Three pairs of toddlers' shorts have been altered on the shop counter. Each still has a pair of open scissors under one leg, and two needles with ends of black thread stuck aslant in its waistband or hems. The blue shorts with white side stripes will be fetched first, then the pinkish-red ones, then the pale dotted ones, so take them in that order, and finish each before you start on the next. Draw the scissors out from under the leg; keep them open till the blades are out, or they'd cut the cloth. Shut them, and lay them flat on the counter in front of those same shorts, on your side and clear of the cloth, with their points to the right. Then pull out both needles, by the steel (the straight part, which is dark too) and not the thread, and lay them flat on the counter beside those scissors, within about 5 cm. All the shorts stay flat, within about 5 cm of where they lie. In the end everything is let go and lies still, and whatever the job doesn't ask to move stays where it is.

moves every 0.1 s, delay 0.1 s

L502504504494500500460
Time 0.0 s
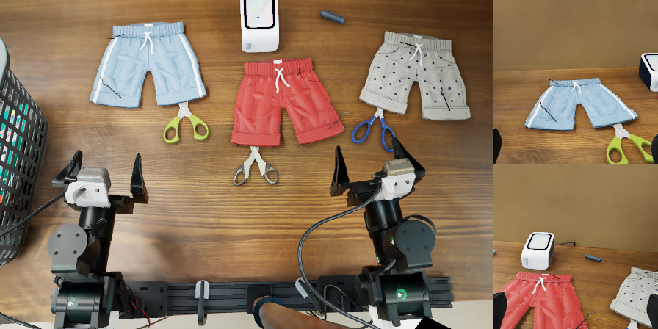C573 R554671313485505599599500515102 L438676309504509599600504496101

L504507507489499500460
L508506516479498499478
L509492523475496498500
L509493531468493497500
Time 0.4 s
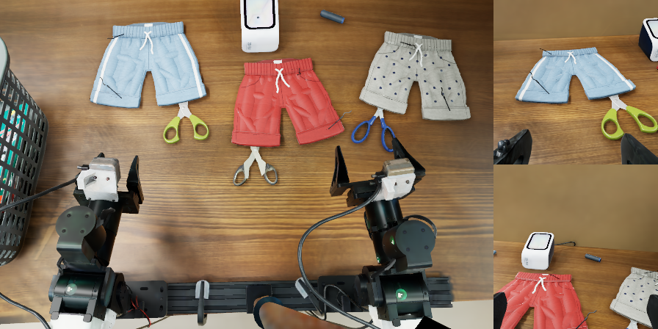C573 R554671313485505599599500515102 L442684312506537593600503493058

L510502533464491497500
L512509535463491497500
L513508537464491497500
L515508538464492496500
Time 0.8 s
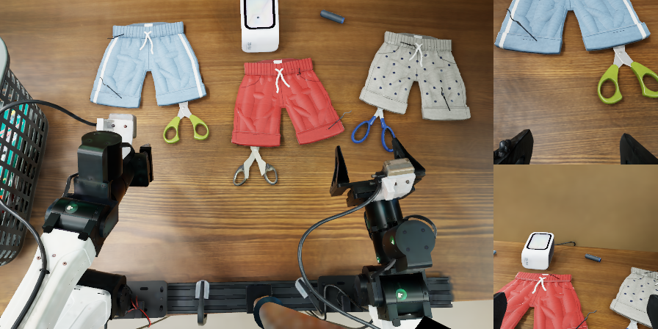C573 R554671313485505599599500515102 L445692318500576565600501498058

L518508540464493496500
L521511540464493495500
L523514541464493494500
L522515537470494494500
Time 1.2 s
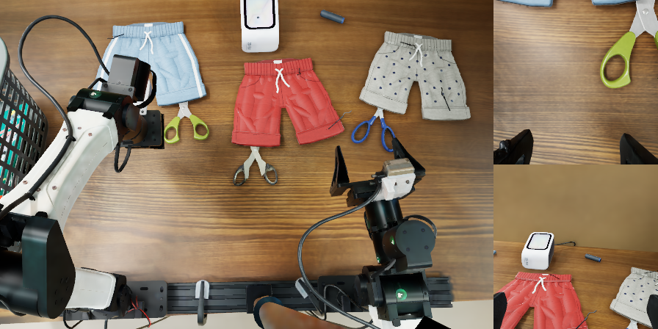C573 R554671313485505599599500515102 L449699328495599510600504505058

L521517534477494494500
L515518520488496495500
L510521510496496496500
L507513506501497497500
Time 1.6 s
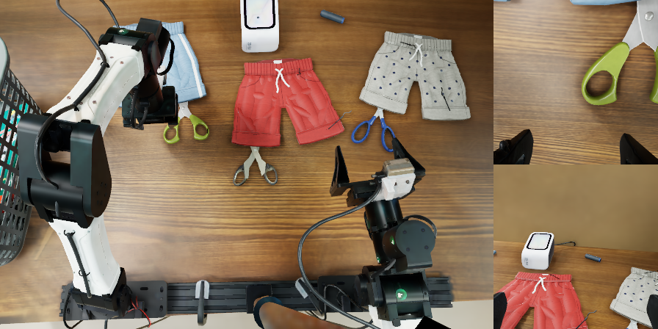C573 R554671313485505599599500515102 L453706334497599488600504507058

L506509507503498498500
L504507503
L503506501
L502504500
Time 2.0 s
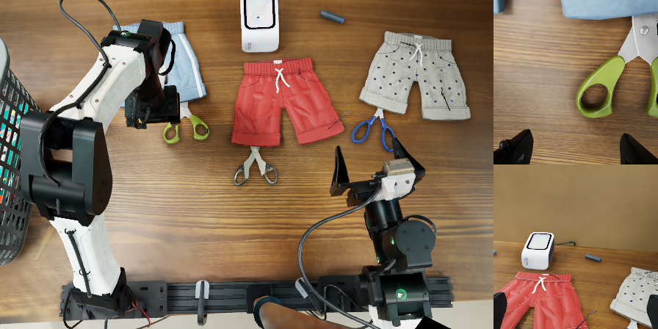C573 R554671313485505599599500515102 L453708335498600491600502508058

L503503501
L502503501
L502503501
L503503501
L502503500
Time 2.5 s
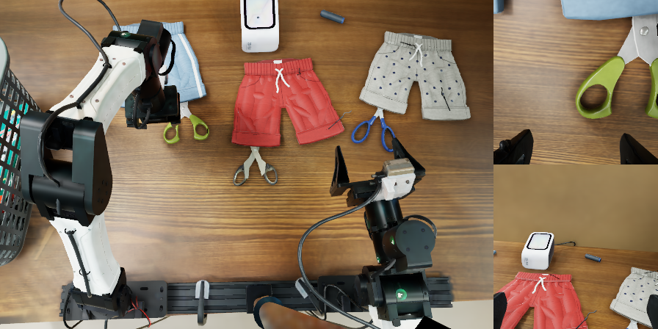C573 R554671313485505599599500515102 L454708335499600491600502509058

L501503500
hold
hold
hold
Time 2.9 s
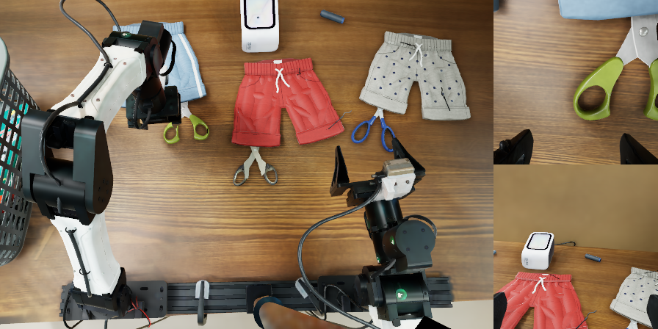C573 R554671313485505599599500515102 L454709335500600491600501510058

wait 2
L503505500501500500500
L505510501503500500500
L507515499503500500500
L509516497503501501500
L508516497504501501500
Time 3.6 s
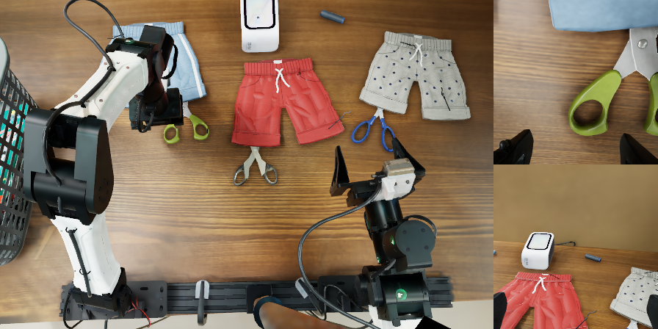C573 R554671313485505599599500515102 L456714337500600495599500510058

L506516497504501502500
L502513497504500502500
L500509498504500502500
L499506498503501502500
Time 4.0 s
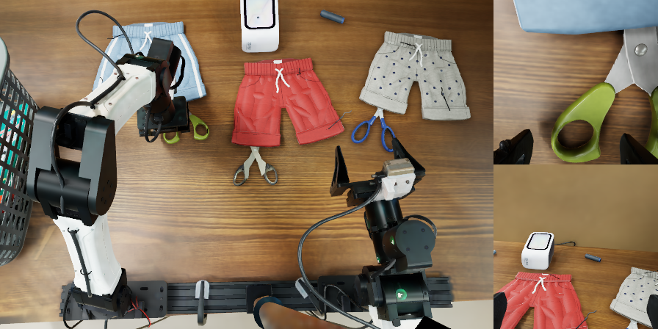C573 R554671313485505599599500515102 L457720336501600499599499510058

L499503499503501502500
L500499501503501502500
L500498500502501502500
hold
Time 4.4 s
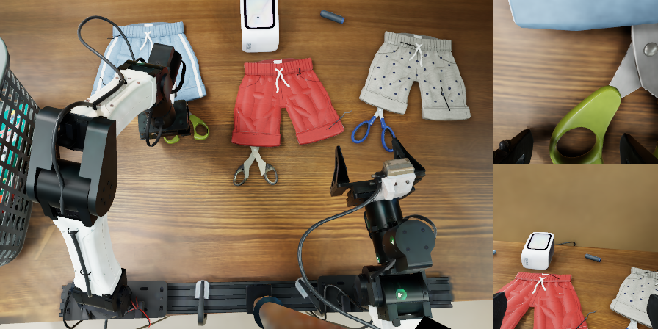C573 R554671313485505599599500515102 L457721336501600500599499510058

hold
hold
hold
hold
hold
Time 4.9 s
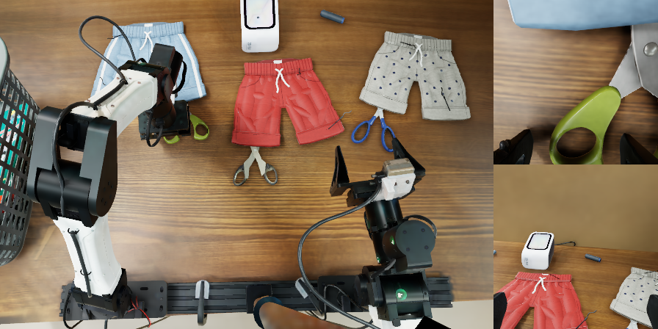C573 R554671313485505599599500515102 L457721336500600500599500510058

hold
L500499500501501501465
L500500500501501501465
L500499499501501501483
L500500499501501501489
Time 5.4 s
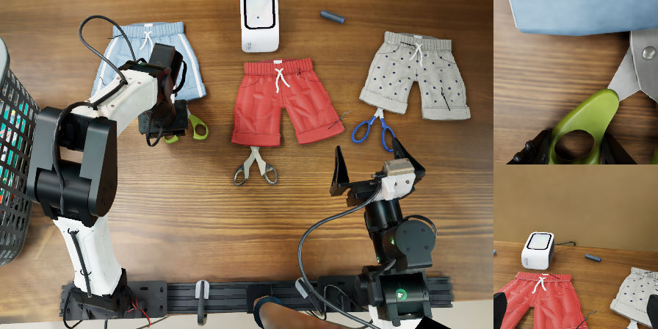C573 R554671313485505599599500515102 L457721336499600501599500510034

L500499496500501500489
L501499494499501500489
L502498489498501500490
L502497484496501500490
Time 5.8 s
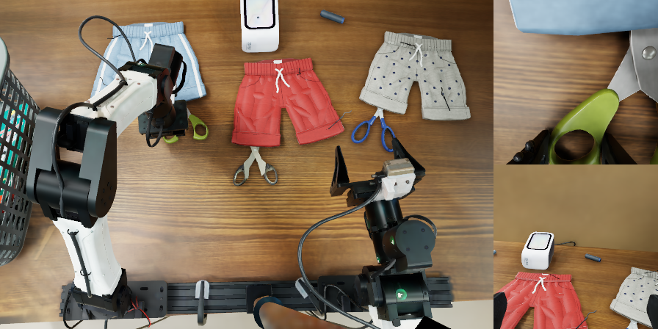C573 R554671313485505599599500515102 L457721336499600502599500510034

L503496476496501500490
L505496472497501500490
L506496466
L507496465
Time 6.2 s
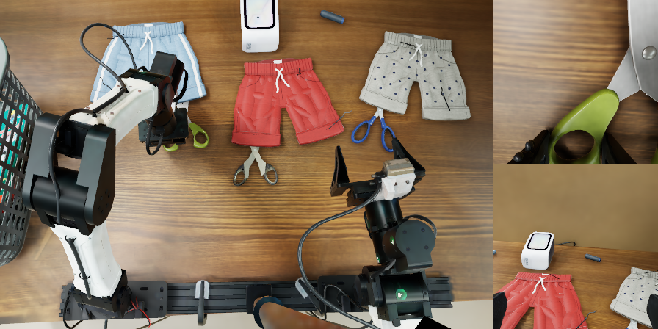C573 R554671313485505599599500515102 L458721330499600499600501509034

L507496465
L507496466
L506497471
L505497475502499500490
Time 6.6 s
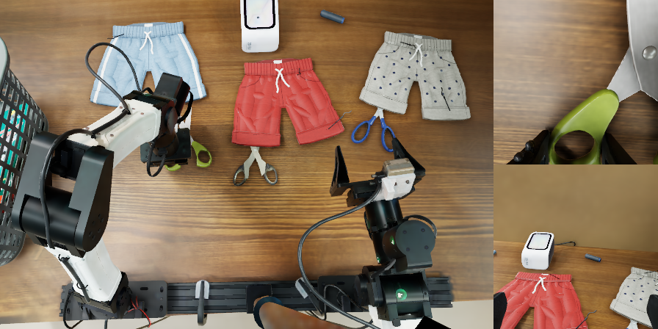C573 R554671313485505599599500515102 L459721318499600498600502508034

L504497483
L502497486
L501497493
L501497496
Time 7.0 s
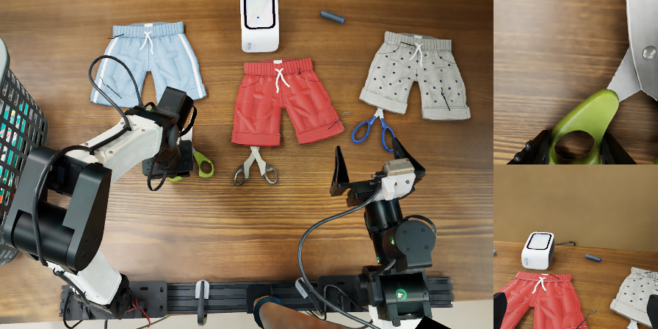C573 R554671313485505599599500515102 L461722313499600500600501509034

L500497498
L500497498
L501497498
L501497498
L500497498
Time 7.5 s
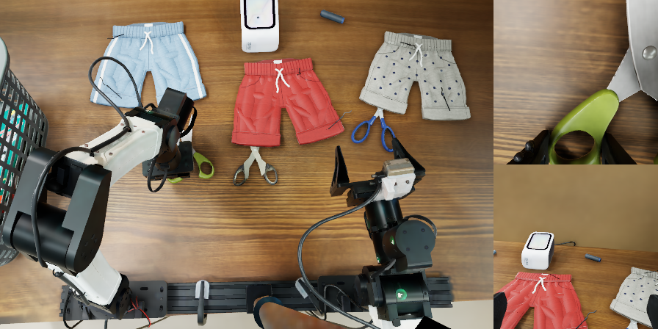C573 R554671313485505599599500515102 L461722312499600500600501510034

L500497499
L500497500
L501497501
L501497502
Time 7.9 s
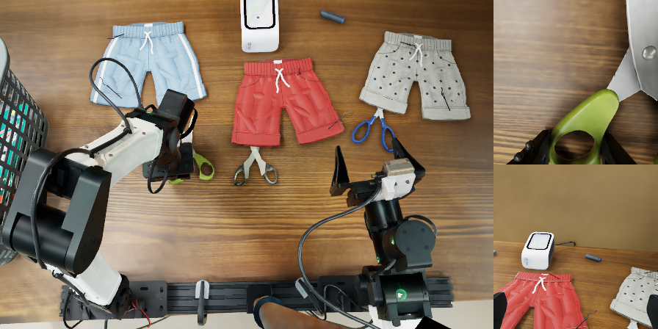C573 R554671313485505599599500515102 L461721312499600499600501509034

L501498502
L500497503
L500498502
L500499502
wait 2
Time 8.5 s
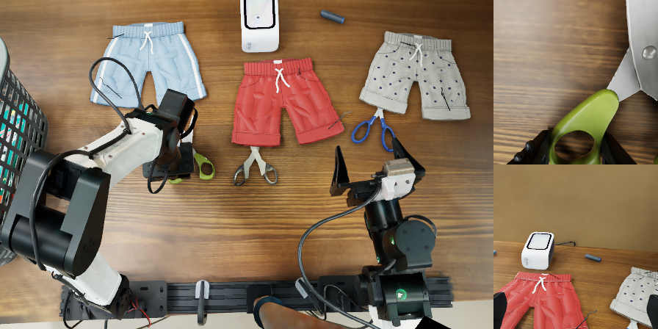C573 R554671313485505599599500515102 L461721312499600500600501509034

L500499501501500500540
L500499501501500500540
L500500501500500500535
L499501499500500500514
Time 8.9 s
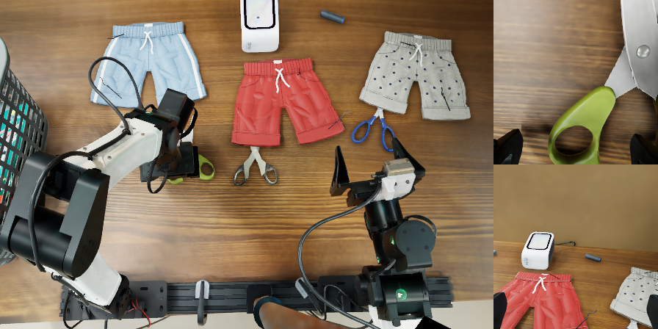C573 R554671313485505599599500515102 L461721312499600501600501509079

L500501500500500500506
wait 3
L502495505501500499500
L504489511502500499500
L508483518
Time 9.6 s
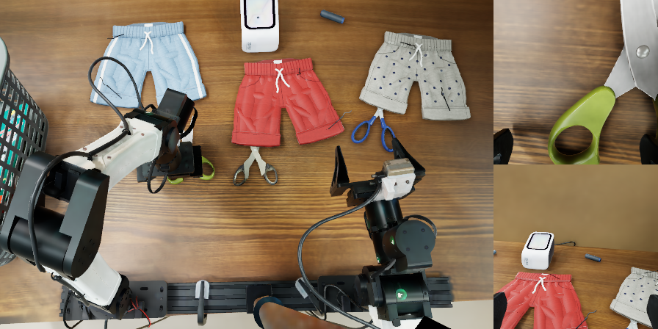C573 R554671313485505599599500515102 L461720312499600500600501509085

L512479526503498499500
L517485532503497499500
L520495534501495499500
L518509527498496500500
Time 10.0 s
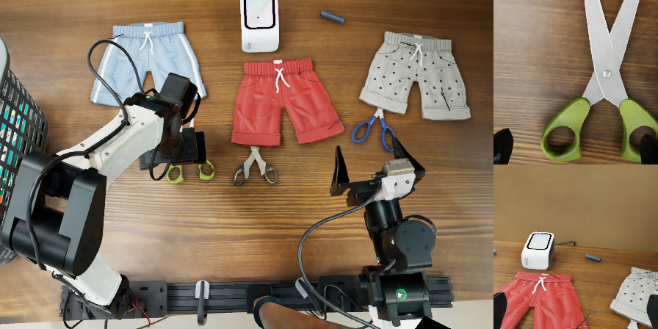C573 R554671313485505599599500515102 L464714319500600503599499511085

L514516521498496500500
L508521508497498501500
L503523497495499501500
L503517500498500500500
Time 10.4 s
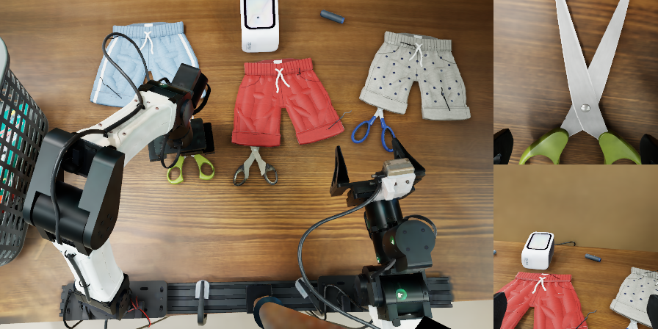C573 R554671313485505599599500515102 L467719323499600500599501514085

L504512503
L503510501
L502509500
L502508501
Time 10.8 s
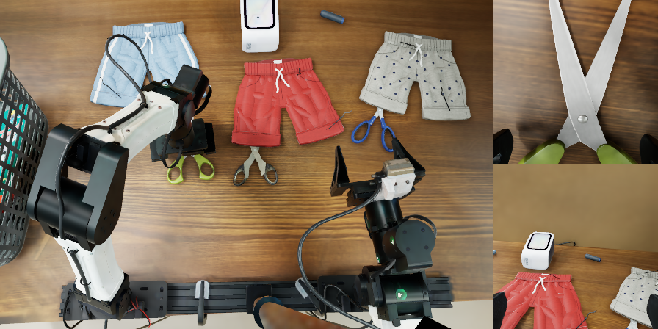C573 R554671313485505599599500515102 L467720324499600500599501514085

L502508501
L502508501
L502507501
L503505502
L503502503
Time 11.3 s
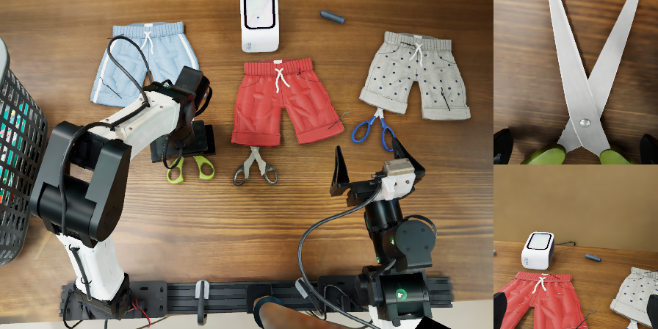C573 R554671313485505599599500515102 L467721323499600498599502514085

L502502502
L502502501
hold
hold
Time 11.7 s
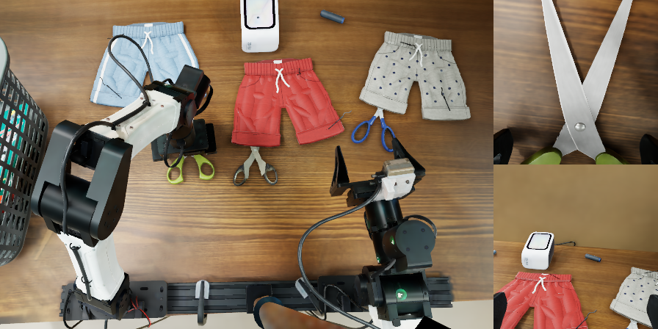C573 R554671313485505599599500515102 L468721324499600499599501514085

L500501498
L499501498
L499501498500500501460
L499500498500500500460
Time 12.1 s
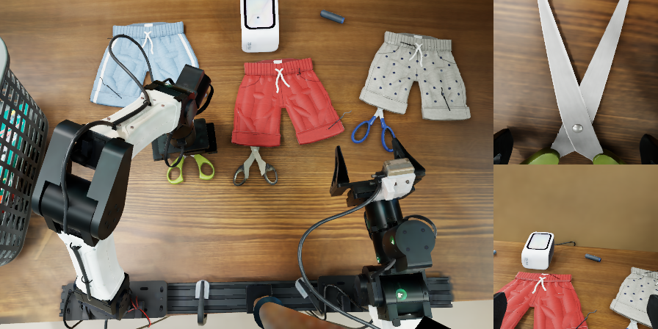C573 R554671313485505599599500515102 L468721324499600499599501514075

L499500498500499500460
L497500498499499501462
L497500497499499501474
L497500498499500501486
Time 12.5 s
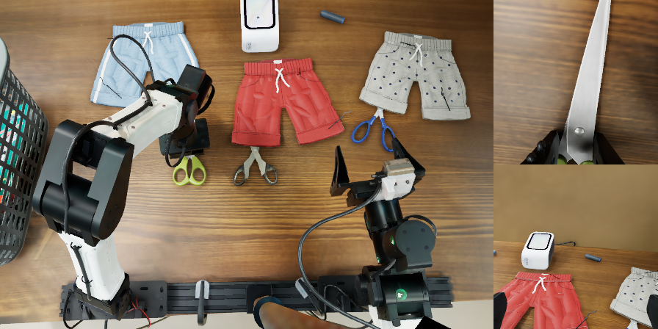C573 R554671313485505599599500515102 L469722325500600499599500514023

L498500498499500500486
L498500498500500500486
L498500499
L498500498
L498500498
L498501498
L498500498
L499500497
L501489503502502499490
L503477509505504498490
L500470511505512498490
L498464512506520499490
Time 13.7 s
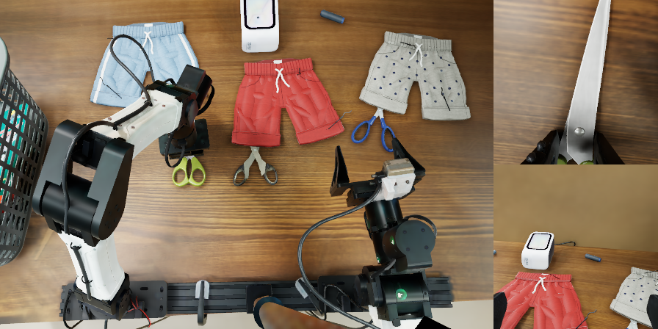C573 R554671313485505599599500515102 L468721323499600498599501513023

L493463520508533498490
L487464526509542497490
L480472526508549497490
L477478525506554497490
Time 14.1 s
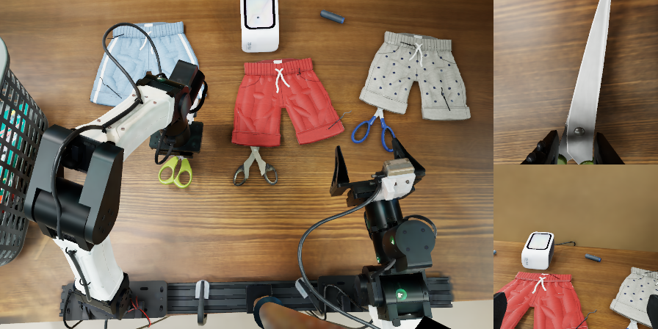C573 R554671313485505599599500515102 L464717323498600495599501484023

L477479525506558498490
L478480527507560497490
L479483529507560497490
L478486529507560498490
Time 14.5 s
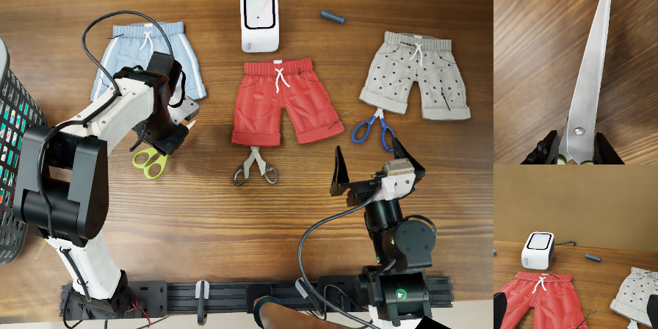C573 R554671313485505599599500515102 L456715327499600495577498437023

L479493524505556498490
L480502517502552499490
L486508515502540500490
L491510517504529500490
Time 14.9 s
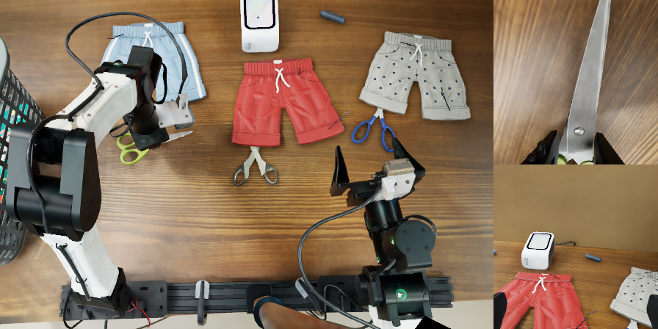C573 R554671313485505599599500515102 L449716329500600495536495407023

L496508517505517499490
L497508513504510499490
L497506509503505500490
L497504507502503500490
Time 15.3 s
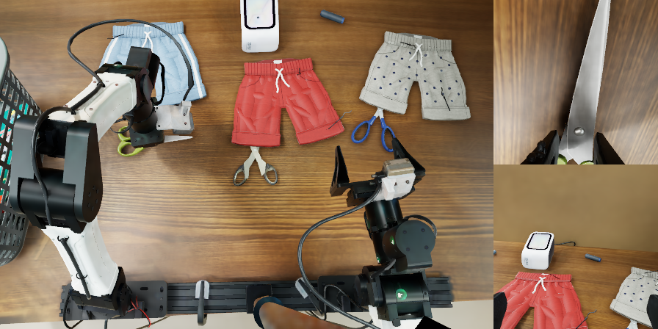C573 R554671313485505599599500515102 L448720333500600497519497402023

L497501506
L497500506
L497499507
L497498507
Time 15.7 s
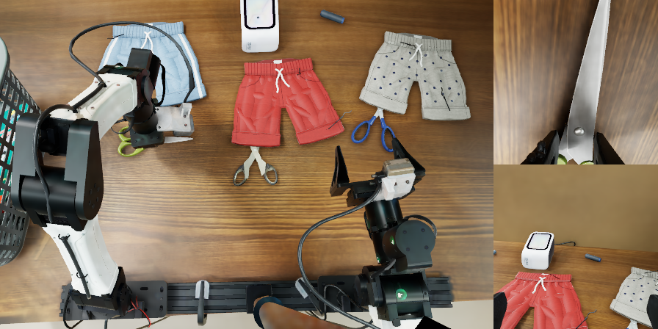C573 R554671313485505599599500515102 L448721333499600497517497402023

L497498506
L498498506
L499498505
L500498504
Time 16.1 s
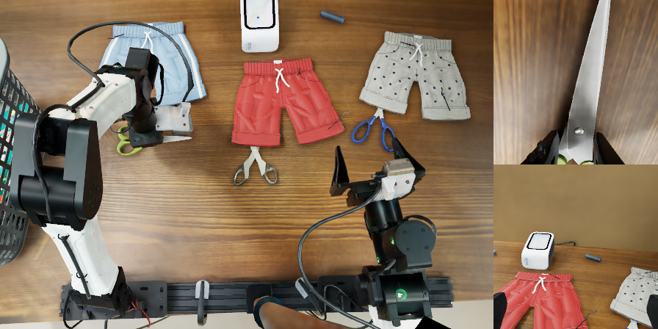C573 R554671313485505599599500515102 L447721333499600498517498401023

L500498504
L500498504
L500498503
L500498503
L501498503
L501498503
L501498503
L500499502
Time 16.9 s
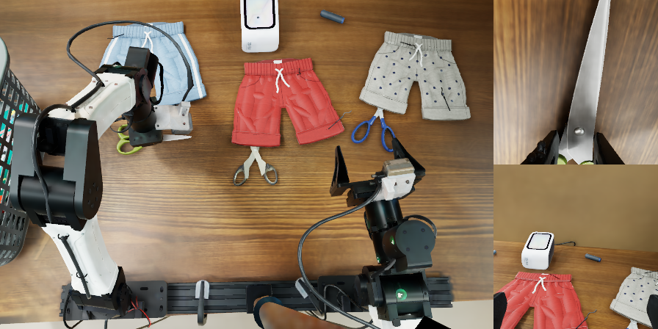C573 R554671313485505599599500515102 L447721334500600498517499401023

hold
hold
hold
L500500499500500500522
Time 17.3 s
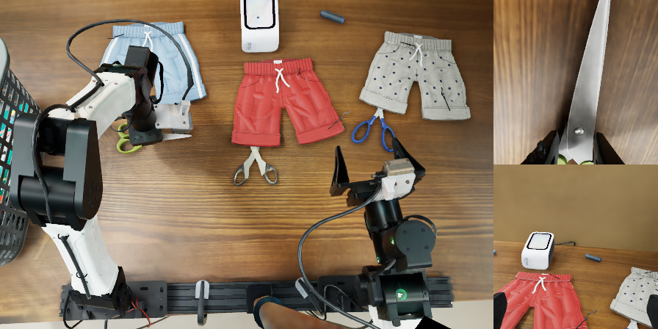C573 R554671313485505599599500515102 L447721334500600499517499401023

L500500499500500500522
L500500499500500500515
hold
hold
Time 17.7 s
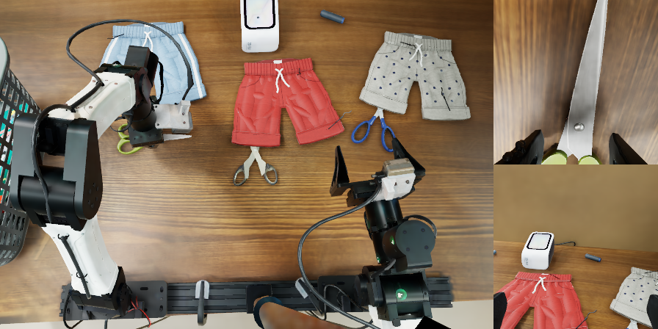C573 R554671313485505599599500515102 L447721334500600499517499401043

hold
L501490505503500500500
L501479512506500499500
L501472511506498499500
L501465508505497499500
L497469501505488499500
L495474499507479498500
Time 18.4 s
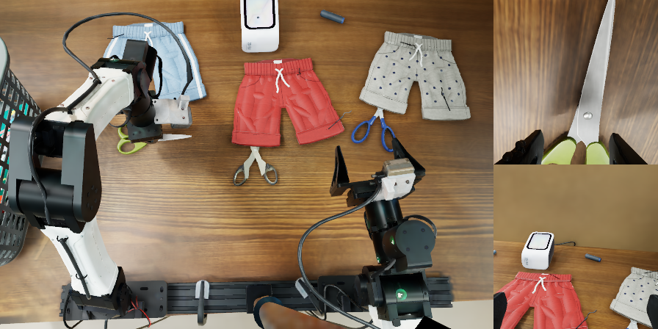C573 R554671313485505599599500515102 L447716336500600501518501402043

L491479504511466497500
L489483507513456496500
L488487510514450495500
L488488509514447494500
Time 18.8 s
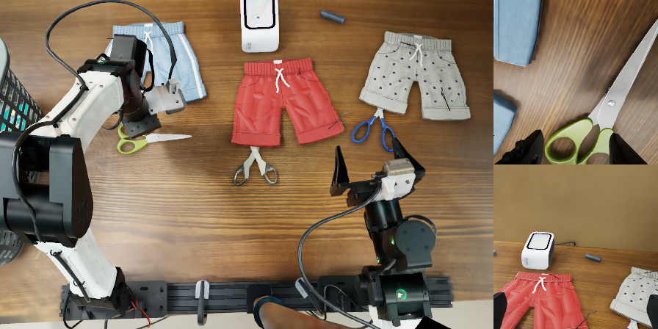C573 R554671313485505599599500515102 L445711340500599514546512412043

L487489508514445494500
L486489507514444493500
L485493506514444494500
L484496505514444494500
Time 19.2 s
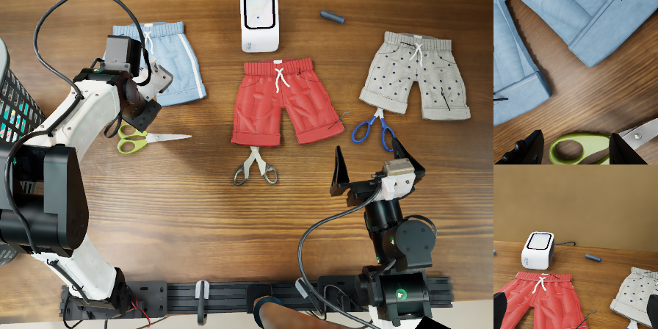C573 R554671313485505599599500515102 L442709345495596529584520449043

L484491510516444494500
L485484514518444494500
L485485514518444495500
L488486515519444495500
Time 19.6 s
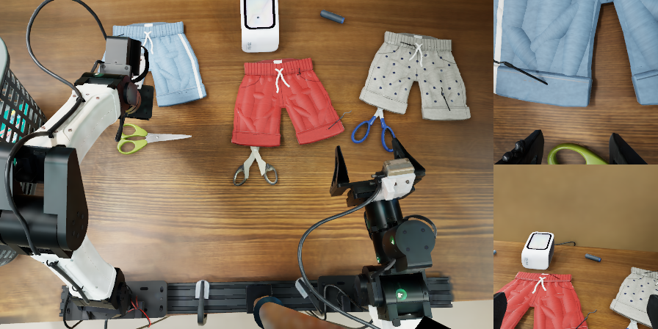C573 R554671313485505599599500515102 L436707349479591537598518510043

L488487517520444495500
L487492515519444495500
L486497512516449496500
L486500512516455497500
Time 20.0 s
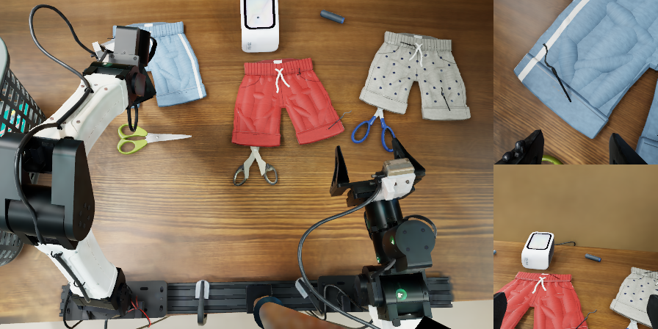C573 R554671313485505599599500515102 L432705355463586536580509560043

L488505507511467499500
L490510502507478501500
L494507499504487501500
L496503499502493502500
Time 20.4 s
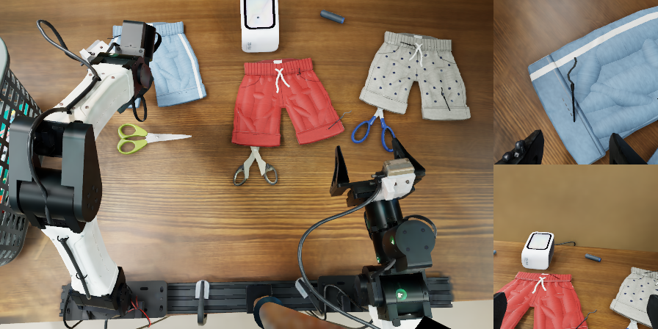C573 R554671313485505599599500515102 L430707356456584532562502578043

L498499500502496502500
L499499500501497502500
hold
hold
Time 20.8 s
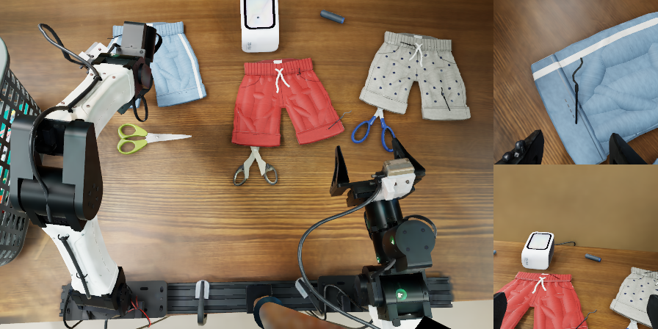C573 R554671313485505599599500515102 L429708356455584532559501581043

hold
hold
hold
hold
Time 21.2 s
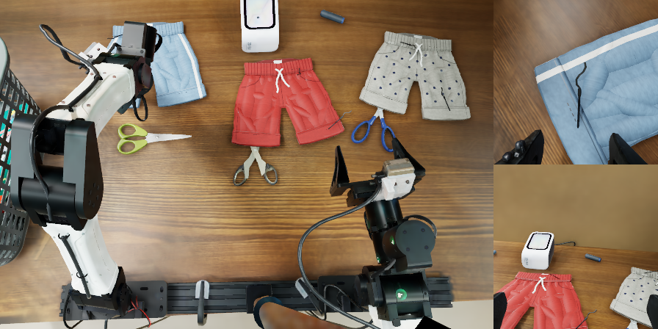C573 R554671313485505599599500515102 L428708356453583531557502582043

L502500500
L502500500
hold
L497502507501500500479
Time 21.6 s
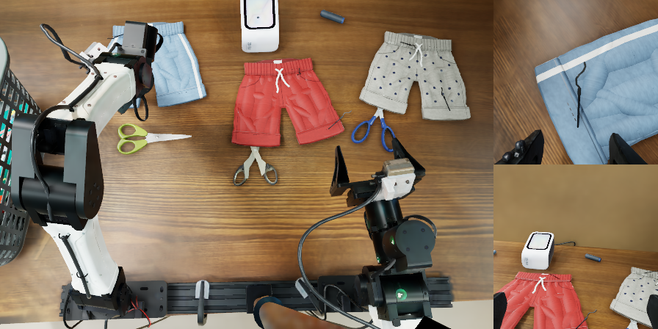C573 R554671313485505599599500515102 L429708356453583531558502582043

L493504513503499500479
L489511513502498500489
L485517509
L484520503499498500500
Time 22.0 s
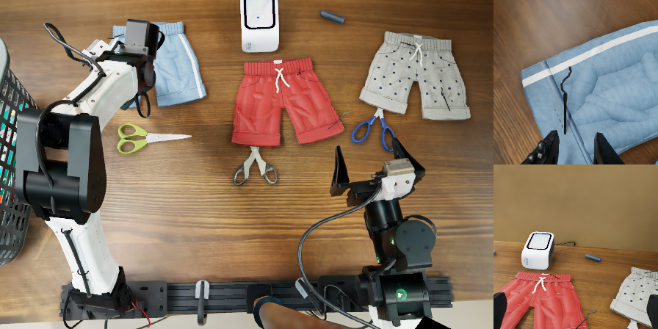C573 R554671313485505599599500515102 L429710360453582533557500582023

L483520498497498500500
L486515497497499500500
L489511498
L491508499
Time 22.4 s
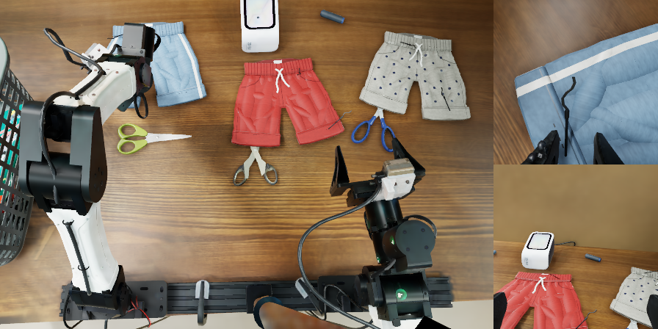C573 R554671313485505599599500515102 L426715361452582531556501583023

L492506498
L492506498
L492505498
L493505497
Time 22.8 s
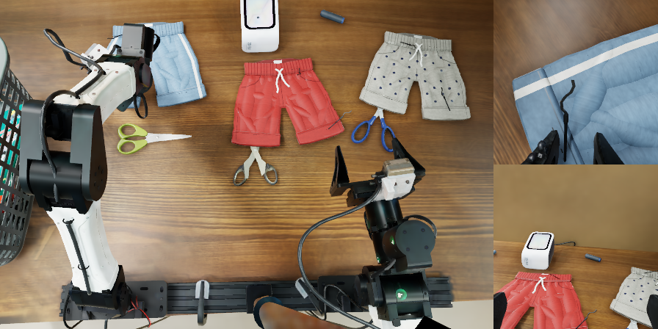C573 R554671313485505599599500515102 L426716361452582531556501583023

L493504497
L493504497
L494504497
L498505496
L501505496
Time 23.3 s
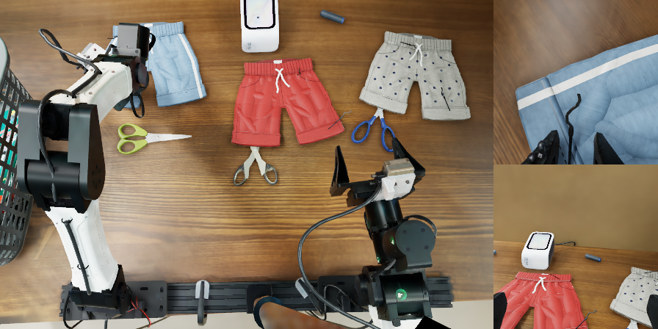C573 R554671313485505599599500515102 L423715361452582531555501583023

L501505496
L501503497
L501502499
hold
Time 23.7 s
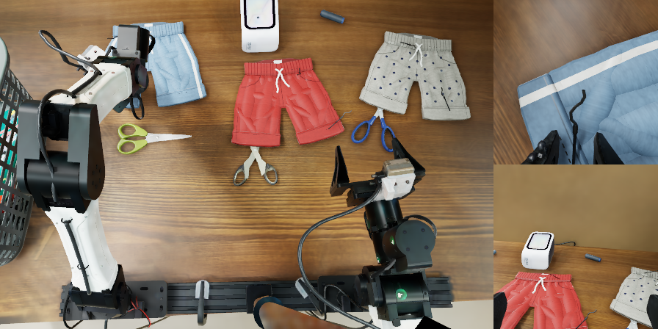C573 R554671313485505599599500515102 L424716360452583530556502583023

hold
L500500499500500500495
L500500499500500500495
L500500500500500500495
L500499501500500500495
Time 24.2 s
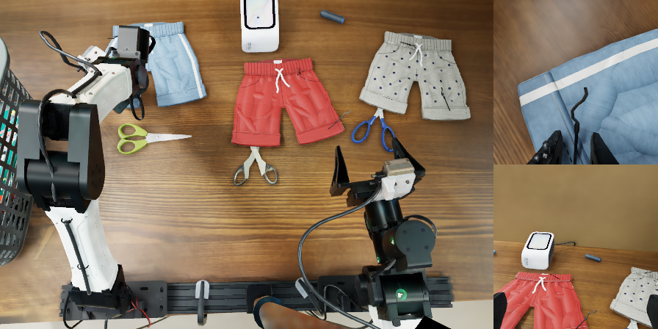C573 R554671313485505599599500515102 L424717360453583530556502583018

L500499501500500500495
L500499501500500500495
L500499501500500500495
L500499501500500500495
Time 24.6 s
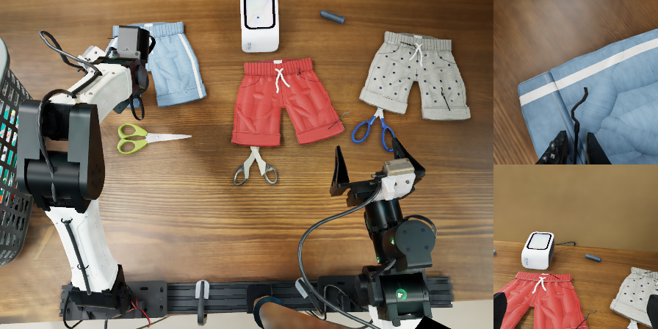C573 R554671313485505599599500515102 L424717360453583530556502583010

L500499501500500500495
L500499501500500500495
hold
hold
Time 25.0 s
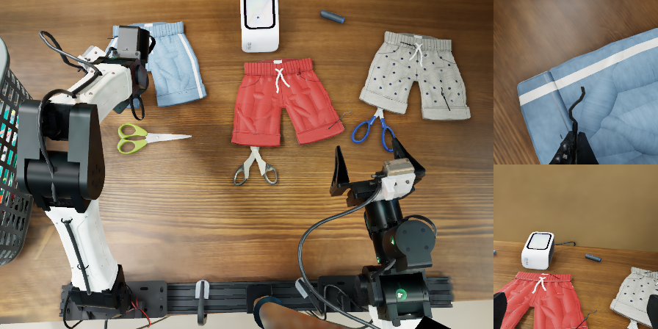C573 R554671313485505599599500515102 L424717360453583530556502583000

L500498501
L500498501
L500498501501500500508
L500498502
L500499501
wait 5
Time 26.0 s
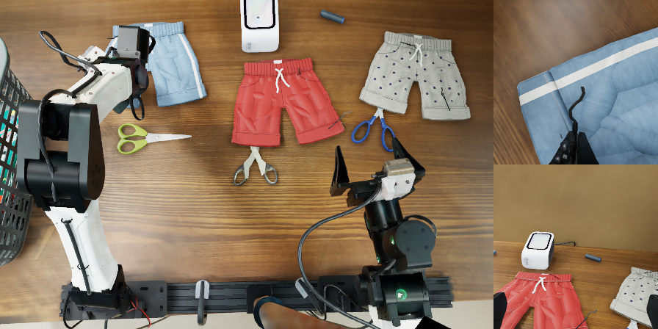C573 R554671313485505599599500515102 L424717360453583530556502583001

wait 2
L499496503
L498494506502500500500
L496492507
L494491508
L492488510
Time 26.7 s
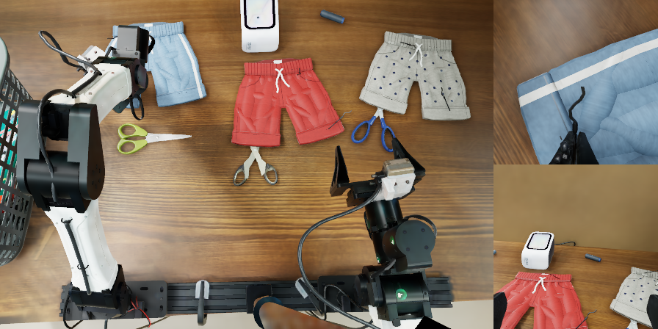C573 R554671313485505599599500515102 L423717360453583530556502583001

L490487511501500499500
L488487512499500497500
L487488512497500495500
L489493510496501494500
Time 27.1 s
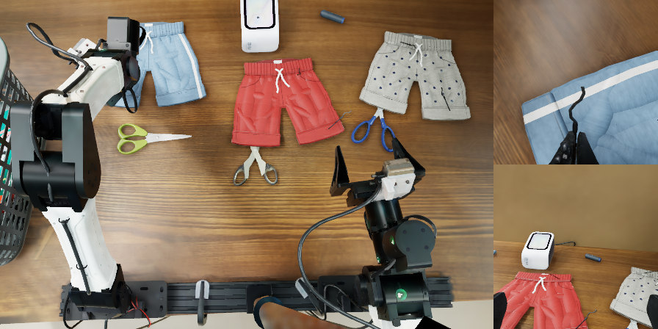C573 R554671313485505599599500515102 L420713363453583530555501583001

L492499506495502493500
L498503504496502495500
L501503503498502496500
L503502502499501498500
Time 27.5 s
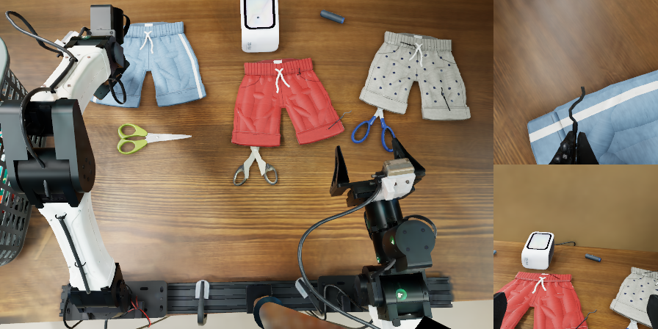C573 R554671313485505599599500515102 L416711364457586527555501584001

L503502502
L502501502
L502501501
L502501501
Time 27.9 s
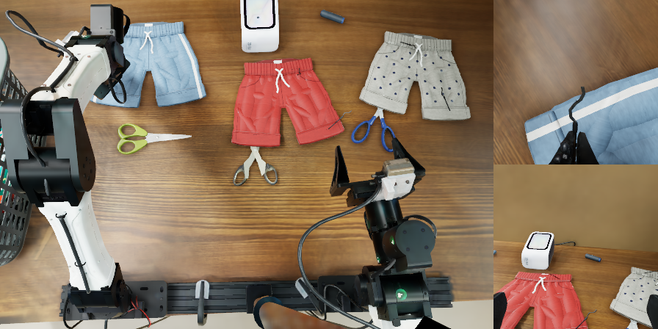C573 R554671313485505599599500515102 L417712365458587527555501583001

hold
hold
hold
hold
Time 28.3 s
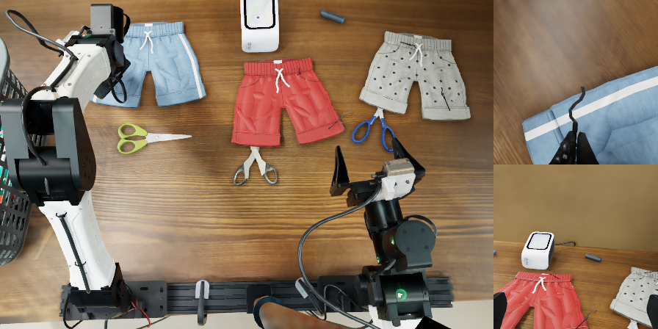C573 R554671313485505599599500515102 L417712365458587526556501583001

L509488501502498496500
L517477501504495493500
L537479490502488485500
L554484479499482478500
L571492466496476472500
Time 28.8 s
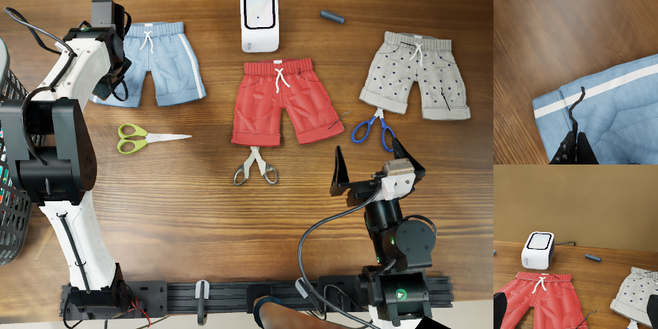C573 R554671313485505599599500515102 L424711358466593515549504587001

L578497460495472469500
L574497464496471470500
L570497468496471471500
L553507474496477477500
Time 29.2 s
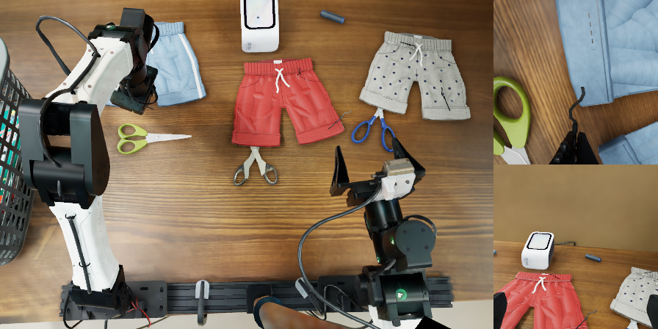C573 R554671313485505599599500515102 L446713348491600502527501596001

L538517478496483483500
L523518484497489490500
L514517489499494494500
L510513491499497497500
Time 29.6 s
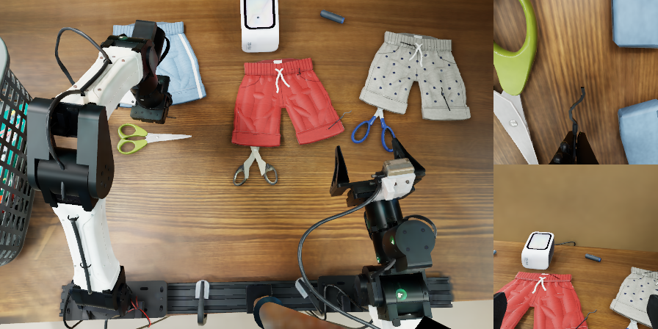C573 R554671313485505599599500515102 L453718345503600500513500599001

L507512489498498498500
L506509490
L505508489497499499500
L505507490497500500500
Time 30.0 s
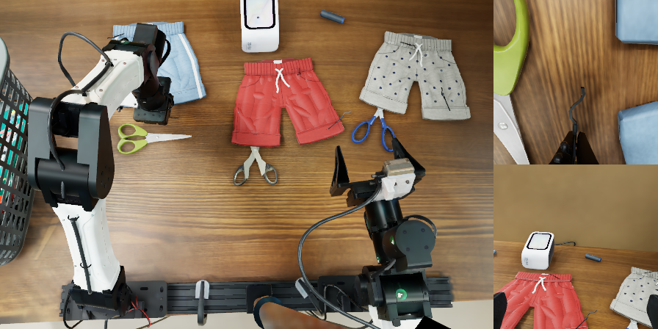C573 R554671313485505599599500515102 L454719345504600500512499599001

L505507490497500500500
L505507490
L504506490
L503506491
L502503495
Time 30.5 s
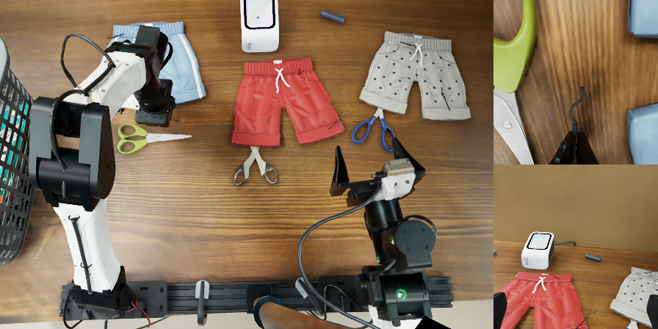C573 R554671313485505599599500515102 L455720343504600499512501599001

L501501498
hold
hold
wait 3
L500500500500500500515
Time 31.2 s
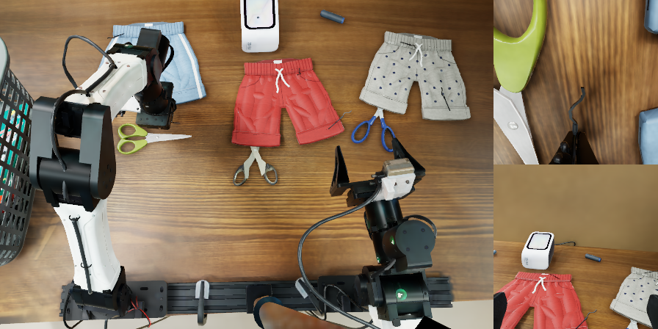C573 R554671313485505599599500515102 L455721342504600497512502599001

L500500500500500500515
L500500500500500500509
hold
hold
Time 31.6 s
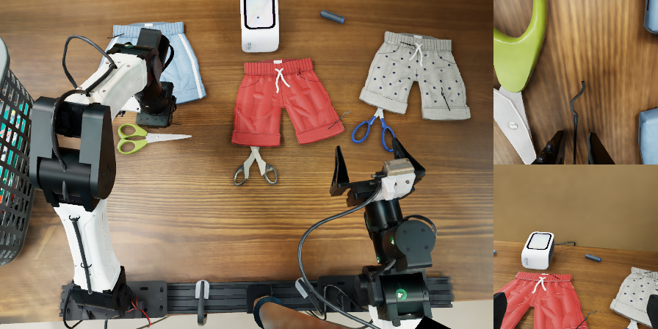C573 R554671313485505599599500515102 L455721342504600497512502599015

hold
L501488506503500499500
L502475512506500499500
L500468513506503499500
L497461516507505500500
L490460525510517502500
L481463533512527504500
L472465542515539506500
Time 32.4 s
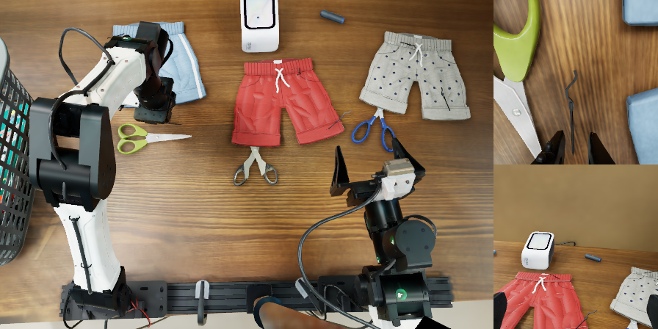C573 R554671313485505599599500515102 L455716344504600498520501598015

L463470546516546508500
L456475547516550511500
L456480545515553512500
L457484546515555513500
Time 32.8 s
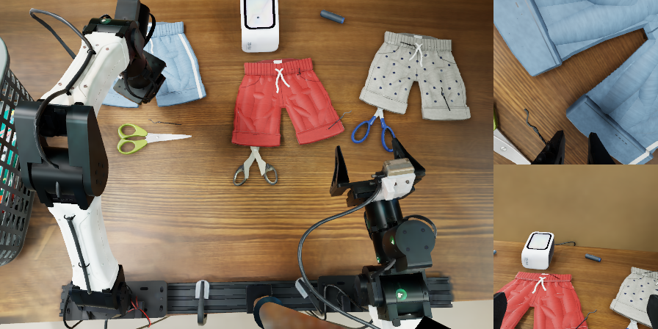C573 R554671313485505599599500515102 L447709356503599511558489581015

L457484545515556514500
L458483545515556514500
L460482545514557513500
L462482545515557512500
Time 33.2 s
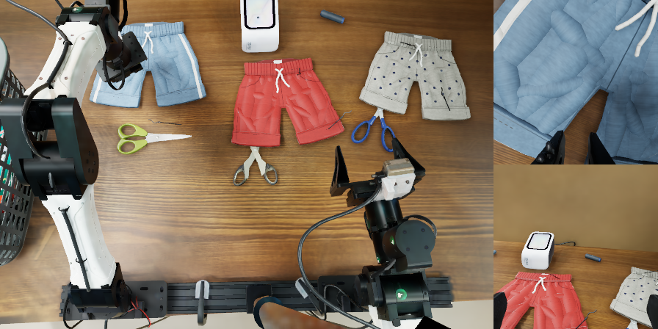C573 R554671313485505599599500515102 L433706372502597526594489534015

L464482544515557511500
L469487539513552510500
L475491537512547509500
L485497528509534506500
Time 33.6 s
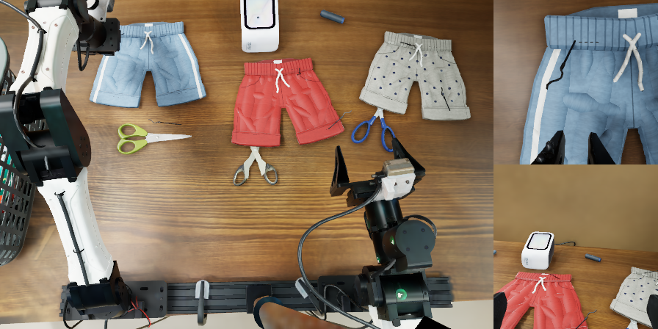C573 R554671313485505599599500515102 L423704384509594534599496484015

L492501519507524503500
L495498511505514502500
L495493507504508501500
L493490506504504500500
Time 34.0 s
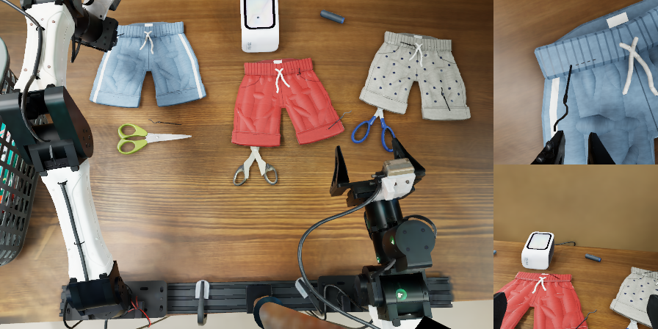C573 R554671313485505599599500515102 L423707388514593534594498467015

L493490506504502500500
L492491505503502500500
L492491505503501500500
L493493504
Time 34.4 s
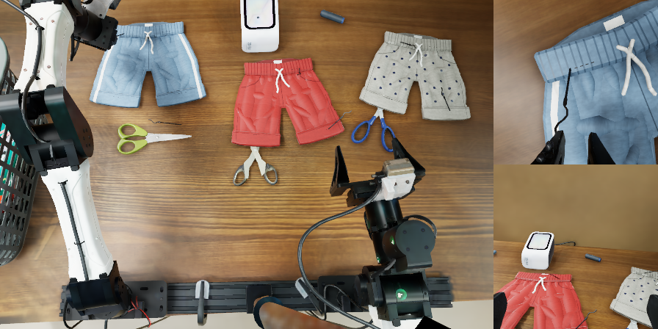C573 R554671313485505599599500515102 L422705389514592535593499464015

L495497502
L498498501
hold
hold
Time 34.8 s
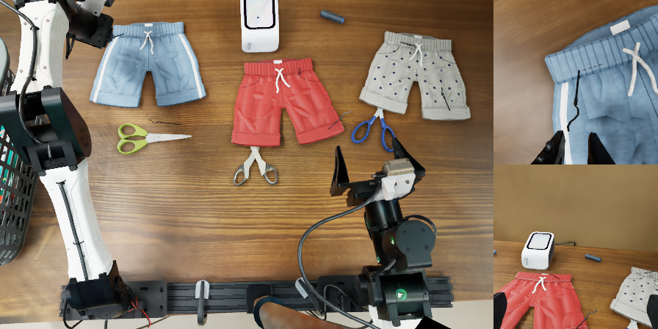C573 R554671313485505599599500515102 L421704390514592537593500464015

hold
hold
L501504507502501500507
L502506515505502500507
L503514518505502499500
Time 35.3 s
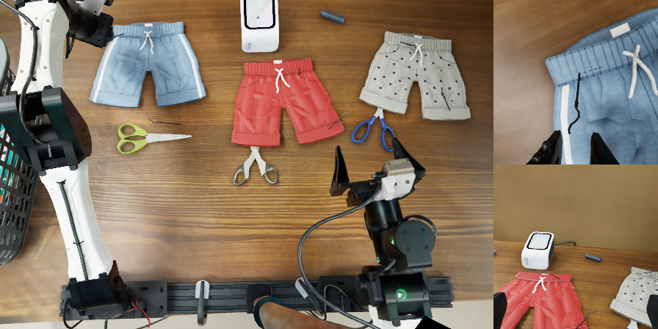C573 R554671313485505599599500515102 L421705391515591538593500464020

L505520517503503499500
L507521514
L508518512
L508511509
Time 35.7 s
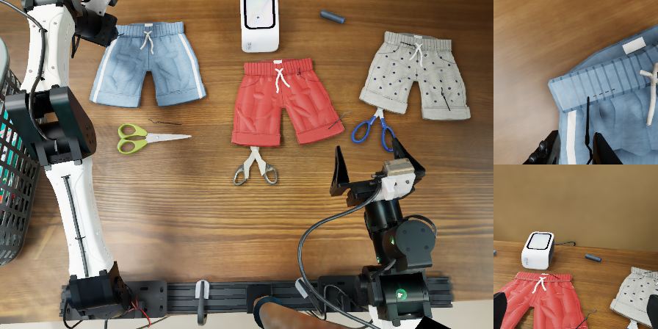C573 R554671313485505599599500515102 L421713396516590540593500462021

L506505507
L506504503500500500500
L507507500499500500500
L507506499
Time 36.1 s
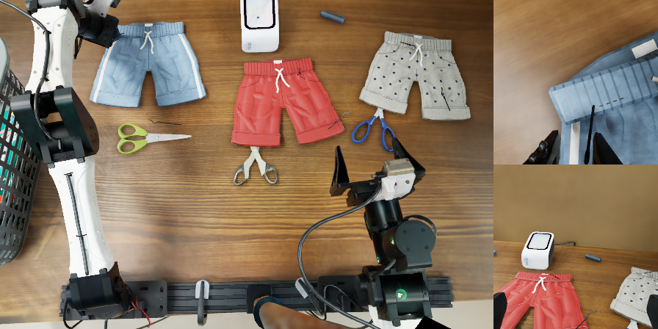C573 R554671313485505599599500515102 L421714397516590540593500462021

L507506499
L507506498
L507507497
L507506497
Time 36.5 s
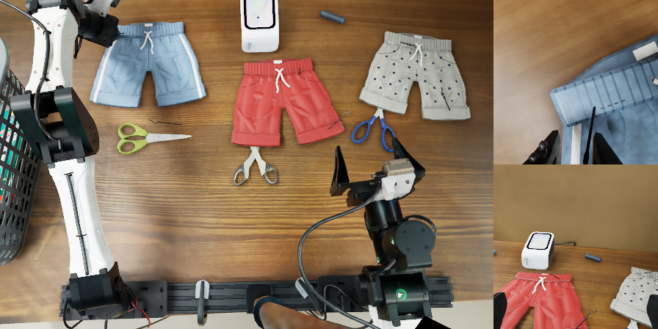C573 R554671313485505599599500515102 L421714398516590541593501462021

L508507497
L507504498
L506501499
L503499500
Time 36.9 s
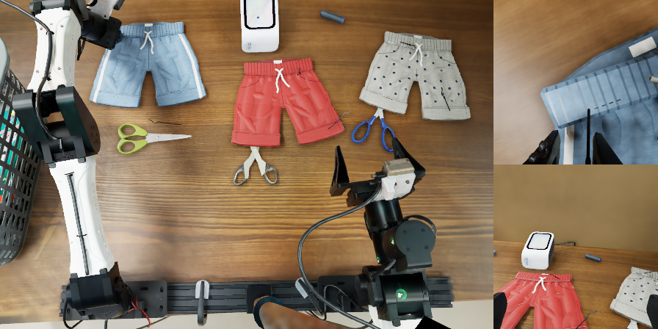C573 R554671313485505599599500515102 L422716397516590539592500462021

hold
L498498500
L498498500
L498498500
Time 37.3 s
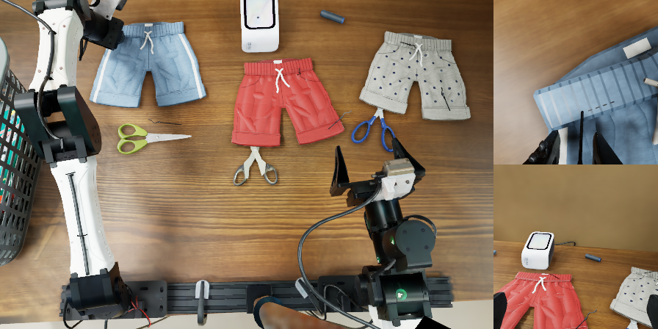C573 R554671313485505599599500515102 L423717397517591539592499462021

L498497501
L498497501
L498497501
L498497501
L499497501
L499497501
L499497501
L499497501
L499497501
L499497501
L499497501
L499497501
L501484500502500500495
L503471500504500500495
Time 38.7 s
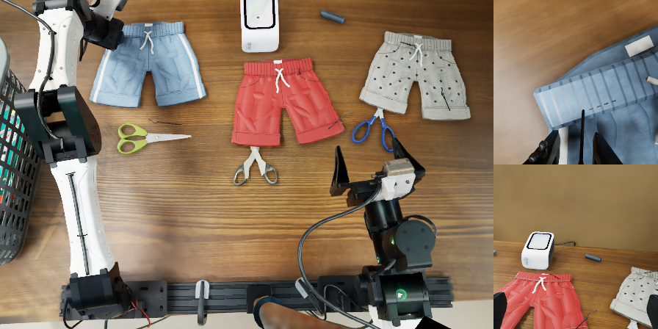C573 R554671313485505599599500515102 L423717397516591539592500462020

L503485500502500500495
L503501500500500500495
L503509499499500499495
L503510498498500499495
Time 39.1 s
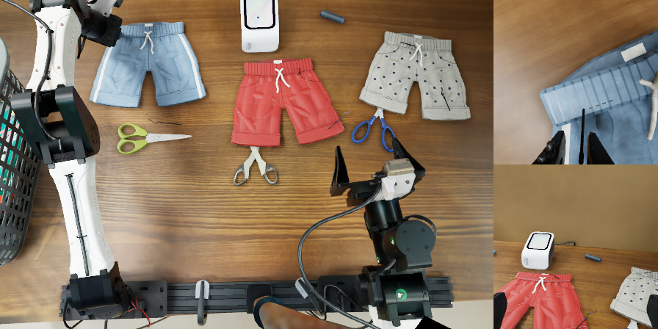C573 R554671313485505599599500515102 L423713397516590541593501462013

L504511496497500499495
L504510496497501499495
L504510496497501499495
L504510496497501499495
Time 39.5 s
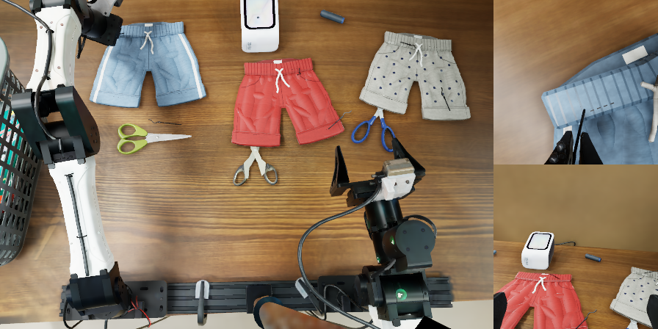C573 R554671313485505599599500515102 L423713397516590541593501462003

L501496497500500500500
L497481499503500501500
L496479497503499502500
L495477497503499502500
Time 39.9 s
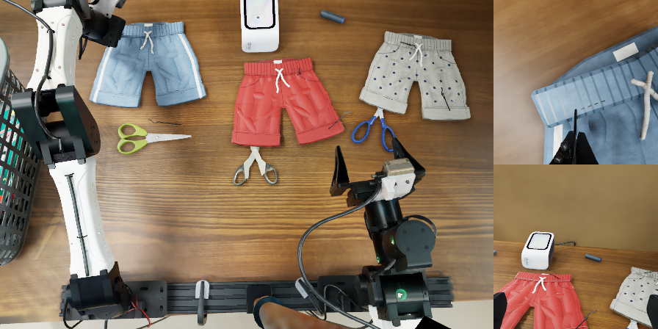C573 R554671313485505599599500515102 L424714397517590540592499461000

L495475495503500501508
L494475494504500501500
L494474491507500499500
L493473487508500498500
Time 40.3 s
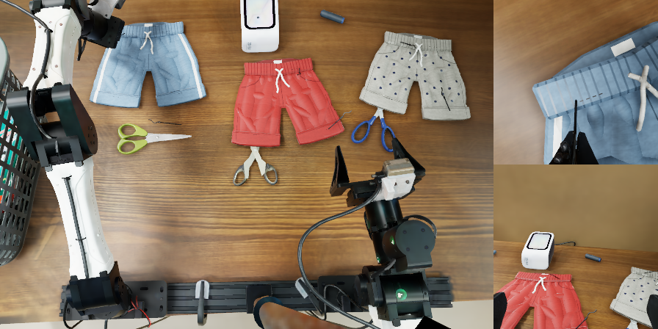C573 R554671313485505599599500515102 L424712395516590541592501462001

L492483485506501497500
L493494485503501496500
L496497490502502496500
L499495494502502497500
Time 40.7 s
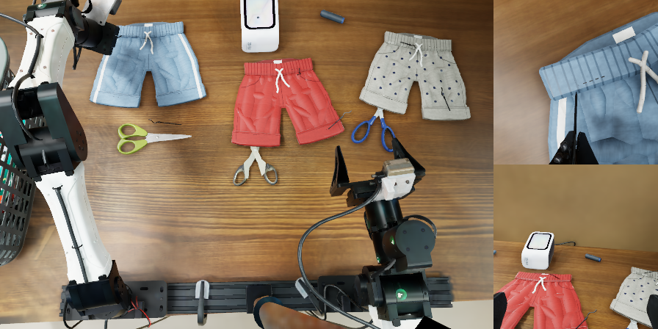C573 R554671313485505599599500515102 L422712391517588544593501463001

L500488498503502498500
L500488498502502498500
L499488498502502498500
L499487498502502498500
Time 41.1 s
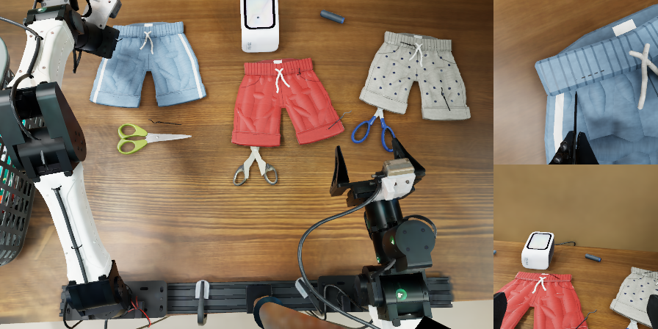C573 R554671313485505599599500515102 L422713390518588544593500463001

L499488498
L499489500
L500492500
L501497500
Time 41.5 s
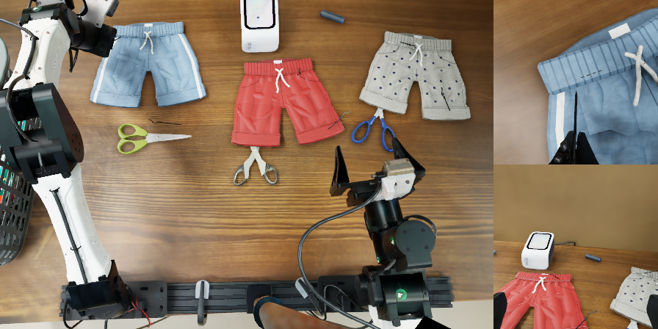C573 R554671313485505599599500515102 L422710390520587546592499461001

hold
hold
hold
L504492491503504500500
L510483482505508499500
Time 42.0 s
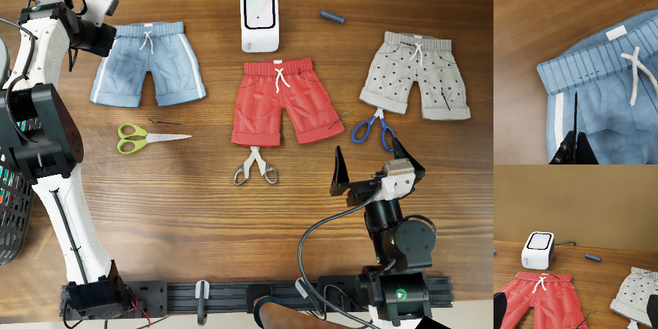C573 R554671313485505599599500515102 L422710389521587545592499461001

L520483466507518496500
L528487456509527493500
L536497443509535491500
L542505437509539490500
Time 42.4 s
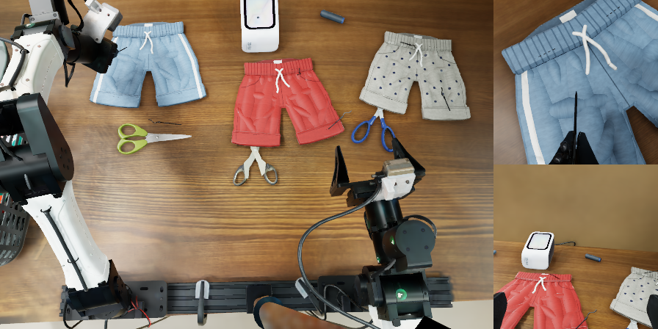C573 R554671313485505599599500515102 L428705377532583545584497446001

L546506434510542489500
L547503435512543489500
L547500434513543488500
L546499433514543487500
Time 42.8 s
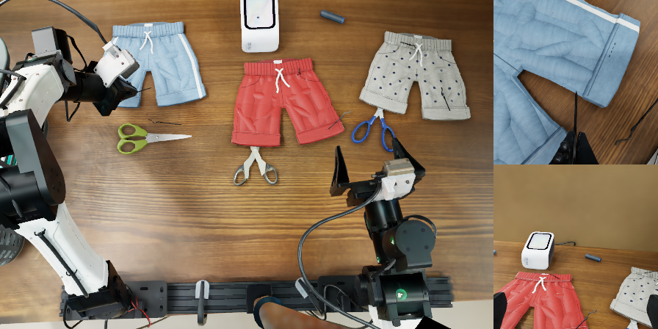C573 R554671313485505599599500515102 L442708350560575528551491415001

L542504438514540487500
L539510444514538487500
L530518461512529490500
L521524475510521493500
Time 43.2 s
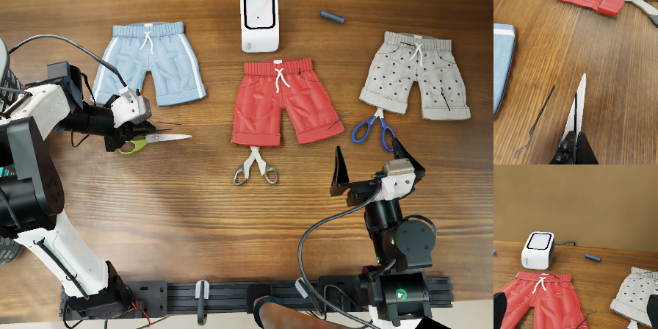C573 R554671313485505599599500515102 L452709331575566510517495402001

L516528486506513495500
L512532490501508496500
L510527492498504497500
L509522493496503497500
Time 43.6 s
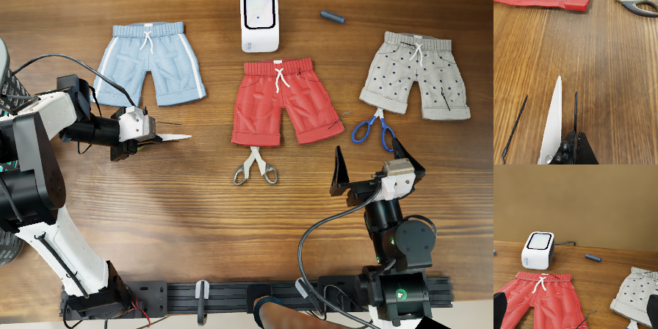C573 R554671313485505599599500515102 L454714329577564508508502400001

L509517493495502497500
L509515494496502497500
L508513494496502497500
L508513494496502497500
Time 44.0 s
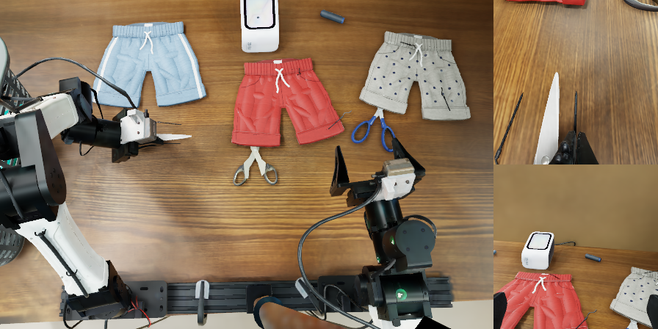C573 R554671313485505599599500515102 L454716329577563508507503400001

L508513494495502497500
L508513494495502497500
L507510496497501498500
L504504499
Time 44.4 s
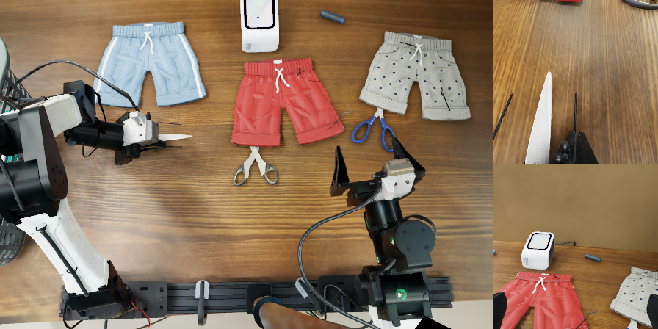C573 R554671313485505599599500515102 L456719328578562504506499400001

L502501499
L501502498
L501502498
L501502498
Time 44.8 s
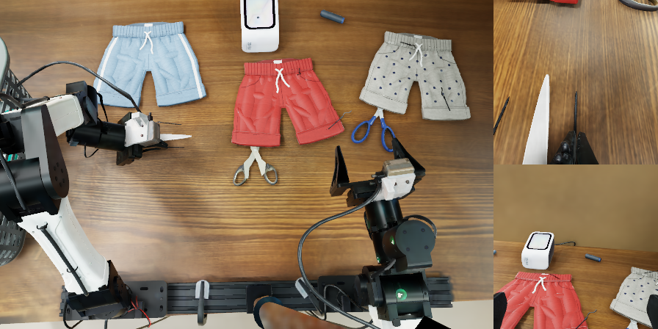C573 R554671313485505599599500515102 L456719328579561504506500400001

L500501499
hold
hold
hold
R495498500496499498460 L500500500499500500515
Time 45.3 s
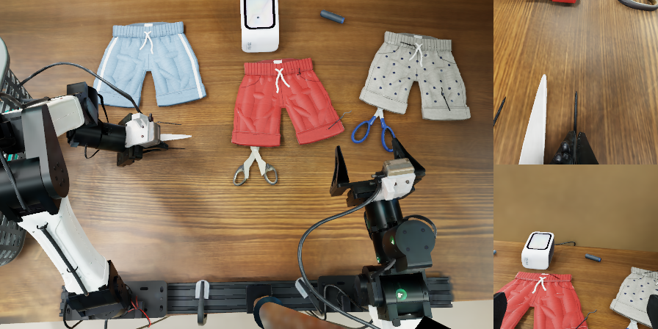C573 R554671313485505599599500515102 L456719327579561504506500400001

R490497500491498497460 L500500500499500500515
R481506501479497492478 L500494500500500501509
R475514502470497488500 L500488500502500501500
R472523504464497484500 L498478500502498501500
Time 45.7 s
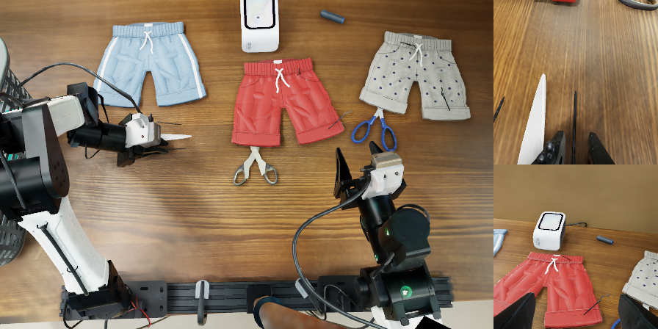C573 R548675312478524595597499522060 L456719327579561504506499400015

R473526505462499483500 L497468501502496502500
R473525506461499484500 L492460500501486503500
R470524506461499485500 L486459497500477505500
R467524507462498486500 L481464490496466505500
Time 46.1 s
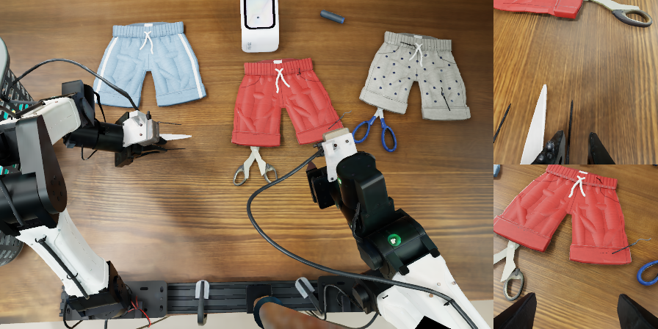C573 R537687311482573566594492534060 L457712326578562509512500401015

R463525506462497487500 L474469487492457506500
R460527504460496488500 L471474483487451505500
R456526503460495489500 L469477483485448505500
R458526502465495492500 L467479483485446504500
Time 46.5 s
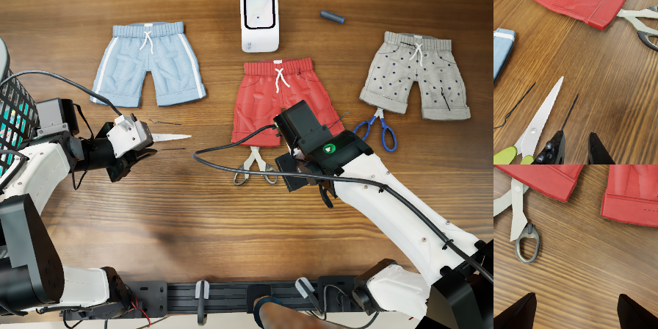C573 R528699311501598520590491542060 L452701321566566536548501412015

R462527501470496495500 L465481484486444505500
R476527495481497498500 L462477487488443505500
R486528491490498501500 L460473490491442506500
R492518493497499503500 L462476488491444506500
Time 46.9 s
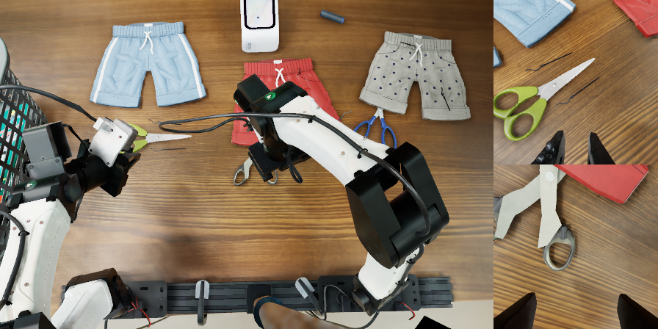C573 R518709312509599489588498547060 L443692314535574557587496452015

R494513496500499503500 L462480485492446506500
R497509496 L465488487493454507500
R498506495 L467489492496462507500
R499505494 L473488499500474507500
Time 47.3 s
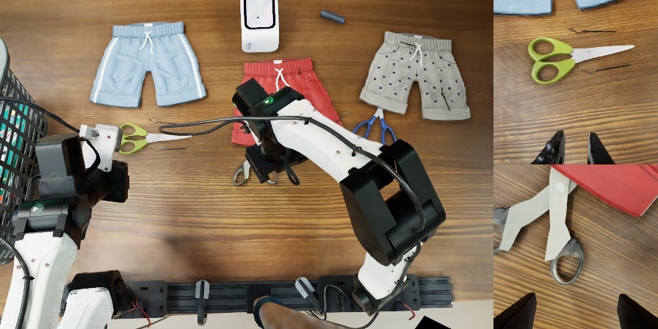C573 R517711312506599491588499547060 L438692307509584554599495491015

R499504495 L479485503503483506500
R499504495 L485483506505490505500
R499504495 L488482506505493505500
R499504495 L489482506505495505500
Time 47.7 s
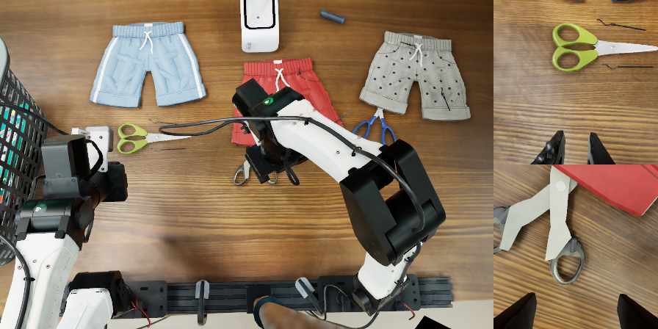C573 R517711312506599490588499547060 L436693306502585553600496502015

R499503497 L490482506505496505500
R499502498 L492486505504497504500
R500502499 L495492502502498503500
L497497501
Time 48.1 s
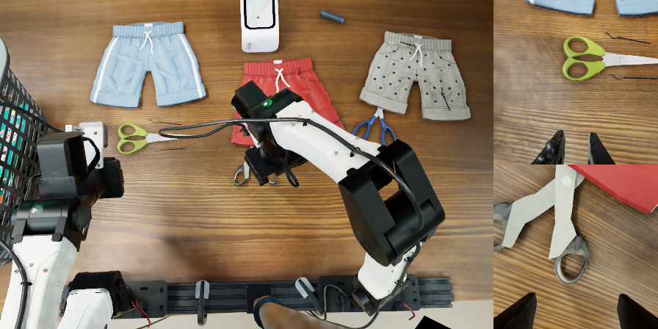C573 R516712311506599489588500548060 L433689308497583556600500505015

hold
hold
hold
hold
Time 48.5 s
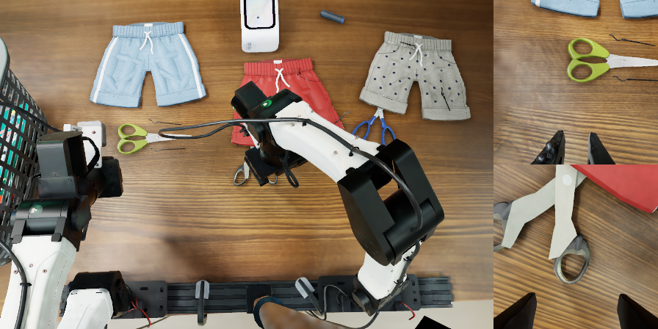C573 R516712311506599489588500548060 L433688308496583556600501506015

R499504500501501501500
R498508500502502501500
R498511498503503501500
R497512498503504501500
R499512498504504501500
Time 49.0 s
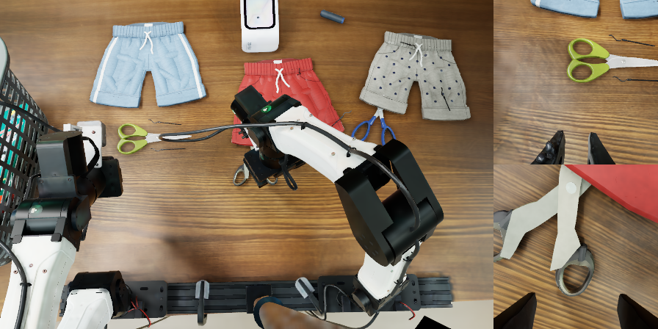C573 R515716310504600492588500548060 L433688308496583556600501506015

R500512499504504502500
R501510499504503501500
R501507500504503501500
R501503501504502501500
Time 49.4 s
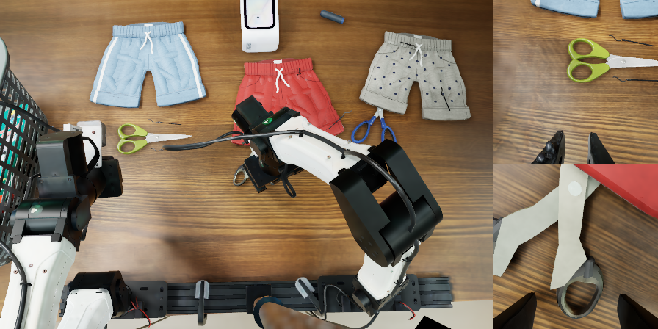C573 R515721310502600495589501546060 L433688308496583556600501506015

R501501501503502501500
R501499502502502500500
R501499502
R501499502
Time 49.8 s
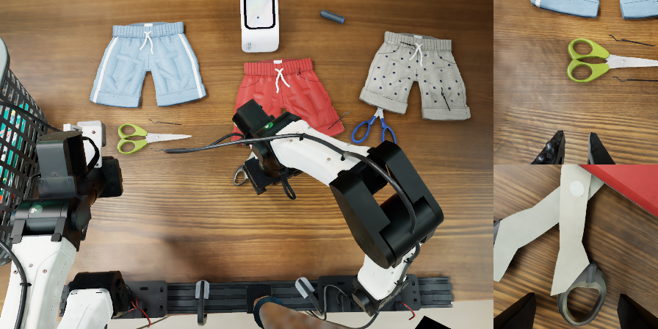C573 R515722310501600497589501546060 L433688308496583556600501506015

R501499502
R501499502
R501499502
R501499502
R501499502
R502499502502502500464
R503499503502501500464
R504499501501501500483
R504499500500501500494
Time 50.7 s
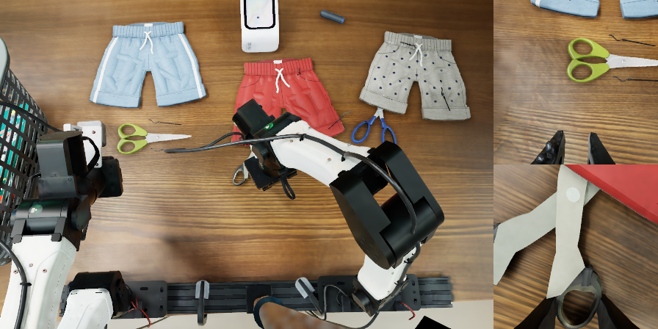C573 R515722310500600498589501546031 L433688308496583556600501506015

R504499498499501499494
R504499496499501499494
R504498491498501499504
R505497486497501499500
R505496478496501499500
R503496472496500500500
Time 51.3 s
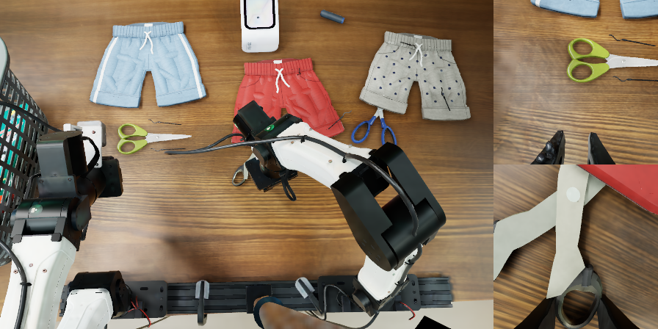C573 R515722309500600498589501545031 L433688308496583556600501506015

R503496467497500500500
R503496464
R502496464
R501496466499501501490
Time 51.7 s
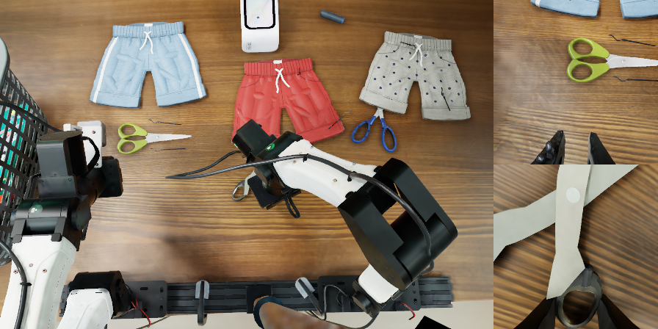C573 R517722299502600496589500546031 L433688308496583556600501506015

R499497472
R498497476501502502504
R498498484502502502500
R499498488502502502500
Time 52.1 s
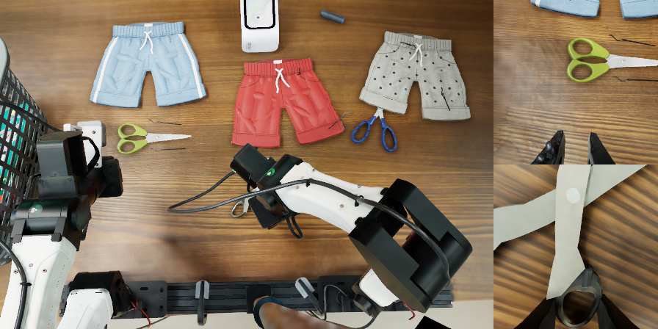C573 R517722289502600496589500546031 L433688308496583556600501506015

R500498494
R500498496
R500498498
R500498498
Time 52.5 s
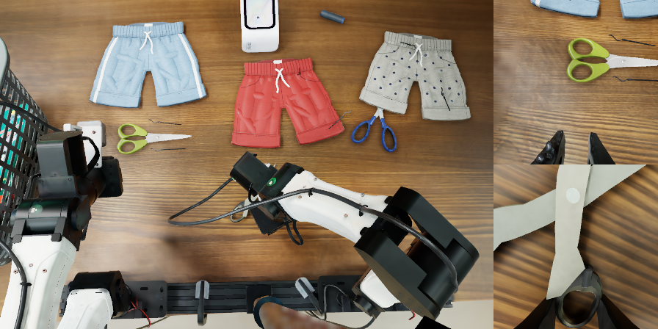C573 R517722288501600497589500545031 L433688308496583556600501506015

R500498498
R500498498
R500498499
R499498500
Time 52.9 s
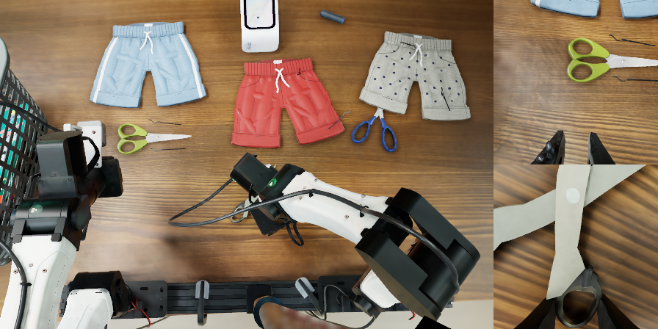C573 R517722287501600497589500545031 L433688308496583556600501506015

R499498500
R499498501
R499498501
R499498501
R499498501
R499498501
R499498501
hold
R499499501
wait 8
R499499501500500500540
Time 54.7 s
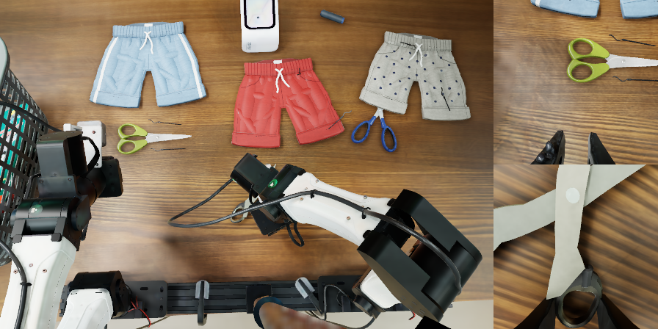C573 R517721287501600498589500545031 L433688308496583556600501506015

R499499501500500500540
R499500501500500500526
R499500501500500500506
hold
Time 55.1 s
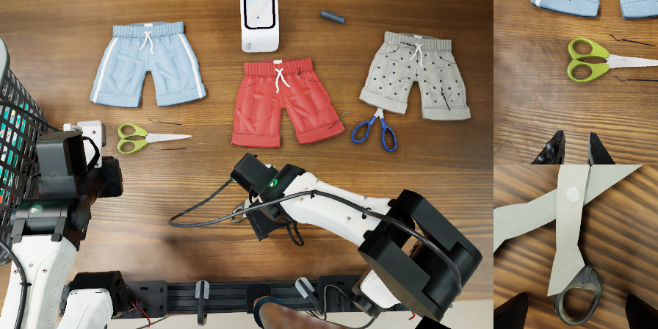C573 R517721287501600498589500545074 L433688308496583556600501506015

hold
hold
hold
R496495504500500501500
R491489508501500502500
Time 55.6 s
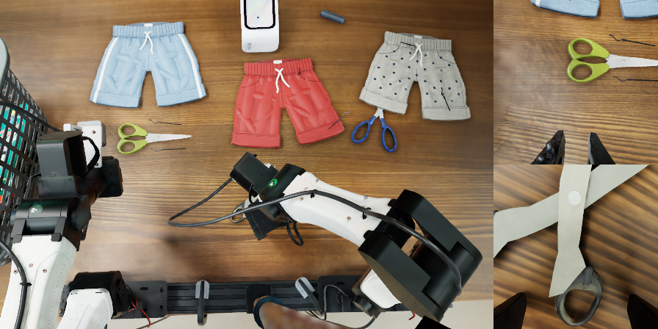C573 R517721288500600498589501545074 L433688308496583556600501506015

R489485511501505502500
R490484511501509501500
R489489514500520500500
R487493517500530500500
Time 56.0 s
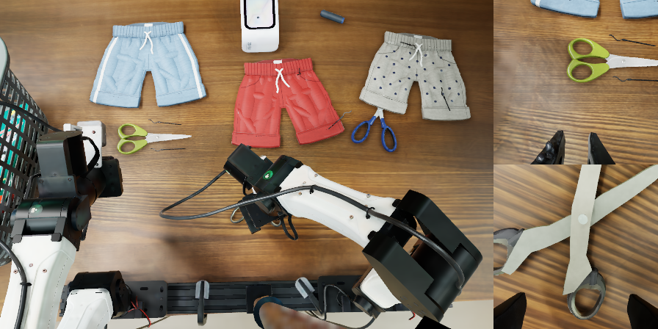C573 R512715291498600499592502539074 L433688308496583556600501506015

R487502518499536499500
R490509517498539498500
R496517512497532497500
R501522507497525497500
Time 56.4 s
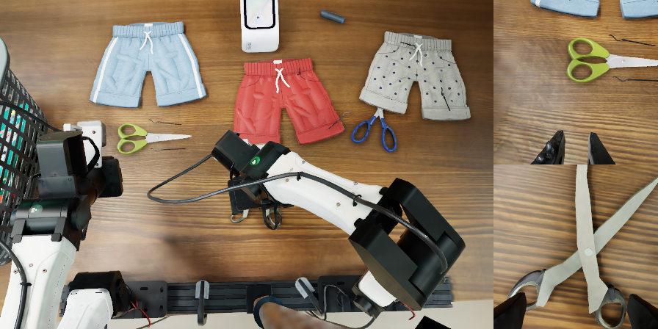C573 R507715296498600499600502507074 L433688308496583556600501506015

R506523502497516497500
R507523500498510497500
R506517499499505498500
R506514499499503498500
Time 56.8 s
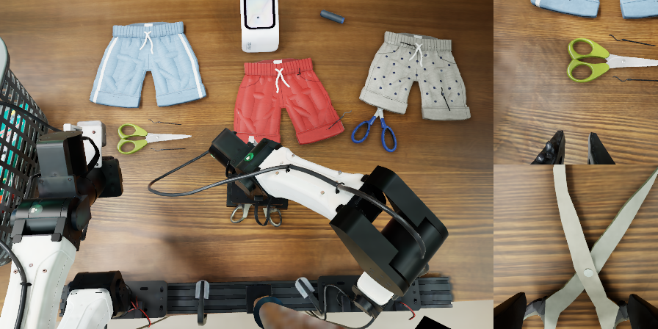C573 R506720298499600499600501495074 L433688308496583556600501506015

R507511499499502498500
R508511498498502497500
R508511497498501497500
R508510497498501497500
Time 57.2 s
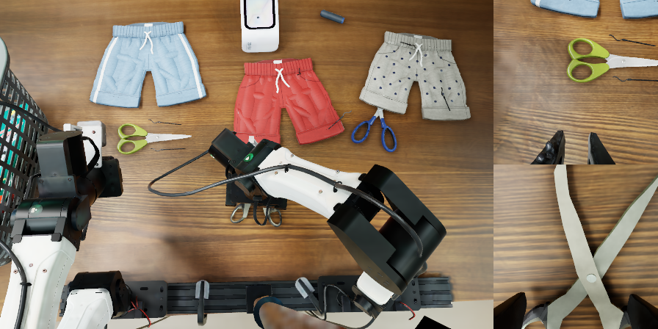C573 R506720298498600499600502494074 L433688308496583556600501506015

R508509498498501497500
R508509498498501497500
R507508498
R505506498
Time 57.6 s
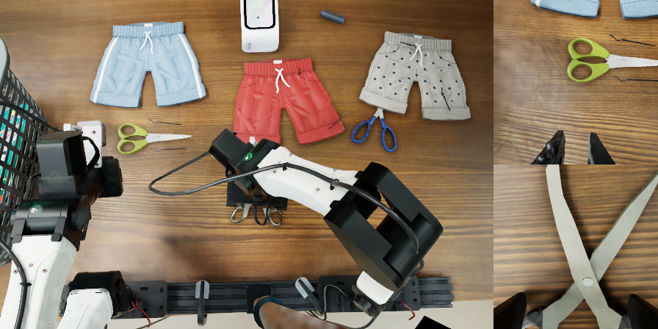C573 R507721298500600498600500494074 L433688308496583556600501506015

R503503499
R502502500
R502502500
R502501500500500499460
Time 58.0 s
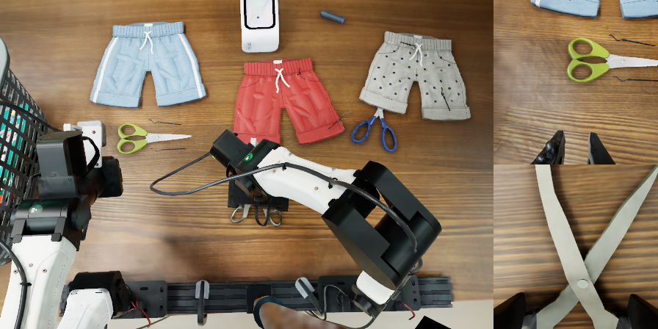C573 R507722297500600497600500494074 L433688308496583556600501506015

R502501500500500500460
R503501500500500499460
R503500499500500499474
R504500499500500499479
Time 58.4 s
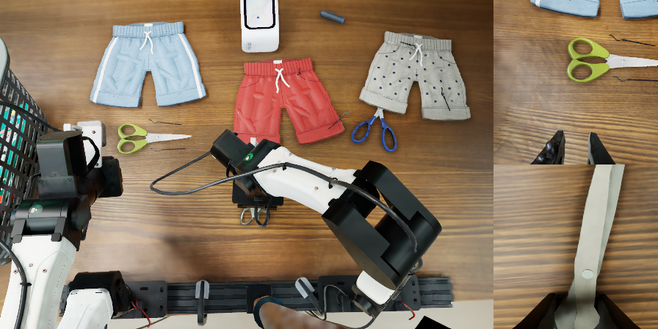C573 R507722298499600497600501493031 L433688308496583556600501506015

R503500499500500499479
R504500499500500499479
R503500499
R503500499
R503500499
R503500500
R503500499
R503500500
R502500500
hold
R501500500501500499514
R501500500501500499510
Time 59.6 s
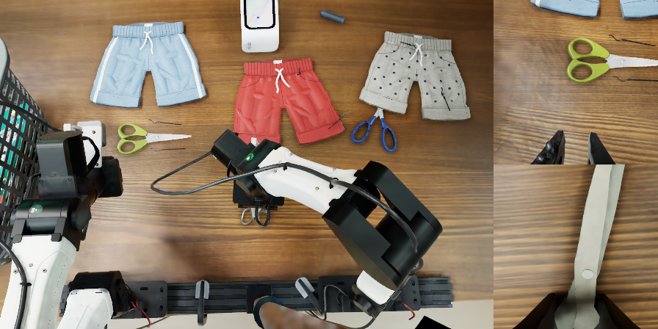C573 R507722298500600497600500493033 L433688308496583556600501506015

R501500500500500499507
hold
R498501500
R498501500
R495498504501500501500
R491495507502500502500
R492494508
R493494510
R495496509501500501500
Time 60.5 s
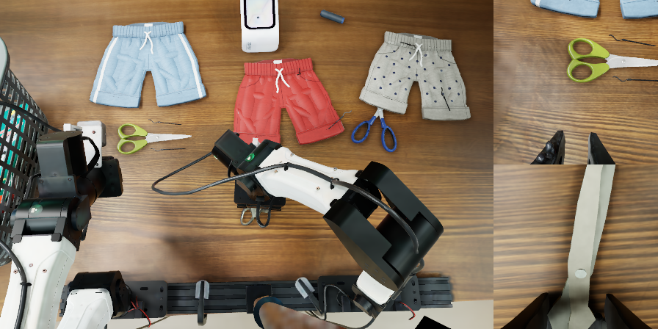C573 R508722298501600498600499493041 L433688308496583556600501506015

R495498507
R495500505
R495501505500499501500
R496501504
R496500504
R496500504
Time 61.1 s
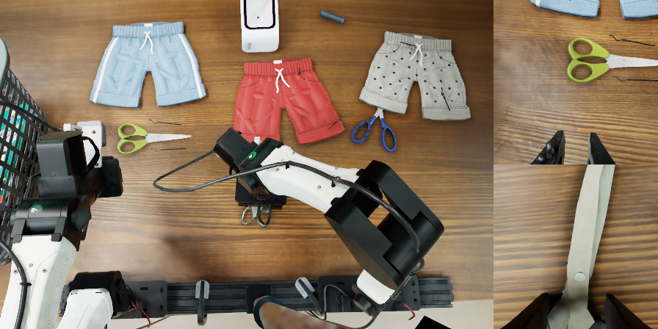C573 R509722298500600497600499492041 L433688308496583556600501506015

R496500504
R496500504
R496500504
R496500504
R496500504
R496500504500499500469
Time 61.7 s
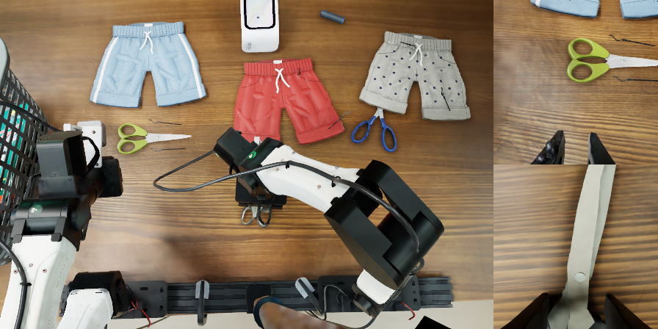C573 R509722298500600497600499492041 L433688308496583556600501506015

R496500504500499500469
R496500504501499500480
R496500504501499500480
R497500503501499500480
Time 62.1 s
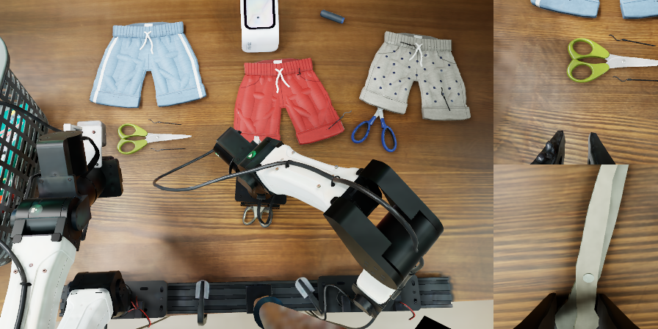C573 R509722298500600497600499492031 L433688308496583556600501506015

R497500503
R497500503
R497500503
R497500503
R497500503
R497500503
R497500503
R497500503
R492490508502500502490
R488480512504502504490
R489473513504508504490
R489467513505513505490
R493466515505525506490
R496467517505534506490
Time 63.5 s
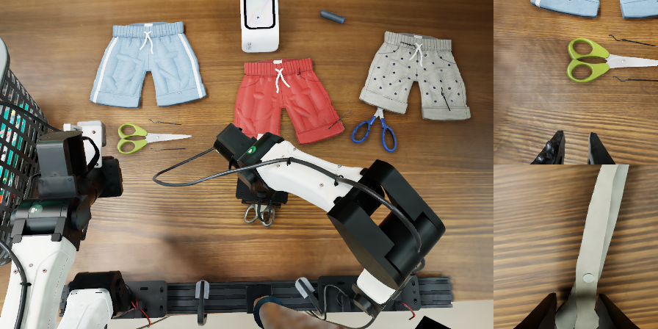C573 R510719299503600496599496485031 L433688308496583556600501506015

R499472519505542506490
R501476518505547505490
R502481519504550504490
R503484521504552504490
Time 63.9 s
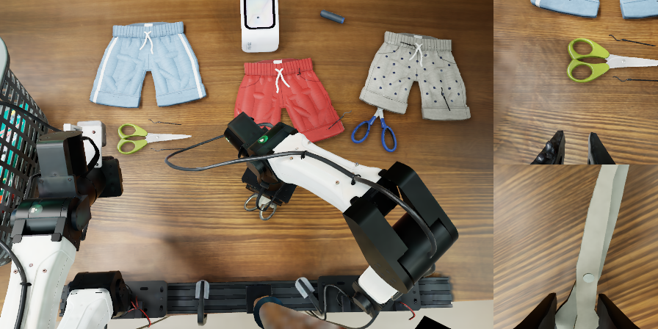C573 R514715302503600495585495447031 L433688308496583556600501506015

R504489520504552503490
R506494517504552502490
R503497517504545502490
R501501516503538502490
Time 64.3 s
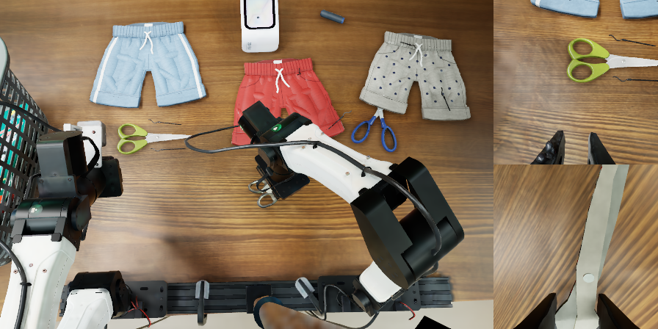C573 R520715306502600496543495410031 L433688308496583556600501506015

R497507513503526502490
R495512509503517502490
R494512505502509502490
R496510503501505502490
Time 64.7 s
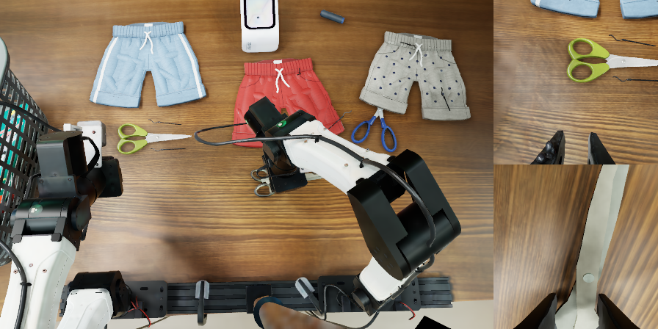C573 R520719309501600497524497403031 L433688308496583556600501506015

R495505504501503502490
R495502504502502502490
R494499504502501502490
R494498503
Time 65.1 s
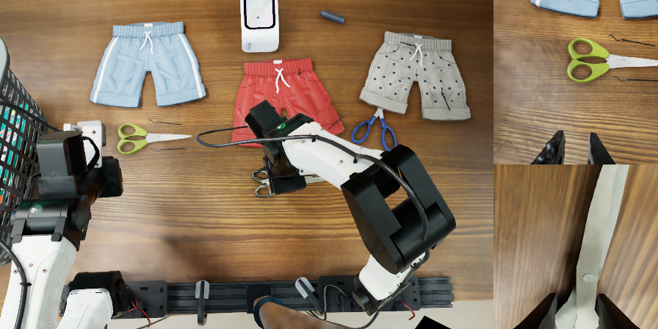C573 R520722309501600497522497402031 L433688308496583556600501506015

R494497504
R494497504
R494497504
R494497504
R494497504
R494497504
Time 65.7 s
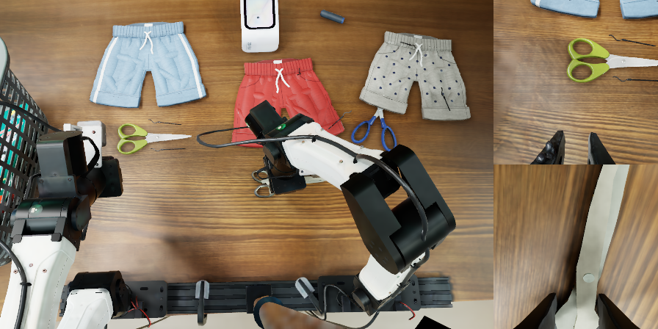C573 R520722309501600497521497402031 L433688308496583556600501506015

R495497504
R497497502
R497497502
R498498501
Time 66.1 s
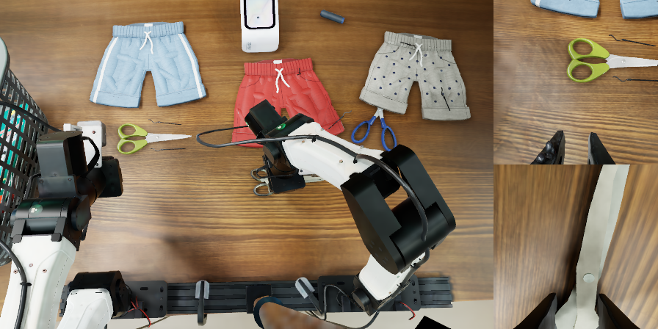C573 R520722310500600498520498402031 L433688308496583556600501506015

R498498501
hold
hold
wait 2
R499500499500500500522
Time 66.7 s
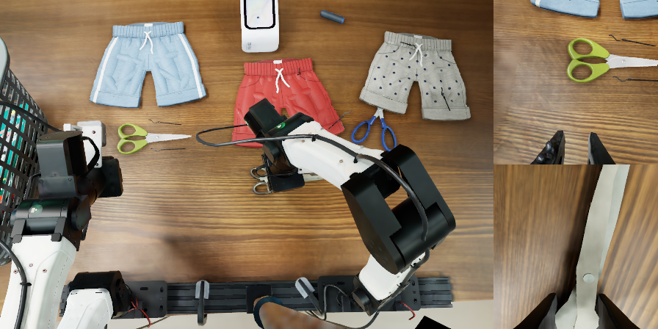C573 R519721310500600499520499402031 L433688308496583556600501506015

R500500499500500500522
R500500499500500500516
hold
hold
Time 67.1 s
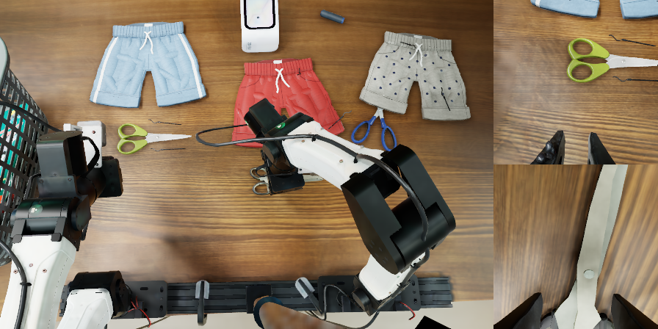C573 R519721310500600499520499402051 L433688308496583556600501506015

hold
R496491504502500502500
R493483509504500503500
R494476510504500503500
R497473506503499502500
R509476510503496495500
R519479516504493489500
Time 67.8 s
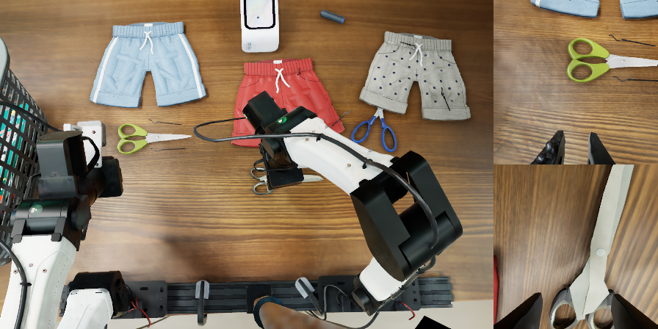C573 R518715312498600501521502402051 L433688308496583556600501506015

R534482533509487480500
R547483545512482473500
R561489551513479466500
R569496549511476461500
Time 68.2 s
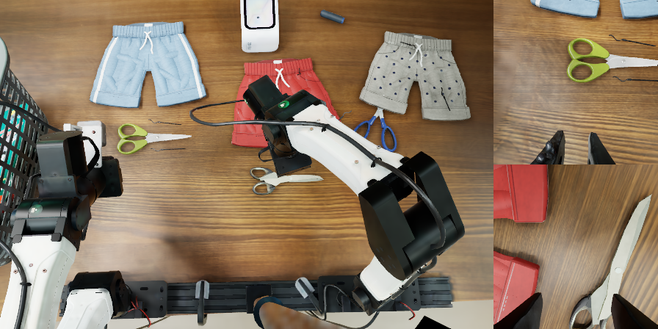C573 R524708321512599510532506405051 L433688308496583556600501506015

R565499544509478463500
R557499542509480467500
R544501530505486475500
R536505516501490480500
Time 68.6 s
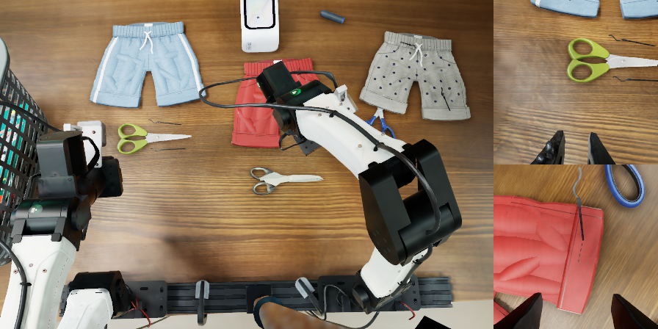C573 R540706337536588530552508415051 L433688308496583556600501506015

R526508505498494485500
R520508499497496489500
R516508497497498492500
R515508497497499493500
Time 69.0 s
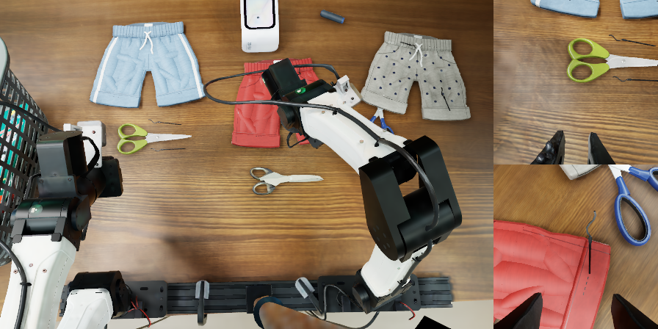C573 R543706339541585532557504418051 L433688308496583556600501506015

R515508497497500493500
R514507497497500494500
R511507497498500495500
R507504498499500497500
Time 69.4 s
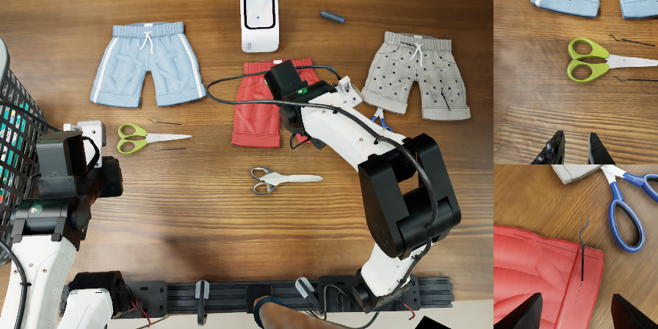C573 R546708338544585531557501418051 L433688308496583556600501506015

R503501499
hold
hold
hold
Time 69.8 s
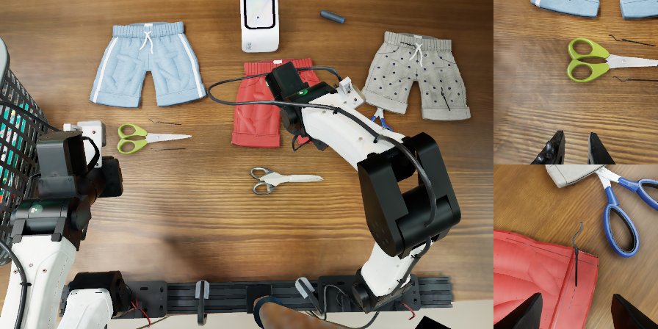C573 R547708338545584531557499418051 L433688308496583556600501506015

hold
R505507500499500500472
R510513501498500499472
R513515504498500499487
R512514508
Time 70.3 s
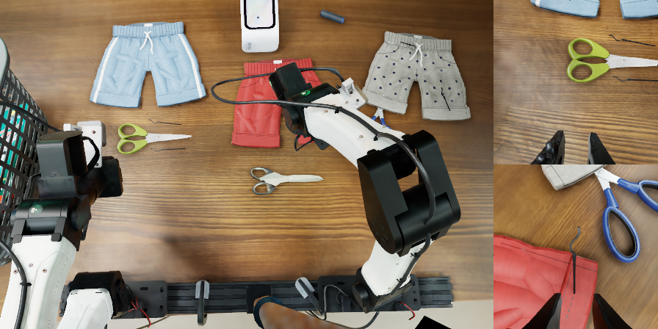C573 R549711339546584530556499417024 L433688308496583556600501506015

R508511509500499501500
R506510508
R503508504
R501507502
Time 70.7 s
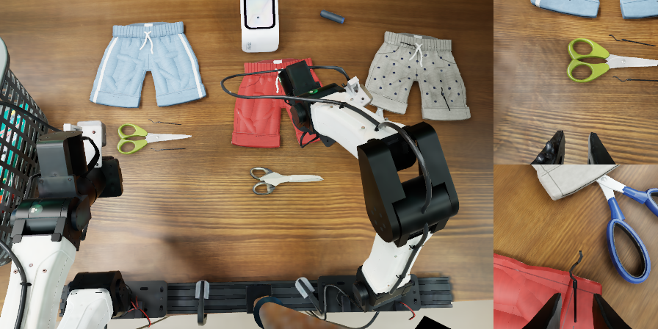C573 R552714342546583530556499417024 L433688308496583556600501506015

R499505501
R498504501
R498503501
R498502500
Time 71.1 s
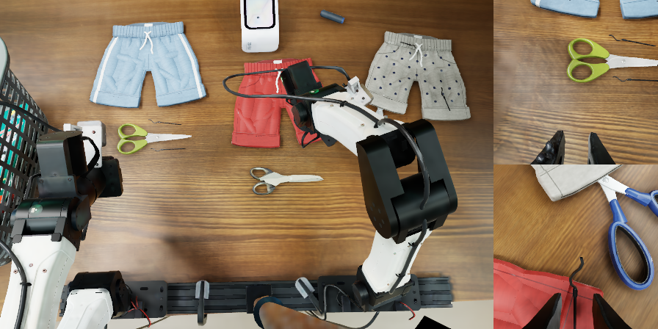C573 R553715342547583530556498417024 L433688308496583556600501506015

R497501500
R497501500
R497501500
R497501500
R497501500
R498501500
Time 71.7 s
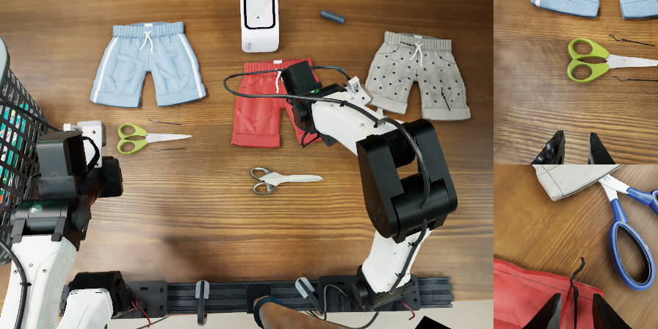C573 R553716342546584530557498418024 L433688308496583556600501506015

hold
hold
hold
hold
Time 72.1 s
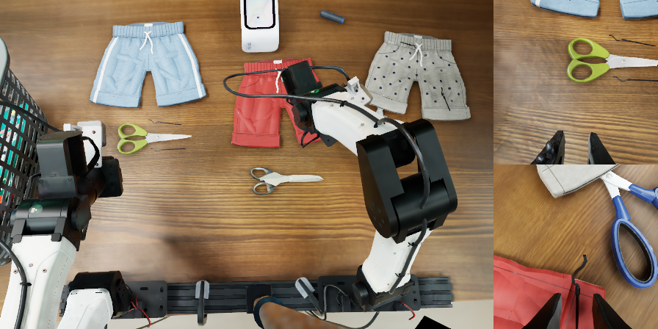C573 R553716342545584530557499418024 L433688308496583556600501506015

R500500500500500500495
R500500500500500500495
R500500500500500500495
R500500500500500500495
R500500500500500500495
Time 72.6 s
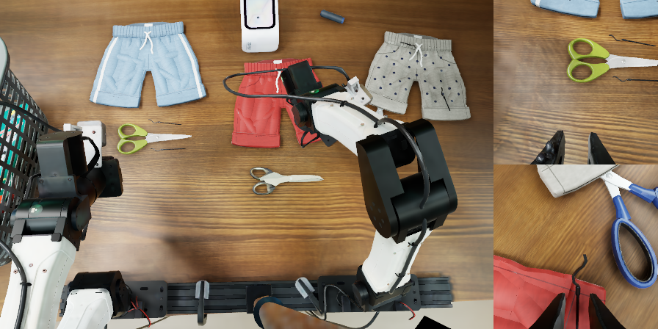C573 R553716342545584530557499418018 L433688308496583556600501506015

R500500500501500500495
R500500500500500500495
R500499499500500499495
R500499500500500499495
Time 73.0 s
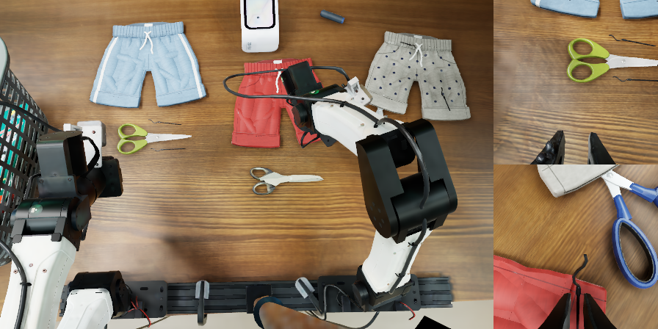C573 R553716342545584530557499418010 L433688308496583556600501506015

R500499500500500500495
hold
hold
R500495503501500500500
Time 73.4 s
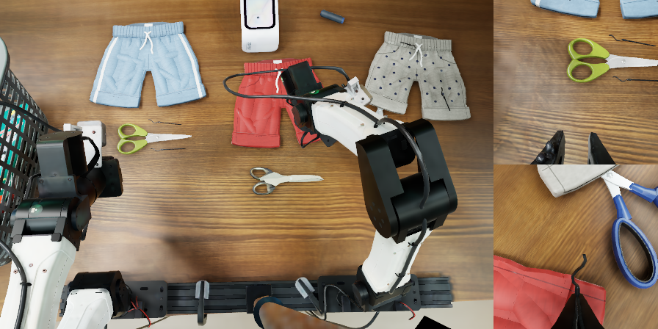C573 R553716342545584530557499418001 L433688308496583556600501506015

R500491506503500500500
R502488508503500501500
R504486510
R507485511
R509483513503500501500
R512483514501500503500
R515482516499500505500
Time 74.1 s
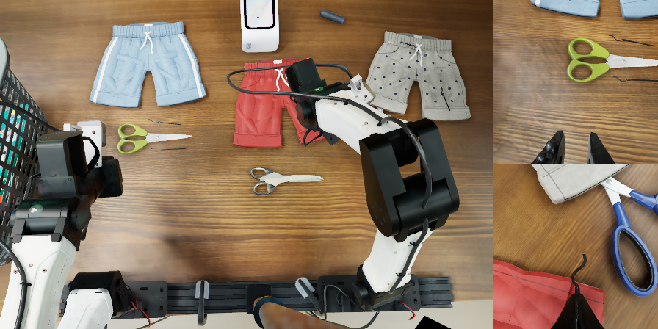C573 R555715344544585529557498418001 L433688308496583556600501506015

R514484514498500506500
R510487511498499506500
R503490508500498505500
R498490508501498504500
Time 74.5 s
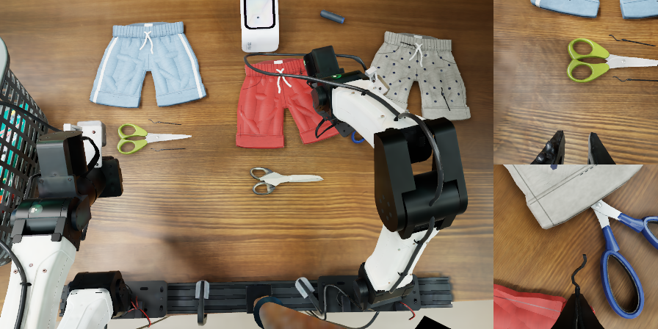C573 R560714345542588524556496417001 L433688308496583556600501506015

R497490508502499503500
R497489509503499503500
R498490509504500502500
R498490508504500502500
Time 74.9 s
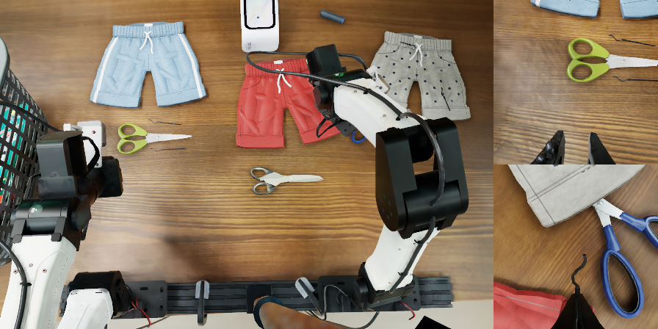C573 R560714345540589523557496418001 L433688308496583556600501506015

R499491507503500502500
R499492506503500501500
R499493505
R499495502
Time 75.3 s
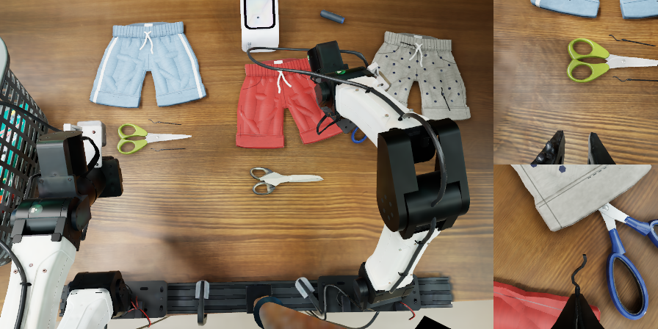C573 R559712347539589525557498418001 L433688308496583556600501506015

R500498501
hold
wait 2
R492494496501502504500
R485487493501505508500
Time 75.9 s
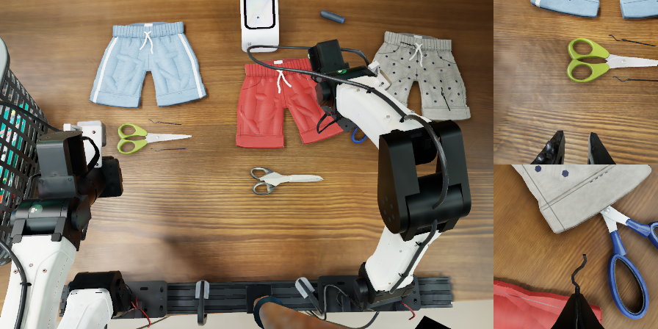C573 R559711347539589526557499418000 L433688308496583556600501506015

R471493472496511516500
R458503457491516522500
R443508447488520528500
R437509444487523532500
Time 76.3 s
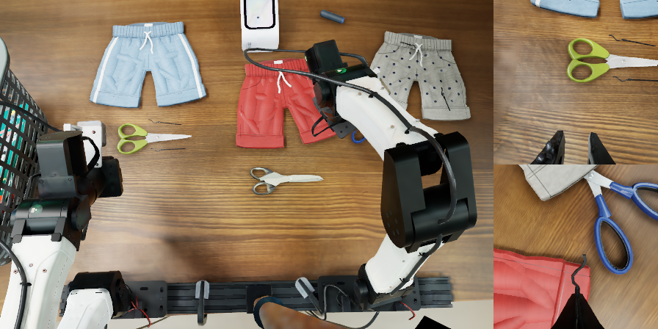C573 R552708339529594518550502413000 L433688308496583556600501506015

R440514446487524531500
R446518448486523529500
R461528457486518521500
R472534467488513514500
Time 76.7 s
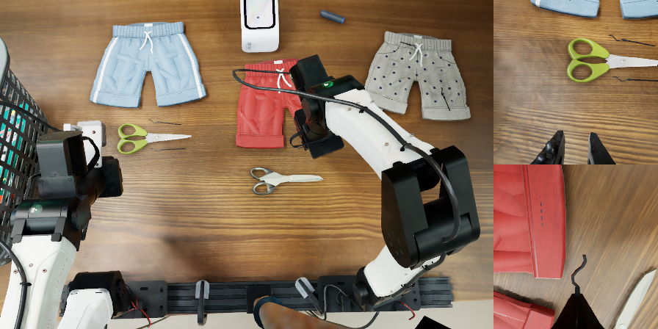C573 R536710326503600506531505405000 L433688308496583556600501506015

R484532478491509508500
R492532481491505504500
R497529482491503501500
R499525483492502500500
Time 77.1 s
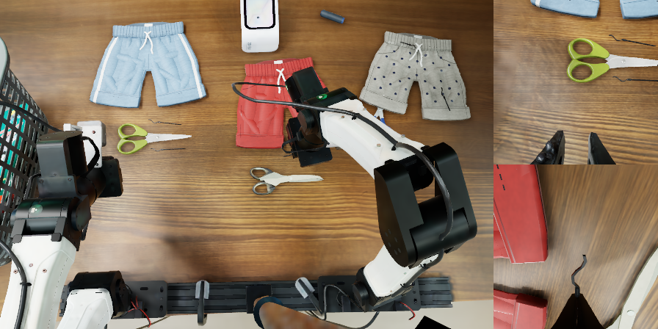C573 R530716323493600503523505403000 L433688308496583556600501506015

R499519484493502499500
R500517484493502499500
R500516484493501499500
R500516485493501499500
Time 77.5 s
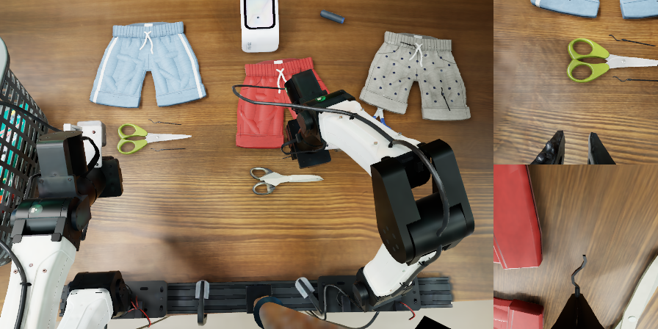C573 R530717323492600503523505403000 L433688308496583556600501506015

R500516485493501499500
R500516485493501499500
R499513487494501499500
R499507493497501500500
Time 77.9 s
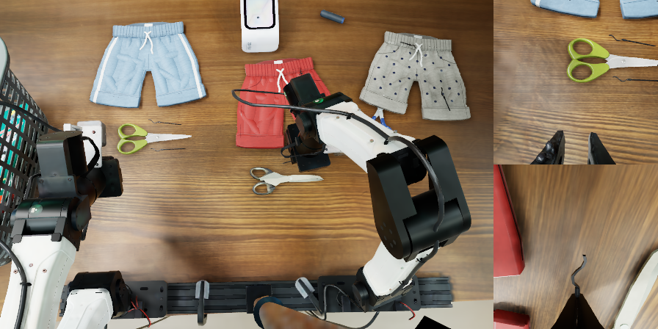C573 R530720320493600499522500403000 L433688308496583556600501506015

R499502497
hold
hold
hold
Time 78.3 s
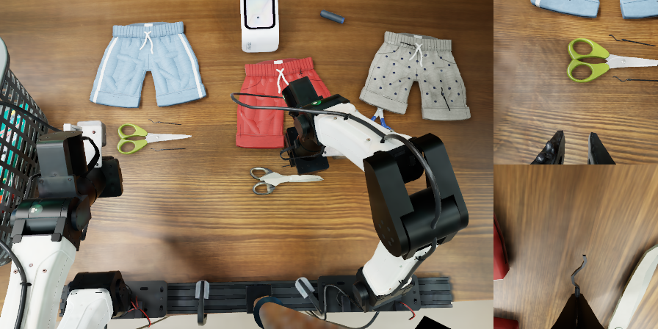C573 R530721319493600497521499402000 L433688308496583556600501506015

R500500500500500500516
R500500500500500500516
R500500500500499500510
hold
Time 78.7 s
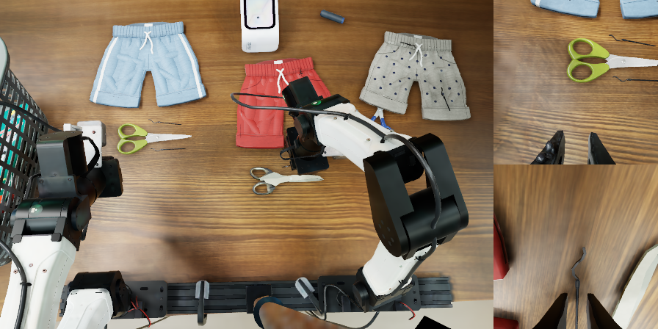C573 R530721319493600497521499402016 L433688308496583556600501506015

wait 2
R498491506503500501500
R496481512505500502500
R497475513504497501500
R497469515504494500500
R498465529507484499500
R499464542509474498500
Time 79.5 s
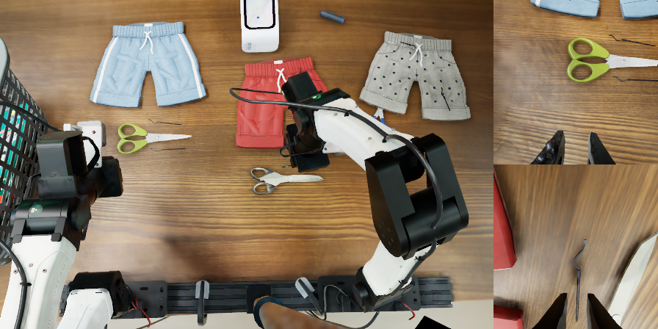C573 R530717320494600495524497403016 L433688308496583556600501506015

R502468556512463495500
R506478561512455492500
R512485563511450489500
R513484564511448488500
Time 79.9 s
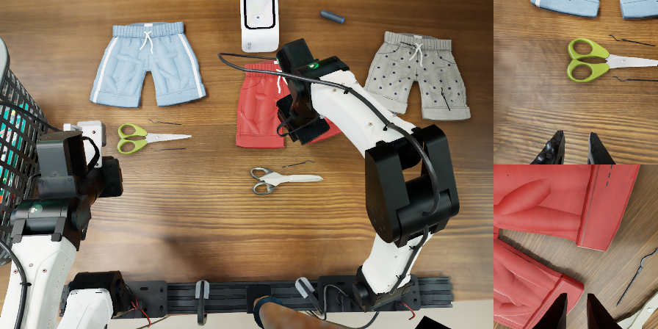C573 R527709335495600503556506417016 L433688308496583556600501506015

R513482565511446488500
R513482564511446488500
R513487559510451488500
R513492552508457489500
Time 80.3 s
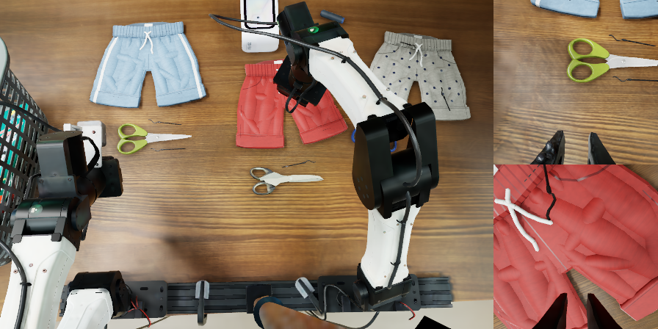C573 R528705357499599514592507461016 L433688308496583556600501506015

R512499536505469491500
R512504523503479493500
R511502514502488495500
R509497512502493496500
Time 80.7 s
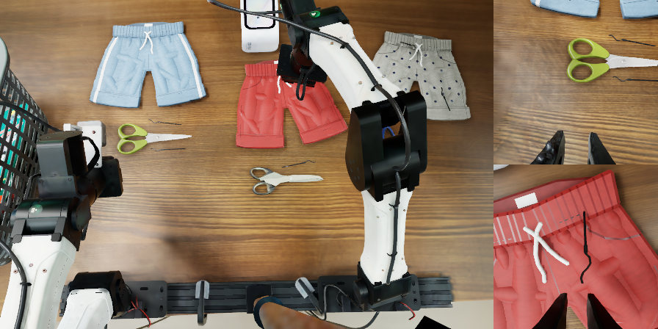C573 R529707363500599515599502484016 L433688308496583556600501506015

R508493512503497497500
R508492511503499498500
R508494508503500498500
R508494508503500498500
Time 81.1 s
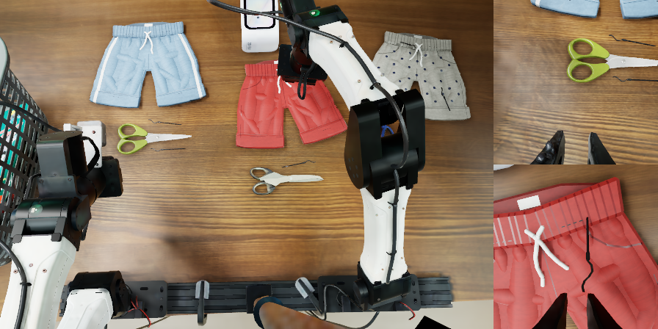C573 R530708365500599516599502488016 L433688308496583556600501506015

R507495506
R505495506
R502497503
R500498502
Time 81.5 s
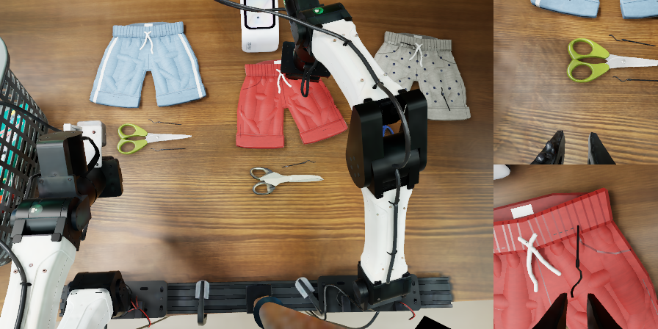C573 R532707366502598517599500488016 L433688308496583556600501506015

hold
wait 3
R499501508501500501507
R499503516503500501507
R500511518
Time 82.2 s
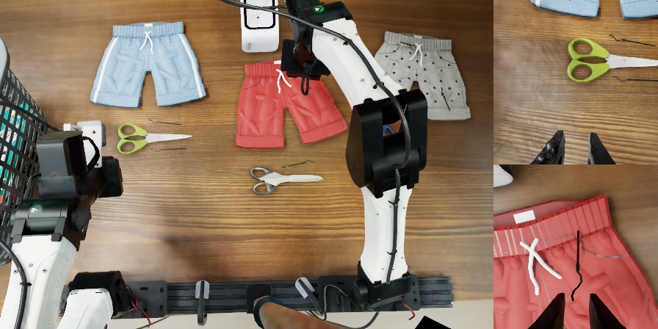C573 R531705369502598520599501488022 L433688308496583556600501506015

R502520515
R502523511
R502522509498500500500
R501516507
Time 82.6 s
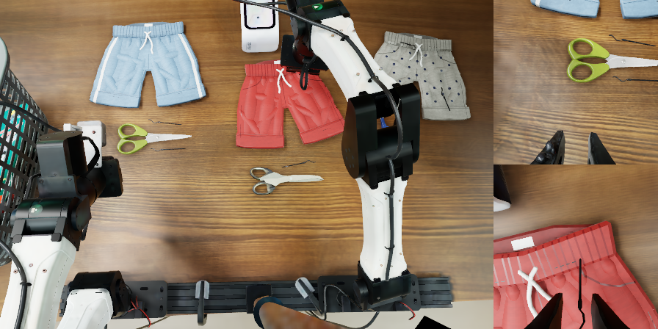C573 R532711373502598520599501488022 L433688308496583556600501506015

R501511505
R501510501498499500500
R501510498
R501510497
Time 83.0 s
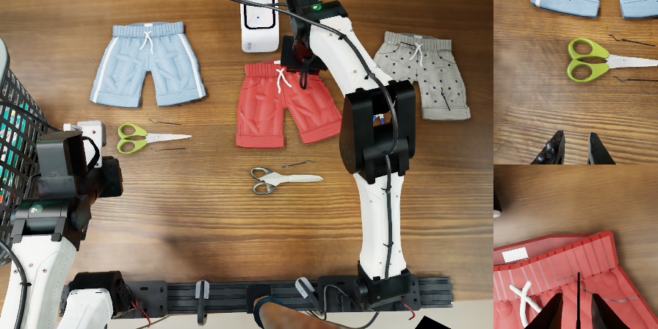C573 R532714375502598520599500488022 L433688308496583556600501506015

R501508496
R501508496
R501509495497500500500
R501509495497500500500
R501508495497500500500
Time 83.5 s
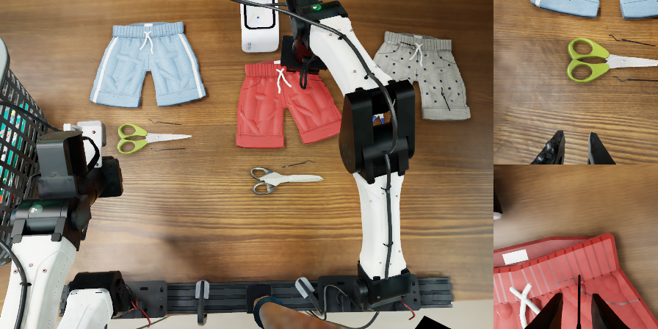C573 R532714375502598520599500489022 L433688308496583556600501506015

R501507496
R500505496
R500504496
R499502497
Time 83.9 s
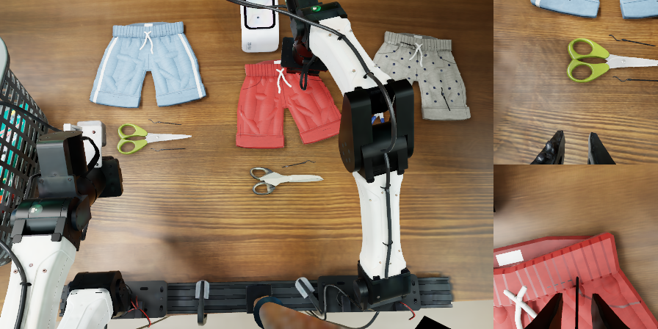C573 R533715375502598519599500489022 L433688308496583556600501506015

R499502497
R499502497
R499501498
R499501498
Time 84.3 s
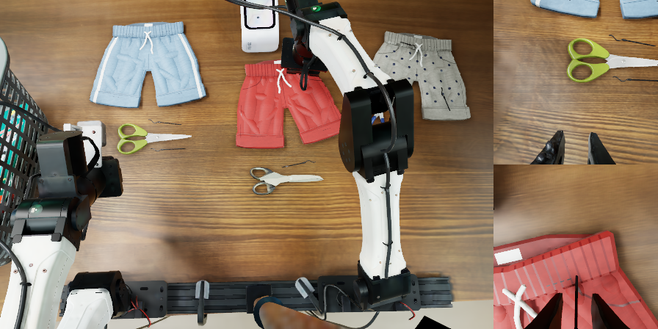C573 R533716374502598518599500489022 L433688308496583556600501506015

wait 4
R499499501500500500495
R499498502501500500495
R499499502501500500495
R499499502501500500495
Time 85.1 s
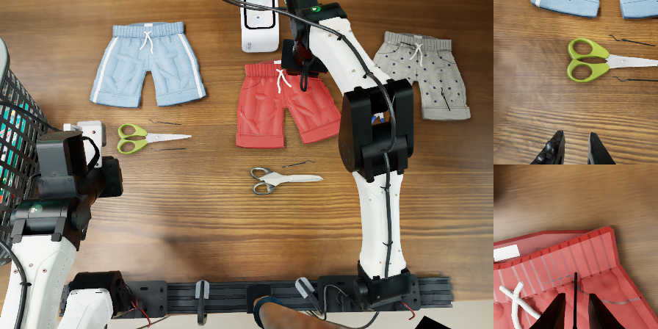C573 R533716374502599517599499489018 L433688308496583556600501506015

R499499501501500500495
R498499502501500500495
R498499502501500500495
R498499502501500500495
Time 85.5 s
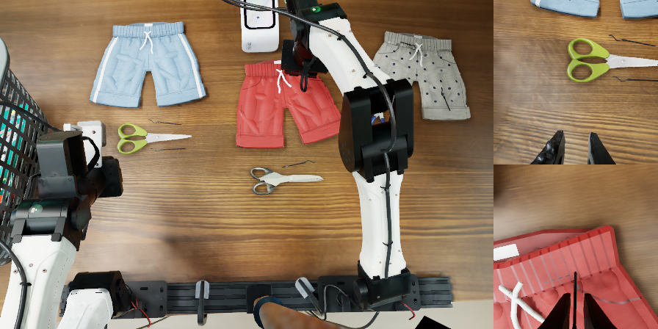C573 R533716373502599517599499489010 L433688308496583556600501506015

R498499502501500501495
R498499502
R499491501502500500500
R499482500503500501500
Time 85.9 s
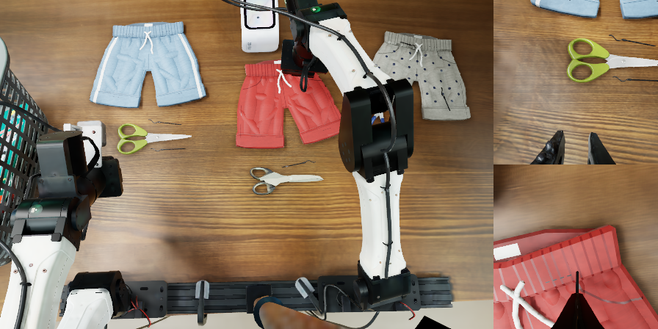C573 R533716373502599517599500489001 L433688308496583556600501506015

R500480499504500501500
R499478498504501501500
R499475496504501501500
R499474495505501501500
R498471491508501500500
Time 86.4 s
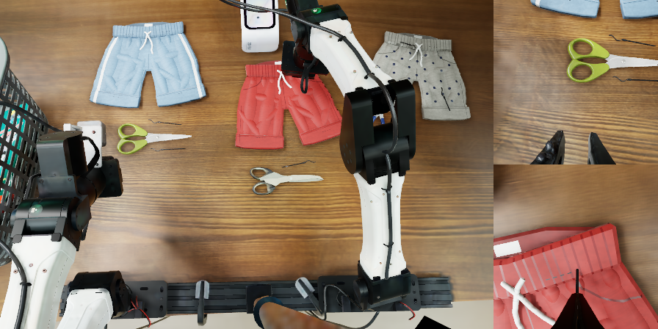C573 R533716372502599517599500489001 L433688308496583556600501506015

R497469489510501500500
R497475488509501499500
R497483489507501498500
R499487495506501498500
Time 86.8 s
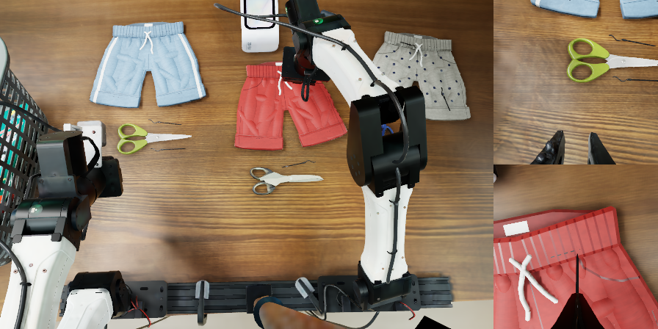C573 R532713368501598521599501490001 L433688308496583556600501506015

R501486499505502498500
R501481503505502499500
R500481503505502499500
R500481503505502499500
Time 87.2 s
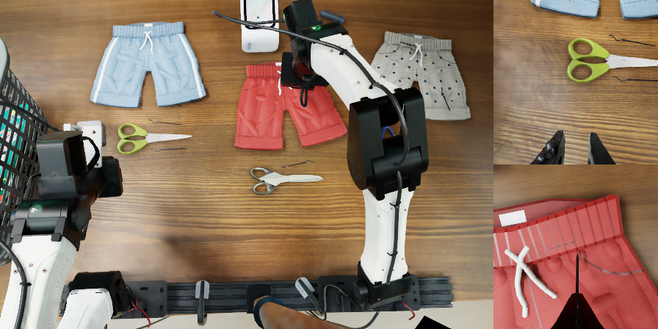C573 R532714366502598521599500490001 L433688308496583556600501506015

R500481503505502499500
R500483503505501500500
R500489502503501500500
R500496501
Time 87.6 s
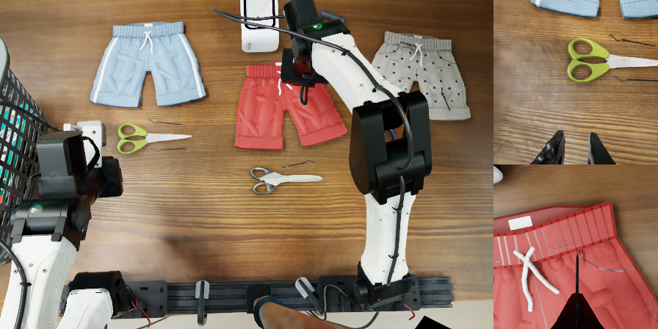C573 R532709367503597526599500488001 L433688308496583556600501506015

hold
hold
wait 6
R500496490503494502500
R500491480506489503500
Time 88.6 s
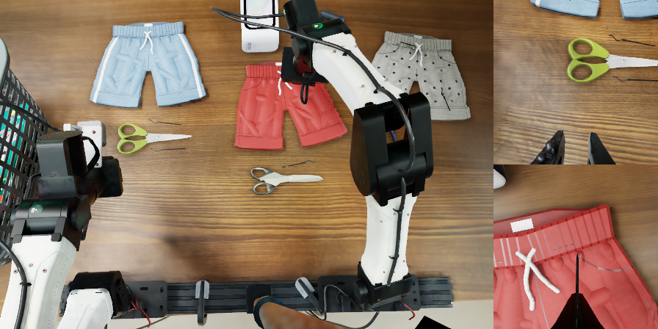C573 R532710367503596527599500488001 L433688308496583556600501506015

R499490460510476506500
R496489449514465509500
R495495435515456510500
R494502427514451510500
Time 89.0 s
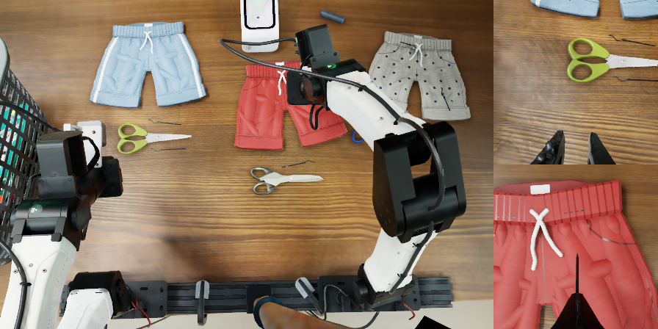C573 R532707355491591541599506509001 L433688308496583556600501506015

R495506424514448510500
R492505423515446510500
R489502423518444512500
R486500423520443513500
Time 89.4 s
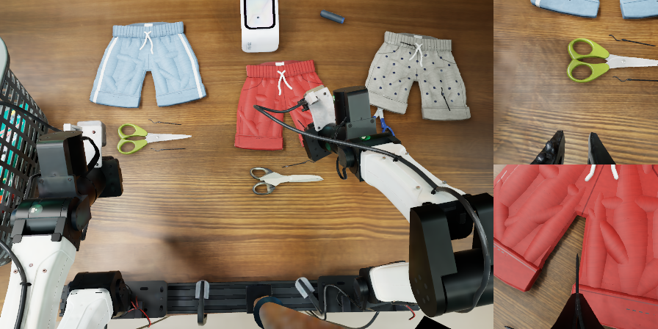C573 R534710330463582543584510553001 L433688308496583556600501506015

R485502427519446514500
R484503431519448515500
R485509448516459513500
R486513465516469512500
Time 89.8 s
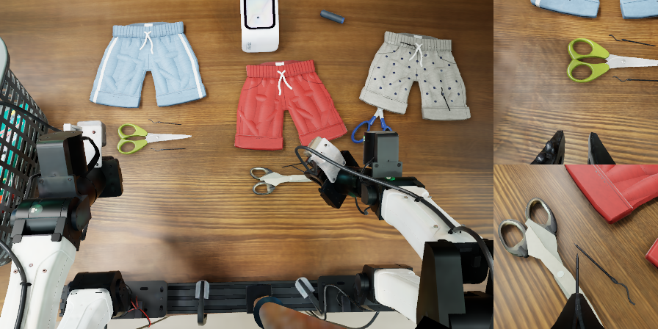C573 R533714306435571527545508589001 L433688308496583556600501506015

R489515481511480509500
R492516486506488507500
R494511491503493506500
R496507492501496506500
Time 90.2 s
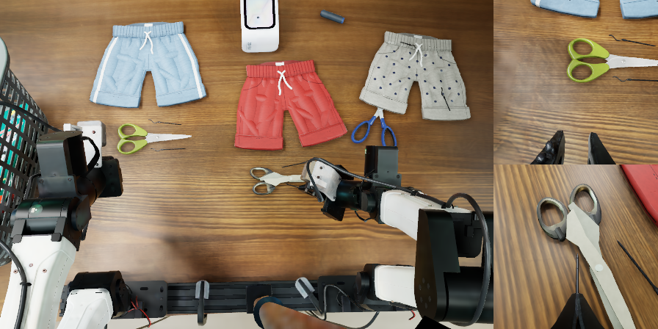C573 R531719303429567523532501595001 L433688308496583556600501506015

R497503493500497505500
R497500494499498505500
R497499494499498505500
R497499494499499505500
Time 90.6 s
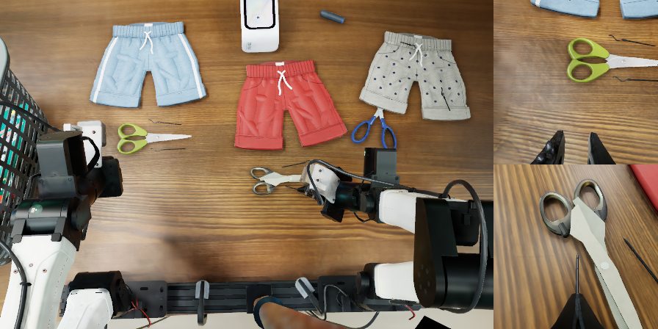C573 R531721302428566523530500595001 L433688308496583556600501506015

R497499494499499505500
R497499494499499505500
R497499495499499504500
R498499498
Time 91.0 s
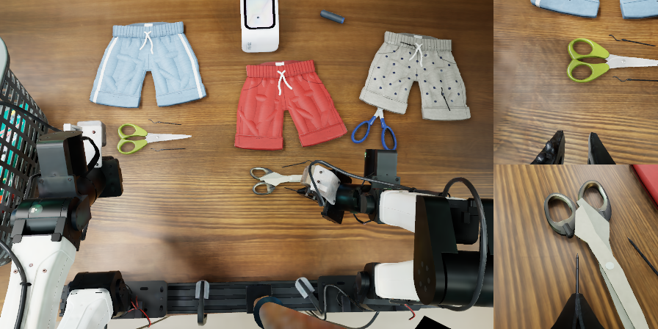C573 R530721301427564522530502595001 L433688308496583556600501506015

hold
hold
hold
hold
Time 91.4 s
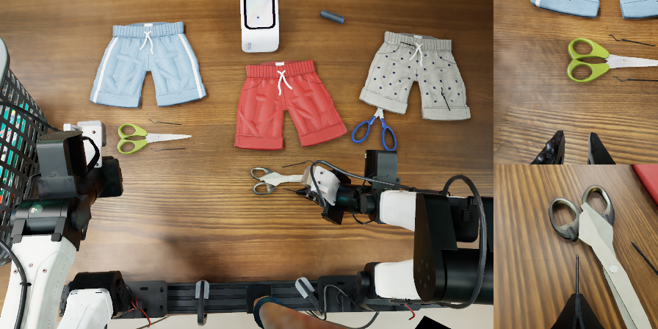C573 R530720301425563521529502596001 L433688308496583556600501506015

hold
R501500500500500499516
R500500500500500499516
R500500500500500499510
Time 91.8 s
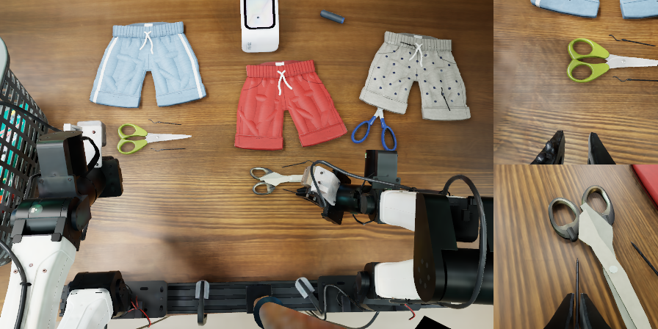C573 R530720301425563521529502596016 L433688308496583556600501506015

hold
hold
hold
R501492506503500499500
R501485513505500499500
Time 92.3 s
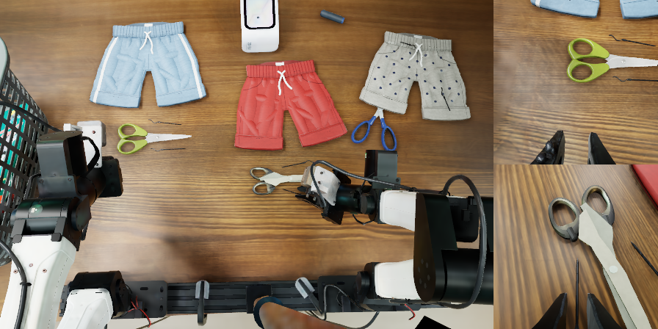C573 R530720301425563521529502596016 L433688308496583556600501506015

R504476514504502498500
R507471515502503497500
R520474521495510492500
R532479528489516487500
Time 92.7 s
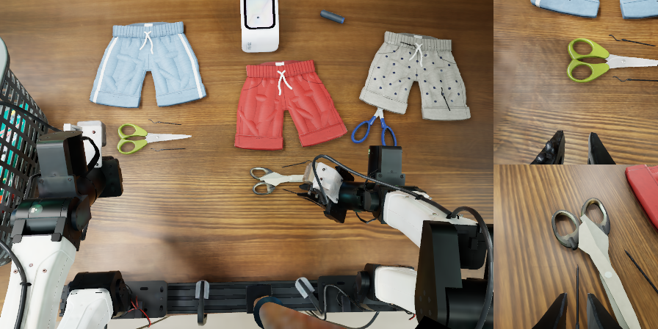C573 R531713301427565520531505595016 L433688308496583556600501506015

R547486538484524480500
R556491543480529475500
R563495545477532472500
R566499543475534471500
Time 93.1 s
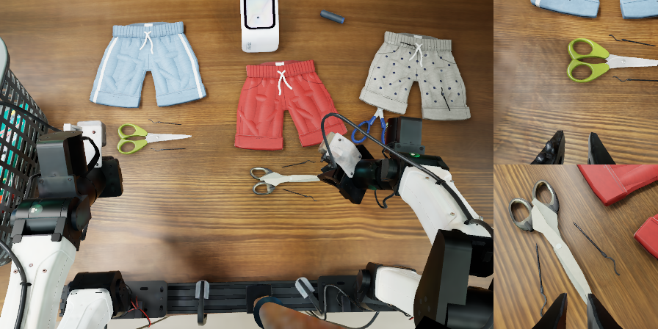C573 R545708312447583518555517582016 L433688308496583556600501506015

R568500541474535470500
R570499540474536470500
R570498539475536469500
R571498539475536468500
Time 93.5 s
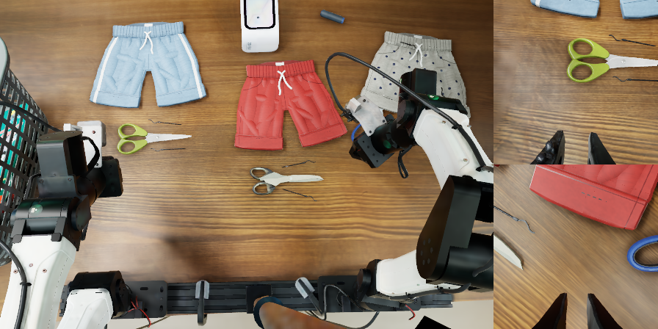C573 R561707322472596505579520558016 L433688308496583556600501506015

R563501534480532472500
R556504530486528475500
R539508514493520482500
R526510505500514487500
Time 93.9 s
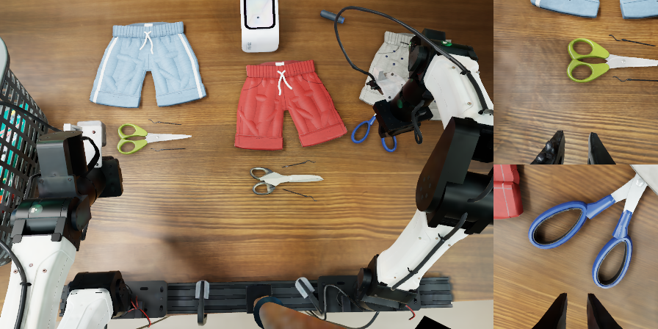C573 R578708332496599486596508527016 L433688308496583556600501506015

R516512501502508492500
R511514500501505496500
R508508501501503497500
R507505501500503497500
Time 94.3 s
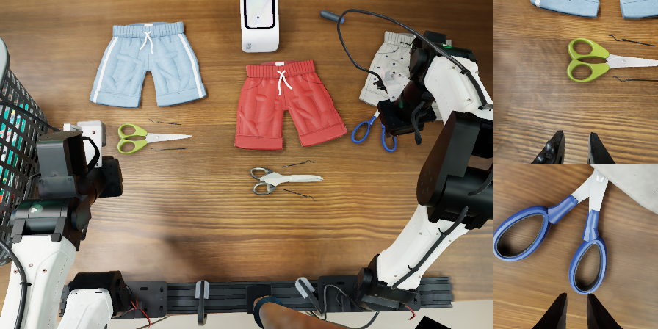C573 R581711333499599489597503522016 L433688308496583556600501506015

R505504499499502498500
R505503499499502498500
R505503500499502498500
R505503500499502498500
R505503500499502498500
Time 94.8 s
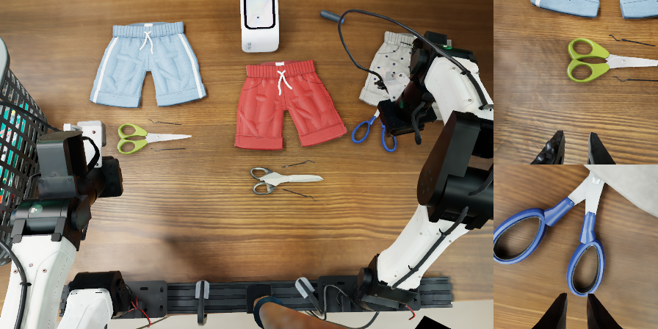C573 R581712333500599489598503521016 L433688308496583556600501506015

R504503500
R503503500
R501501501
hold
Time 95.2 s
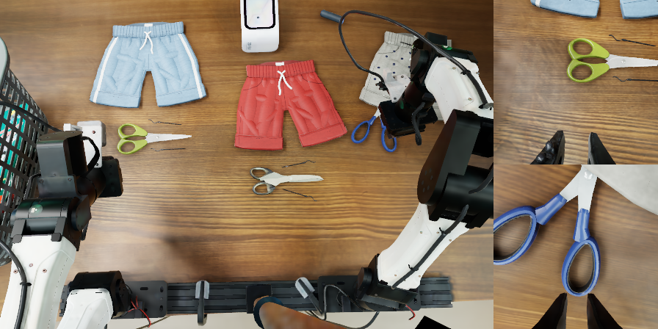C573 R582712333501599488598502520016 L433688308496583556600501506015

hold
hold
R501503501502500500540
R502506502503500500540
R501511498502500501521
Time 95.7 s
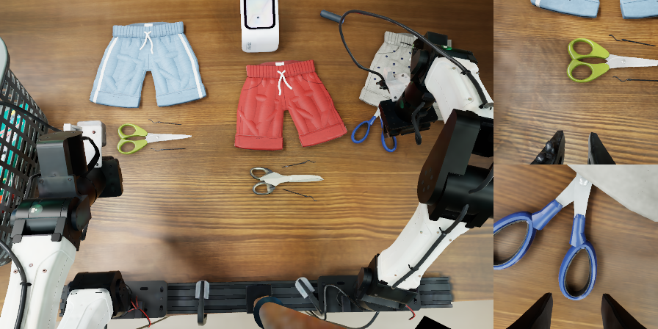C573 R583713334502600491598500520055 L433688308496583556600501506015

R501512496502500502500
R500513495503499502500
R498513495503499502500
R497510495502498503500
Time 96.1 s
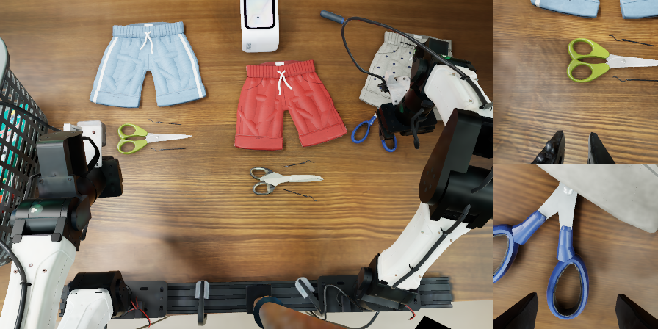C573 R584718334502600494598499518057 L433688308496583556600501506015

R496507496502498503500
R496505498503498503500
R495504497502497503500
R494501497502497503500
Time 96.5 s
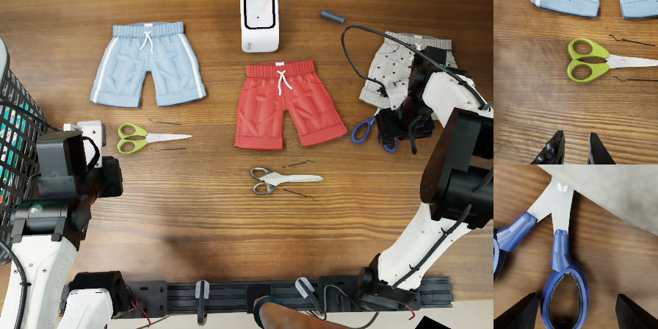C573 R585721334502600496598498518057 L433688308496583556600501506015

R495498498501497503500
R495497498501498503500
R495496499501498503500
R495496499501498503500
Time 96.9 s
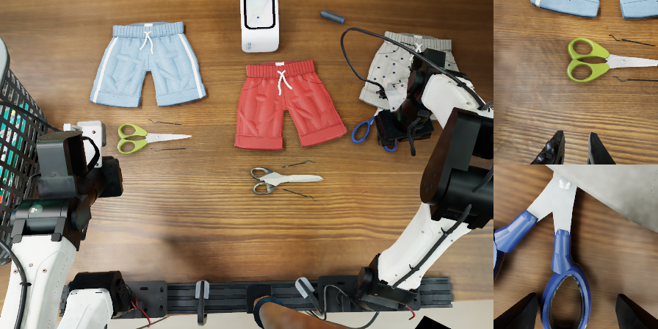C573 R584722334502600496598499518057 L433688308496583556600501506015

R496496499501498503500
R497496499
R498496499
R499496500
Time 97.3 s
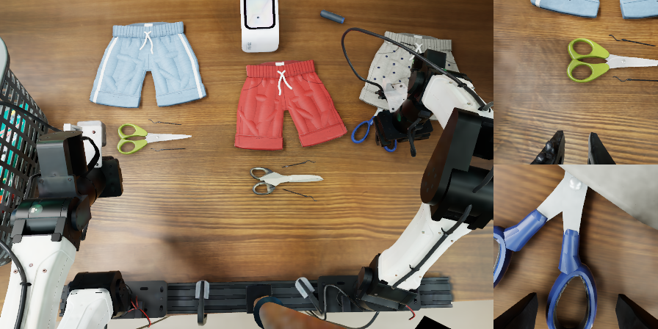C573 R584722333499600497598501519057 L433688308496583556600501506015

R500497501
hold
hold
hold
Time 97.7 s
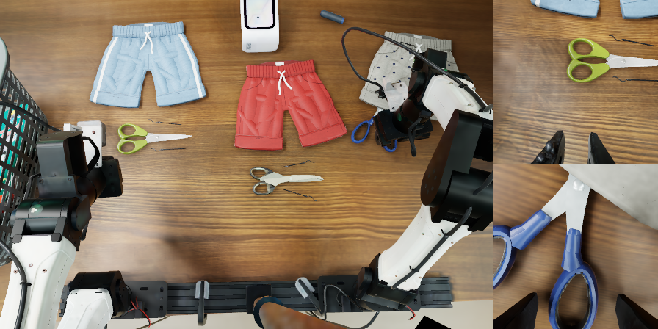C573 R583721334499600497598501520057 L433688308496583556600501506015

R500499500500500499466
R500499500500500499466
R500500500500500499483
R500500500500500499491
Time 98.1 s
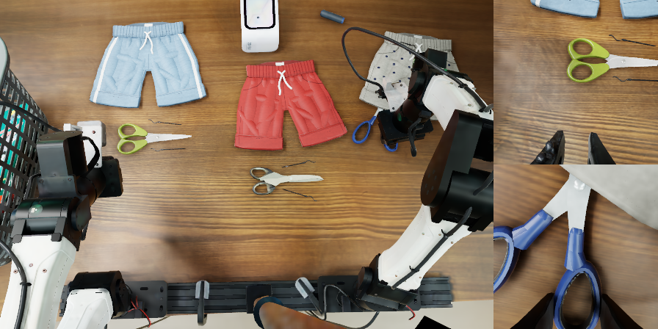C573 R583721334499600497598501520034 L433688308496583556600501506015

R500499498500500500491
R499499496499500500491
R498498491498500500490
R497498487497500500490
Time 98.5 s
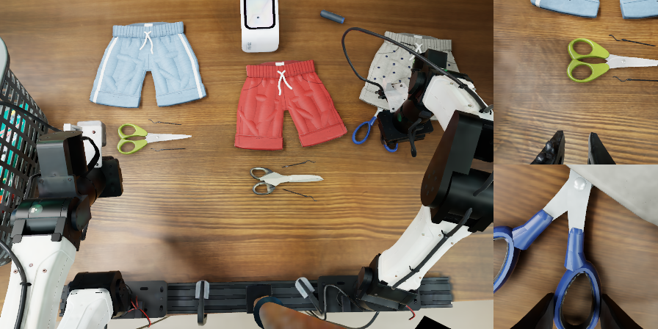C573 R583721332499600497598502520033 L433688308496583556600501506015

R495498481
R494498478498500500490
R493499473
R492500471
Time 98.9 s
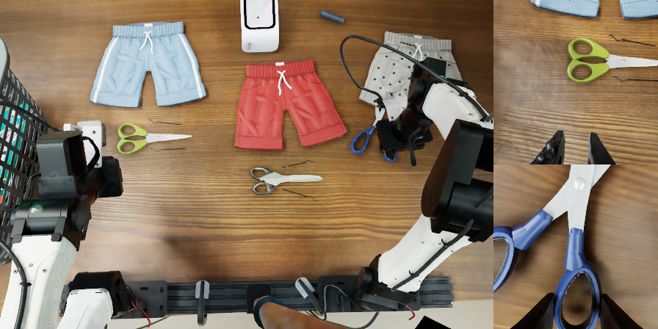C573 R581720324498600493598503520033 L433688308496583556600501506015

R492501470
R493502472
R494503477
R495503481502501499490
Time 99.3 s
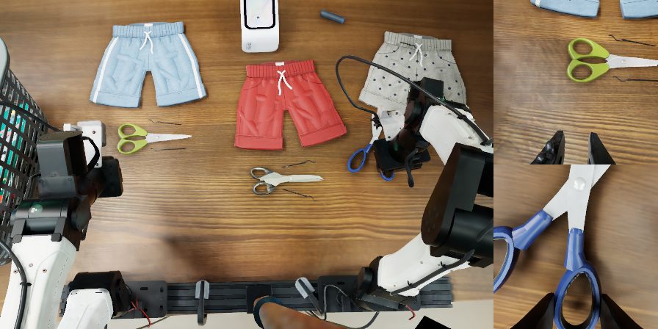C573 R579719315498600493598503520033 L433688308496583556600501506015

R496503488
R497503492502501499490
R499503497
R499503499
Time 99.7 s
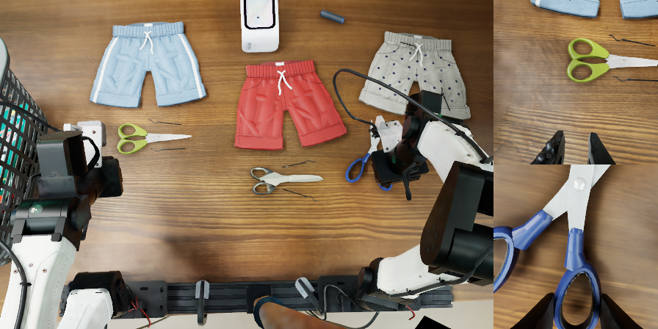C573 R577720310499600495598502520033 L433688308496583556600501506015

R500502501
R500502502
R500502502
R500502502
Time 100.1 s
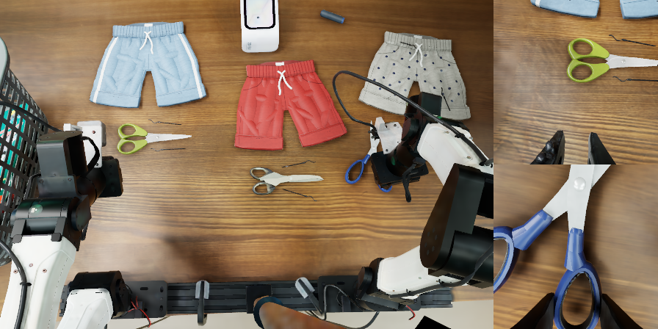C573 R577720310499600495598502520033 L433688308496583556600501506015

R500502501
R500502500
R499502500
R499502499
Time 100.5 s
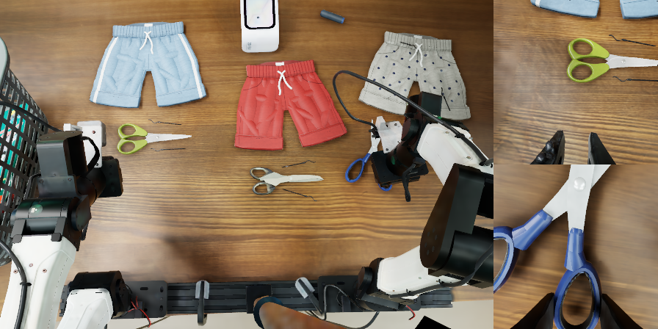C573 R577720310499600496598502519033 L433688308496583556600501506015

hold
hold
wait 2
R500501500500499500533
R500501500500499500533
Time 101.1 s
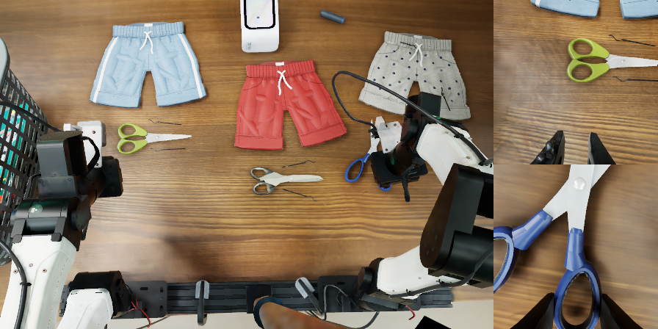C573 R577720310499600496598502519039 L433688308496583556600501506015

R500501499500499500519
hold
hold
hold
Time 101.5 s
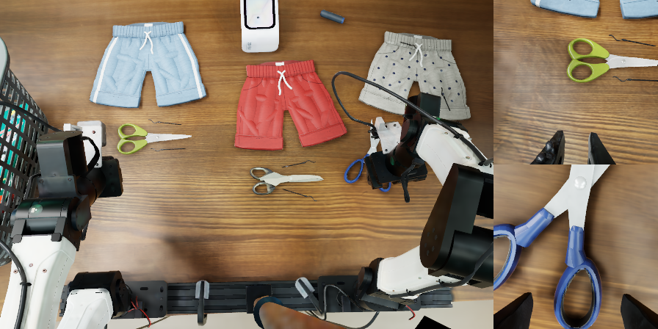C573 R577720310499600496598502519064 L433688308496583556600501506015

R501493507501500500500
R501487513502500500500
R498482520503507500500
R496480526503514499500
R492486530502527499500
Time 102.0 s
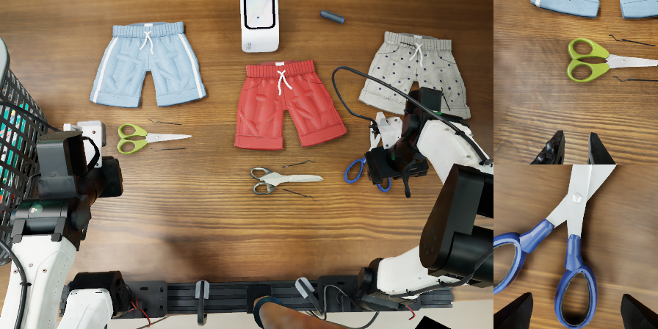C573 R577717314499600498599501516065 L433688308496583556600501506015

R491493533502537500500
R491503528501536500500
R493509522500532500500
R495515509498522500500
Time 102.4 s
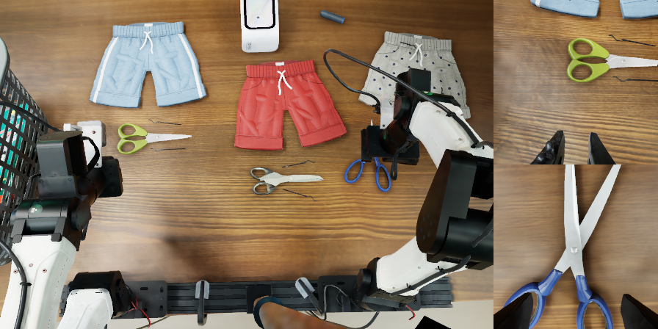C573 R573717321499600498600501490065 L433688308496583556600501506015

R498518502498514500500
R500511503500508500500
R500506503500505500500
R500502503500504500500
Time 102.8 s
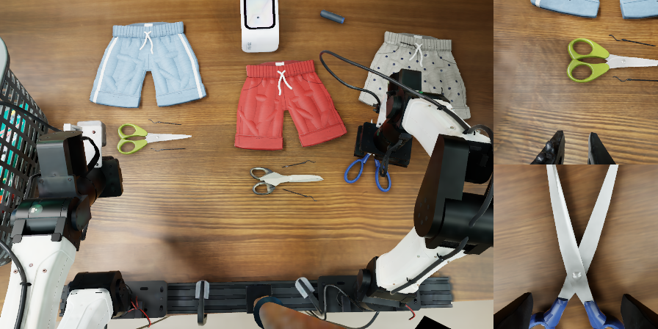C573 R572721323499600497597501477065 L433688308496583556600501506015

R500501502
R500501502
R501501502
R501501502
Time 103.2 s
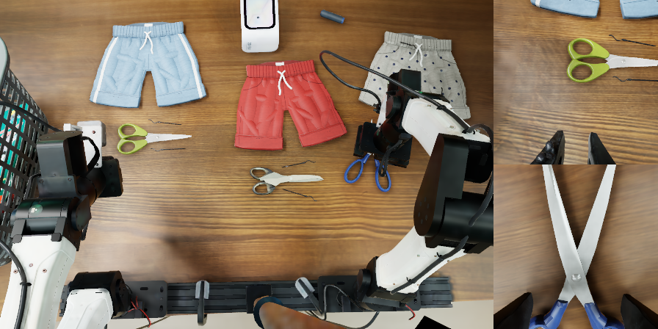C573 R572722323499600497597501476065 L433688308496583556600501506015

R500501502
R500500502
R501499503
R501499503
R500499503
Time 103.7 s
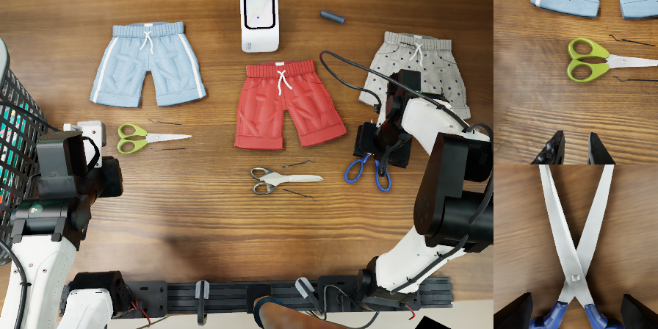C573 R572722323499600497597501474065 L433688308496583556600501506015

R500499502
R500499502
R500499501
hold
R500501500500499500460
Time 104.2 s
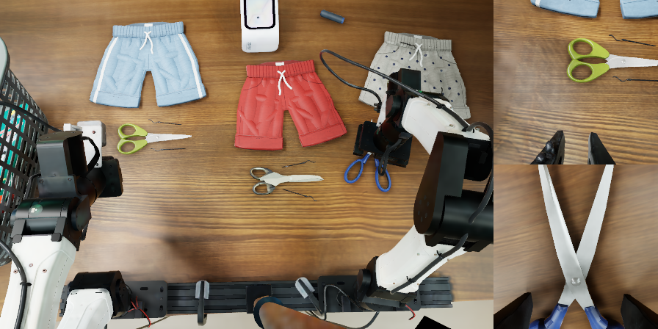C573 R572722323499600497597501474065 L433688308496583556600501506015

R500503500500499500460
R500503500500499500465
R500502499500499500484
R500503498499499500493
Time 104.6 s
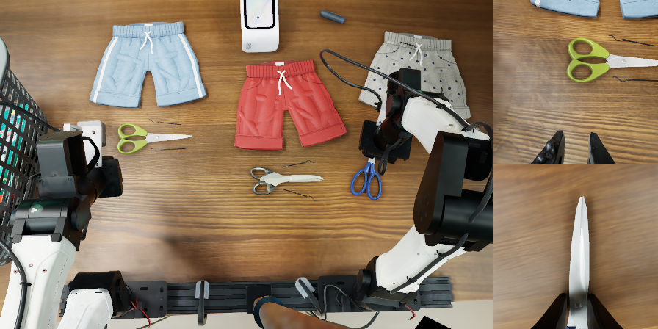C573 R573722324499600498597501474012 L433688308496583556600501506015

R500502498
R500502498
R500502498
R500502498
R500502498
R500502498
R500502498
R500502498
R500502498
R501492504502501500500
R501482510505502499500
R505474510505508499500
R509468509505514500500
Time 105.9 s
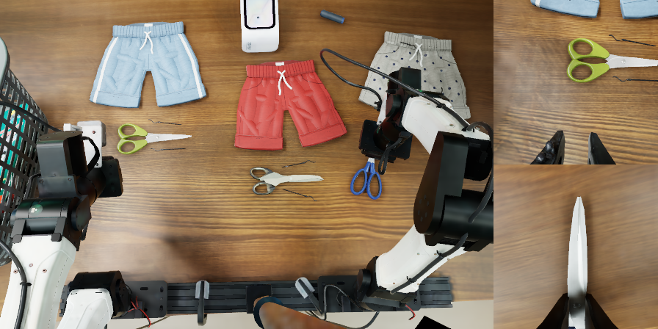C573 R573721324499600498597501474012 L433688308496583556600501506015

R520469507504526500500
R531473507503535499500
R541476507503544499500
R545479507503548499500
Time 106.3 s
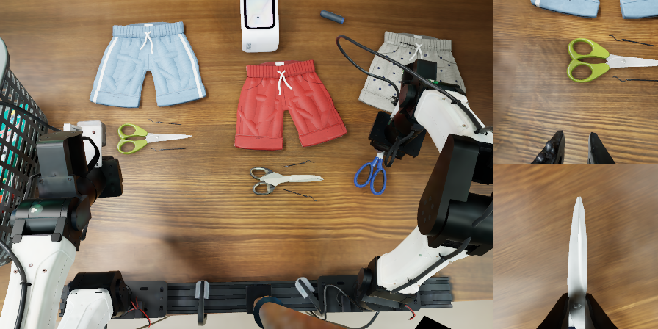C573 R578716325498600497588500453012 L433688308496583556600501506015

R546485506503551499500
R545490504502552500500
R543494503501552500500
R542495503501552500500
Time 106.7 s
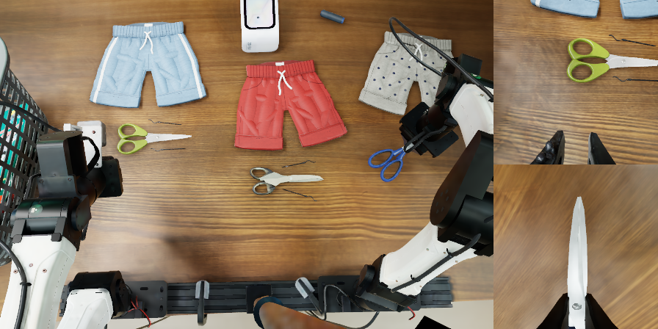C573 R595713327498600499551500414012 L433688308496583556600501506015

R533501501500545500500
R525507496499539500500
R515511496499527500500
R510513498500518500500
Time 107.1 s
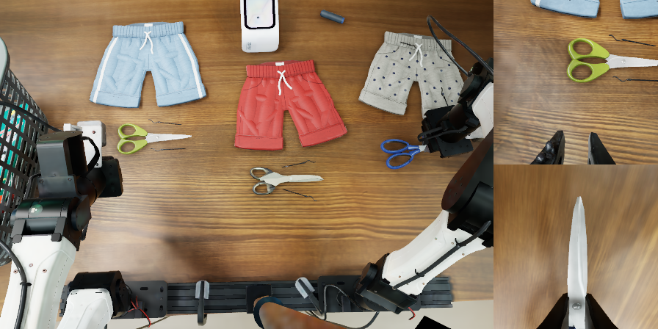C573 R602717326497600497515498401012 L433688308496583556600501506015

R507510500501511499500
R505509498500507500500
R503506496500506500500
R503504496500505500500
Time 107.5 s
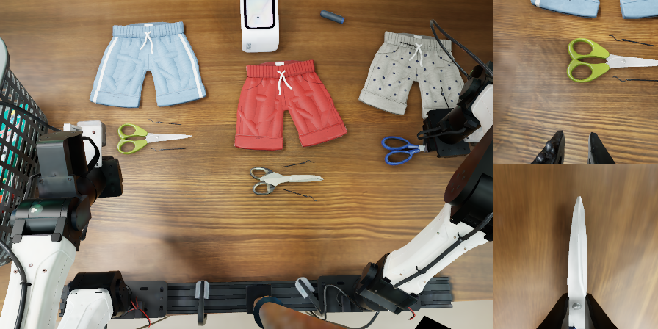C573 R604720328498600499509499400012 L433688308496583556600501506015

R503501495500504500500
R502500495500504500500
R502500494500504500500
R502500494500504500500
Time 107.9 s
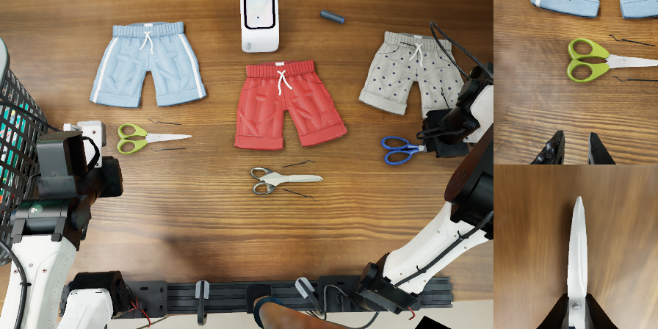C573 R604721328498600499508499400012 L433688308496583556600501506015

R502499494499504500500
R502498497
R502497499
R501497499
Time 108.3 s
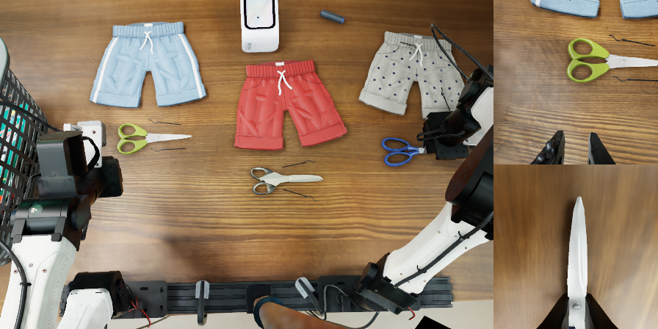C573 R604722327497600499505499400012 L433688308496583556600501506015

R501497499
R501497499
R501497500
R501497500
R501497500
R501497501
R501497501
R501497501
R501497501
R501498501
R501498501
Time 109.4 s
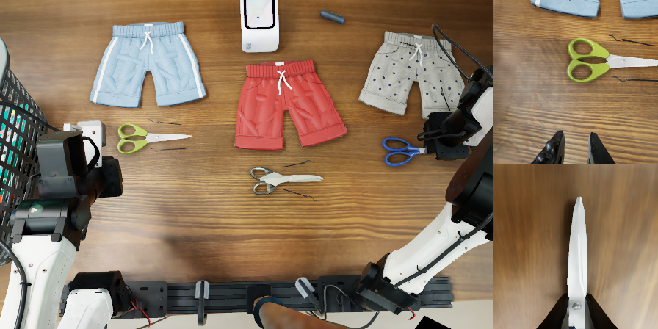C573 R604721327497600499505499400012 L433688308496583556600501506015

hold
hold
hold
R500500501501499500522
R500500501501499500522
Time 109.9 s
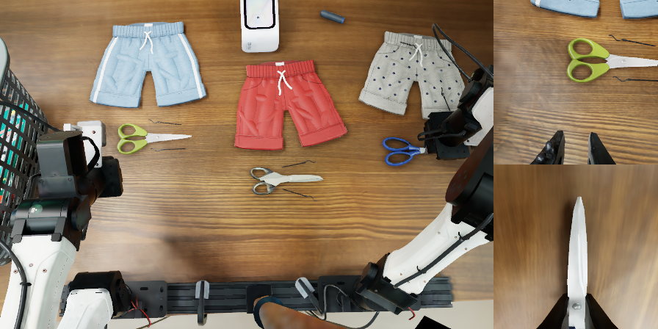C573 R605721327498600499504499400021 L433688308496583556600501506015

R500500500500499500512
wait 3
R503491505503500499500
R505481510505500498500
R505473510505499497500
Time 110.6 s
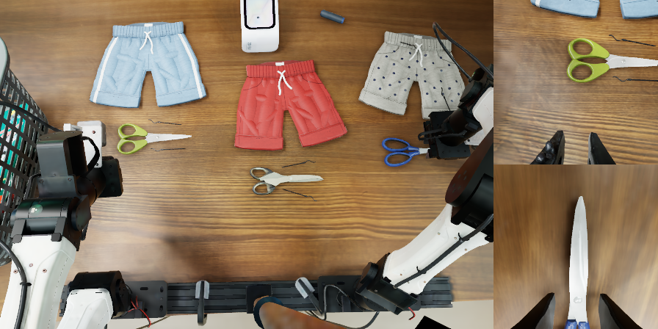C573 R605720327498600500505500400033 L433688308496583556600501506015

R505469509505497498500
R503476505504489498500
R501484501504481499500
R506489507508469497500
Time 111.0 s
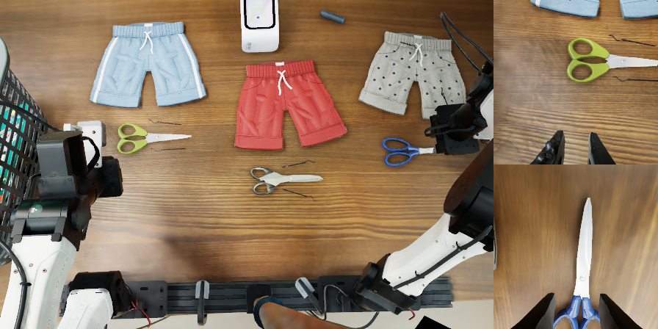C573 R606712328501600504513504401033 L433688308496583556600501506015

R509490513512459495500
R510495517514452495500
R507499516513448496500
R507497519514446495500
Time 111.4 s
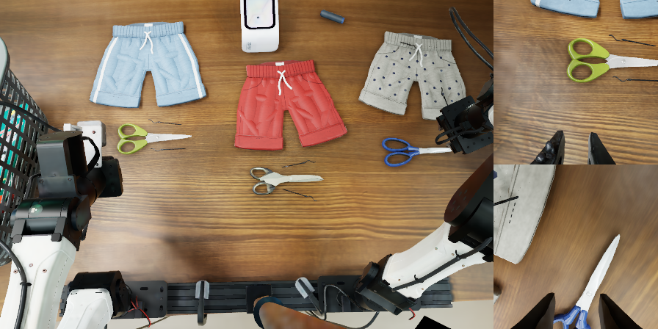C573 R611709332504599516545512412033 L433688308496583556600501506015

R508493523515445494500
R506493523516444494500
R505493524517444494500
R506494526518443494500
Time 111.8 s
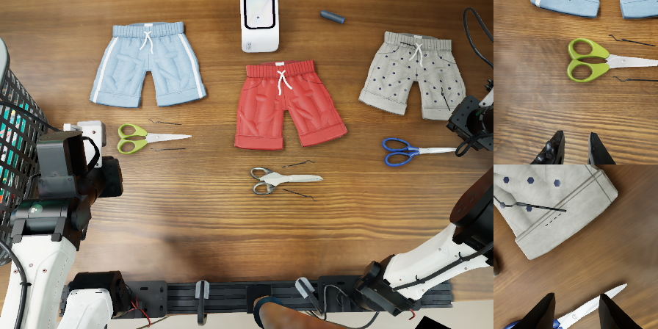C573 R615707336499596530583517447033 L433688308496583556600501506015

R505497526518443495500
R503500525517443495500
R502500524518443496500
R502498524519443495500
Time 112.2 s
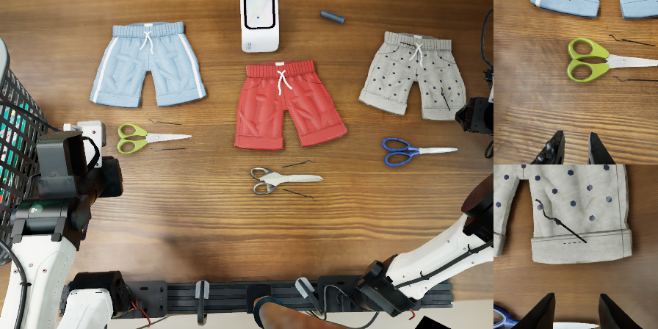C573 R619705341486591539599516498033 L433688308496583556600501506015

R503498525521444495500
R501501525520449496500
R499506525519455497500
R494512520515468499500
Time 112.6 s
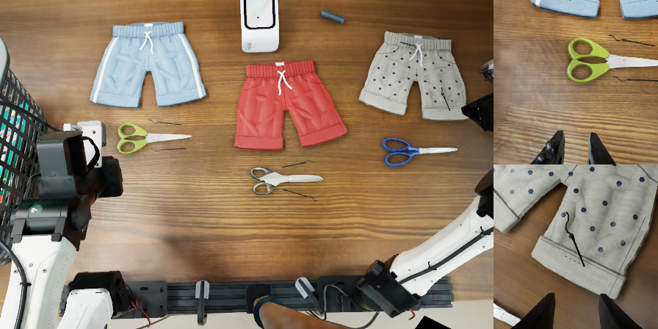C573 R622703346469587539587509549033 L433688308496583556600501506015

R491516514511479501500
R490512509507488503500
R491509508505493504500
R493507508503496504500
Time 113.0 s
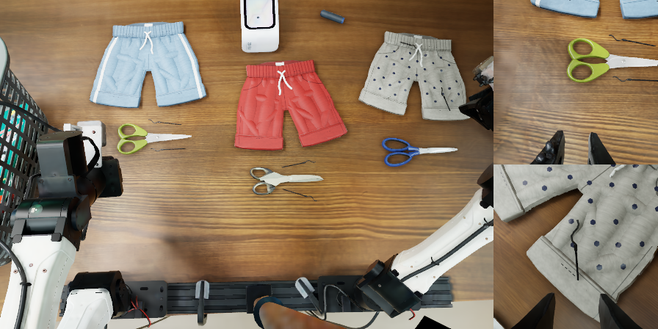C573 R622706349464584539574501567033 L433688308496583556600501506015

R493507507502497505500
R494507507502498505500
R494507506502499505500
R494506504501499505500
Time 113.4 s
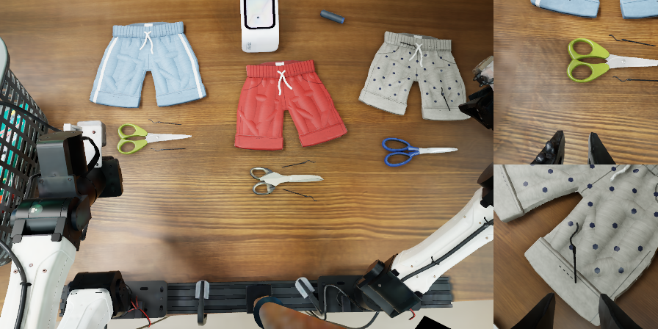C573 R621707349462583540573501568033 L433688308496583556600501506015

R496503503501500503500
R498501503
R499499502
hold
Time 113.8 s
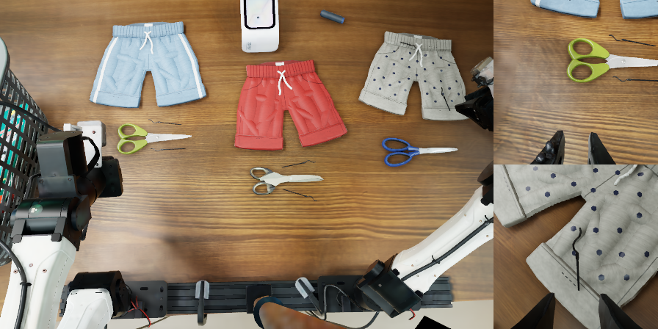C573 R621707350459582540573502569033 L433688308496583556600501506015

hold
hold
R499503506501498499490
R499505511502495498490
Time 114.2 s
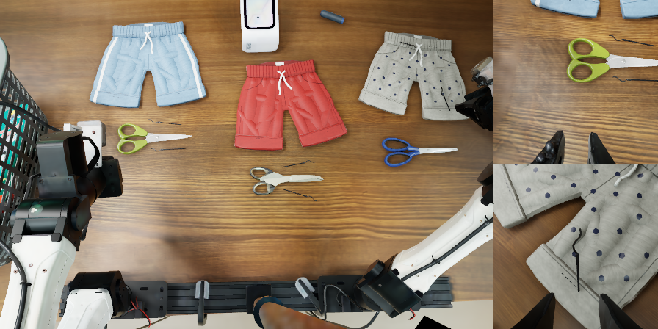C573 R620707350459582540573502569031 L433688308496583556600501506015

R494515510500494499495
R487524506498493501500
R487524504498495501500
R491519505499497500500
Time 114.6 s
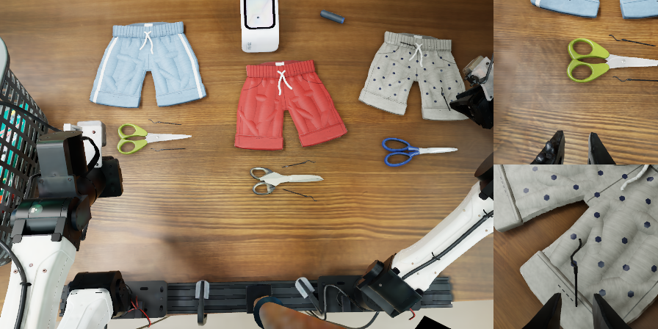C573 R618713353456582537569503573024 L433688308496583556600501506015

R494512503
R495510500
R496510499
R496510498499500501500
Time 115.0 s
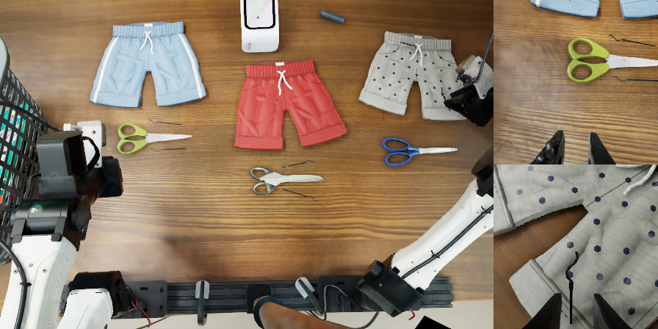C573 R617714355457582538568501574024 L433688308496583556600501506015

R496508498
R496506497
R495505496
R496505497
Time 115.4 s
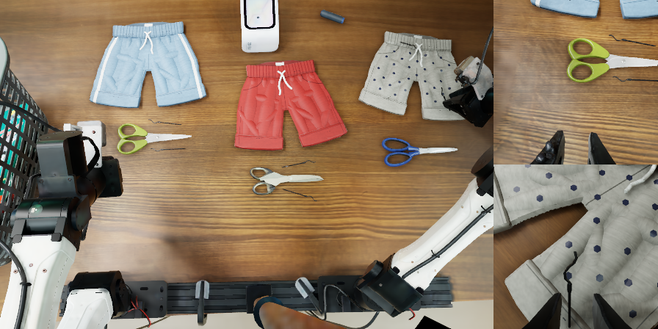C573 R617715355457582538568501574024 L433688308496583556600501506015

R496504497
R498502499
hold
hold
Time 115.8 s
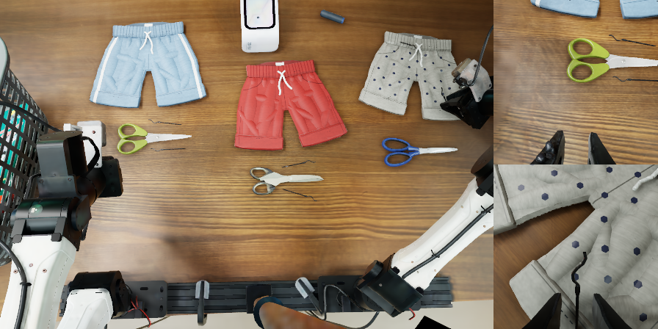C573 R616716354456582537567502574024 L433688308496583556600501506015

hold
R500499500500500500495
R501499501500500500495
R501499500500500500495
R500500500500500500495
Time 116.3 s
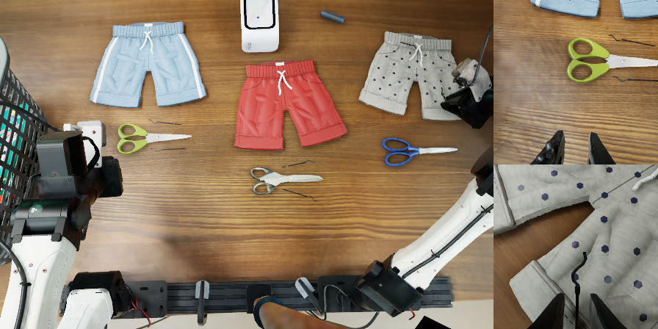C573 R616716354456582537568502574019 L433688308496583556600501506015

R500500500500500500495
R500500500500500500495
R500500500500500500495
R500500500500500500495
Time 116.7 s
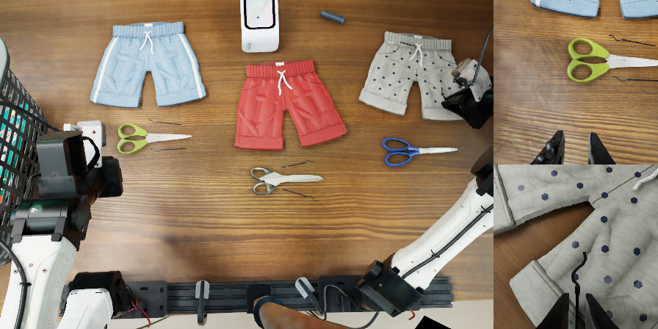C573 R616716354456582537568502574012 L433688308496583556600501506015

R500500500500500500495
R500500500500500500495
hold
hold
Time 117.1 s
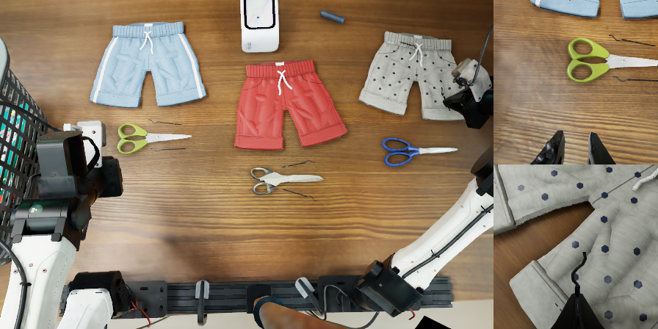C573 R616716354456582537568502574001 L433688308496583556600501506015

R501495502501500499500
R501490504502500498500
R500487507
R498484509502500498500
R496482511502500497500
R494480513502499497500
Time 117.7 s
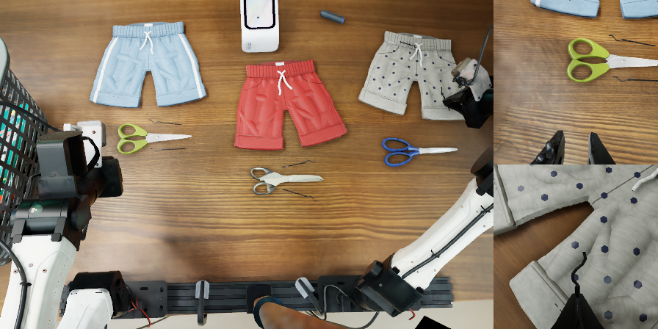C573 R615716355456582537568503573001 L433688308496583556600501506015

R492478515500500495500
R491476517499500493500
R491481513497500493500
R492485509496500493500
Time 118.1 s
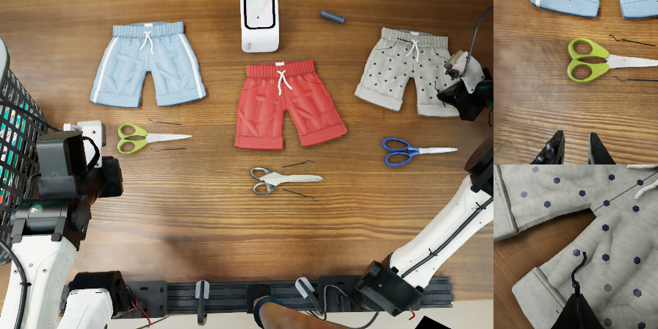C573 R611715359458584534567504574001 L433688308496583556600501506015

R497487506497501494500
R500487504499501496500
R500486503500500497500
R500486503
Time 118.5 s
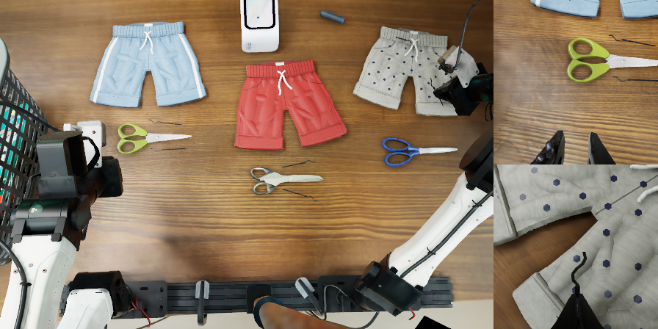C573 R611715359460586532568504573001 L433688308496583556600501506015

R500486503501500497500
R502487503502500497500
R503487503502500497500
R505488502502500497500
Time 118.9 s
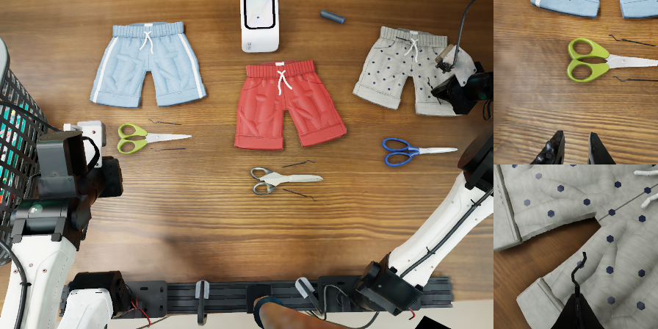C573 R609714360460586531567505574001 L433688308496583556600501506015

R505490501502500497500
R504494501
R503498500
R502502499
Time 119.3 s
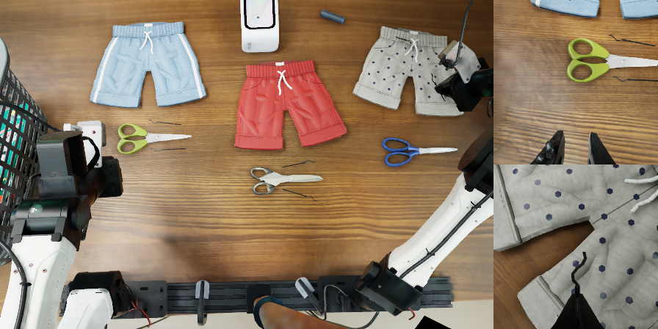C573 R610711360462587532567502574000 L433688308496583556600501506015

R501502499
R501502499
R501502499
R500502499
hold
hold
R500502500
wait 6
R499496493499496496500
R499490487498493492500
R500490475495484483500
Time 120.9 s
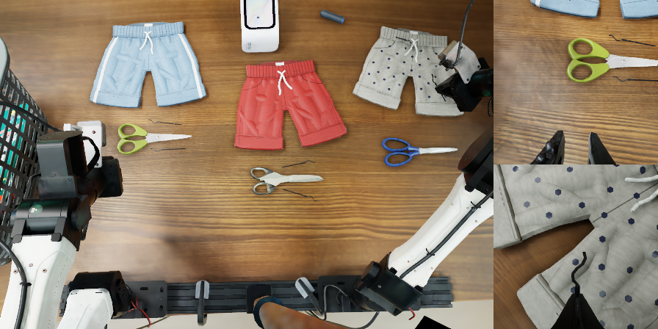C573 R610711359463588531566501575000 L433688308496583556600501506015

R501490465492477476500
R500494457489469470500
R500499452486465467500
R502506452485466468500
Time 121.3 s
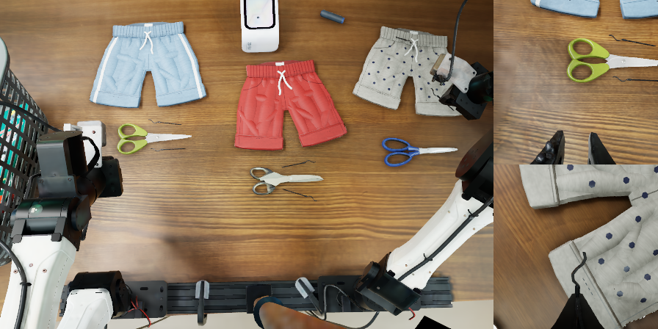C573 R609708348480597515544495590000 L433688308496583556600501506015

R505510455486469470500
R507521466488477477500
R505531473489484484500
R504530483492490491500
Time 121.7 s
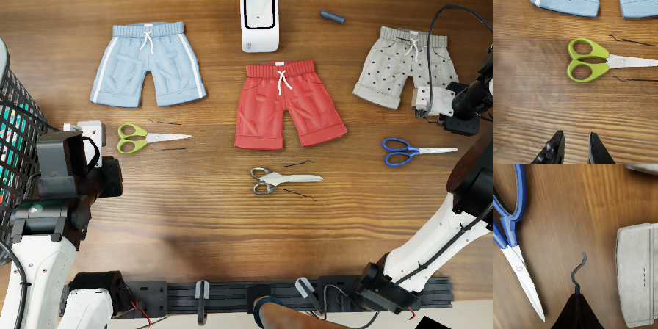C573 R609713338500600503520497598000 L433688308496583556600501506015

R502526487494494495500
R500521492496497497500
R498520491495498499500
R497518491495499500500
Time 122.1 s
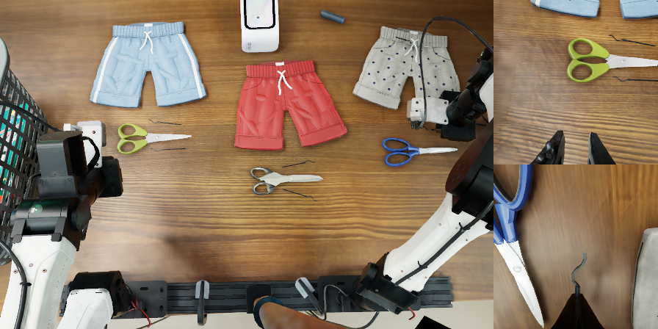C573 R611717337505600501514498599000 L433688308496583556600501506015

R496516492495499500500
R496514492496499500500
R496514492496499500500
R496514492496499500500
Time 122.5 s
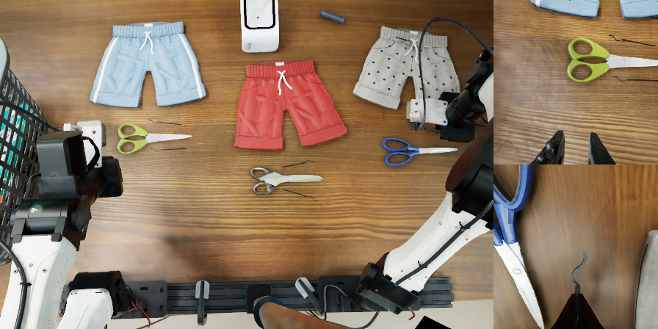C573 R611718336506600501514498599000 L433688308496583556600501506015

R496513492496499500500
R497511494496499500500
R498507496
R499503498
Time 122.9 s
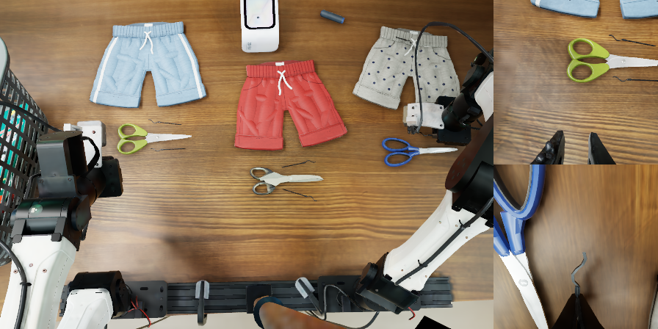C573 R610721334505600497513502599000 L433688308496583556600501506015

hold
hold
hold
hold
R500499501500500500516
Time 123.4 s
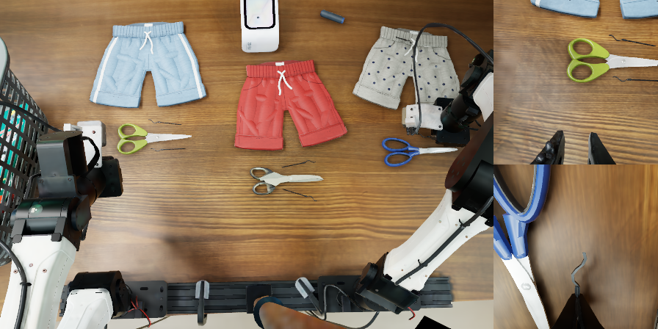C573 R610721334506600497513502599000 L433688308496583556600501506015

R500499501500500500516
R500499501500500500510
hold
hold
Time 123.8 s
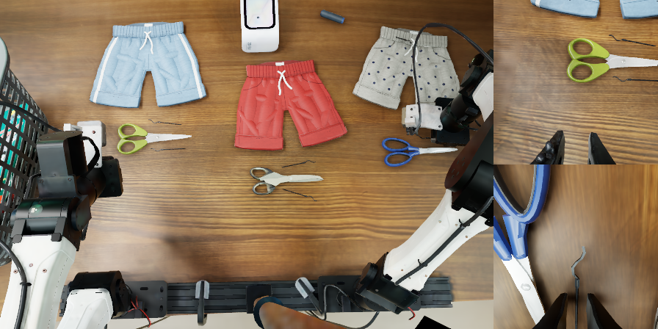C573 R610721334506600497513502599016 L433688308496583556600501506015

hold
R504488506503500499500
R507476512506500497500
R505473513505502499500
R502472512504504501500
R498469525506512504500
R494466538509520507500
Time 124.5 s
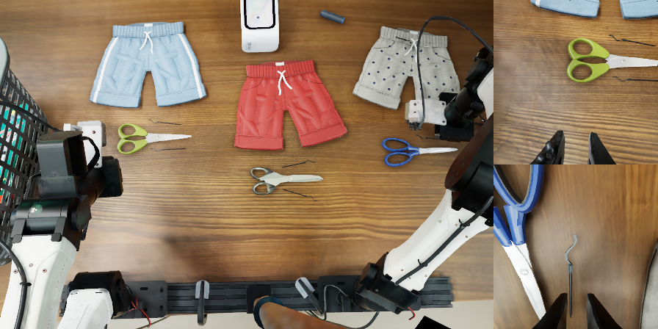C573 R611717336505600497514503599016 L433688308496583556600501506015

R488471558513531512500
R481481565514539518500
R478487570514544521500
R476486571514546523500
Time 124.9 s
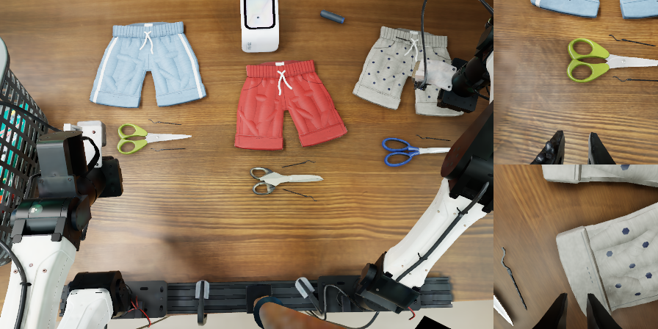C573 R609708356497599510544493590016 L433688308496583556600501506015

R476483572515547524500
R475482571514548525500
R476487561512543524500
R478492554510537522500
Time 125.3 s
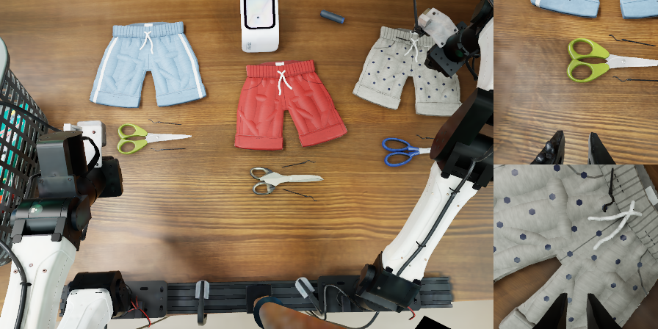C573 R604705376489596527575490566016 L433688308496583556600501506015

R483500537506527518500
R488504524503519513500
R493502513501511509500
R496497509502507506500
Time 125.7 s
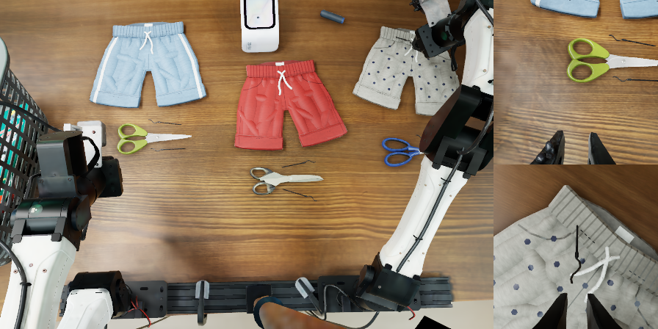C573 R599707387485593534590499544016 L433688308496583556600501506015

R497494507503504505500
R496493505502503505500
R496493505502502504500
R497494505503501504500
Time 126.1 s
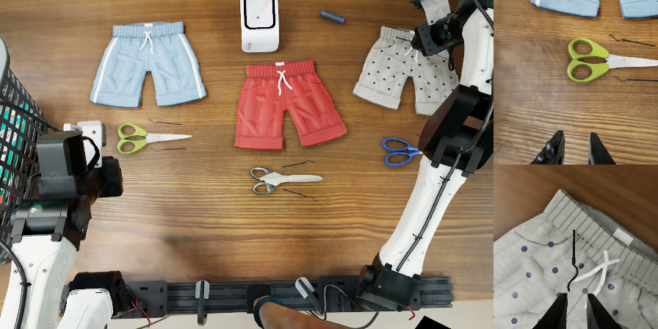C573 R599707388484592535591500541016 L433688308496583556600501506015

R497496503502501503500
R498498501
hold
hold
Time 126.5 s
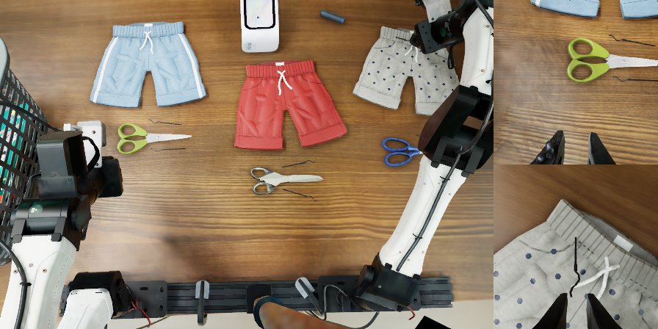C573 R598706389482591537591502540016 L433688308496583556600501506015

hold
hold
hold
hold
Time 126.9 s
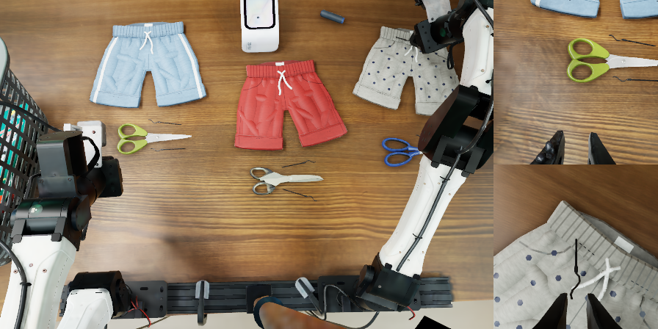C573 R598706389482591537591502540016 L433688308496583556600501506015

R501497500
R501497500
R501497500
R500499507502499499508
R498500514503498499508
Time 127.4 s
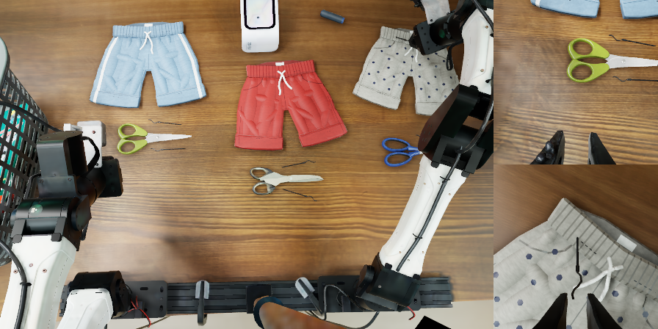C573 R598707389481591536591502540020 L433688308496583556600501506015

R496507519503497499500
R491521518500497500500
R488532512497497501500
R488533509497498501500
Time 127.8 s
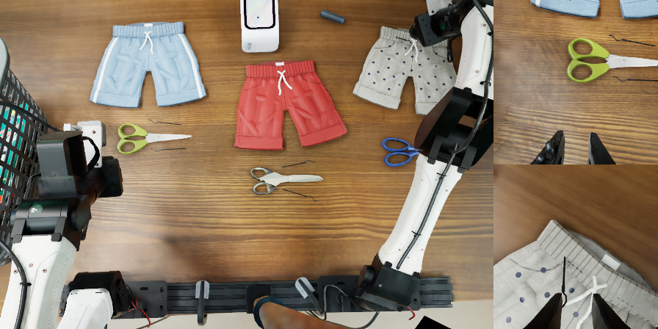C573 R598708395482590540591499542023 L433688308496583556600501506015

R491524506
R494516506
R495516503498500500500
R495520500496500501500
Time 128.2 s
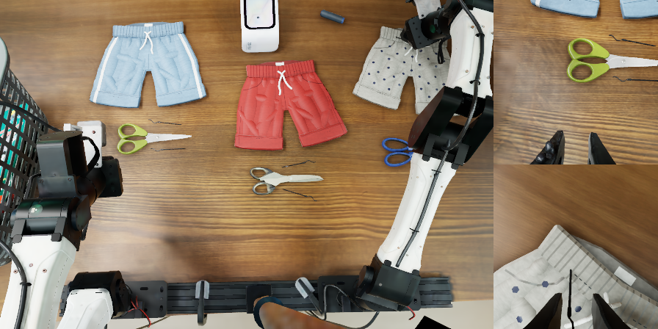C573 R596711396482590540590500543023 L433688308496583556600501506015

R495519500496499501500
R496516499497499501500
R496512500
R496509500
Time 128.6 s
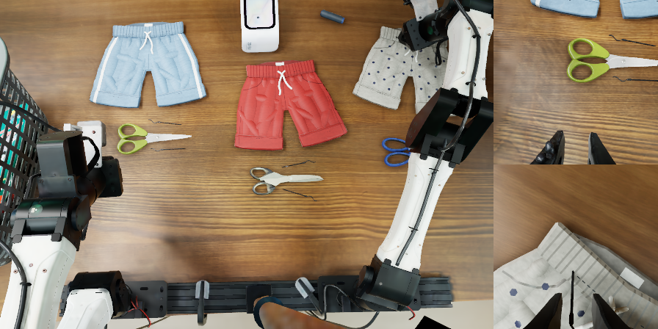C573 R596714396481591538590501543023 L433688308496583556600501506015

R496509499
R496507499
R496507500
R497507500
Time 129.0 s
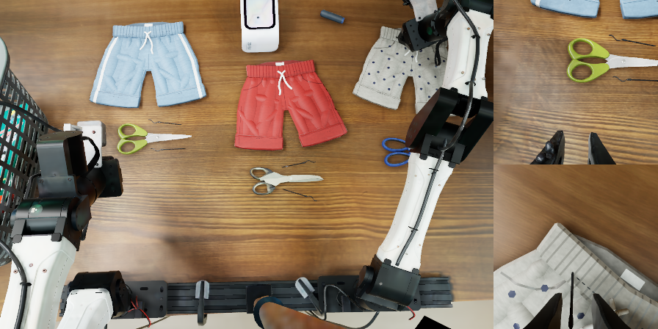C573 R595714396481591538590501543023 L433688308496583556600501506015

R498507499
R499504499
hold
hold
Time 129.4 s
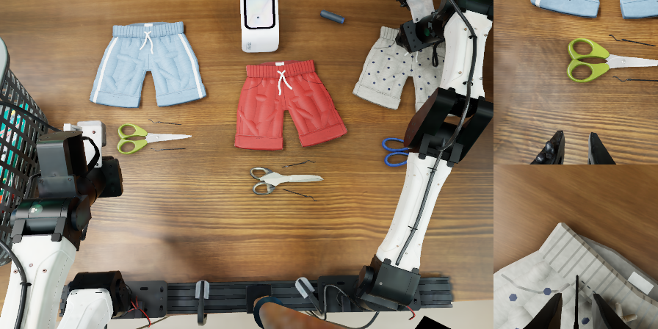C573 R595716396480591537590502543023 L433688308496583556600501506015

R500500500500500500495
R501499500500500500495
R501499500500500500495
R501500500500500500495
R501500500500500500495
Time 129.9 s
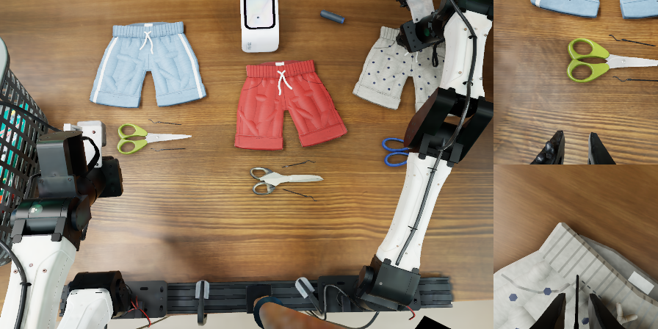C573 R595716396480591537590502543017 L433688308496583556600501506015

R500500500500500500495
R500500500500500500495
R500500500500500500495
R500500500500500500495
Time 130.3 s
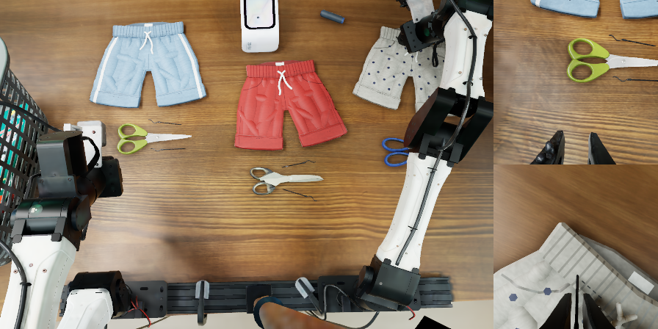C573 R595716396480591537590502543008 L433688308496583556600501506015

R500500500500500500495
R501488500502500499500
R502476500503500499500
R503475498503500499500
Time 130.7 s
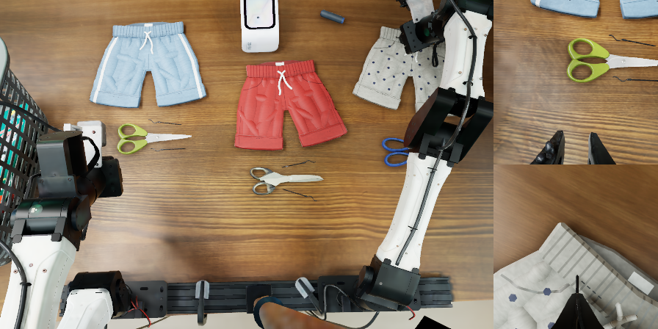C573 R595716396480591537590502543000 L433688308496583556600501506015

R504472497504500498500
R506471494504501498500
R508470494505500498500
R509467492507500500500
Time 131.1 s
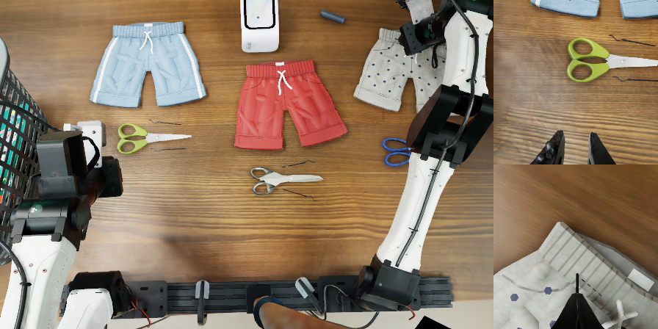C573 R594715394480591536590503543000 L433688308496583556600501506015

R511465490510500501500
R512474488509500502500
R512483487506500503500
R508487491504500502500
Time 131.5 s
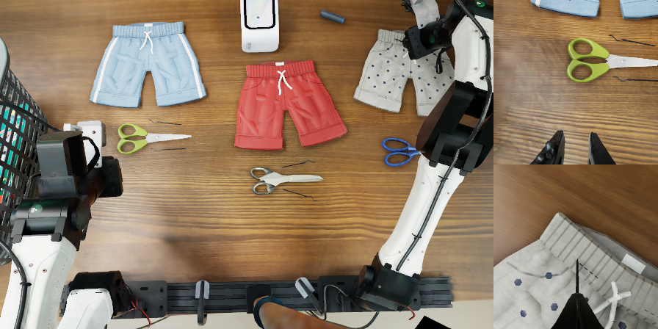C573 R595713391478589540590503543001 L433688308496583556600501506015

R505487495504500500500
R504486497503500499500
R504486497
R505485497
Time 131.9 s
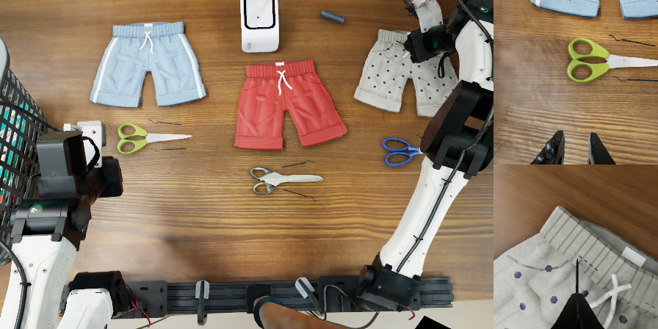C573 R596714390476588542590504543001 L433688308496583556600501506015

R505485497
R505486499
R505487500
R503490501
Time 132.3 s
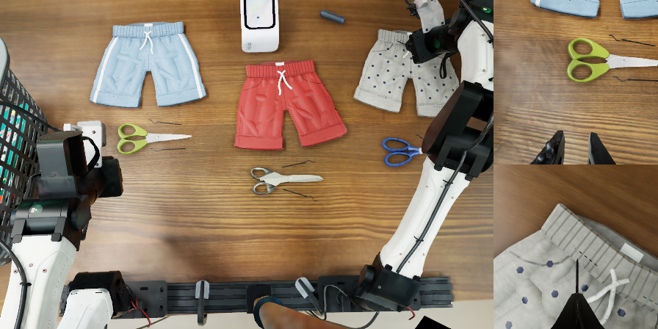C573 R597712389476588542590504543001 L433688308496583556600501506015

R501495501
hold
hold
hold
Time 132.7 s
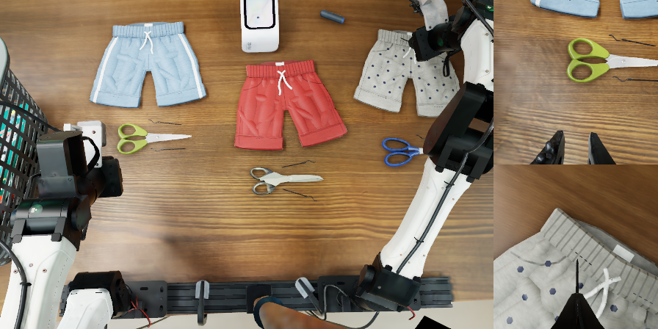C573 R597710389477587543590502543001 L433688308496583556600501506015

R501492492503506499500
R503484483505512498500
R507483465507526497500
R514486455508538497500
R518498440506548499500
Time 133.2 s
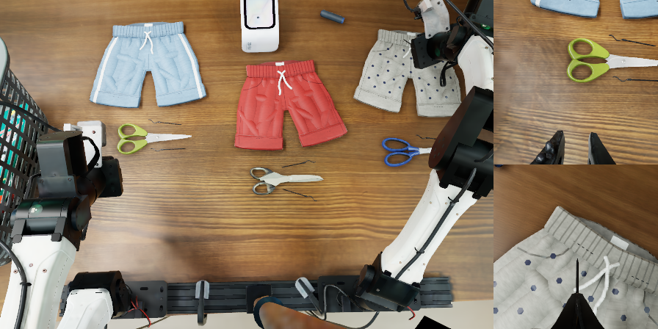C573 R597704382489581558596493528001 L433688308496583556600501506015

R521510434504555501500
R523515430504558501500
R525514430505560501500
R524509431507560500500
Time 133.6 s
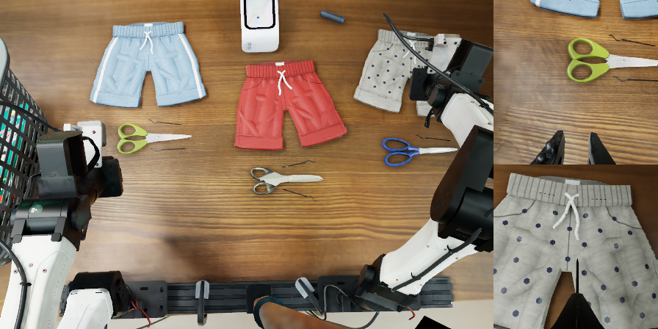C573 R601706363516576563598492484001 L433688308496583556600501506015

R523506431509561498500
R524504430510561497500
R525503429511562495500
R525504432512559494500
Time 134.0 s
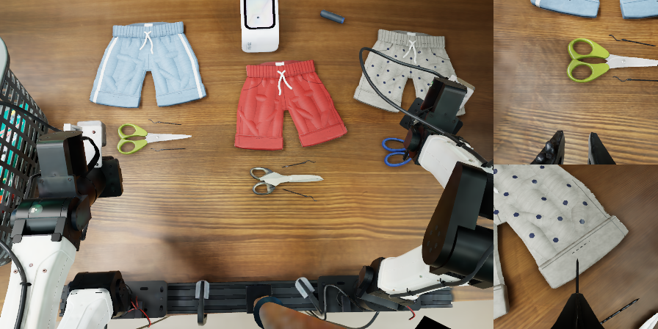C573 R605708341548573549576494435001 L433688308496583556600501506015

R523507434511556493500
R518514448509545493500
R514518464509534492500
R510522479505522493500
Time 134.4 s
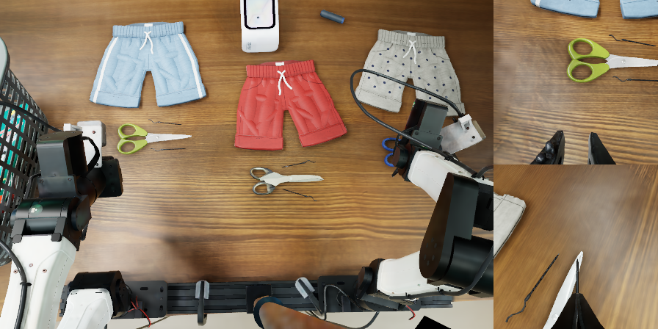C573 R610711323569568526537498407001 L433688308496583556600501506015

R506525485501513495500
R503519490500508496500
R502514491498505496500
R502510492497504496500
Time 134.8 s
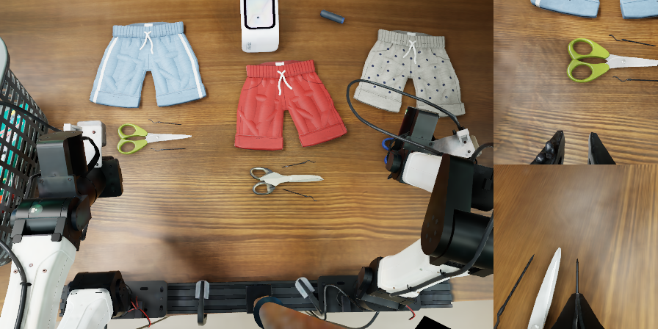C573 R611717321573566521526502403001 L433688308496583556600501506015

R502507493497504496500
R501506494497504496500
R501506494498503496500
R501506494497503497500
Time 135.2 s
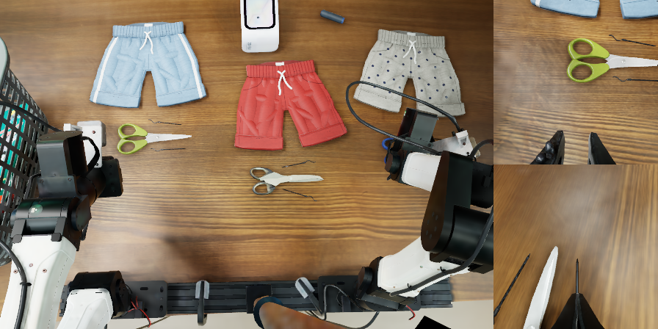C573 R611718320573565520525502403001 L433688308496583556600501506015

R501506494497503497500
R501504495497503497500
R501502496498502498500
R501500498
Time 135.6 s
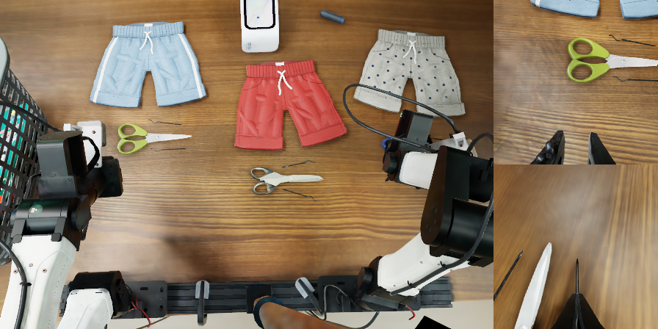C573 R611719319575564517523499403001 L433688308496583556600501506015

hold
hold
hold
hold
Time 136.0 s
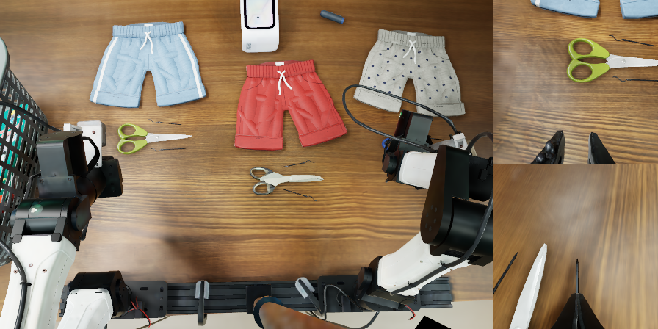C573 R612719318576564516522498402001 L433688308496583556600501506015

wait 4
R500499502
R500499502
R500499502
R500499503
R500499502
hold
hold
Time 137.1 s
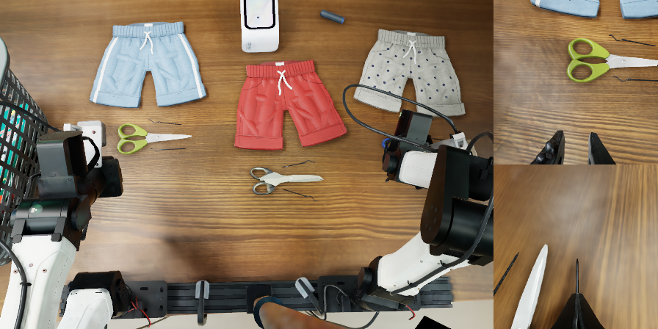C573 R612719319576563516522499402001 L433688308496583556600501506015

hold
R500500501501500500536
R500500500501500500536
R500500500500500500520
hold
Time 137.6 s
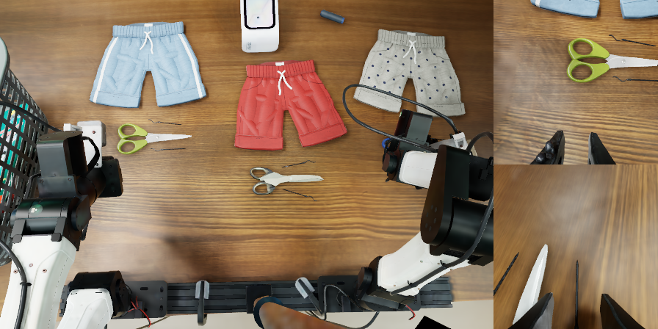C573 R612719319576563516522499402036 L433688308496583556600501506015

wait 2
R500492503502500500500
R501484506504500499500
R496477501502497500500
R492471496501494501500
R479466497499483502500
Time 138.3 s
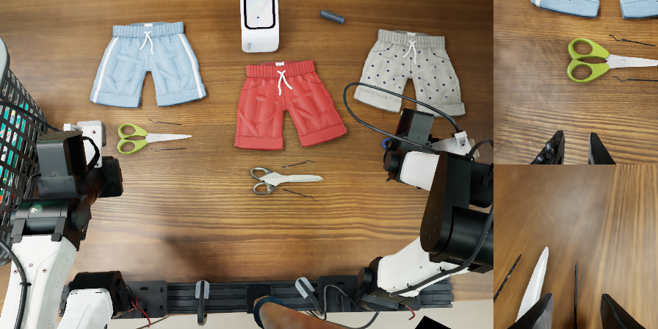C573 R611716318575564517523499403036 L433688308496583556600501506015

R467467496496474503500
R452472494492462504500
R444477494490455505500
R438476496490450505500
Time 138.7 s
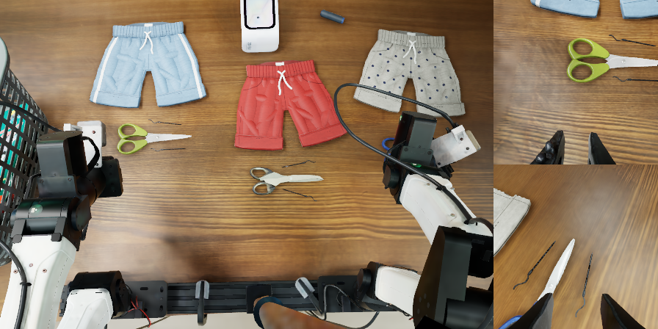C573 R600703317566566535548499412036 L433688308496583556600501506015

R436472500491448505500
R434475499490447505500
R432476498490446506500
R433474500493447506500
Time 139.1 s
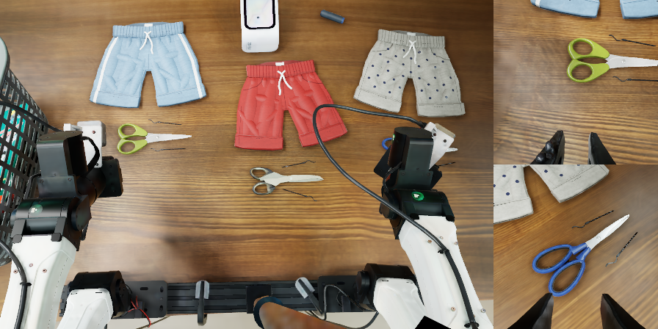C573 R579694314534577554588495452036 L433688308496583556600501506015

R434473499495448507500
R446483497495458506500
R457492495494466505500
R473497496496478503500
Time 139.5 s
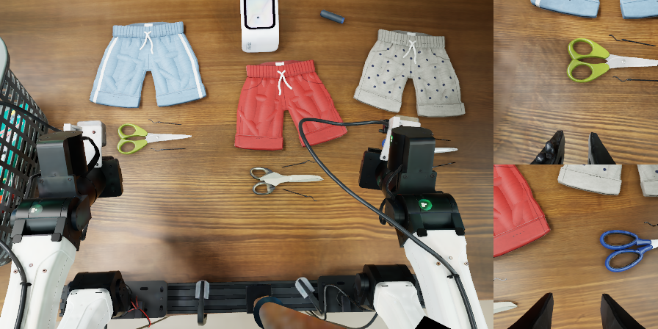C573 R563689312505583556600499493036 L433688308496583556600501506015

R484497499499487502500
R491496501501493502500
R494496501501495501500
R495496501501496501500
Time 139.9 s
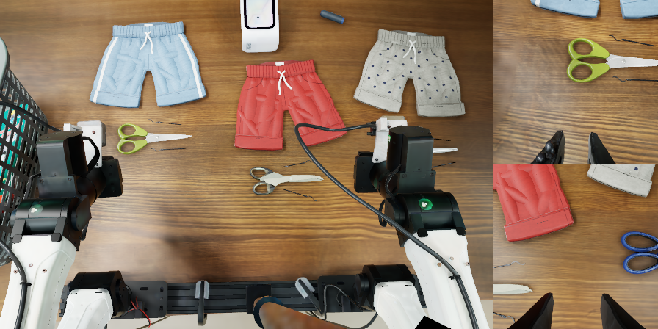C573 R560689312499583555600500502036 L433688308496583556600501506015

R496496501501497501500
R496496501
R498498500
hold
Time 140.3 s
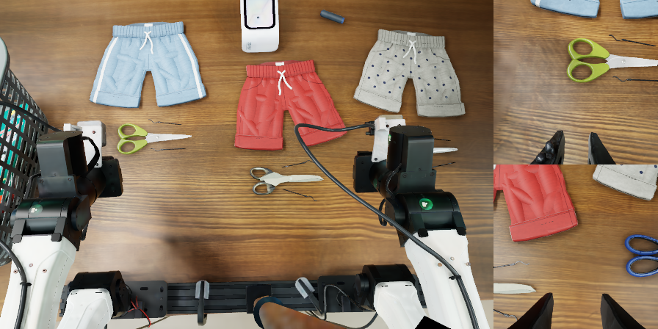C573 R559688312498583556600500504036 L433688308496583556600501506015

hold
hold
hold
hold
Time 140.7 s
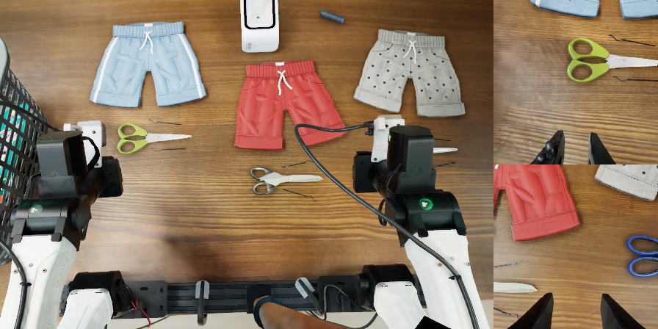C573 R559688312497583555600500505036 L433688308496583556600501506015

hold
hold
hold
hold
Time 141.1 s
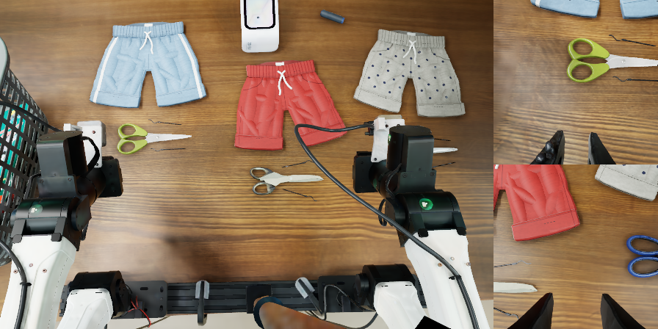C573 R559688312497583555600500505036 L433688308496583556600501506015

hold
hold
hold
hold
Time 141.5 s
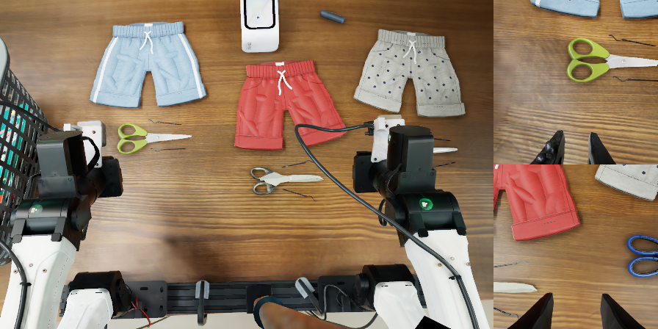C573 R559688312497583555600500505036 L433688308496583556600501506015

hold
hold
hold
hold
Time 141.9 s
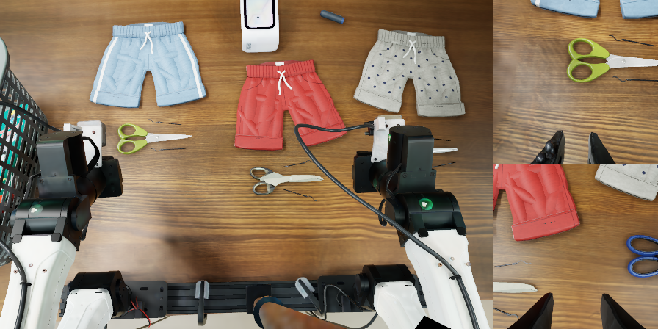C573 R559688312497583555600500505036 L433688308496583556600501506015

done
